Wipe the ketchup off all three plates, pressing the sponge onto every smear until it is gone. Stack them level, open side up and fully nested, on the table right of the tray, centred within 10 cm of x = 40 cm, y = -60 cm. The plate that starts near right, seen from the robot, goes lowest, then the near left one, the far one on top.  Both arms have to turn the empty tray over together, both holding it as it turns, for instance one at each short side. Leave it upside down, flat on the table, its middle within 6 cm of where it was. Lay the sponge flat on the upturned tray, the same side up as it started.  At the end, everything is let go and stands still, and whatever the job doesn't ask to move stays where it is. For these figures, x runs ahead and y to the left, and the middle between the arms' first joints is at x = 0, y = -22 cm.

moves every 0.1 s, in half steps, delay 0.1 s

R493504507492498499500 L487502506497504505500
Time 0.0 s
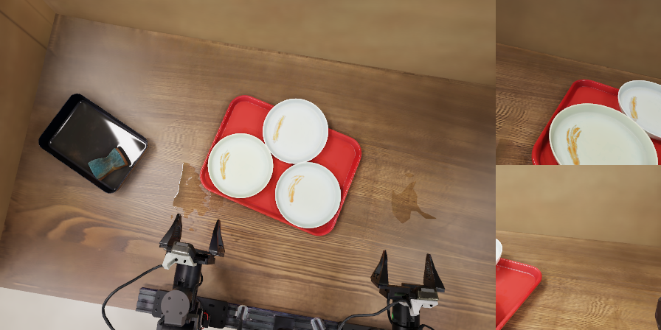C583 R593702221509501600599491491094 L471706240517508598596475486095

R487508517484494501500 L474504511492508510500
R474512533465488500500 L449508524483522519500
R463496543457482500500 L443498531481542530500
R457480555455480498500 L441490535480558536500
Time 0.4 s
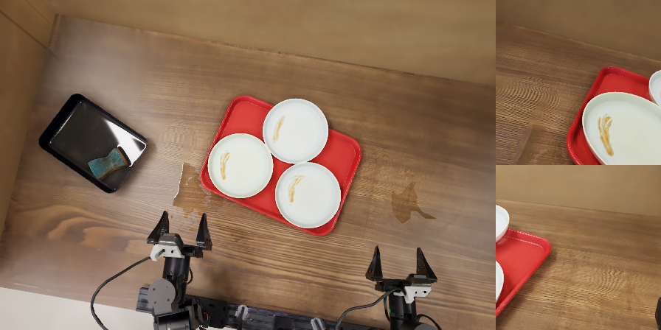C583 R590710224504520598600493497094 L460712243510521597597477495095

R456480559453478499500 L452484537485572541500
R454486561453476499500 L446474540492576546500
R453484564455476498500 L431470545498572553500
R447482567455472500500 L412468553505568558500
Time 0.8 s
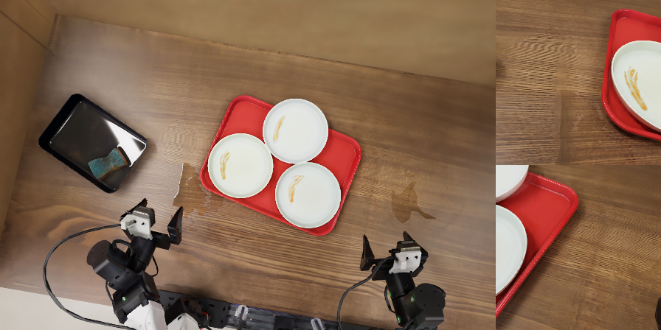C583 R584714231494554584599496509094 L447717248531548582595478476095

R444480571456472502500 L399476557505564562500
R443482574456470504500 L389486557501562563500
R441482576456470504500 L382496554498558564500
R441486576456470506500 L376504554493554562500
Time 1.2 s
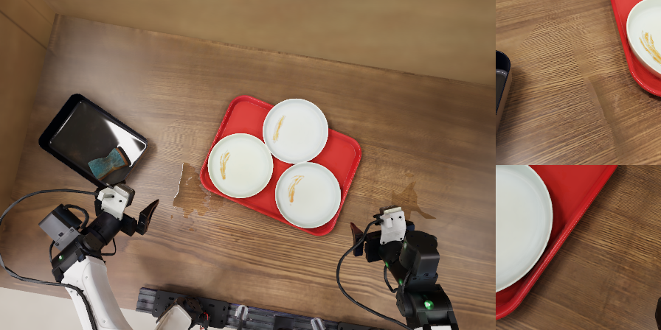C583 R577719240485581556598503521094 L432716257545562565586491449095

R439490578456470506500 L373512548489552561500
R439492578457470508500 L372518546482550558500
R439496578457470508500 L372520542480548557500
R439498578457470510500 L375522541477548553500
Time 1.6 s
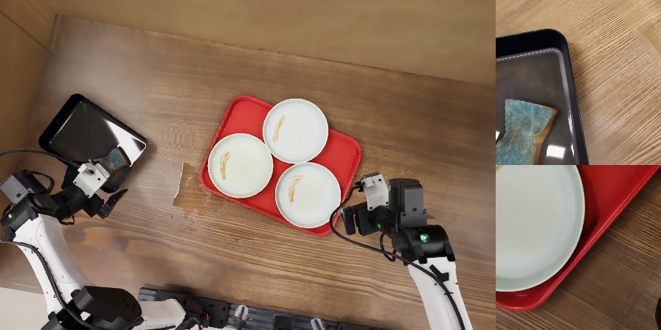C583 R570721248478595521594515529094 L413718266542578546571503430095

R439502578459470510500 L379524539477546551500
R448502569472474511500 L402522530481538542500
R456504557482480512500 L429518523486532533500
R468496538496486509500 L462510513492522522500
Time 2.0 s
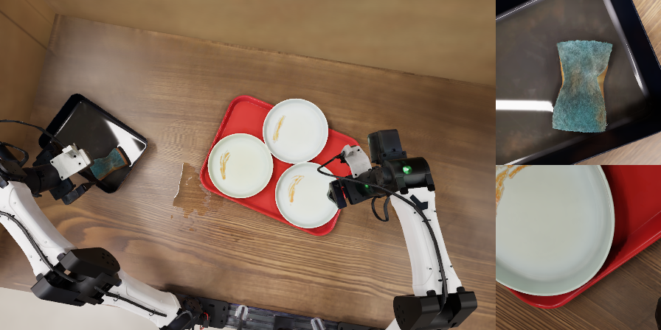C583 R563724257475596490590527534094 L395721271532591527555506417095

R476492527505490507500 L479504510497514515500
R483490515505492507500 L494502503498508509500
R484490511505494507500 L499502504499506504500
R484492513505494505500 L501504504
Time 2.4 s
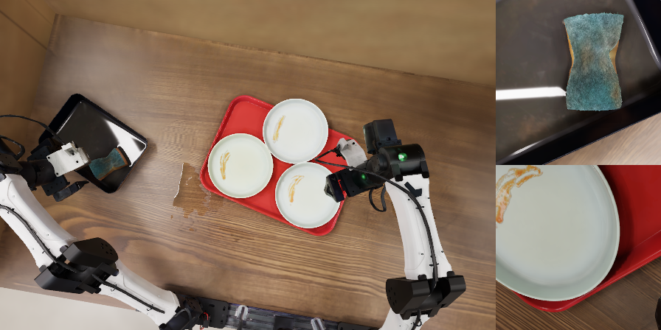C583 R561724260474596487589529535094 L391721272526594523550507414095

R486496511505494505500 L501502506
R487498508503496506500 L503502504
R491502504 L503502504
R494502503 L500502502
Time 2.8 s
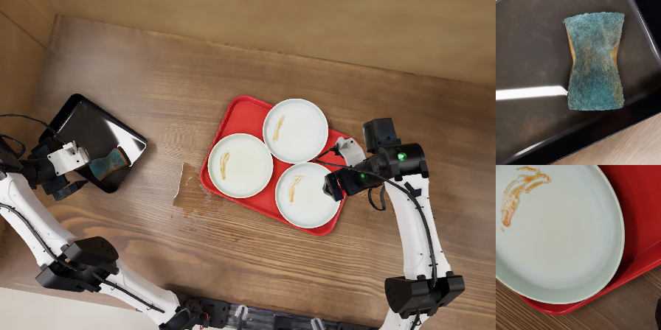C583 R560723261472595488588530537094 L391721273526594523548508413095

hold
hold
hold
hold
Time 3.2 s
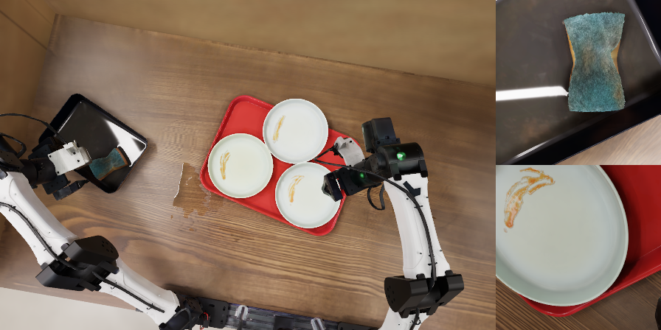C583 R559723261472595488587531538094 L391722273526594522548508412095

hold
R511524504500500498460 L517522505497498496473
R520550507500500498460 L532546510493498493473
R529588505498500498463 L553582512486496488488
R539618493491500498481 L562594515483494487500
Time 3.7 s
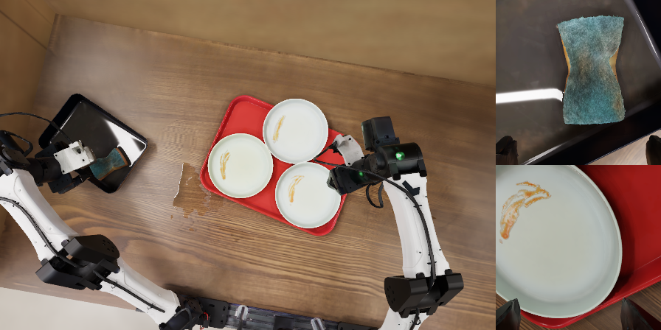C583 R559726264471595492587530540050 L394727274528594520547505412068

R536608485489502498491 L545590504486492490500
R529586480487502496500 L524580496491492494500
R519554480491502498500 L510562488493492495500
R516536485493502497500 L504544487495492495500
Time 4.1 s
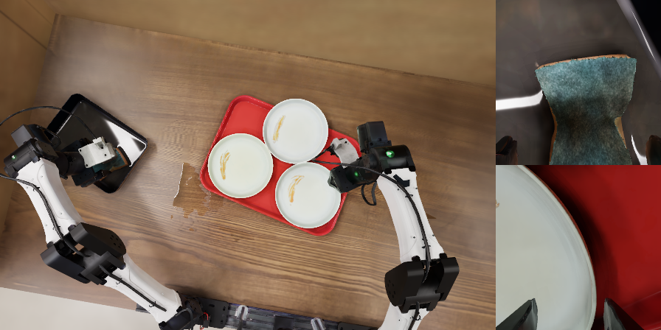C583 R562741264471595490586531540037 L401741277531594516546500411068

R515526483493502497500 L504530489495492497500
R516520485493502497500 L504522489495494497500
R515520483493502497500 L504516489495494495500
R515518483493502497500 L502514489495494497500
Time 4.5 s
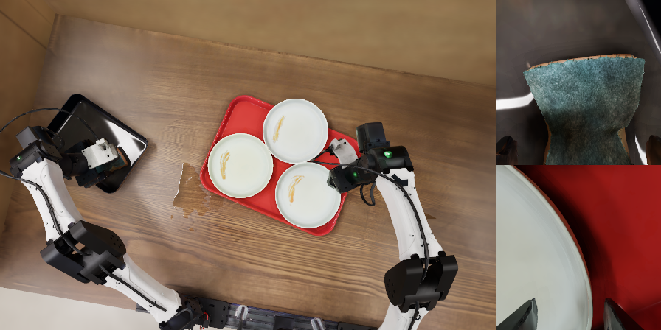C583 R562743264471595490586530540037 L401744277531594516546499411068

R515518483493502497500 L502514489495494497500
R516518485493502497500 L502512489495494497500
R514512489 L502510491495494497500
R513506495 L499506494
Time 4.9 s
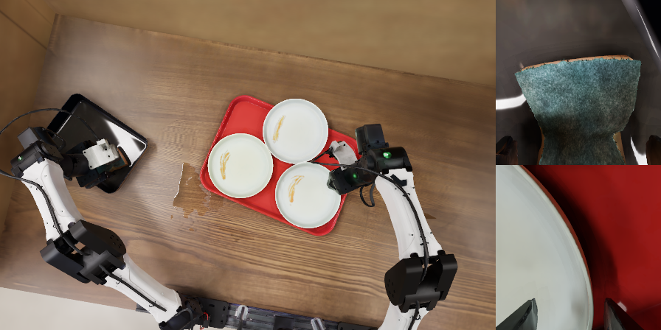C583 R562744263471595488586531539037 L401744276532594515547498412068

R510504498 L497506496
R506502499 L497504496
L497504496
hold
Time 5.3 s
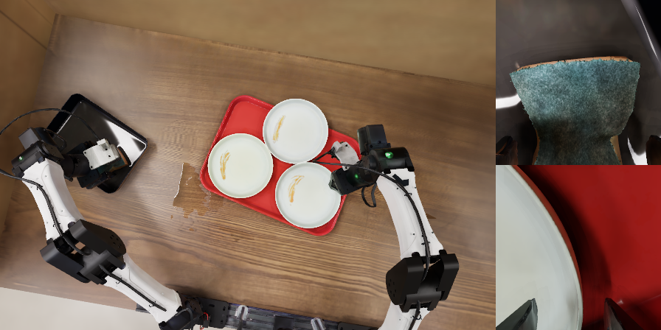C583 R563745262472595487587531539037 L402745276532594514548497413068

hold
hold
hold
R500500500500500500464 L500500500500500500462
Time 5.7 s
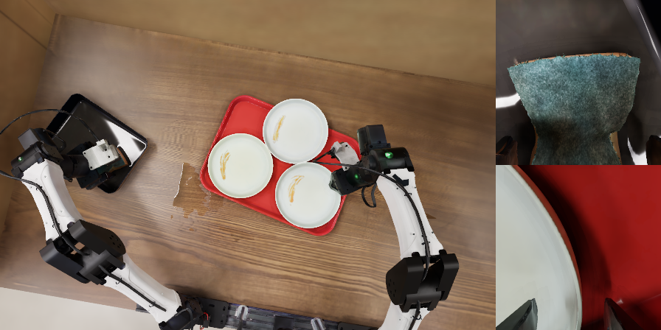C583 R563745262472595487587531539037 L401745276532594514549496413068

R500500500500500500464 L500500500500500500462
R500500500500500500489 L500500500500500500483
L500498500500500500491
L500498500502500500491
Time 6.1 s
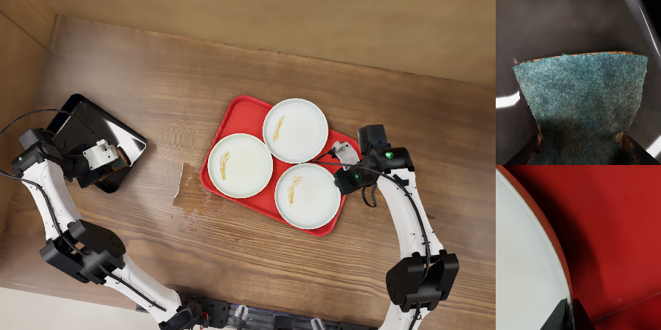C583 R564745262473595488587530539002 L401745276532594514549496413040

L500498500502500500491
hold
L500496500
L500474502
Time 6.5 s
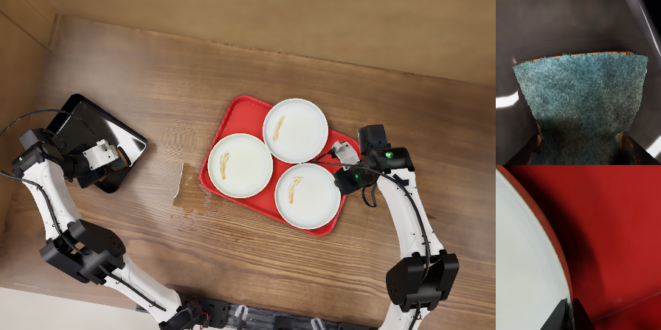C583 R564745262473595488587530539002 L401746275532594514549496413040

L500452502
L513406502502498502490
L520364509507494505490
L557356510512480508490
L591354509515466514490
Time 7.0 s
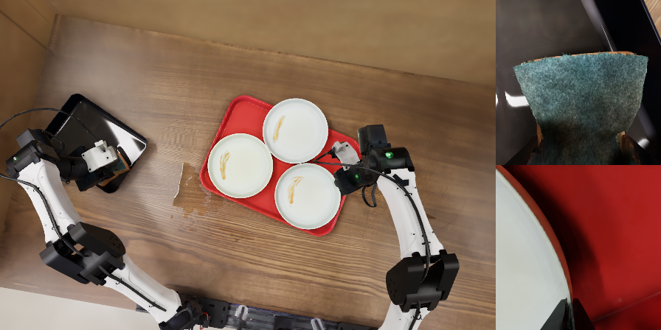C583 R564745262473595488587530539002 L404739272536593510551490415039

L638390497512456510490
L663434490507448503490
L671470476499442496490
L668484473495436495490
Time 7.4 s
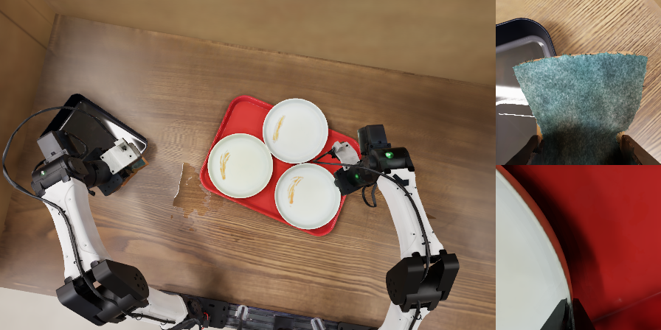C583 R564745262473595488587530539002 L425725271527594523566499425039

L662482472498432498490
L658478475498430500490
L656480473500428500490
L650484474500426500490
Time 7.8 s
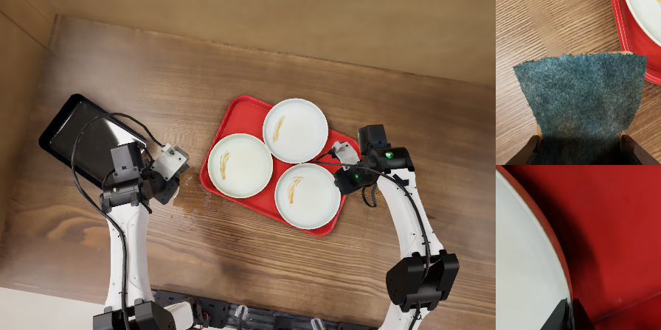C583 R564745262473595488587530539002 L454726266521594527583498444039

L646488473500424500490
L642486476502422502490
L641486480506420501490
L639484482509420502490
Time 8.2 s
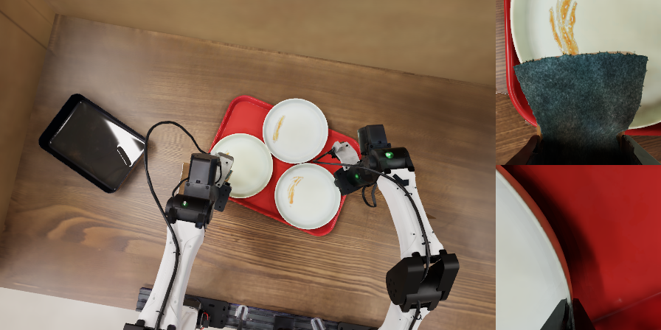C583 R564745262473595488587530539002 L483727260512595527595497469039

L638484487511418502490
L641486494513418502490
L638486501516422501490
L637488503518424499490
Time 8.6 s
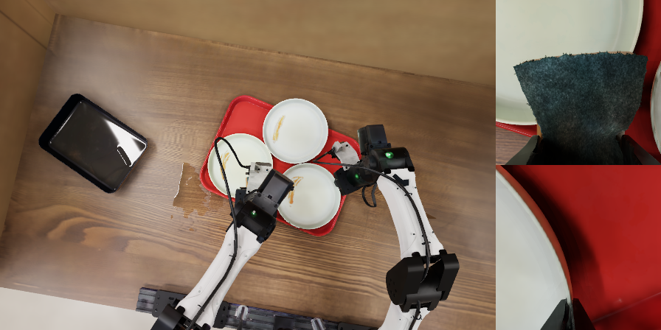C583 R564745263473595488587530539002 L509730253500596527600501499039

L621504506518438497490
L609518508518450497490
L579516508516464497490
L561508509516474497490
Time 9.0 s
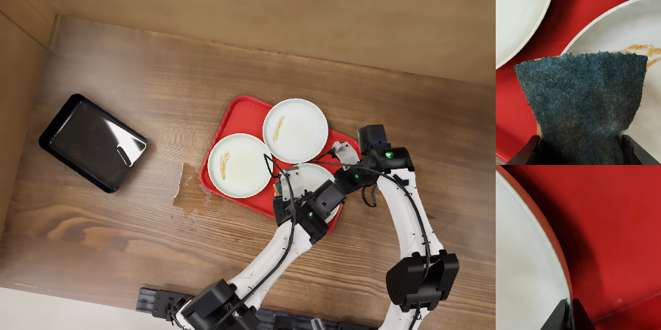C583 R564745263473595488587530539002 L529736251491596528597502525039

L537490511514484497490
L525478516514492497490
L517474515512496500490
L515476514512498500490
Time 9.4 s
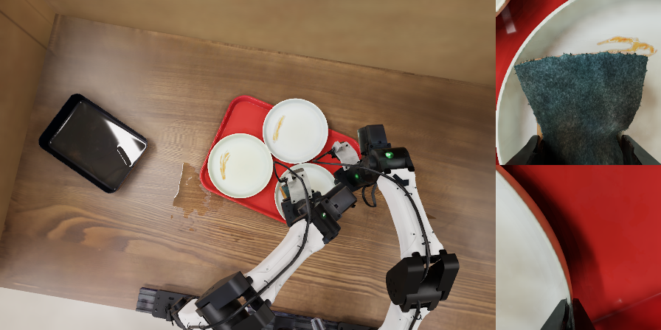C583 R564745263472595488587530539002 L533738250489595528594501533039

L515476514512500500490
L516478511510500500490
L514480510508502501490
L507488507
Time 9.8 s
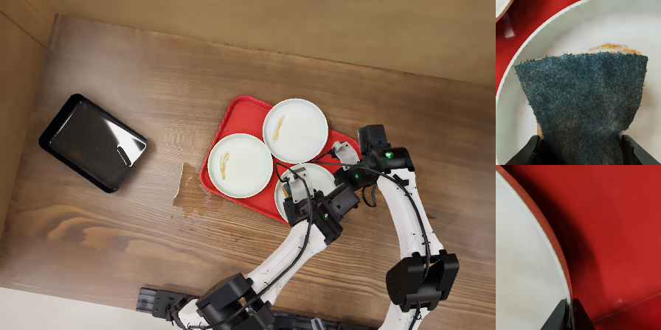C583 R564745263472595488587530539002 L534736251489594531594500533039

hold
hold
hold
hold
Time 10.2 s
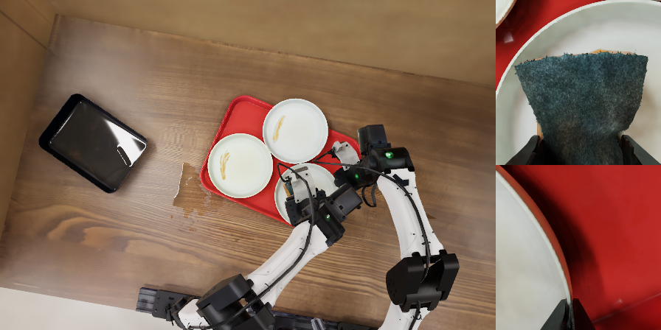C583 R564745263472595488587530539002 L535735252489594533594499533039

hold
L502518498
L502536498
L497554496
L492566491
L484564491495510505490
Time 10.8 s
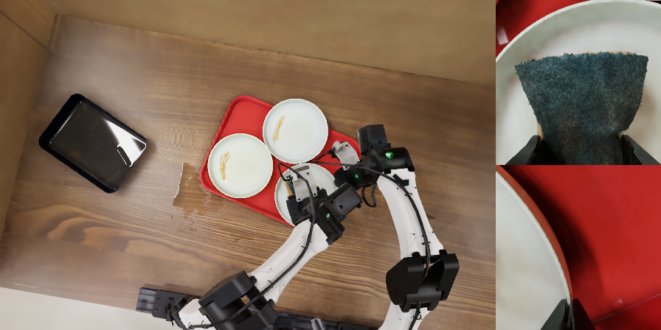C583 R564745263472595488587530539002 L536739253491593535594497533039

L482552493495518505490
L484534503495540505490
L485524507495560505490
L487518508493574505490
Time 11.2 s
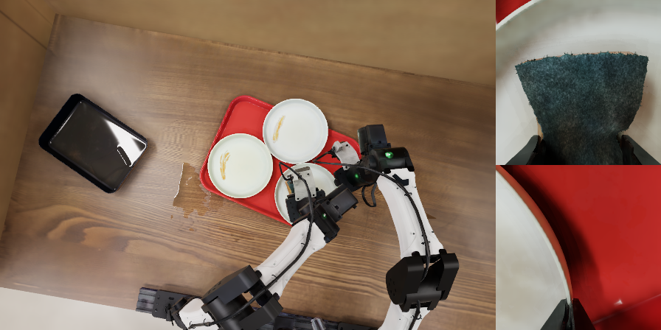C583 R564745263473595488587530538002 L537745254494593537597497523039

L488518510491582508490
L486514501491560508490
L482512491491538508490
L476508480491496504490
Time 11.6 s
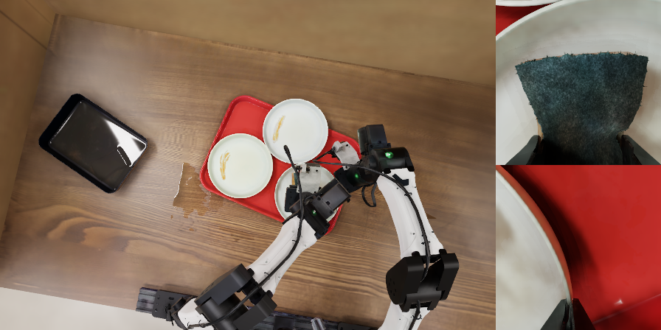C583 R564745263473595488587530538002 L538745258505593537600498492039

L473504473492464501490
L477478474494462499490
L480456481496466501490
L490430488498480498490
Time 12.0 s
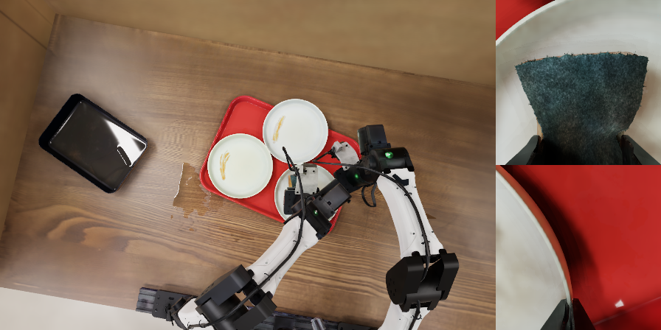C583 R564745263472595488587531539002 L536744255498594534600501502039

L502406500503488493490
R504498501 L512418508508492488490
R504498501 L514434512512496486490
R504498501 L509458506508498488490
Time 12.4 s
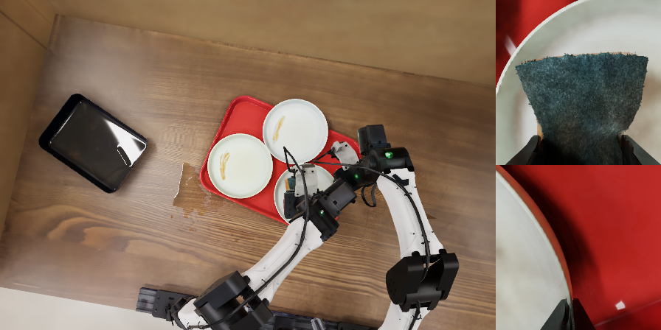C583 R563745263471595488587531539002 L534736254494595532600504508039

R504498501 L505468503504498491490
R504500501 L502470502505498493490
R504500501 L504470501504498491490
R504498501 L504472501505498493490
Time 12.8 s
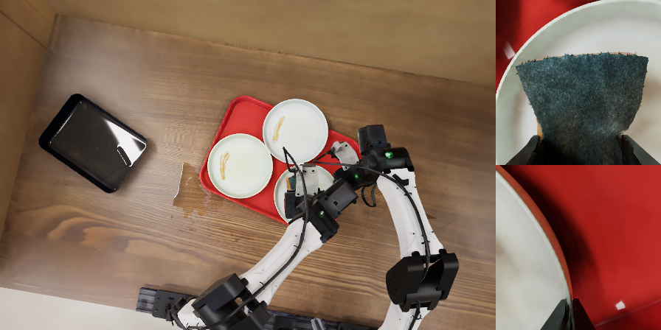C583 R563745263471595488587531539002 L535735254495594533600502509039

L502482500
L500494500
hold
hold
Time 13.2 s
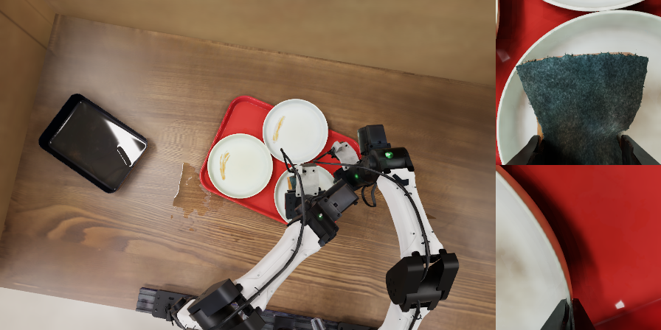C583 R563745263472595488587531539002 L535731254497594535600500510039

hold
hold
R502488500 L491482498
R506478497 L485462497
R525448491500508500499 L456434504
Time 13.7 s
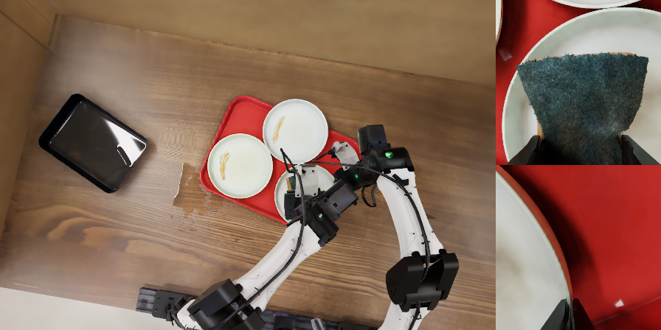C583 R564745262472595487587531538002 L534731253496594533600501510039

R543420488502514502499 L435416514503502495490
R577410490508532501499 L394436532503504495490
R602412491514546501499 L363472540500508498490
R622444475508558501499 L342512537495512505490
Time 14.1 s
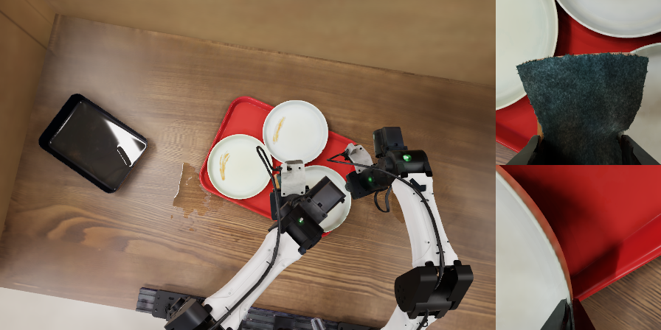C583 R572737259472595488591530529002 L522717256498593537599497512039

R628474464502564502499 L343530533491518506490
R627494460500566502499 L347530530491522506490
R624496457501566504499 L349526530491524504490
R623492459503564504499 L355524529492524501490
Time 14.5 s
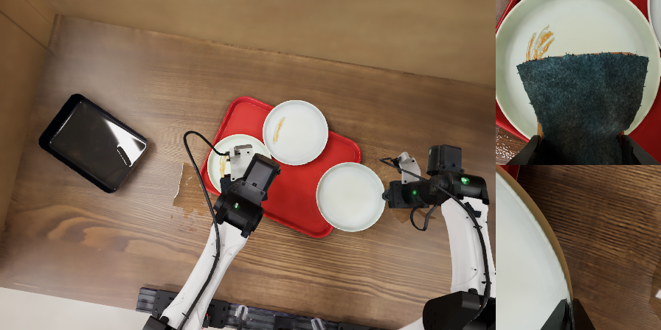C583 R595733252471596499596529497002 L494717265496593537599498514039

R623488461505564503499 L359524528492526501490
R621488463505564503499 L393524518492526499490
R621490463505566503499 L427524512494524499490
R622490465505566503499 L471524505495522497490
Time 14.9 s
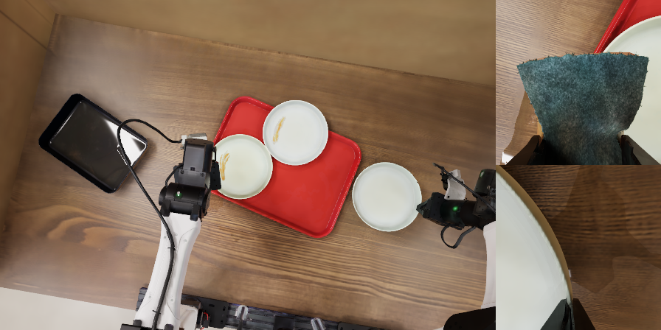C583 R618733244474596509589528463002 L470717270496593536599500511039

R624490465505566503499 L494524501495518497490
R618496466507562503499 L504524499495514497490
R615504473507558503499 L504524497495510497490
R596522482507544503499 L502524498495506497490
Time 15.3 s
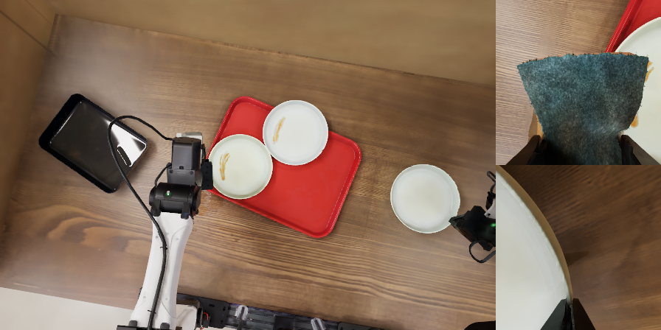C583 R639734236479596518571527435002 L467717271498593536600500505039

R583542489507530503499 L502524498493506497490
R561552499505518505499 L499524494493504497490
R545550502505512505499 L499522494494502499490
R528538509505506503499 L499518496
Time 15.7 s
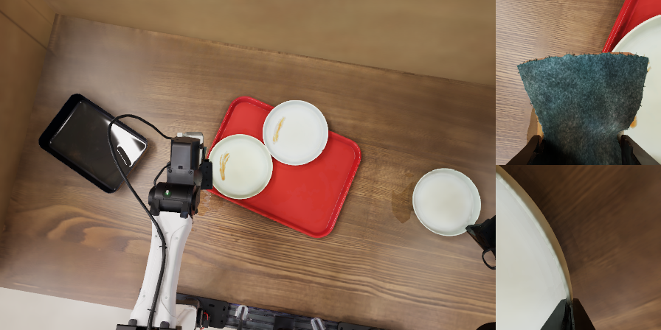C583 R652740231483596521559527424002 L468718271500593536600499503039

R517530513507504503499 L500510498
R508524513507502503499 L500504500
R504522509505502505499
R499520504503502506499
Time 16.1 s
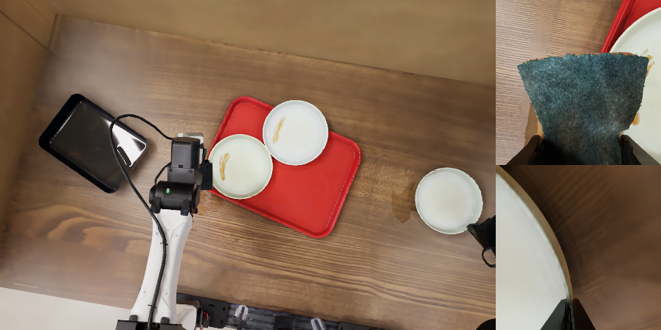C583 R655743232485596523558528423002 L468720271500594534600499502039

R498520502501502508499
R498518502501502508499
R498518502501502508499
R498516502503502506499
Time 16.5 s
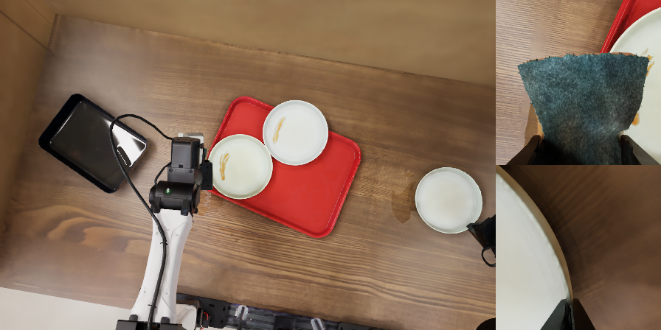C583 R655744232484596523558528423002 L468720271500594534600499502039

R498510502
R498504502
R496504499
R498506498
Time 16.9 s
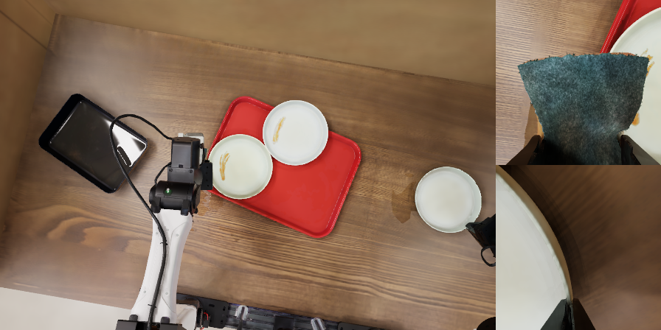C583 R655745233483595524557530423002 L468720271500594534600499502039

R498506498
R498504498
hold
hold
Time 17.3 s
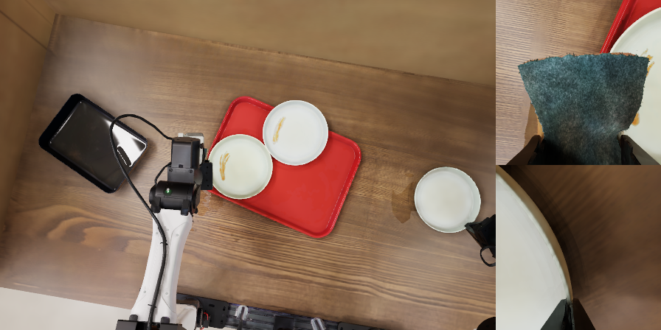C583 R654746233482595524557530423002 L468720271500594534600499502039

hold
R500500500500500500519
R500500500498500500519
R500500500498500500512
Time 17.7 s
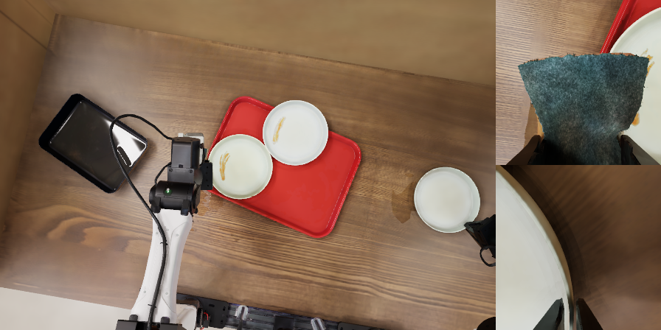C583 R654746233482595525557530423013 L468720271500594534600499502038

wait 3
R504492499
R506486499
R498462502
R494438509
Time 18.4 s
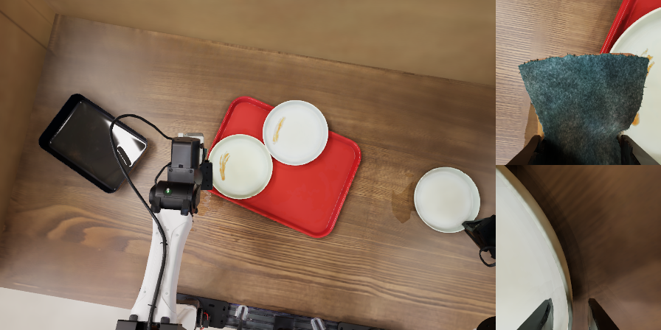C583 R653746232480595523556530423019 L468720271500594534600499502038

R466410523505494493500
R441384535510490488500
R403378548514480485500
R379392551512476488500
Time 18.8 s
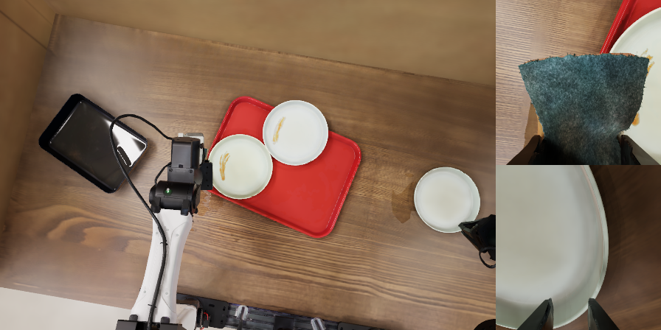C583 R646737233478595521557530424019 L468720271500594534600499502038

R357432539507480493500
R349462530502484498500
R346476527502488498500
R351474532504490497500
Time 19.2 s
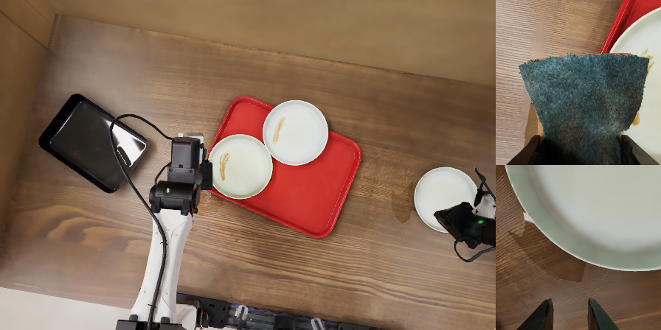C583 R622728240476595519568530434019 L468720271500594534600499502038

R351472530504492497500
R353474529503492495500
R355476529505494495500
R355476529505494495500
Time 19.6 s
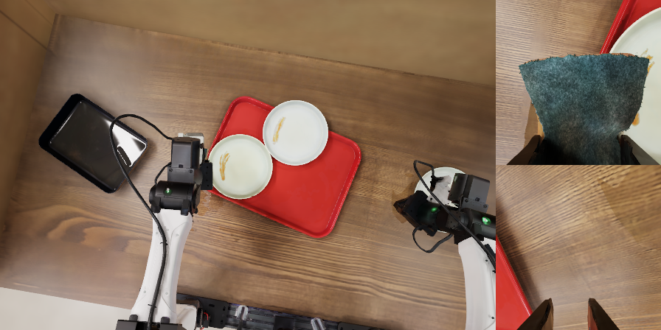C583 R596727247474595517575531441019 L468720271500594534600499502038

R356474527503494495500
R357472531506494497500
R360470544507496497500
R359476551507496497500
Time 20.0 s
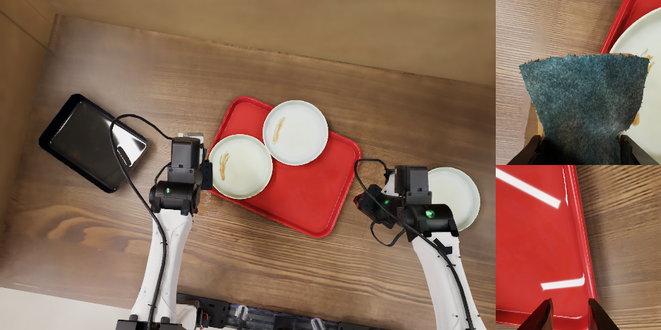C583 R570725250473595514580530448019 L468720271500594534600499502038

R357482549506494497500
R356482547506494497500
R356480545506492497500
R355480543506492497500
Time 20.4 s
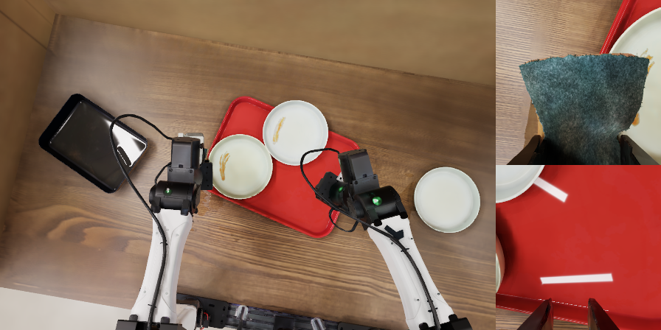C583 R544724257472595513583531454019 L468720271500594534600499502038

R357480543507492497500
R359482542508492499500
R389482535508494499500
R418484529508496499500
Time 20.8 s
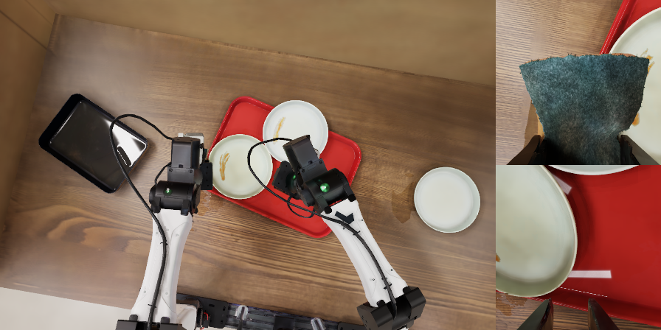C583 R520723263471595510587530460019 L468720271500594534600499502038

R459484520508500499500
R483484515510502498500
R494484509508502499500
R493484507508500499500
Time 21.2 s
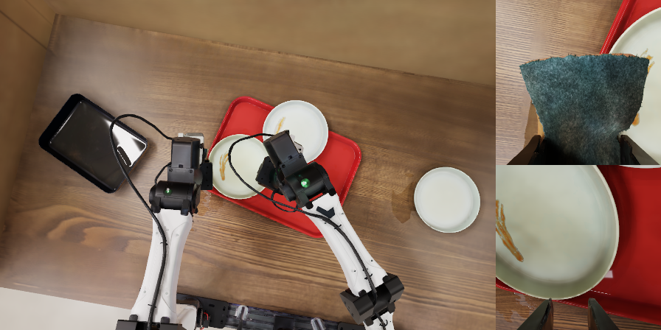C583 R513724265471595510587530461019 L468720271500594534600499502038

R493484507508500499500
R493484507508500499500
R493488505506498499500
R494492501
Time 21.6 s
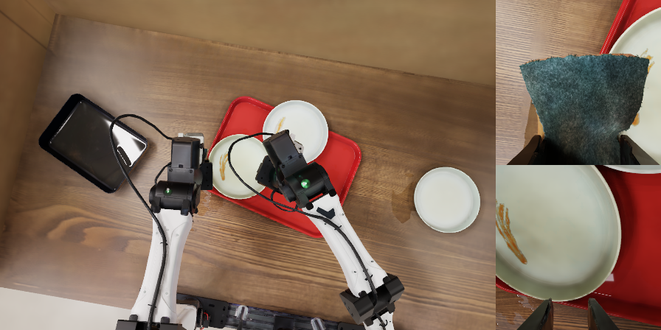C583 R513722266472595512587531461019 L468720271500594534600499502038

hold
hold
hold
hold
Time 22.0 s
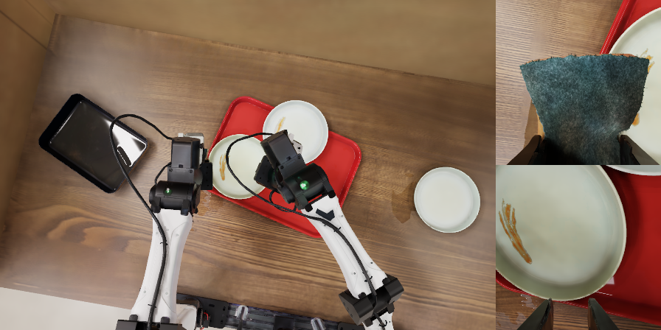C583 R512721266472595513587531462019 L468720271500594534600499502038

hold
R507530497500500498517
R515558495498500498517
R527596483495500497508
R535600479495500497500
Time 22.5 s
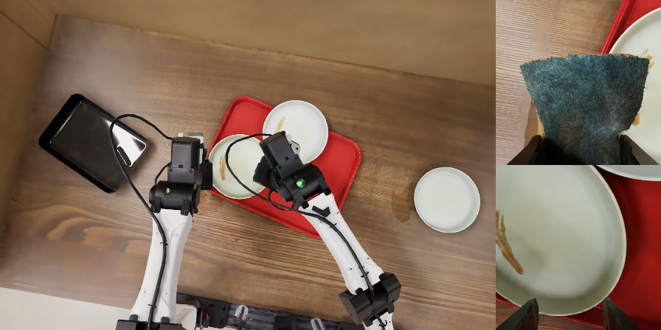C583 R512730267473595513587530462036 L468720271500594534600499502038

R529568482
R521534492
R514506501505500503500
R516500501
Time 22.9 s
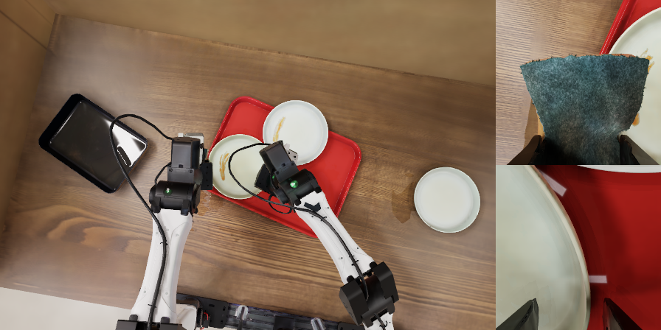C583 R514746264474596510588527461036 L468720271500594534600499502038

R516492501
R516488501
R516488501
R514486501
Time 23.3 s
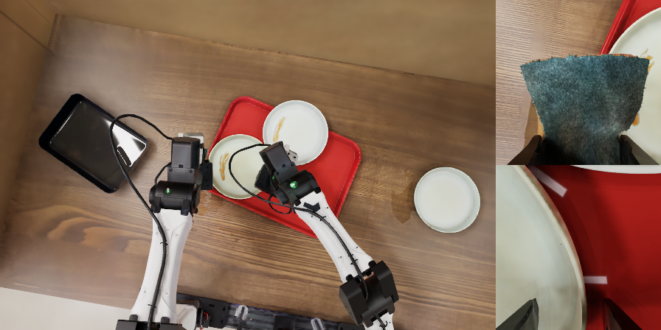C583 R514747264474596510588528461036 L468720271500594534600499502038

R513484502
R509484502
R502486502
R498488500
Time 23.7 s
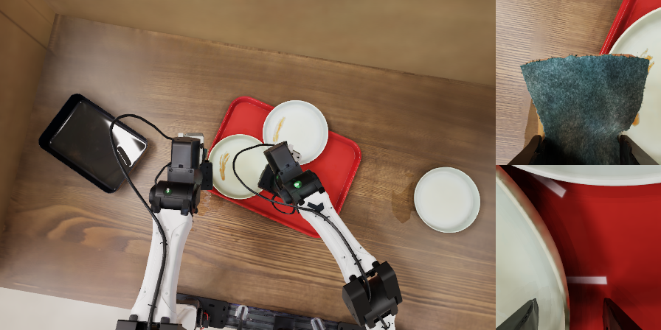C583 R516747264474596510588528461036 L468720271500594534600499502038

R498494500
hold
hold
hold
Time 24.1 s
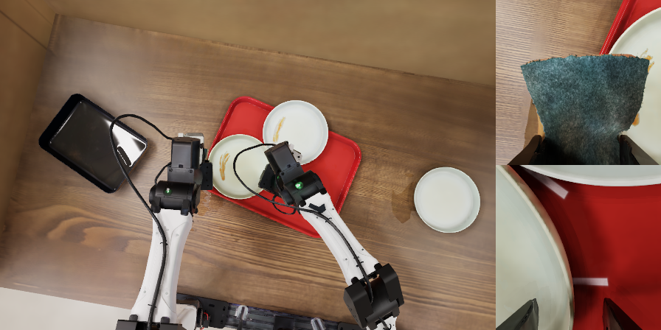C583 R516745264474596511588529461036 L468720271500594534600499502038

R498500500500500500464 L525514502
R498500500500500500464 L549528503
R498500500500500500489 L580554501
L595576497494498501490
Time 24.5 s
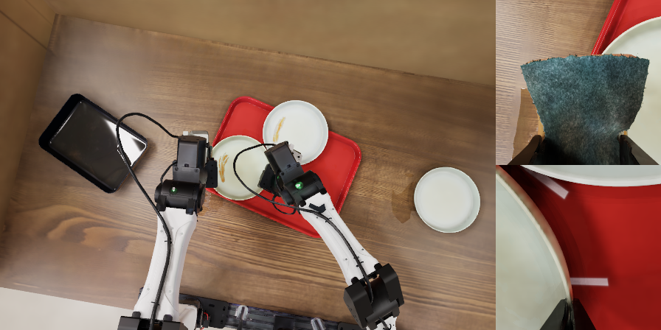C583 R516745264474596511588529461003 L473721273502593537600498501038

L570594491493494503490
L539602489493492503490
L507594484495492505490
L495584485495492505490
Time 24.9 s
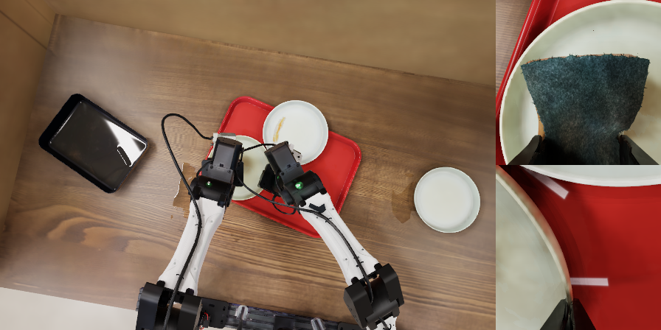C583 R516745264474596511588529461003 L486735274504593536600496500038

L489562486495500507490
L490548490495508507490
L489530498497532507490
L491522504497556507490
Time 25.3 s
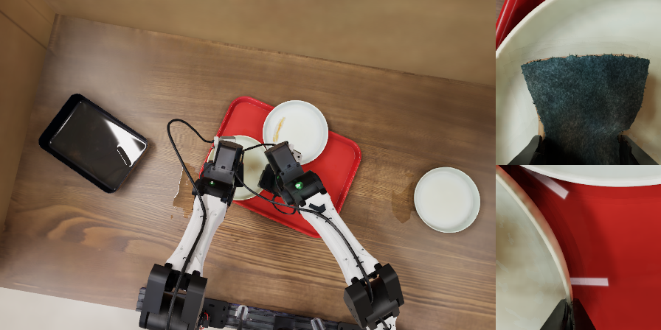C583 R516745264474596511588529461003 L486744274503593536600497500038

L493522505495572505490
L496520509495582505490
L505518513495588505490
L506516513497590507490
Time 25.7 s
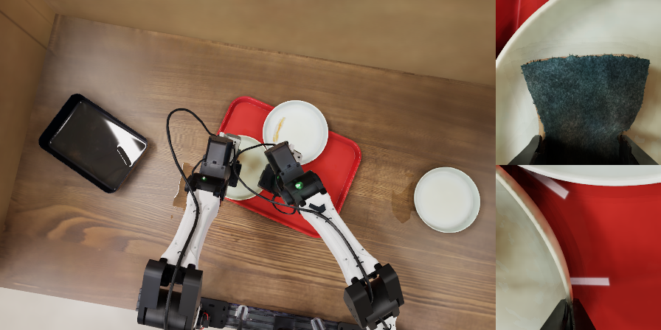C583 R516745264474596511587529460003 L485744277514593533595497470038

L510516510499582504490
L512514508499574504490
L505512495498530502490
L499508486498488502490
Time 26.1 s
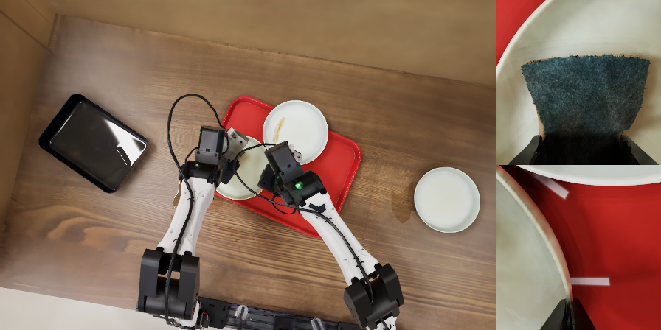C583 R516745264474596511587529460003 L486744280522594527580498440037

L496508476498456500490
L488506470496434501490
L488482468494442501490
L490460469492456501490
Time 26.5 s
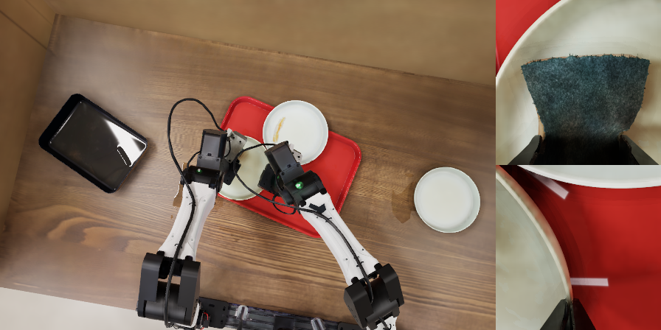C583 R516745264474596511588529462003 L486744279519593532589498454037

L490432478494472503490
L495406493503484504490
L501412514511492502490
L502430524516496501490
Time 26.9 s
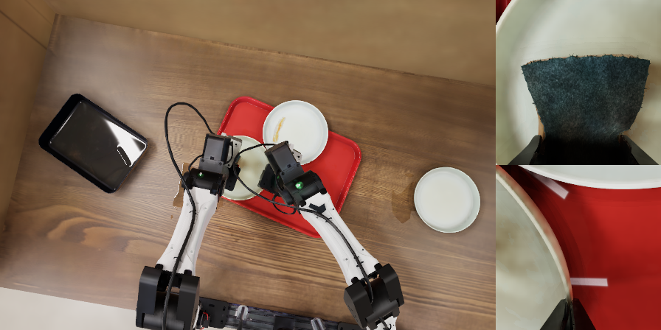C583 R516745264474596511588529462002 L485738273513596526594496467037

L501458514510498500490
L501470506506498501490
L501470508506498501490
L501470508508500501490
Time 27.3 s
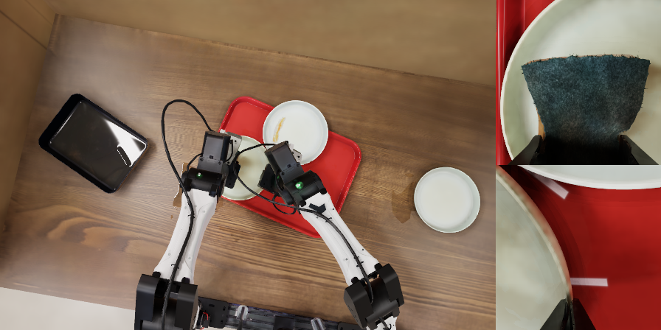C583 R516745264474596512588529462002 L485735274513595528595497468037

L502472510508500501490
L501478508506500501490
L501488504
hold
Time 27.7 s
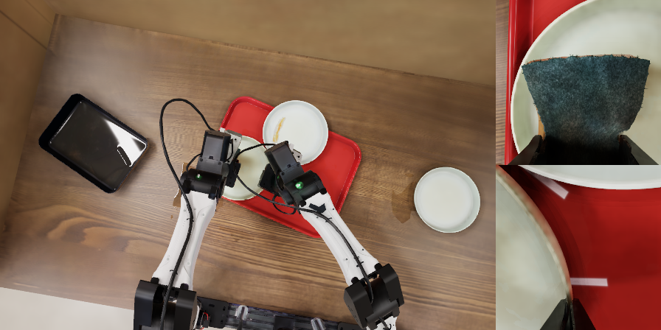C583 R516745264474596511588529462002 L485732276513594531595498468037

hold
hold
R500490498 L493484497
R500478498 L487466496
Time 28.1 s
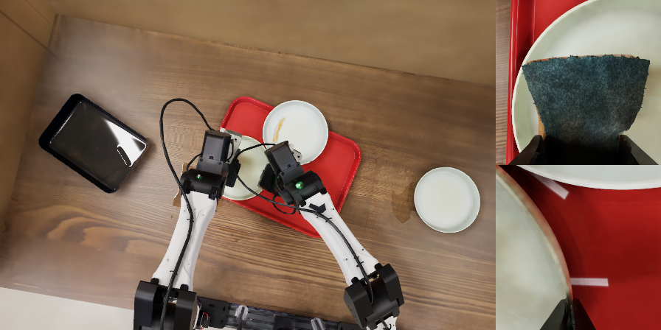C583 R516745264474596511588529461002 L485731275512594531595498468037

R517448495502502500499 L492438512504498499490
R535422493502504502499 L499420527509498496490
R575410488505508503499 L533436555515490495504
R608404490509512504499 L566462573517482493500
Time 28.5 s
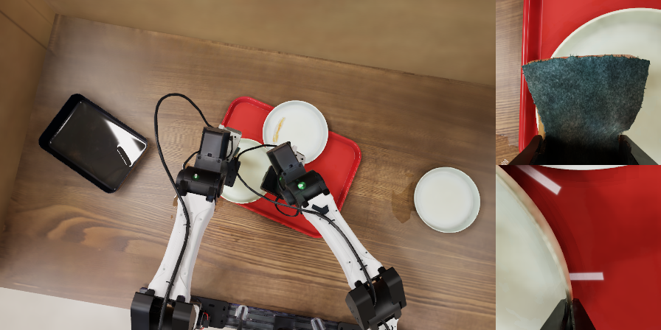C583 R519741262476597509588525459002 L485722277512594532595498469037

R636436479507514503499 L591492583515476491490
R646476465502512502499 L602524587508472490490
R644504455500510500499 L576540569503474493490
R643510451498508500499 L549536556501476496504
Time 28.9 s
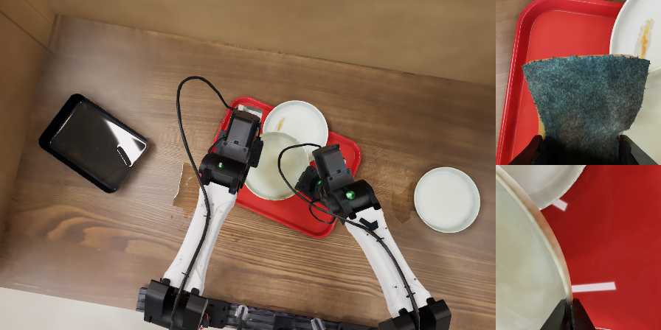C583 R542730260476596516582529450002 L500715290514589544597496476037

R640502452500506502499 L519528535500482498500
R638498454503504504499 L504524524500488500490
R636498454503504504499 L499526514498494500490
R634502455503504504499 L500528512496496503504
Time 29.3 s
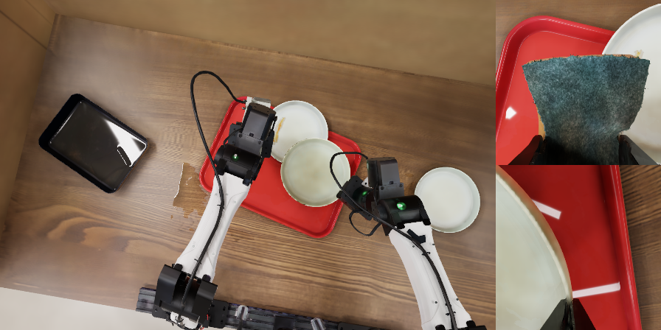C583 R567730254479596517576528441002 L505716294512588547599495484037

R632504453501502504499 L500530510
R629506450501502504499 L500530510496498503490
R629506448501500504499 L501530504
R627506448501500504499 L500518502498500500504
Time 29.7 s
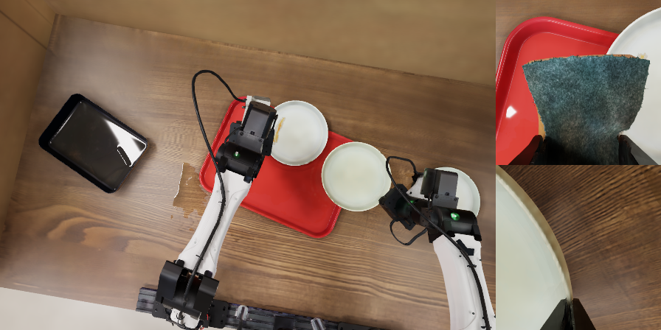C583 R592730249480596520569528433002 L505718295511588546599495485037

R625506450503500504499 L500508500
R624506455503500504499 L500504498498500500490
R625504461503500504499 L497506496
R628506468505500503499 L497506496498500500504
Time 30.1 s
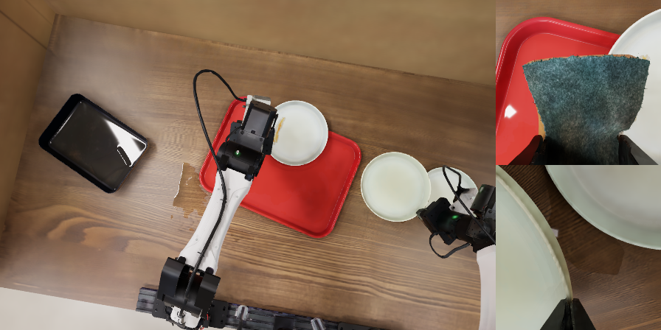C583 R616730241482596521563527427002 L505718296511588546599495485037

R631512472505502503499 L499504496
R629514470505502503499 L499504496498500500490
R617522474503500504499 L499504496
R608528478505498503499 L500504498498500500504
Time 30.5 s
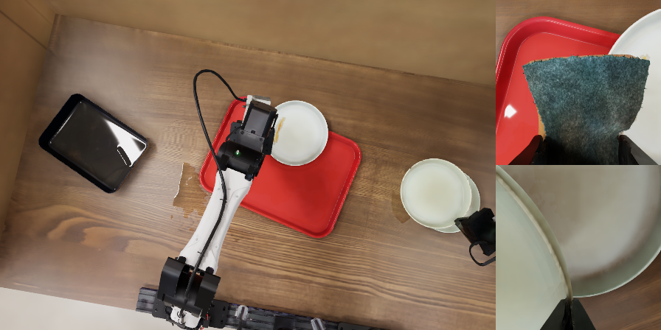C583 R641730236485596523557528422002 L505718296511588546599495485037

R574530484503496504499 L500504498
R549530489503494506499 L498504498498500500490
R518520497503492506499
R504514501503492506499 L500502498500500500504
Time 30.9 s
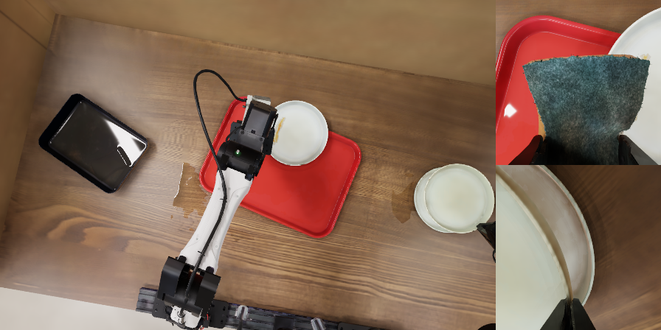C583 R655733233486596523555527421002 L505719295511588546599495485037

R496512501503494506499
R496512501503494506499
R494512499503496506499 L500502498500500500490
R494512499503496506499
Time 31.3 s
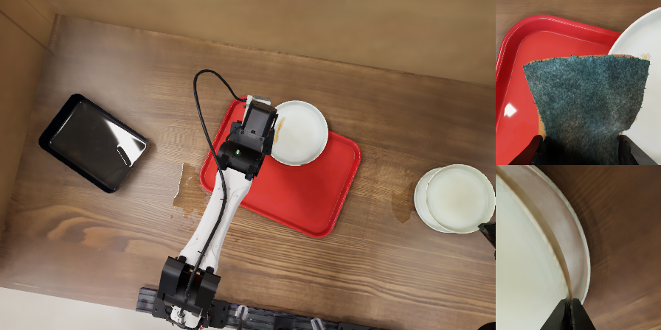C583 R656733233485596524556528422002 L505719295511588546599495485037

R494512499501496506499 L500502498500500500504
R491512498499498506499
R496508499
hold
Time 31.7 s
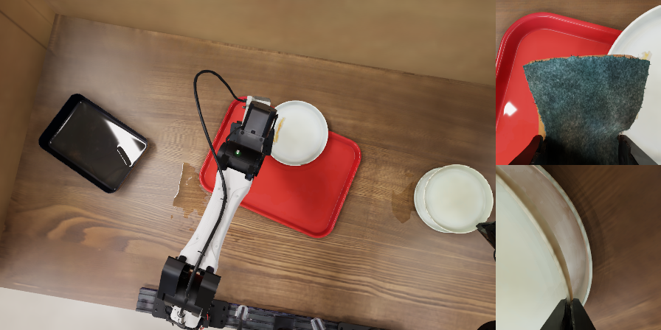C583 R655735233483596524557530423002 L505719295511588545599495485037

hold
L500496502
L500496502
L500496502
L500496502
L500496502
L500496500
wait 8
R500510500
R500520498
R495534495
R493544493
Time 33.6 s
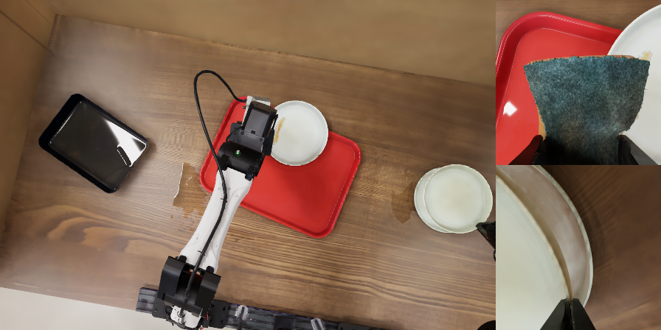C583 R655735233483595525557530424002 L505720295511588545599495485037

R488548488
R488544488497500505499
R488534490
R488528490
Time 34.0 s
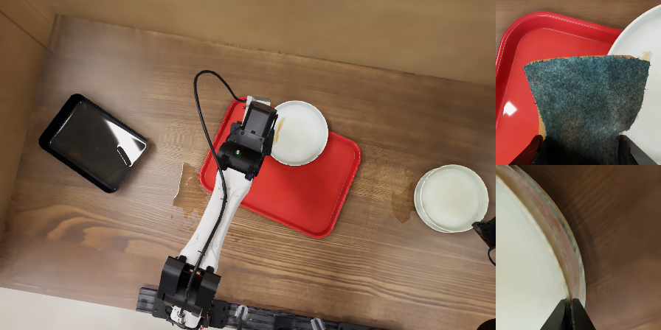C583 R656740233484595525557530423002 L505720295511588545599495485037

R488522492
R488520492
R488518492
R488516492
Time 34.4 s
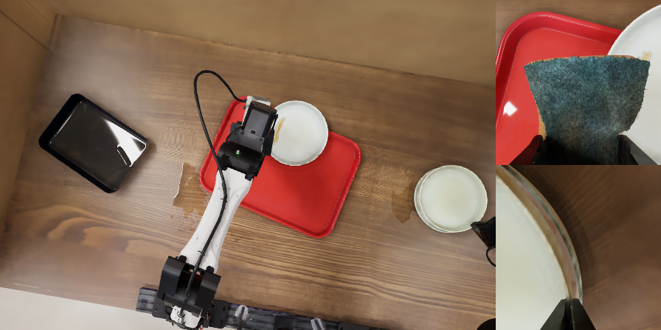C583 R656741233484595525557530423002 L505720295511588545599495485037

R488516492
R488516492
R491512494
R495506497
R498504498
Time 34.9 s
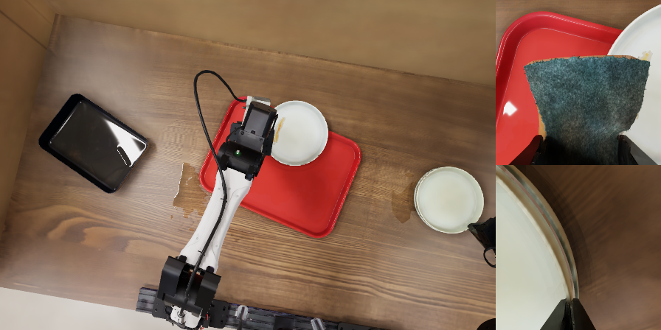C583 R654743232482595524557530423002 L505720295511588545599495485037

hold
hold
hold
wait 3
R500500500500500500519
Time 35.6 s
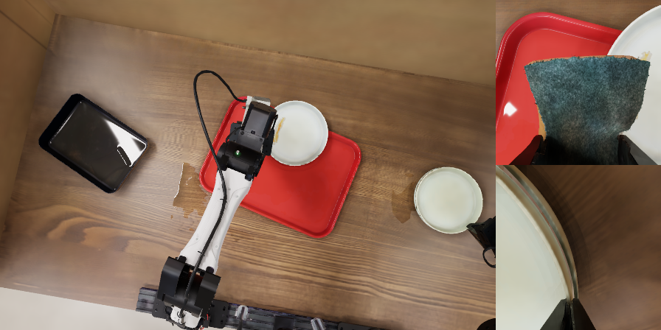C583 R654743232482595524556530423002 L505719295511588545599495485037

R500500500500500500519
R500500500500500500512
hold
hold
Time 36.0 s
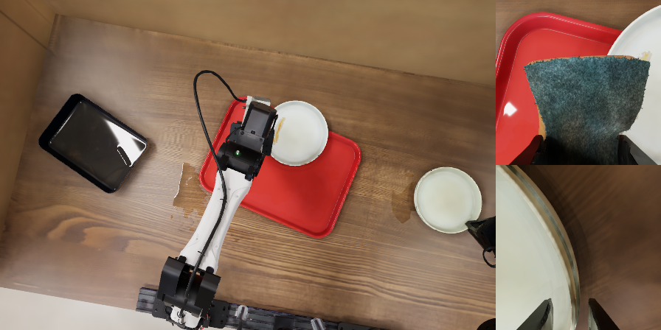C583 R654743232482595525556531423020 L505719295511588546599495485037

hold
R502494498
R502490498
R494466501
R487442506
R461414530503496495500
R445386555508494488500
R415378579515488483500
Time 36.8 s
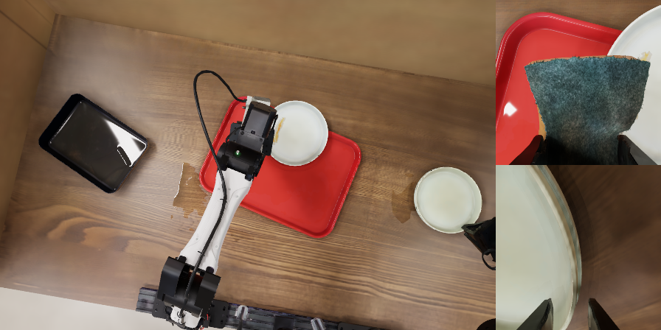C583 R649741231476595520555530422020 L505719295511588546599495485036

R397386590517486483500
R380414585516490487500
R370442575511494492500
R362460568507496495500
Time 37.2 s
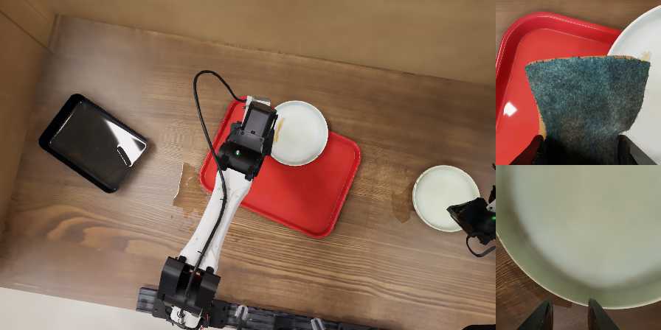C583 R631728244480595524566531431020 L505719295511588546599495485036

R362466566505496495500
R364466566507498493500
R368464565507498493500
R368462565507500493500
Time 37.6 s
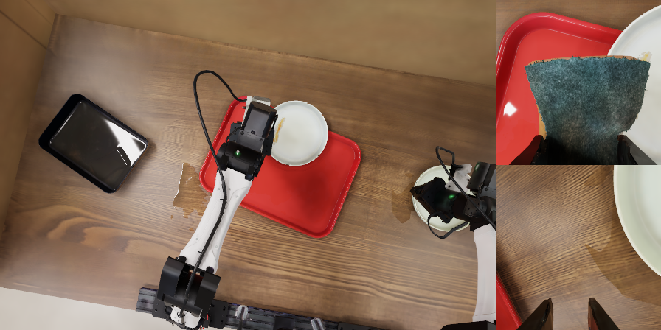C583 R607727256478595524572532438020 L505719295511588546599495485036

R371458573509500492500
R373458585513500492500
R374468587511498492500
R373476583509498492500
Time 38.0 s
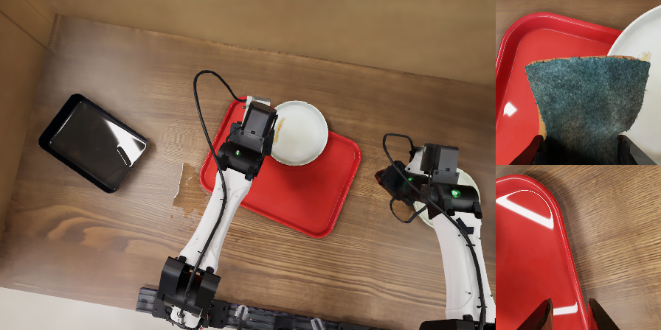C583 R583723267478594525576533444020 L505719295511588546599495485036

R371476581509498492500
R372474577509498492500
R373474574509498492500
R401476561509500494500
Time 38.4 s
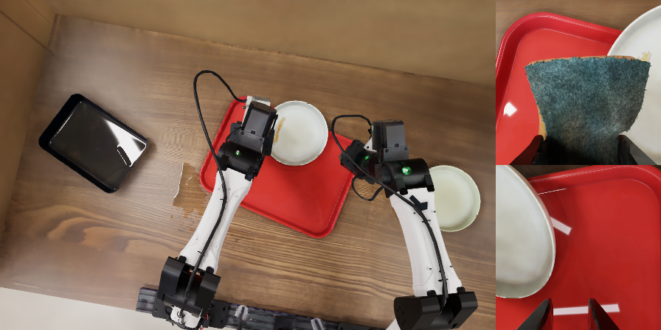C583 R561723279478594525581532450020 L505719295511588546599495485036

R430478548509504494500
R467478529507506497500
R488476521507506497500
R494478511506506497500
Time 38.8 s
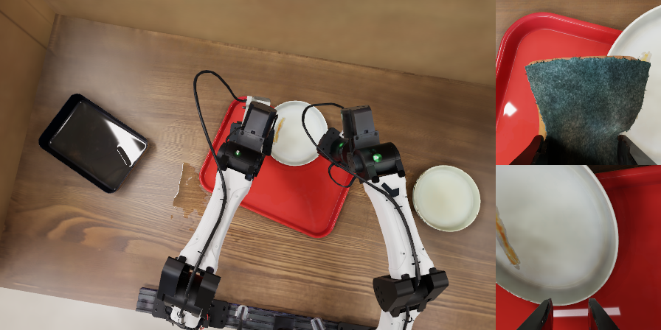C583 R550723285478594526582532452020 L505719295511588546599495485036

R494480509506504497500
R494482509506504497500
R493484507506504497500
R493486505506502497500
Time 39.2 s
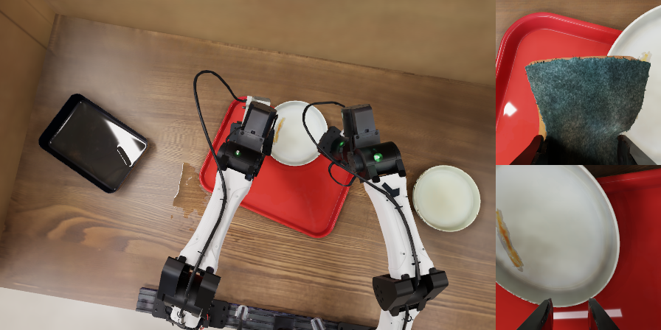C583 R550721286479594527581532451020 L505719295511588546599495485036

R493490503
R496490503
R498492502
hold
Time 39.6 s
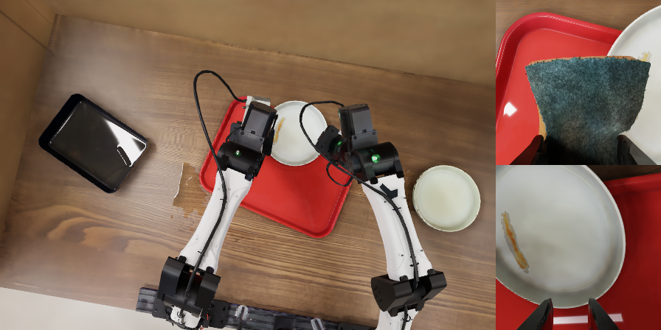C583 R549720287481594529581532451020 L505719295511588546599495485036

hold
hold
R507526497500500500516
R513554494502500500516
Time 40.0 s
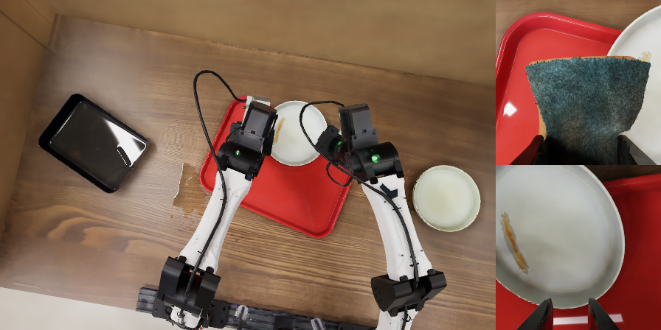C583 R549720287481593530581532452024 L505719295511588546599495485036

R525594479498500498508
R533604471
R526572475
R523542483
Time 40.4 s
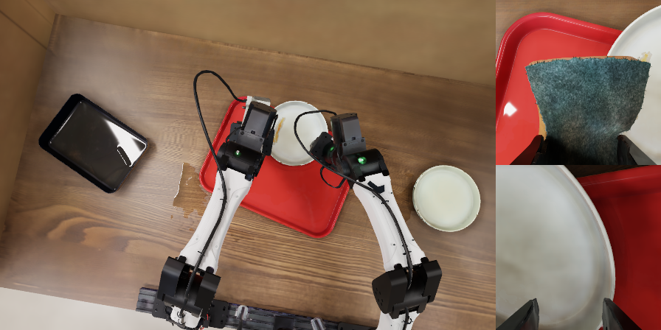C583 R550739286481594529581532451035 L505719295511588546599495485036

R519514492
R515508493
R516502489
R516502487
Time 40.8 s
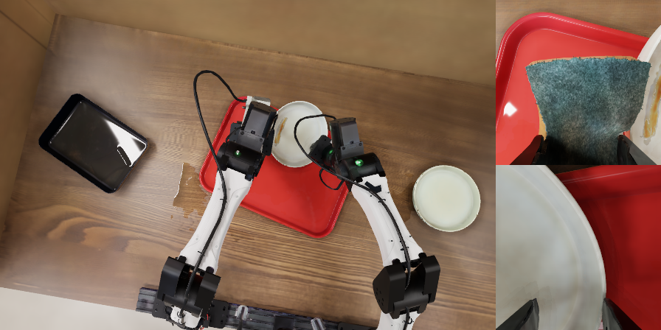C583 R550744286481593530581532451035 L505719295511588546599495485036

R516500487
R516498487
R516498489
R516498487
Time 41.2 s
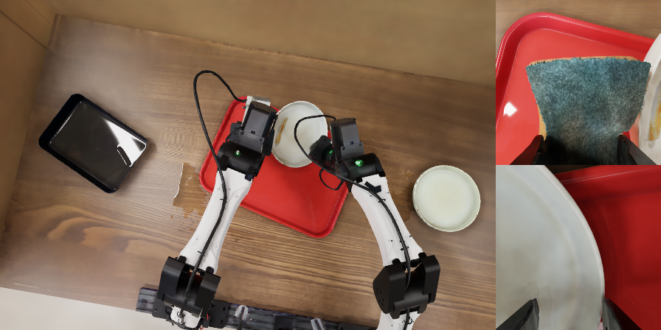C583 R551744285481593530581532451035 L505719295511588546599495485036

R513494492
R506486501
R501482506
R499484504
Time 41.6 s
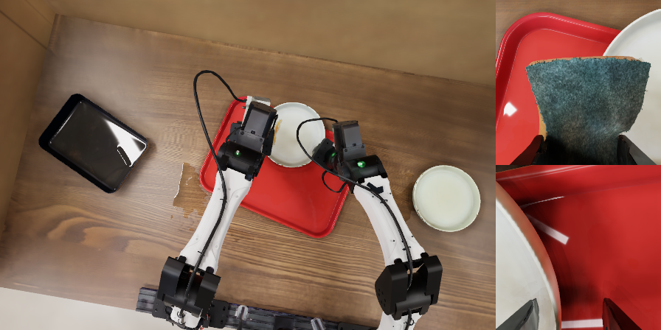C583 R553745284482594528582531451035 L505719295511588546599495485036

R498492502
hold
hold
hold
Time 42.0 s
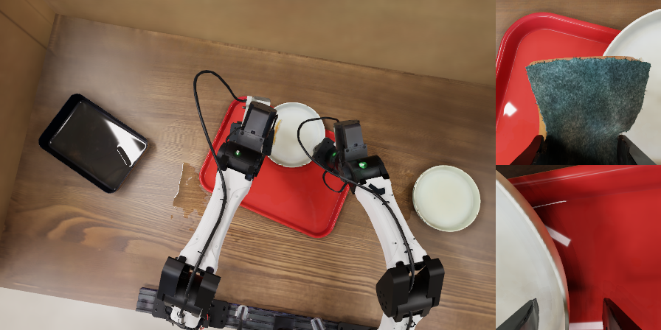C583 R553743284481594530582532452035 L505719295511588546599495485036

R500502500500500500465 L525514503
R500502500500500500465 L550526505
R500502500500500500489 L585552507
L604578511500498502500
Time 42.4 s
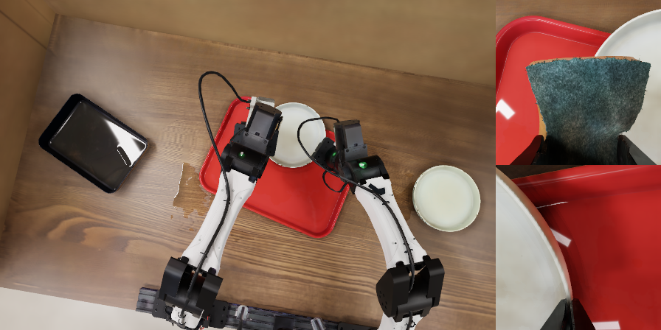C583 R553743284481594530582532452002 L509719295513588547599494484036

L582604515
L550612515498494502500
L517602517499492504500
L496604509493492507500
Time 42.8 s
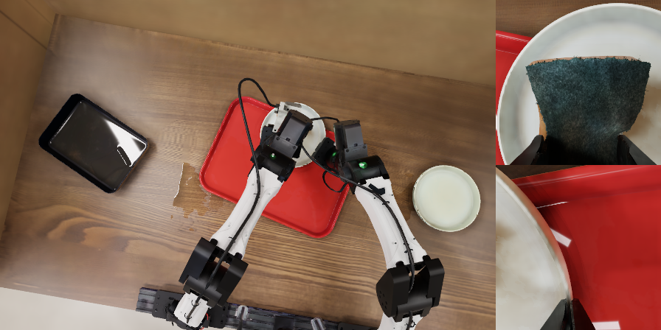C583 R553743284481594530582532452002 L525731297516586549598493481036

L490598502492500510500
L490586502492508510500
L489564506494532513500
L490550514495554517500
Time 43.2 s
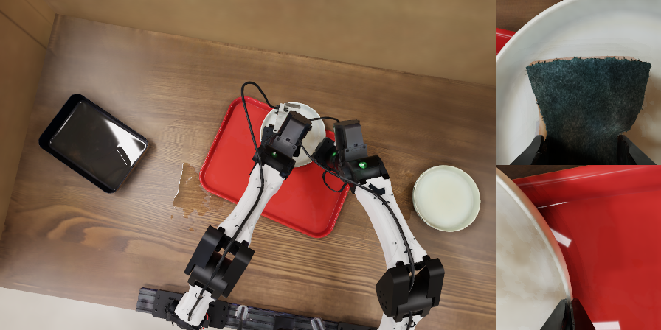C583 R553743284481593530582532452002 L525739298515585550598494481036

L491544518497570519500
L498538521499578516500
L508530521499584516500
L510530521501586518500
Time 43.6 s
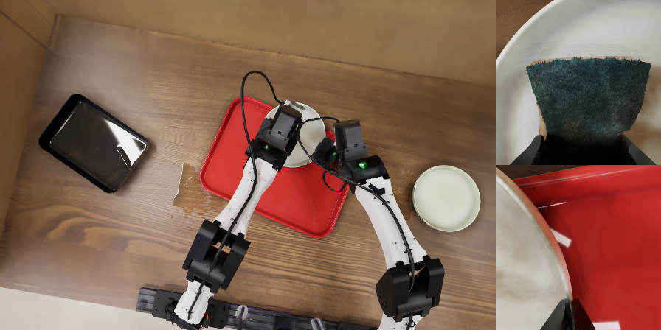C583 R553743285481593530582532452002 L525740301524586544588500452036

L513530518501578516500
L513530514502570512500
L503528504499524504500
L495526495495482497500
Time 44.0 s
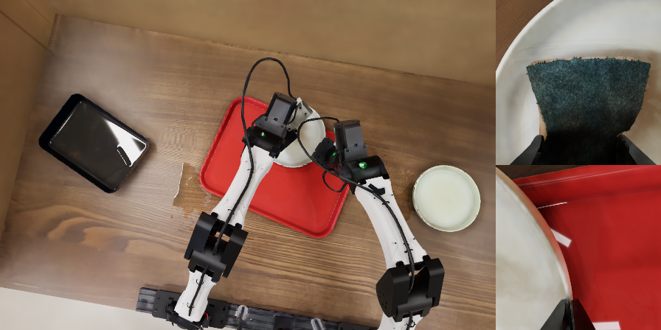C583 R553743285481593530582532452002 L526740304532588536567507426036

L487528486493450493500
L481524477488432490500
L481502473487440494500
L485480472487456498500
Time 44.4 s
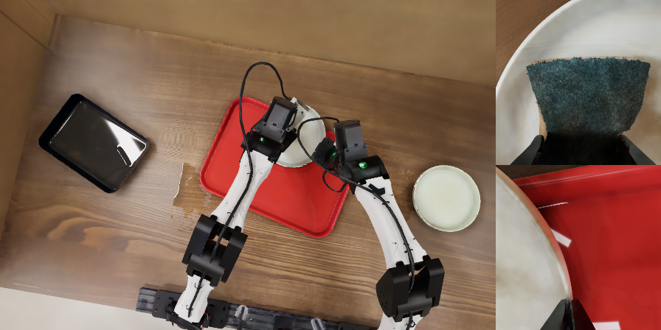C583 R553743285481593530582532452002 L525740303529586542579503439036

L487450476492472499500
L491422483498484498500
L497428496504490497500
L504444509507494497500
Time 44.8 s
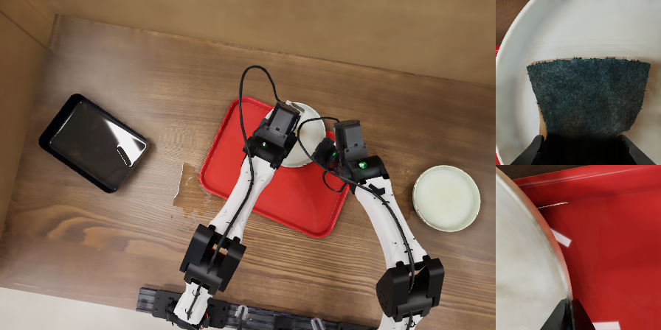C583 R553743285481593530582532452002 L522736297523589539587500450036

L506466513508496499500
L506478509
L506480509
L506480509
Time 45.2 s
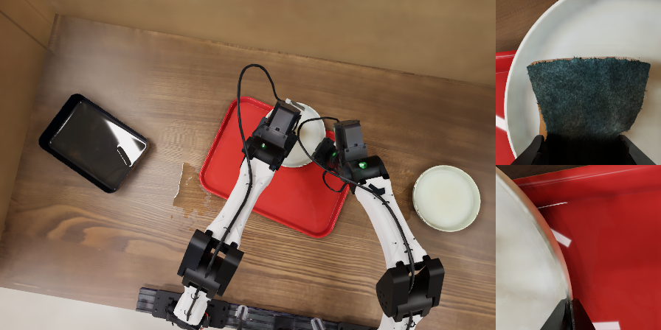C583 R553743285481593530582532452002 L522732298522589541588500452036

L506482509
L503488506
L502494502
L500496502
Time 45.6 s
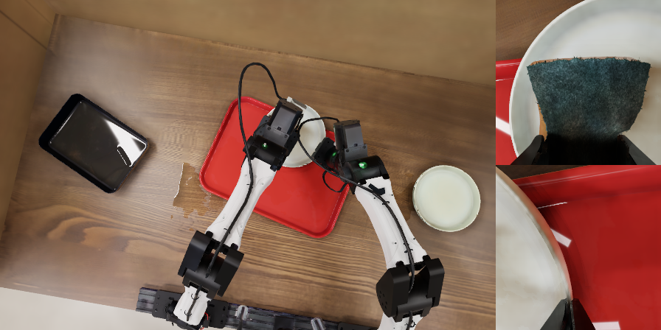C583 R553743284481593530582532452002 L523730299522588542588501452036

L500496502
hold
hold
hold
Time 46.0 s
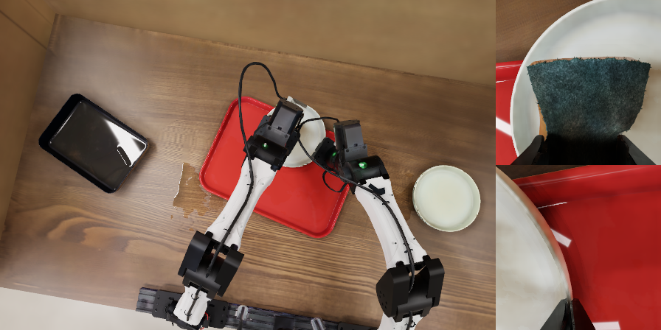C583 R553743284481593530582532452002 L523730299522588543588501452036

R502490500 L483488497
R502480498 L467474496498498500500
R519448490500502500499 L425452492498494498500
R536418485500504502499 L388438490498490498500
R567406479505508503499 L349456487496486499500
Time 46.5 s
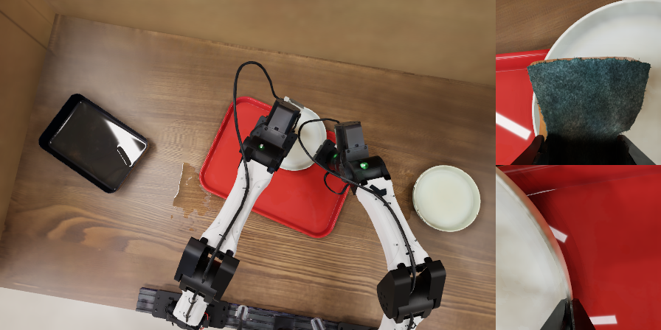C583 R554742281482595526582529450002 L518724298521588543589501455035

R591402477509508504499 L336490480490486502500
R608432460505510505499 L338524469484488503500
R614466448501508506499 L342540462482492501500
R615490440497506507499 L344538462484492499500
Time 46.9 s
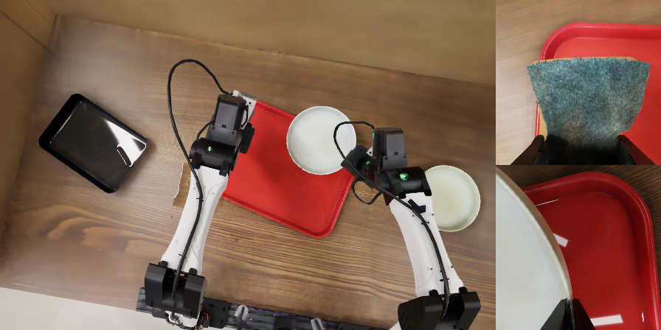C583 R571730275484595528577530443002 L490716297514588545595501468035

R613494442499506506499 L345530464486494499500
R612488447501504506499 L347526463487494498500
R611482449503504506499 L349528463487494498500
R612482447503502506499 L351530463487494496500
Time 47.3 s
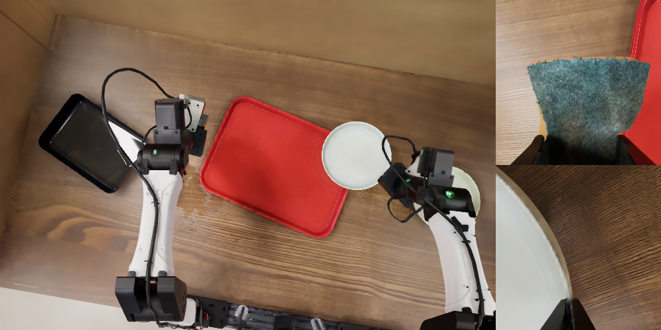C583 R593731264485596525570529435002 L462717294508590542598501479035

R611486443501502506499 L351530465487494496500
R612490445501502506499 L352526471489496496500
R612490447503502506499 L350524481491496496500
R612490447503502506499 L351534487491496496500
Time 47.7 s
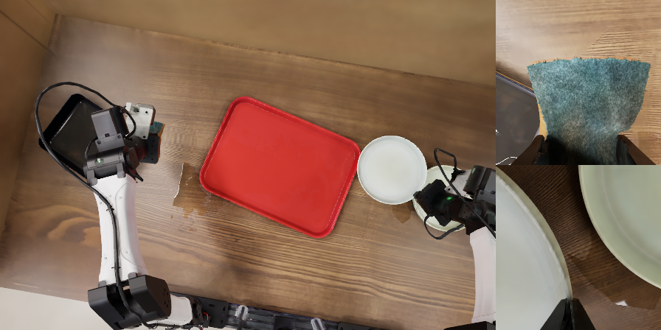C583 R615730252485596524564528428002 L434716288503592539599501489035

R612490447503502506499 L353546485489494494500
R614490454505500505499 L369572486489498494500
R619492464507500503499 L382592487493502493500
R615506473507498503499 L421602488492506491500
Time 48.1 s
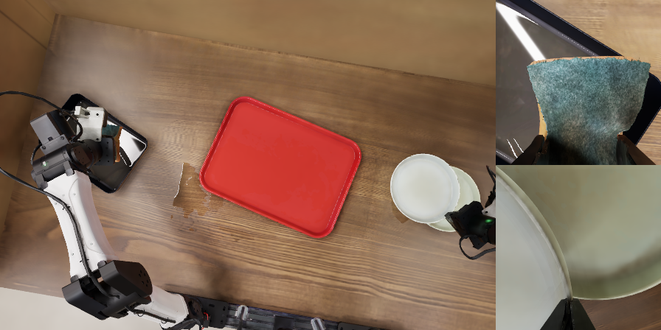C583 R635730239484596522557528423002 L409718285499593536600502498035

R605520472505498503499 L448600495494508491500
R577522486505494503499 L480572502499510492500
R555516498504492501499 L496550503499510492500
R530508511506492501499 L502540500498508490500
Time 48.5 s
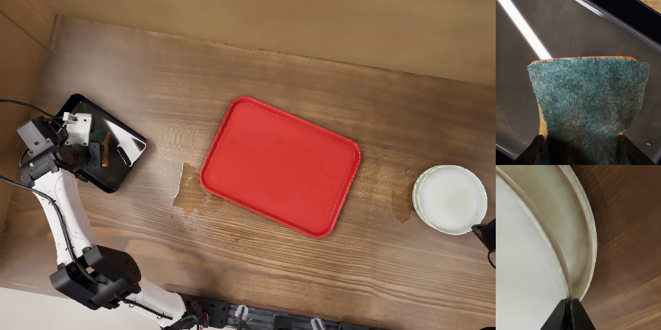C583 R651732232484596522554528421002 L399727284499594534600502498035

R517502517506492501499 L502542498498506490500
R512502518506494501499 L502542498498506490500
R510502519507496503499 L501542496496504491500
R509502517505498503499 L503538493496504491500
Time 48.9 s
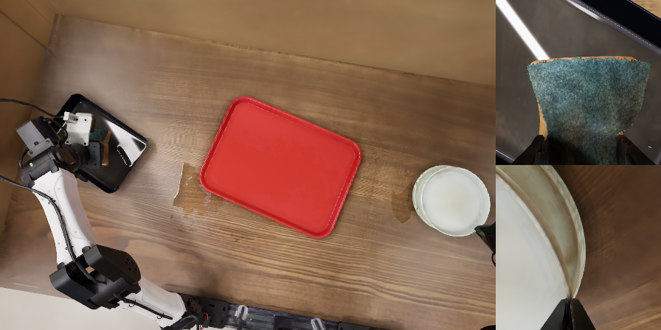C583 R653732231484596522556528422002 L399728285500594535600501496035

R509502517 L503528495497502494500
R507502515 L504514497
R504502509 L504508497
R501500506 L505508495
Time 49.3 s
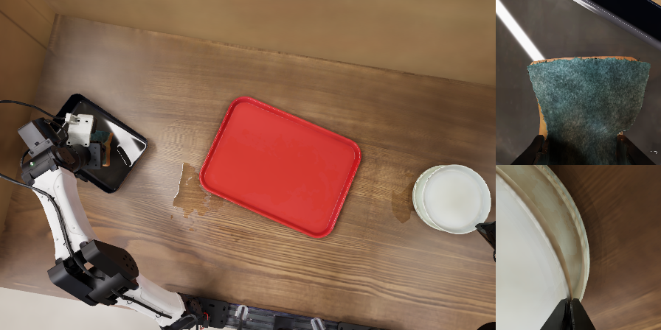C583 R654733233483596524557529423002 L399731285503594535600499495035

L503508495
L503506495
L502504498
L502504498
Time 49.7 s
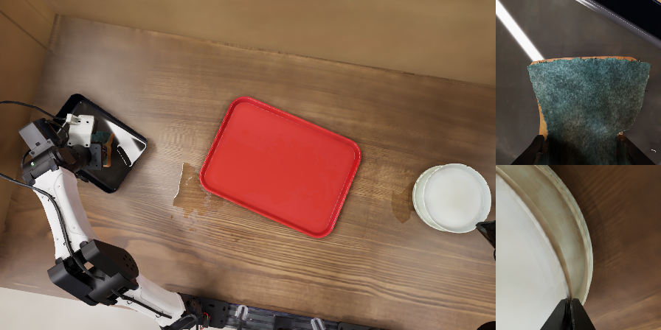C583 R654733234482595525557530423002 L400732284504594534600498495035

hold
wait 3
R500510498 L498518500
R500520498 L500536500
R497532496 L502556498
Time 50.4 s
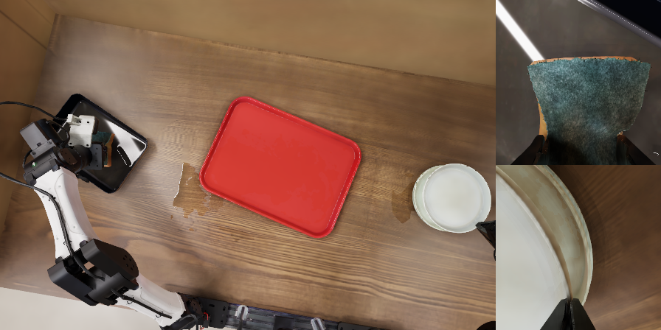C583 R654733234482595525557530423002 L399733285503594535600499495035

R497544494 L503570495
R490548488 L503558493
R485546484495500505499 L503540493
R485538486495500505499 L500516498
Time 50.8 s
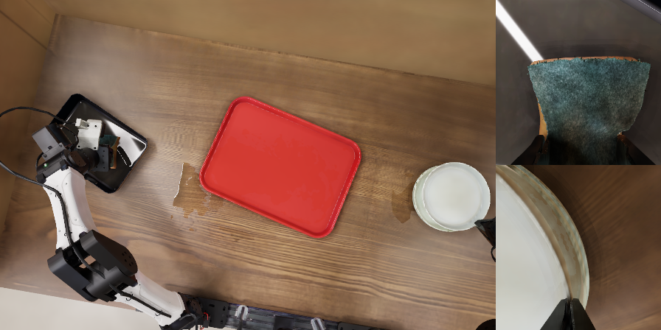C583 R655737235484595526557530424002 L400743284504594534600498495035

R487532486497500505499 L500506500
R487526486495500505499 L500506498
R485522486495500505499 L500506498
R487520486 L500506498
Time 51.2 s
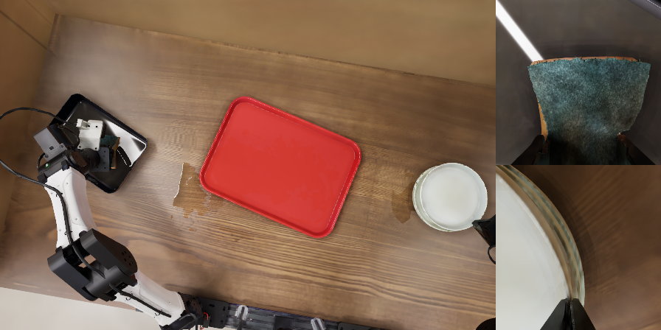C583 R655739235484595526557530424002 L400744284503594534600498495035

R487518486 L500506498
R487518486 L500504498
R490514490 L500504498
R495508495 L500504498
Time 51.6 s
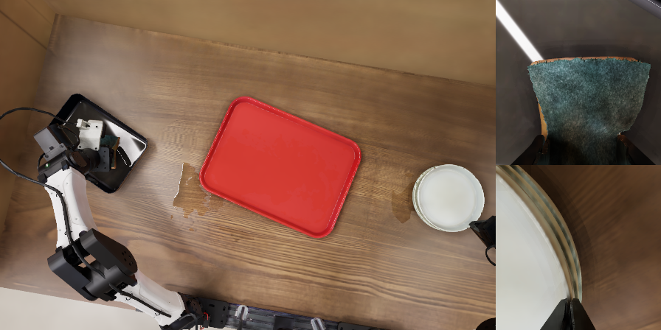C583 R654740234482595524556530423002 L400744284503594534600498495035

R500504498 L500504498
R500502498
hold
hold
R500502498500500500519 L500502498500500500529
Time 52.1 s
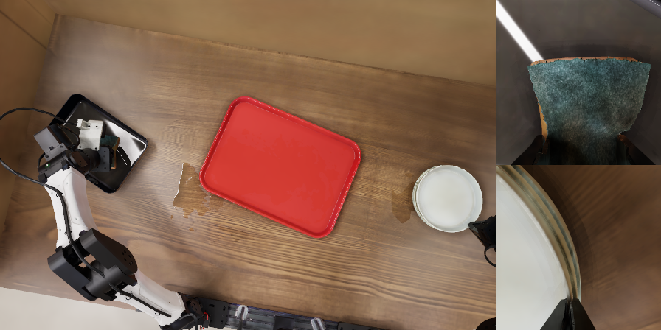C583 R654741233482595524556530423002 L400744284504594534600498495035

R500502498500500500519 L500502498500500498529
R500500498500500500512 L500502498500500498515
L498496500
L498490502
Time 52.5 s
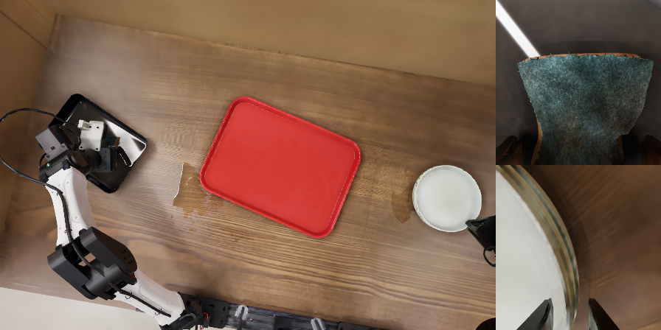C583 R653741233481595524556530423019 L400746284504594533600497495063

L498490502
R502492500 L500470502
R502486500 L500448502
R494464503 L508402513504502499500
R487442508 L513354528509502502500
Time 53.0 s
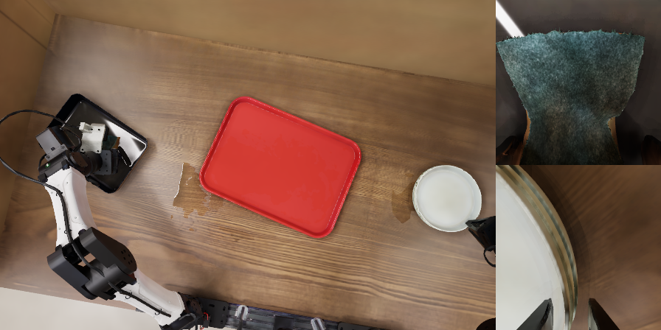C583 R653741233481595524556530423019 L402745281508596528600494495063

R461418530504494499500 L546342548513506495500
R443396553510488500500 L578348559516508489500
R406402576514476508500 L623388571516512477500
R384418587517470517500 L648426572514514465500
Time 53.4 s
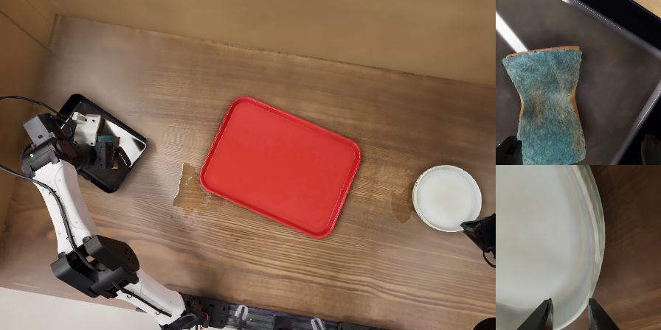C583 R645736233474595518558531424019 L408729284514596526599487493063

R368450588517466525500 L661458568510514457500
R362470587516462530500 L665482567505512452500
R357488586514460532500 L670502562500512447500
R353502582513458536500 L674506559498514445500
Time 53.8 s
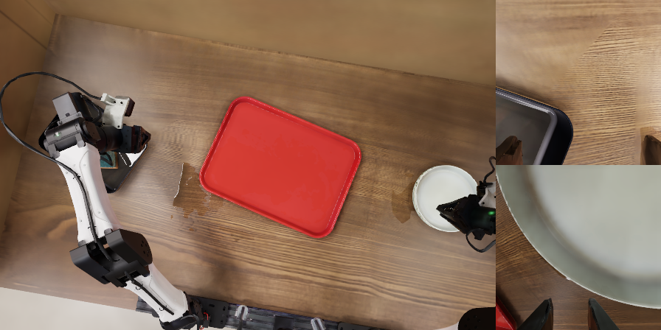C583 R624730245458590516566542438019 L432724293535590526593468483063

R352506578511458539500 L674500559498514445500
R352502580513458538500 L672494560500514445500
R354500580513460538500 L667506556498512447500
R355500576513460538500 L662518549499512449500
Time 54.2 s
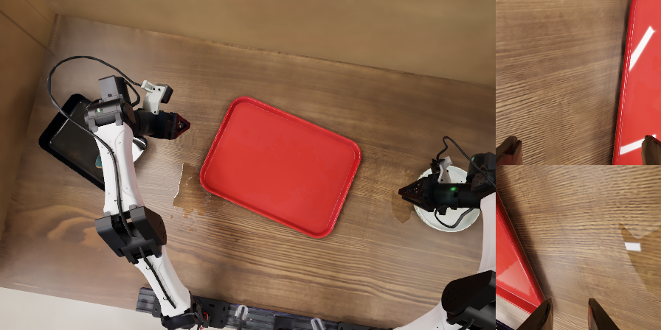C583 R601734256439579504569555454019 L458729302559579519581445477063

R383496562514470532500 L629520537499508460500
R411494549513478526500 L597514531500506467500
R449484532511488516500 L557494522502502479500
R474484523510494510500 L532482518504500487500
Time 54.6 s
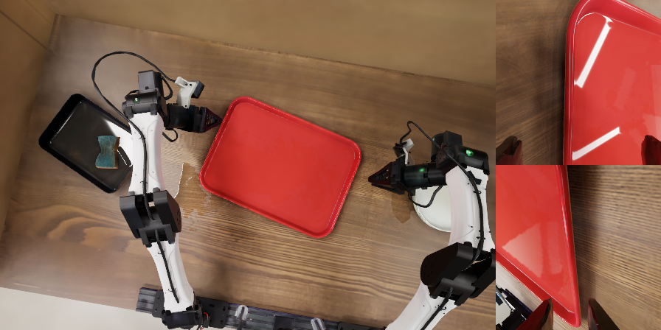C583 R584736264428570495567566466019 L477736306573567512568431475063

R483484515507496505500 L517478515504500491500
R484488513505496505500 L515480516505500493500
R486490511505498503500 L514486510503500495500
R486492511505498503500 L514490508
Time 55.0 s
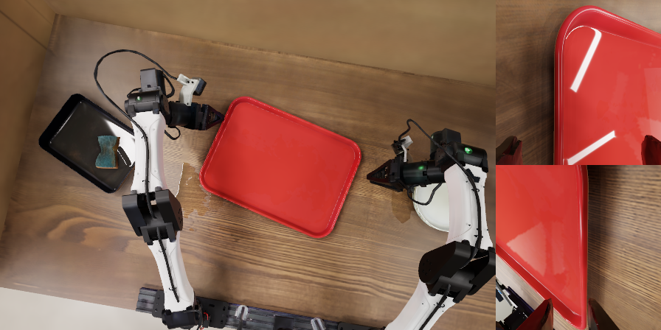C583 R583735265427568496566569469019 L479735307575565513566429475063

R487492508 L511490504
R491494508 L507492505
R495496505 L505494503
L504498501
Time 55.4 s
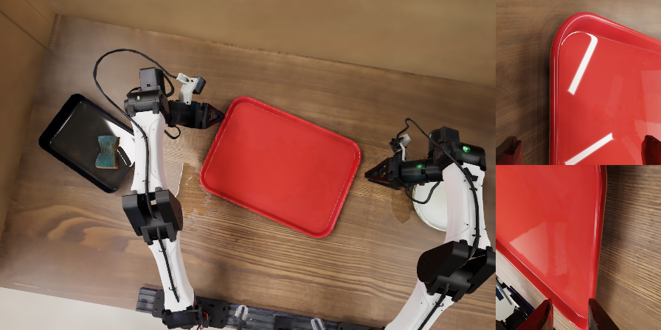C583 R581734266426567497565570470019 L479734308576564514565428475063

hold
L504502499
L504502497
hold
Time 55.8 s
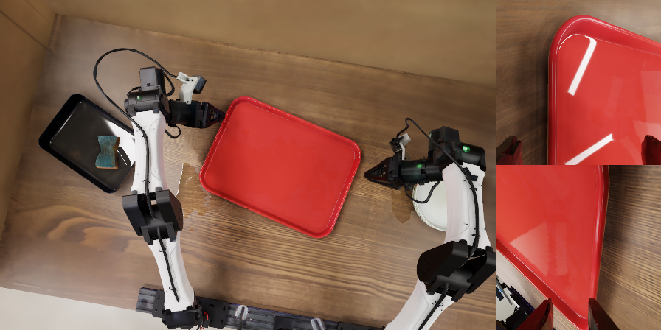C583 R581734266426567497565570471019 L479733308576564514565428475063

hold
hold
hold
R494520501500500500511 L504522497500500500467
R489540504498500500511 L507542495500500500467
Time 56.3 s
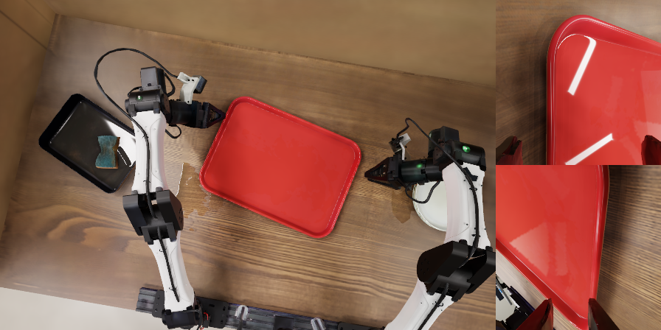C583 R581734266426567497565570471022 L480734309576564514565428474054

R482560501496500501505 L510558490498500498484
R477576494490500502500 L512558488
R480564490488502502500 L513540492
R483548487488504502500 L512526490
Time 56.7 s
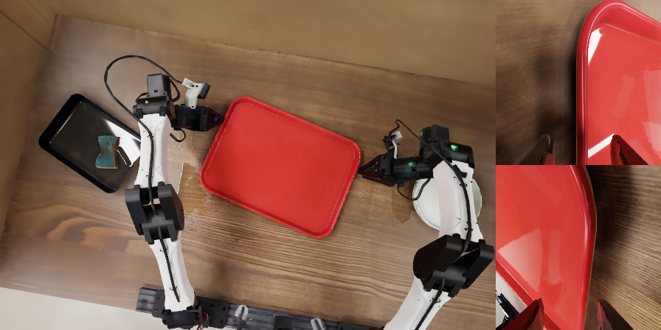C583 R579742269427568498566570474030 L481744308576564514565428474030

R482526491490504502500 L517508491
R479514494490504502500 L520502488
R475510497490504502500 L521502484
R475510498492504501500 L525502481497500507500
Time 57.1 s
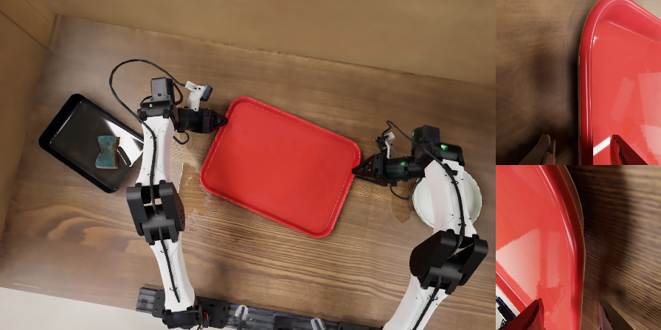C583 R576745269427568497566570473030 L483746307578561515562426474030

R479510498492504501500 L521502482498500509500
R483510497492504501500 L513502483498500509500
R491510496492504501500 L504504489498500509500
R493508495494504503500 L501502492498500509500
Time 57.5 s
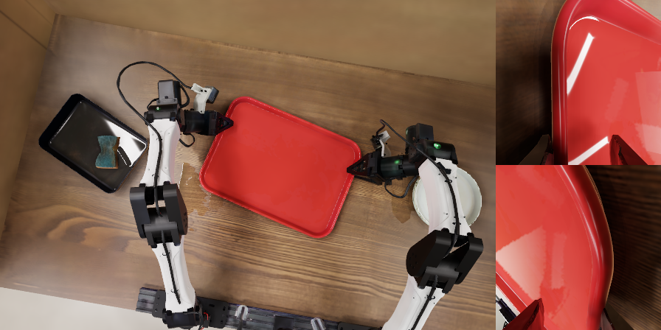C583 R573746270427568496566570473030 L487746306579560514561426474029

R495506495494504503500 L501502492498500509500
R497506494494504503500 L501502492498500509500
R497506494 L499504492498500509500
R497506494 L501502492499500508500
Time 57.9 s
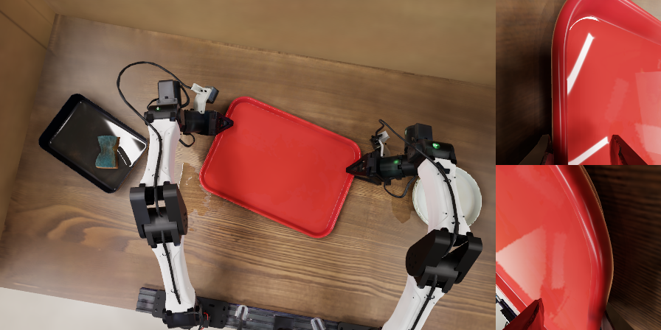C583 R573746270427568496566570472030 L487746306579560514562426474029

R497506494 L499502492499500508500
R497504494 L501502494499500506500
R497504494 L501502496
R497504494 L501502496
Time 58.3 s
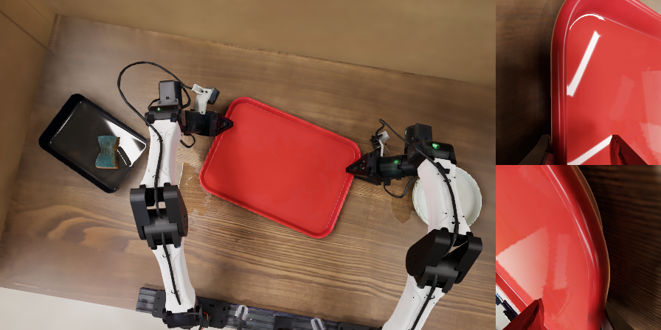C583 R573746270426567497565570470030 L487746305576563514564428474029

R497504494
R499504496498498498476 L502502498500500500476
R499504496500498498476 L502502500500500498476
R492496501502498502491 L510492498499502494491
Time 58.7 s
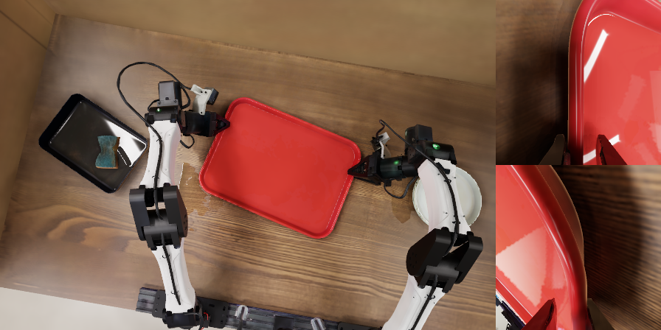C583 R574748269427569496566568469012 L485748305573566515567431474011

R486488503 L516486499500502490500
R486488503 L516486499500502490500
R486490503 L516486499500502490500
R487490505 L514486499500502490500
R488490502 L514486499501502492500
R486490503 L514486499501502492500
R486490503 L514486499500502490500
R488490502 L514486499500502490500
R488490502 L514486499501502492500
R486490503 L514486499501502492500
R486490503 L514486499500502490500
R489472496507500503500 L511468504504502489500
R490454488512500500500 L510450510510502486500
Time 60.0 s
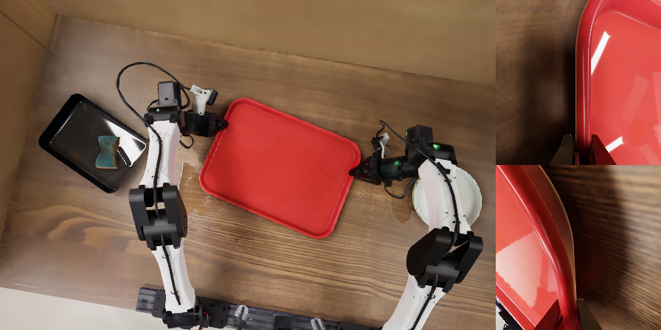C583 R574748269428569496567568470007 L485748305573567515568431474007

R490420490525498493500 L508416509525500481500
R491388498538498487500 L508384511538500475500
R492356510554496482500 L505350507547502471500
R488338514563494478500 L499330508553506470500
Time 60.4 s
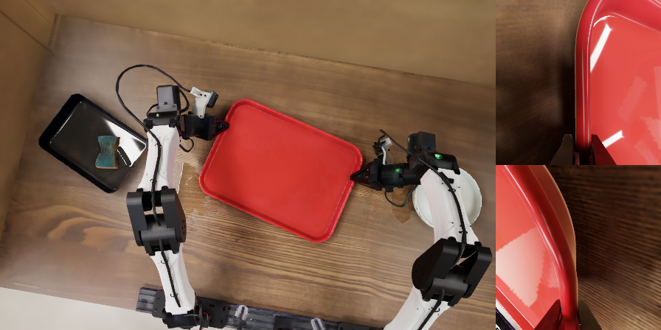C583 R575744266431572502569567475007 L486744304576562520565431467007

R486340513567490475500 L494332501552512474500
R488350510567488475500 L492346491549518479500
R492364510566484473500 L494366487548520485500
R494370509568484471500 L493372483551522491500
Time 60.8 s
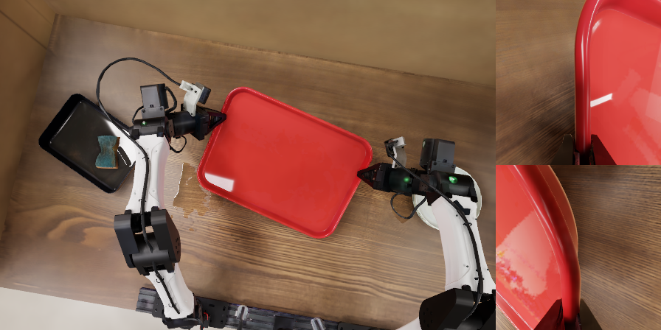C583 R574725268439576522577563494007 L485724305582549529557436449007

R494374509572482470500 L493374483556520494500
R493376507573480468500 L492372481560520495500
R493384505575480468500 L492380477562518497500
R493392505575478466500 L493390475563518499500
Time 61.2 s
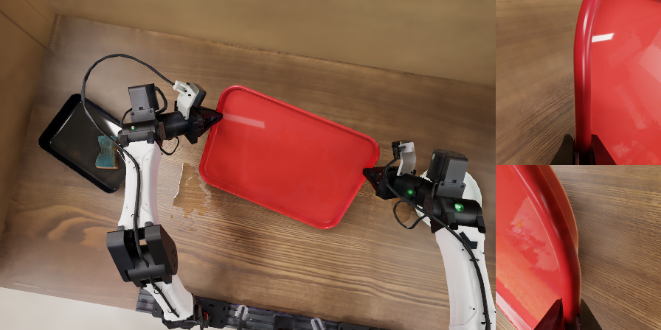C583 R573712269448574542584552515007 L483711303584543532552447433007

R494406501573480464500 L495404471564516502500
R496414499573480464500 L495410471564514504500
R495426495571482464500 L494418469566514506500
R494434491570484463500 L492424469567512508500
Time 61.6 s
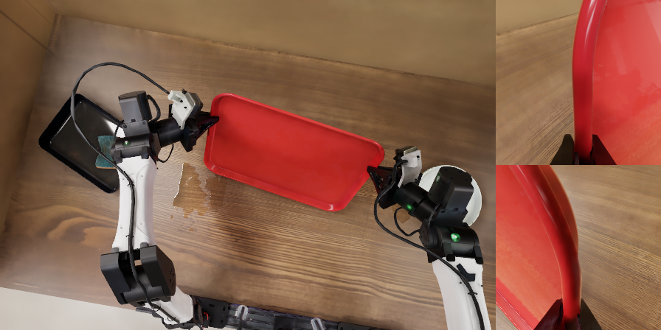C583 R573703270454563563589532533007 L481704299584539538551466421007

R494446489570486463500 L492434469567510510500
R496454489570486461500 L494442469567508512500
R498468488568490461500 L494454469566506514500
R498482488566492459500 L496472470564502519500
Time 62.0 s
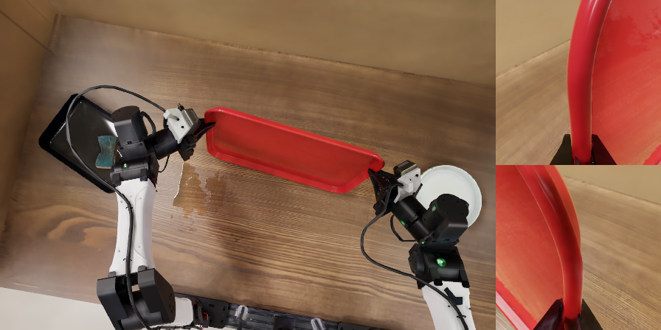C583 R572698269456543579589509544008 L480699295583531547552489416007

R499508486564496460500 L499496472566500518500
R499528484562500460500 L499514474568500516500
R497558482558502463500 L498540476569500508500
R493582483554504463500 L496560476567498500500
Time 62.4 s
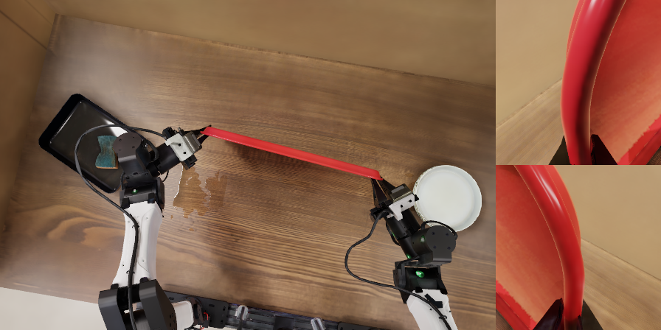C583 R572697267459514590588480543008 L479700291581516557554519418008

R490590478536500465500 L493578473547502501500
R487590472518498466500 L488596470521504506500
R486578466498492470500 L486572466509508517500
R485574464483490473500 L484558460500510522500
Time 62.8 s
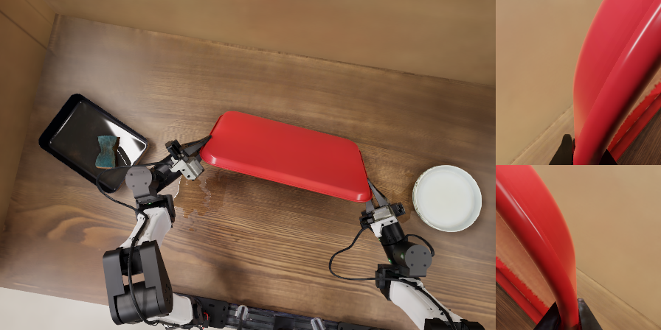C583 R571706263461495592584458534007 L479708288581500559554542427008

R484572460474488472500 L485558454497512527500
R485576454473488473500 L485564450493514526500
R485582452469486475500 L484570448490514522509
R485590450467486478500 L486576448485514519500
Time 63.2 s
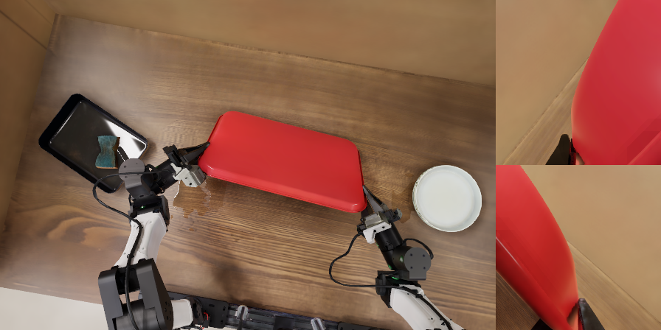C583 R570710259458504591577449538009 L477712284582513556542552426011

R486586456468488483500 L488574456484508513509
R486582460468488492500 L489570465485504509509
R488576466467490498509 L491564473482500503500
R486570470468492504500 L492558479480498500509
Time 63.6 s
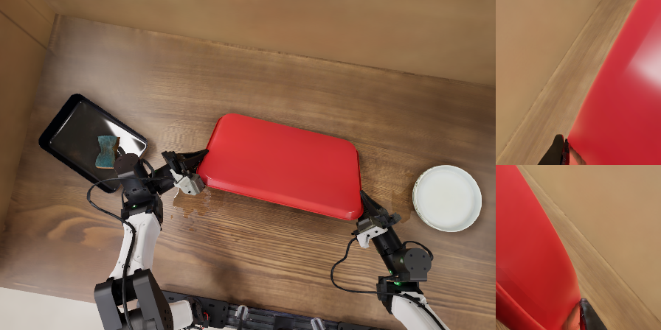C583 R569713256457512589569441541011 L476715279584521551532557424016

R487566472471494507500 L493554483479496498500
R489562476473494507509 L495550487477494496500
R490558478473494507500 L496548489477494496500
R488558478473494507500 L496548489477494494500
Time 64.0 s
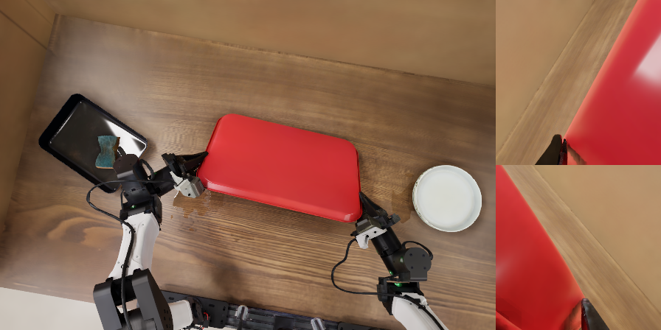C583 R569714255456515589568441543012 L476717278584522550530558424018

R490556478475494507500 L496546491477494494509
R490554479477496506500 L496546491477494494500
R490554478477496506500 L496544491477494494500
R490550479477496506500 L496542491479494496500
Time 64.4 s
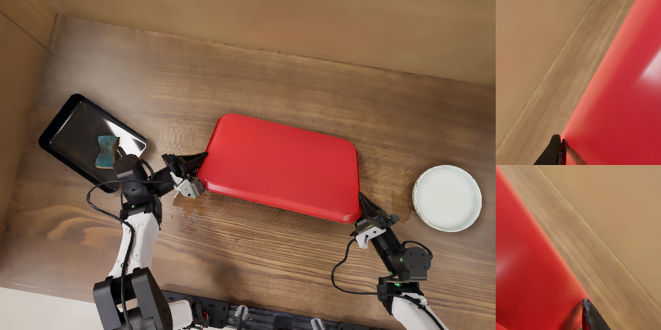C583 R569715255456516588568442545013 L476717278584522550530557424019

R490550479477496506500 L496540491479494496500
R490550479477496506500 L497540493479494496500
R483574463469492500527 L497564472474496505521
R476598446462490493527 L495588452472500515521
R480588449466488484513 L488590459485504531510
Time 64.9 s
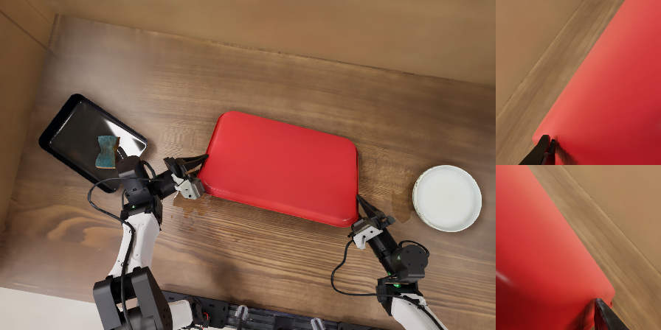C583 R567723251454526585567448553033 L476722274584526547531548418035

R489566465473488476500 L481580473495510540500
R488568466472486479500 L484574481495510538500
R484566470474484480500 L488570488494510534500
R481552475480486490500 L493552493494506523500
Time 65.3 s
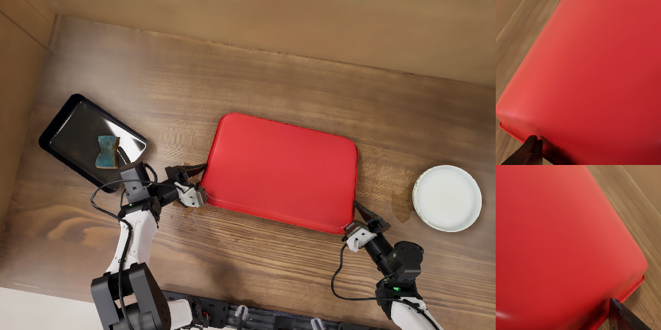C583 R568731247455539580559446560042 L474732269580542543520548415042

R481544475479490498500 L497540494492504514500
R479538475480492504500 L499536494490500510500
R479536475479494508500 L499534494489500506500
R480536477479494508500 L499532494487500506500
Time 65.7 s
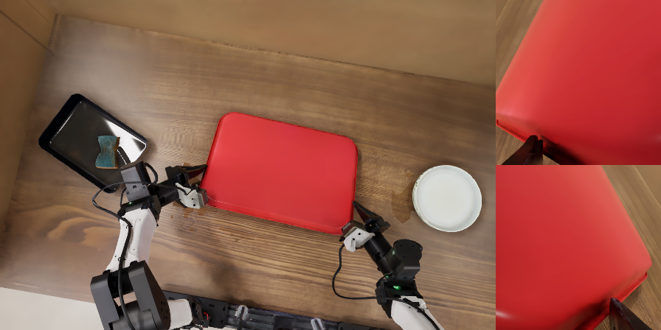C583 R568733247456543579554442561043 L473734269579545542515551415042

R480534477479494508500 L499532494487500505500
R480534477479494510500 L499532496489498504500
R480534477479494510500 L501530496489498504500
R483540477475494507526 L495538497485500509526
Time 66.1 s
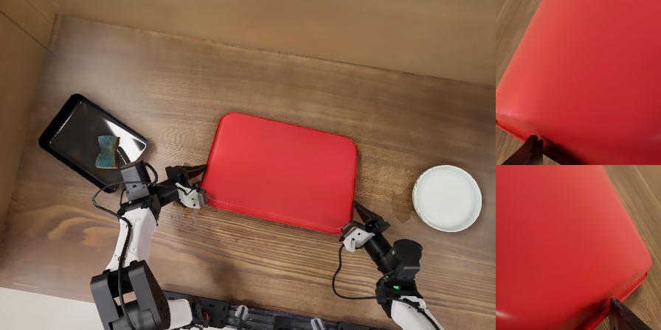C583 R568733247456543579554442561043 L473734269579545541515551415042

R488548478472492503526 L492544499484500513526
R497530493482492499512 L483540509489502516513
R504506509493492495500 L477526520497504517500
R506504513495494495500 L479522520499504514500
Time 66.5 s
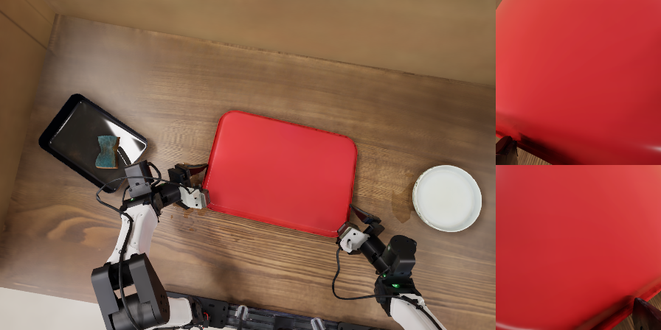C583 R566741242453554570552453571069 L473739267577552536512544411068

R511502514497496494500 L481520518501502514500
R513500514 L483514517502502510500
R513496514 L483508517501500508500
R519496513496502499500 L479504520501500508500
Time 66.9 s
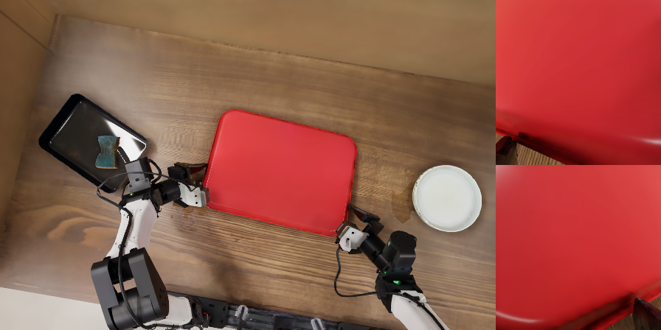C583 R566743242452557567548453574069 L472742267575557534508543410068

R523496512493504497500 L477502520500500510500
R529494513493504495500 L472502524500500512500
R535492512493508493500 L466502527503498516500
R538492509492508491500 L463504529503500518500
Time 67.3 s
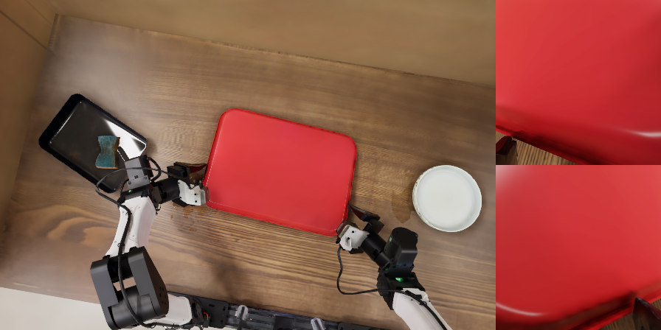C583 R566743242451560563545455578069 L471742267574560531506539408068

R545492512492510489500 L459504530504500520500
R547492514492512487500 L457502532504500520500
R550492515494514487500 L457502530503498518500
R552476519499512486500 L456486528505498515500
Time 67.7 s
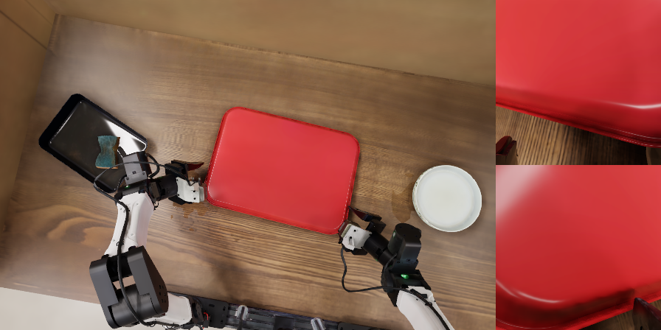C583 R568744240450565557543462582068 L469742268570565528504537407068

R555462520505512485500 L454470527506498511500
R558426516511512484500 L432434529502484512500
R558390518516510485500 L413400535501470514500
R556354516523508483500 L387378537495448517500
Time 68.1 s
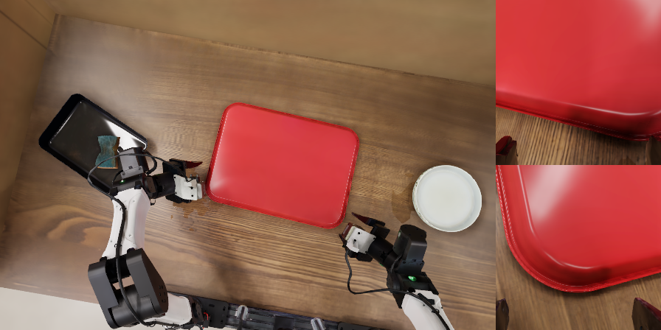C583 R570742235451571551545471585068 L468737268571566525505530405068

R549340509526508485500 L371372540489432518500
R542362506524506485500 L358412535481420516500
R539388511522506486500 L349454530472414513500
R536428518518508487500 L344486523465410511500
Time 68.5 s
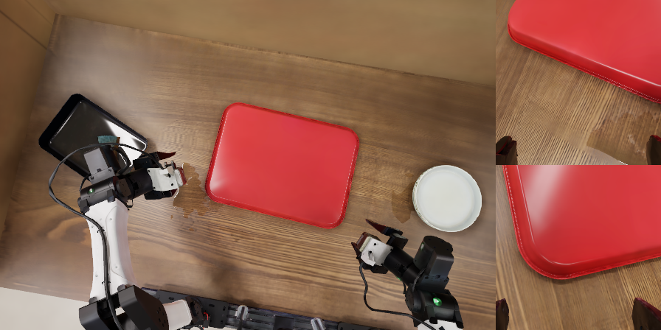C583 R573723232451569553545468583068 L454720272559571539532524408068

R534452520516508487500 L341494519463408511500
R535464522514508487500 L339498518463408511500
R535466522512508488500 L336506516463406509500
R535466522512508488500 L334512513461406509500
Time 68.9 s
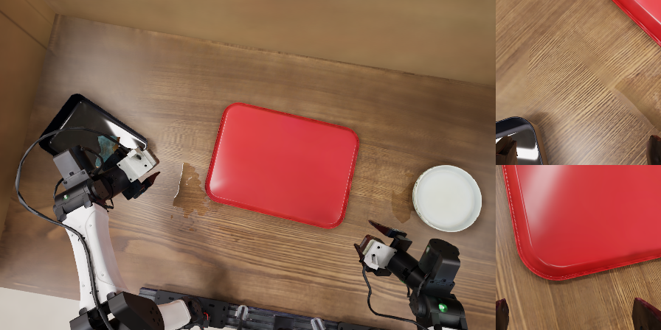C583 R573720231451569554544466583068 L436717274541579546567509426068

R535466522512510488500 L331512509461406509500
R528474517510508488500 L328508507461406511500
R520486509506506491500 L328506505461404511500
R513494504503504493500 L346506502468418514500
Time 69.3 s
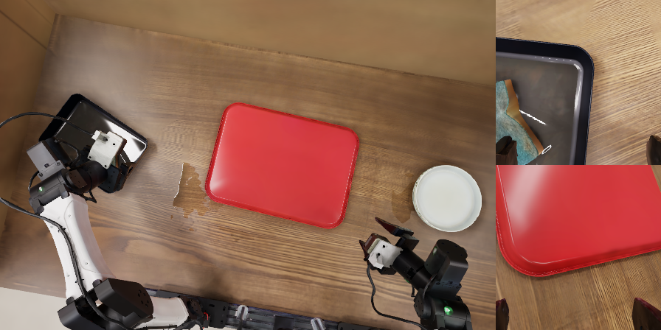C583 R576716234455567558545461580068 L418718277524588542591495459068

R509498502 L364506499474430515500
R502498502 L397504493483452515500
L419502491490468514500
L435502488494480513500
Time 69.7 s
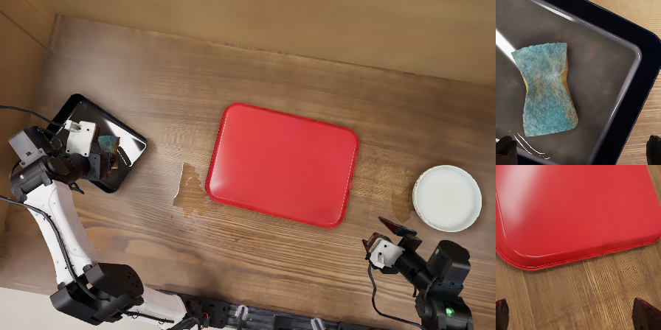C583 R577716234457568559545459579068 L407719278512593535599492487068

L439502489496486513500
L439502491497488515500
L441502491497488515500
L451502491498490513500
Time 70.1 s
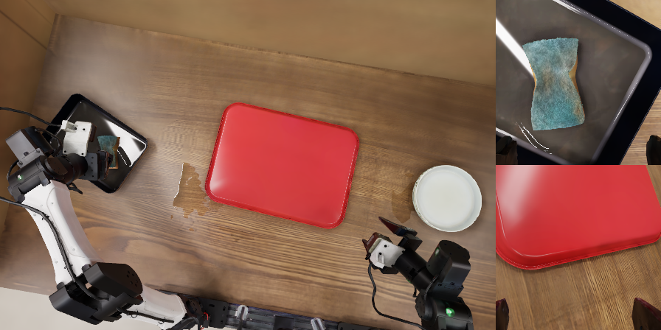C583 R577716234458568560545459579068 L404719277509593534599493491068

L469500496499496508500
L484498501
L494500503
hold
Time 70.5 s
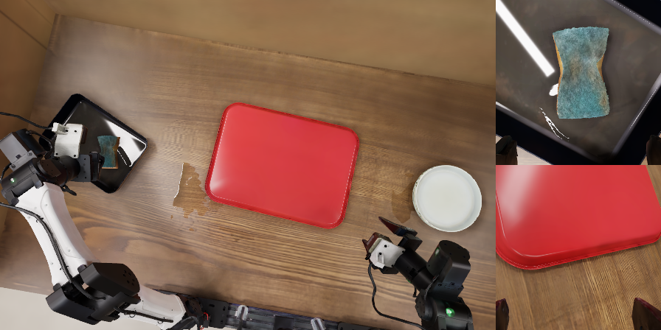C583 R577716234458568560545459579068 L399719276504594534600497495068

hold
hold
hold
L505528513500500500500
L507554525500498500500
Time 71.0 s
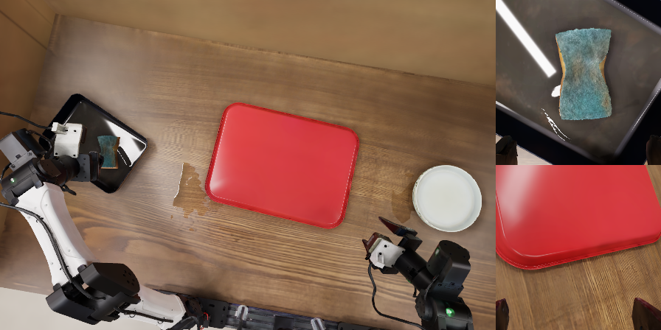C583 R577716234458568560545459579068 L399719277503594535600499495068

L516600530495496497500
L527636525490492492500
L535636512488494490500
L533616494488496490500
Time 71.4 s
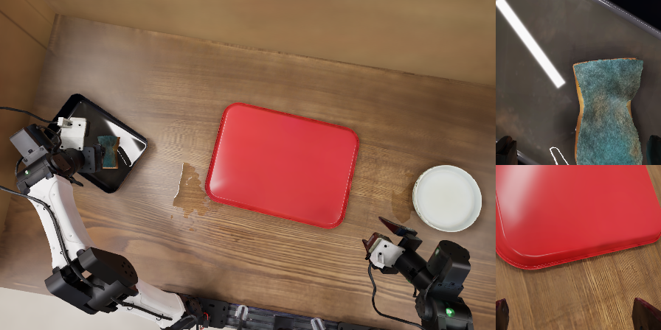C583 R577716234458568560545459579068 L396732284500592538600502497068

L524576487490496492500
L520550488493496495500
L518532488493496495500
L520526486493498495500
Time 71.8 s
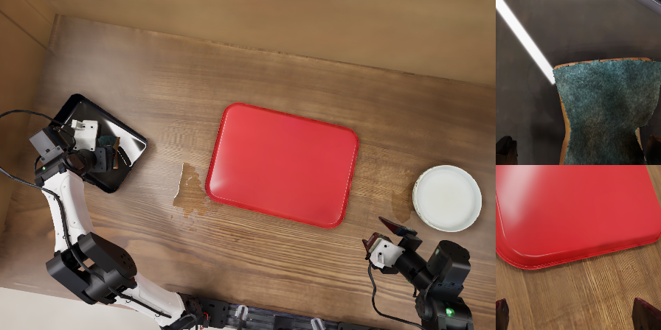C583 R577716234458568560545459579068 L397742284501593537600500498068

L520522488493498495500
L520522488493498495500
L520520488493498495500
L520520488493498493500
L519516490495500495500
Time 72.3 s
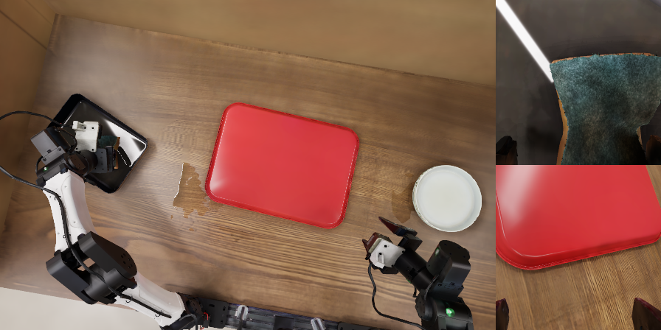C583 R577715234457568560545459579068 L398744283501593536600500498068

L513510495
L509506496
hold
hold
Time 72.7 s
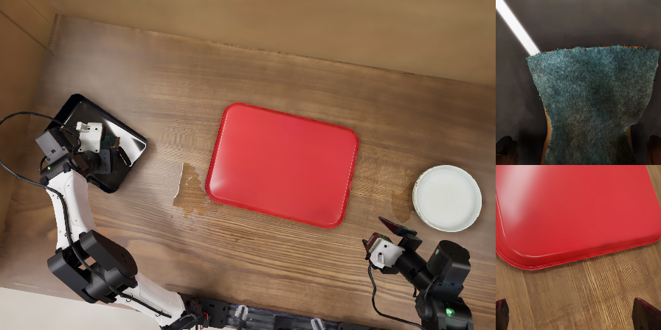C583 R577715234457568560545459579068 L400745283502594534600498499068

hold
L502500498500500500462
L502500498500500500462
L500498500500500500482
L498496502500500500490
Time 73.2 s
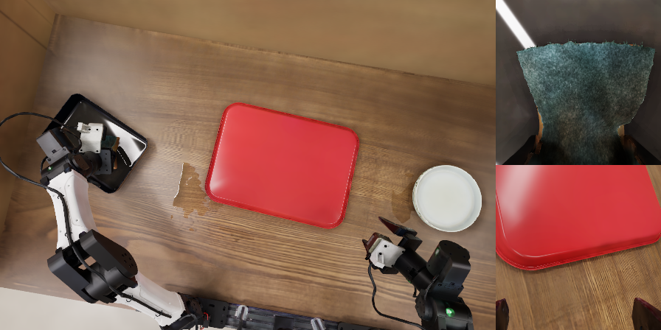C583 R577715234457568560545459579068 L400746282502594534600498499041

L498496502500500500490
L498496502502500500490
L498496502
L498496502
L498476502
L498454502
L509408506
L521366512507502505490
L555354520514504510490
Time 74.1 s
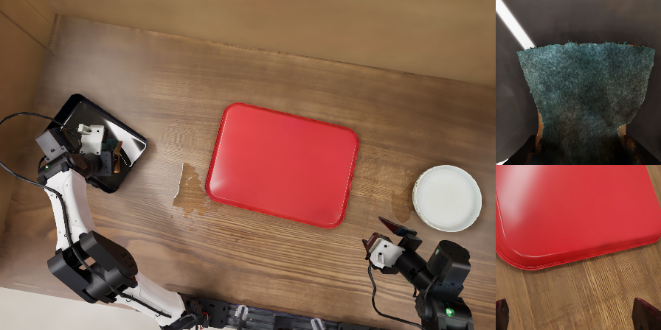C583 R577715234457568560545459579068 L403743279507596527600493499041

L585352529521506514490
L619392519516506511490
L644444498507506505490
L650484486502504502490
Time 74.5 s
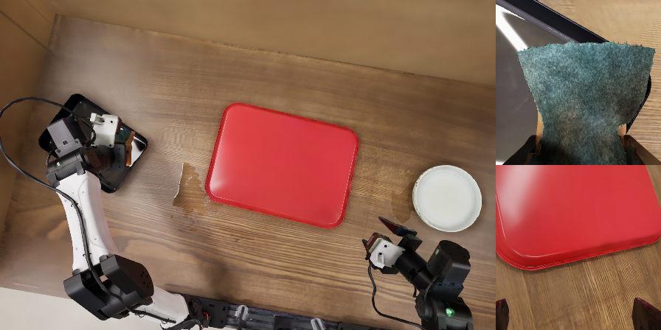C583 R577715234457568560545459579068 L420726283506594532600496492041

L646492489503500504490
L644484489507500505490
L643476494509498504490
L641476494509498504490
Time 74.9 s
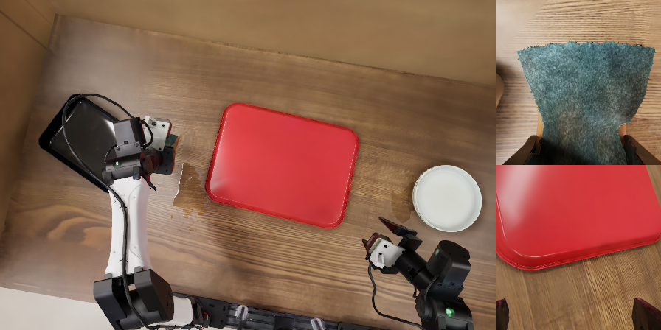C583 R577715234457568560545459579068 L449728281509595529599495484041

L640480496509498504490
L639484494509496504490
L640484496509496502490
L640482496509496502490
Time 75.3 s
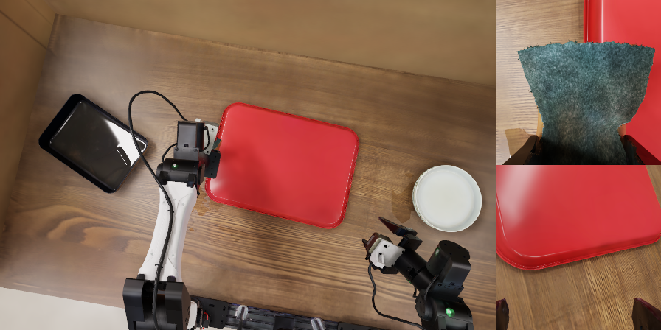C583 R577715234457568560545459579068 L476729279510595529597496478041

L638484501511496502490
L622498512511494502490
L607514519510492500490
L579534522508490501490
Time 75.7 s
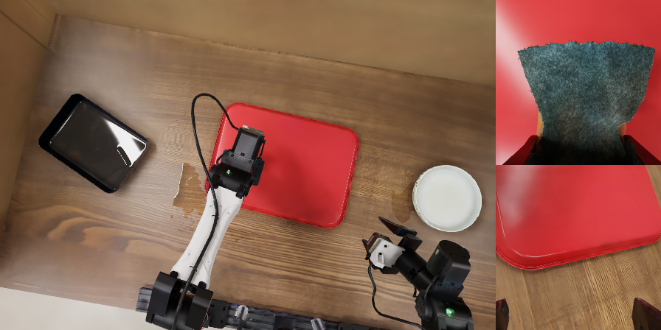C583 R577715234457568560545459579068 L501730275511595528596497473041

L563542521509488502490
L539534523511490502490
L523526524510492500490
L506512521510492500490
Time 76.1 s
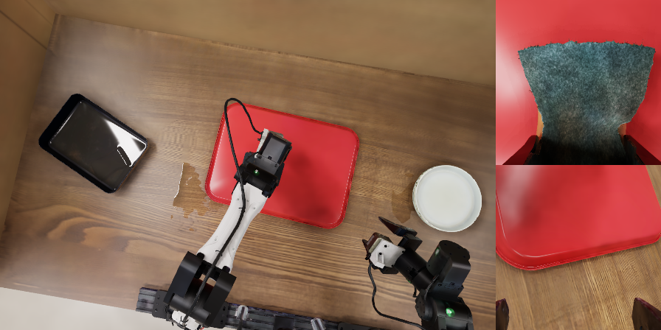C583 R577715234457568560545459579068 L512739276510595529597497475041

L497512515507494503490
L495508507505496503490
L494508503
L494506503
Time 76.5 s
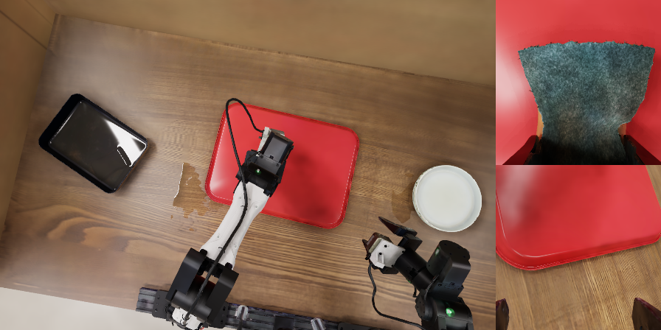C583 R577715234457568560545459579068 L513740278511594531597497477041

L494506503
L495504505
L495504505
L494504503
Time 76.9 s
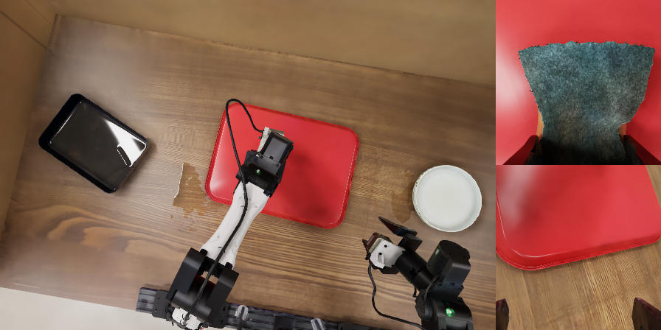C583 R577715234457568560545459579068 L513740278510594532597497478041

L496504501
hold
hold
hold
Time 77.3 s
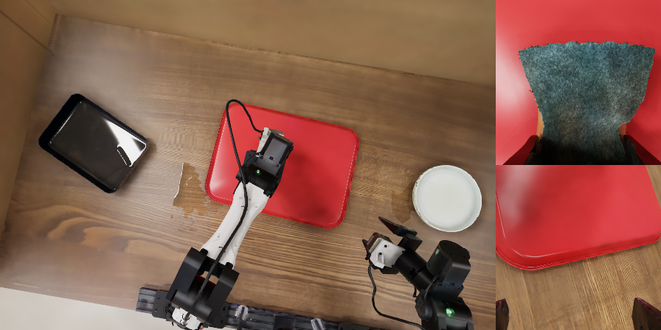C583 R577715234457568560545459579068 L512741278509594533598499478041

hold
L500500500500500500528
L500500500500500500528
L500500500500500500516
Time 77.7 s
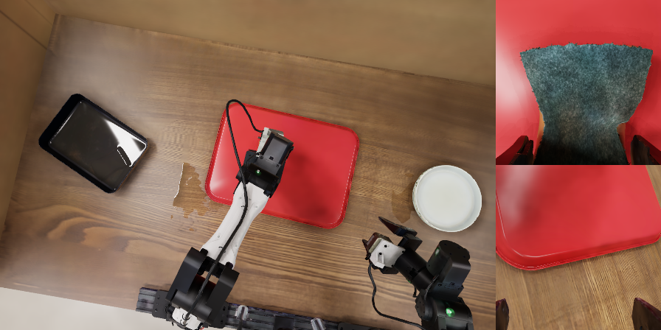C583 R577715234457568560545459579068 L512741278509594533598499478060

hold
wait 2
L500476500
L500454500
L480408493
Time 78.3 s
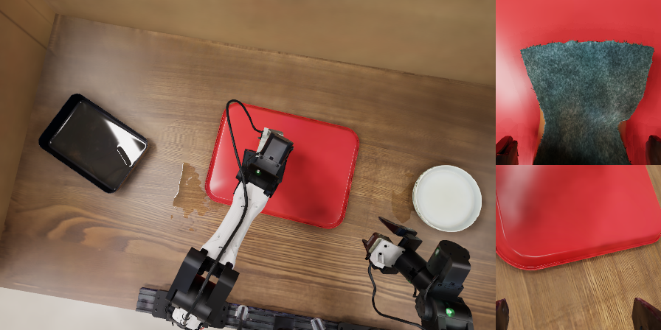C583 R577715234457568560545459579068 L511741277508595531598499478068

L468360502507500497500
L434338496515500491500
L406334495520502488500
L404368489517502491500
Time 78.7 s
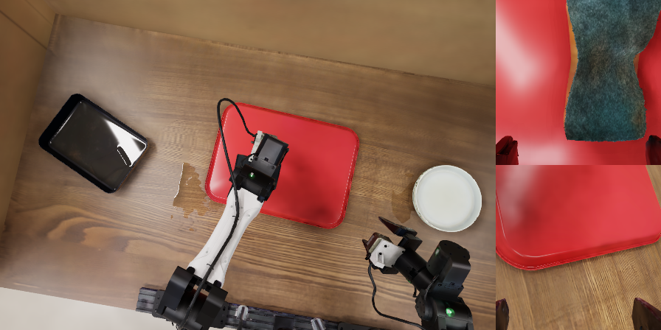C583 R577715234457568560545459579068 L504728272505596528598501480068

L425414477509506494500
L463460478501510496500
L485480483497510496500
L496482489499508496500
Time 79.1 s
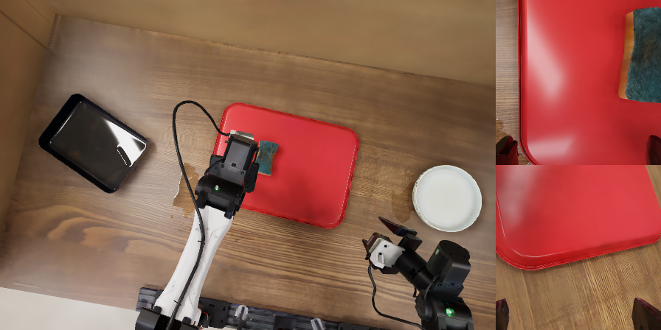C583 R577715234457568560545459579068 L493715271505594533598501481068

L497480493501506496500
L497480494503506495500
L497480493503504495500
L497480494503504495500
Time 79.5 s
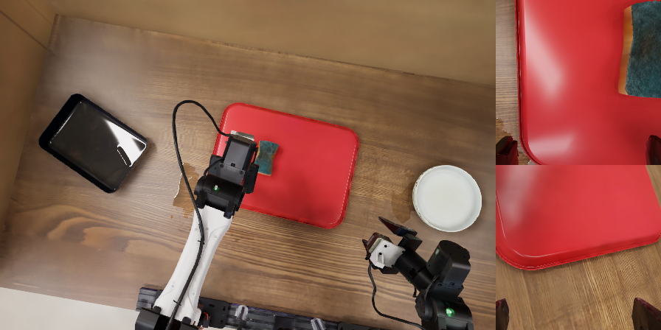C583 R577715234457568560545459579068 L492715270506594532598501479068

L497486496
L498494498
hold
hold
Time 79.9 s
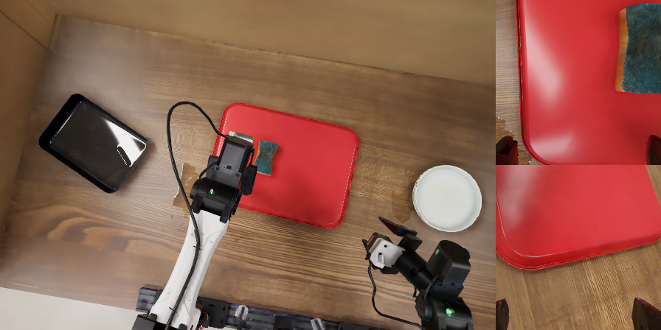C583 R577715234457568560545459579068 L492713270509594533597499477068

hold
hold
hold
hold
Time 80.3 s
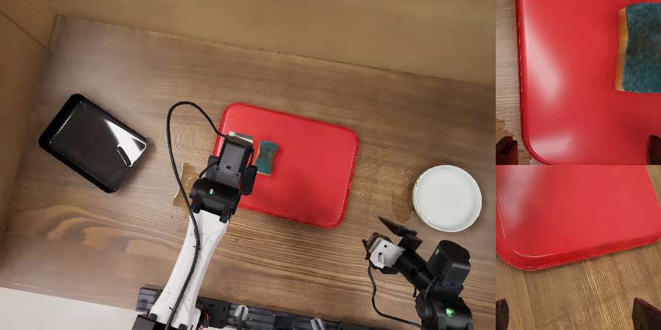C583 R577715234457568560545459579068 L492713270509594533597499477068

hold
hold
hold
hold
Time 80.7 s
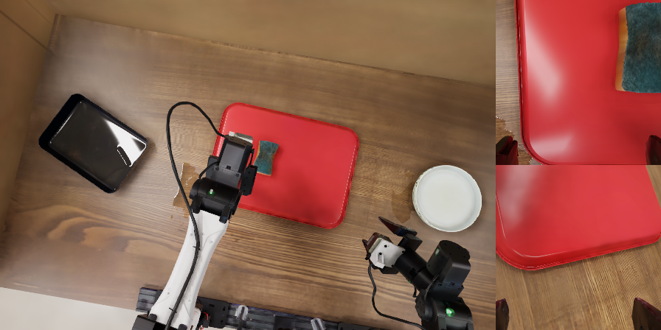C583 R577715234457568560545459579068 L492713270509594533597499477068

hold
hold
hold
hold
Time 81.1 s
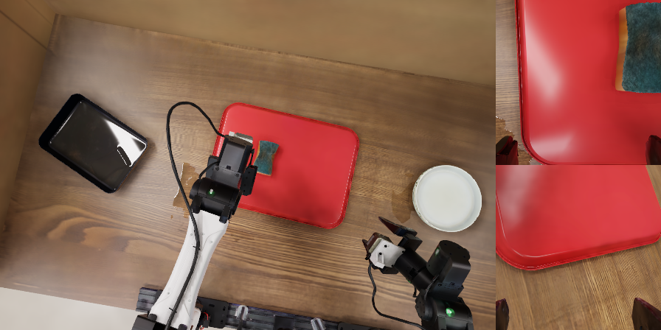C583 R577715234457568560545459579068 L492713270509594533597499477068

done
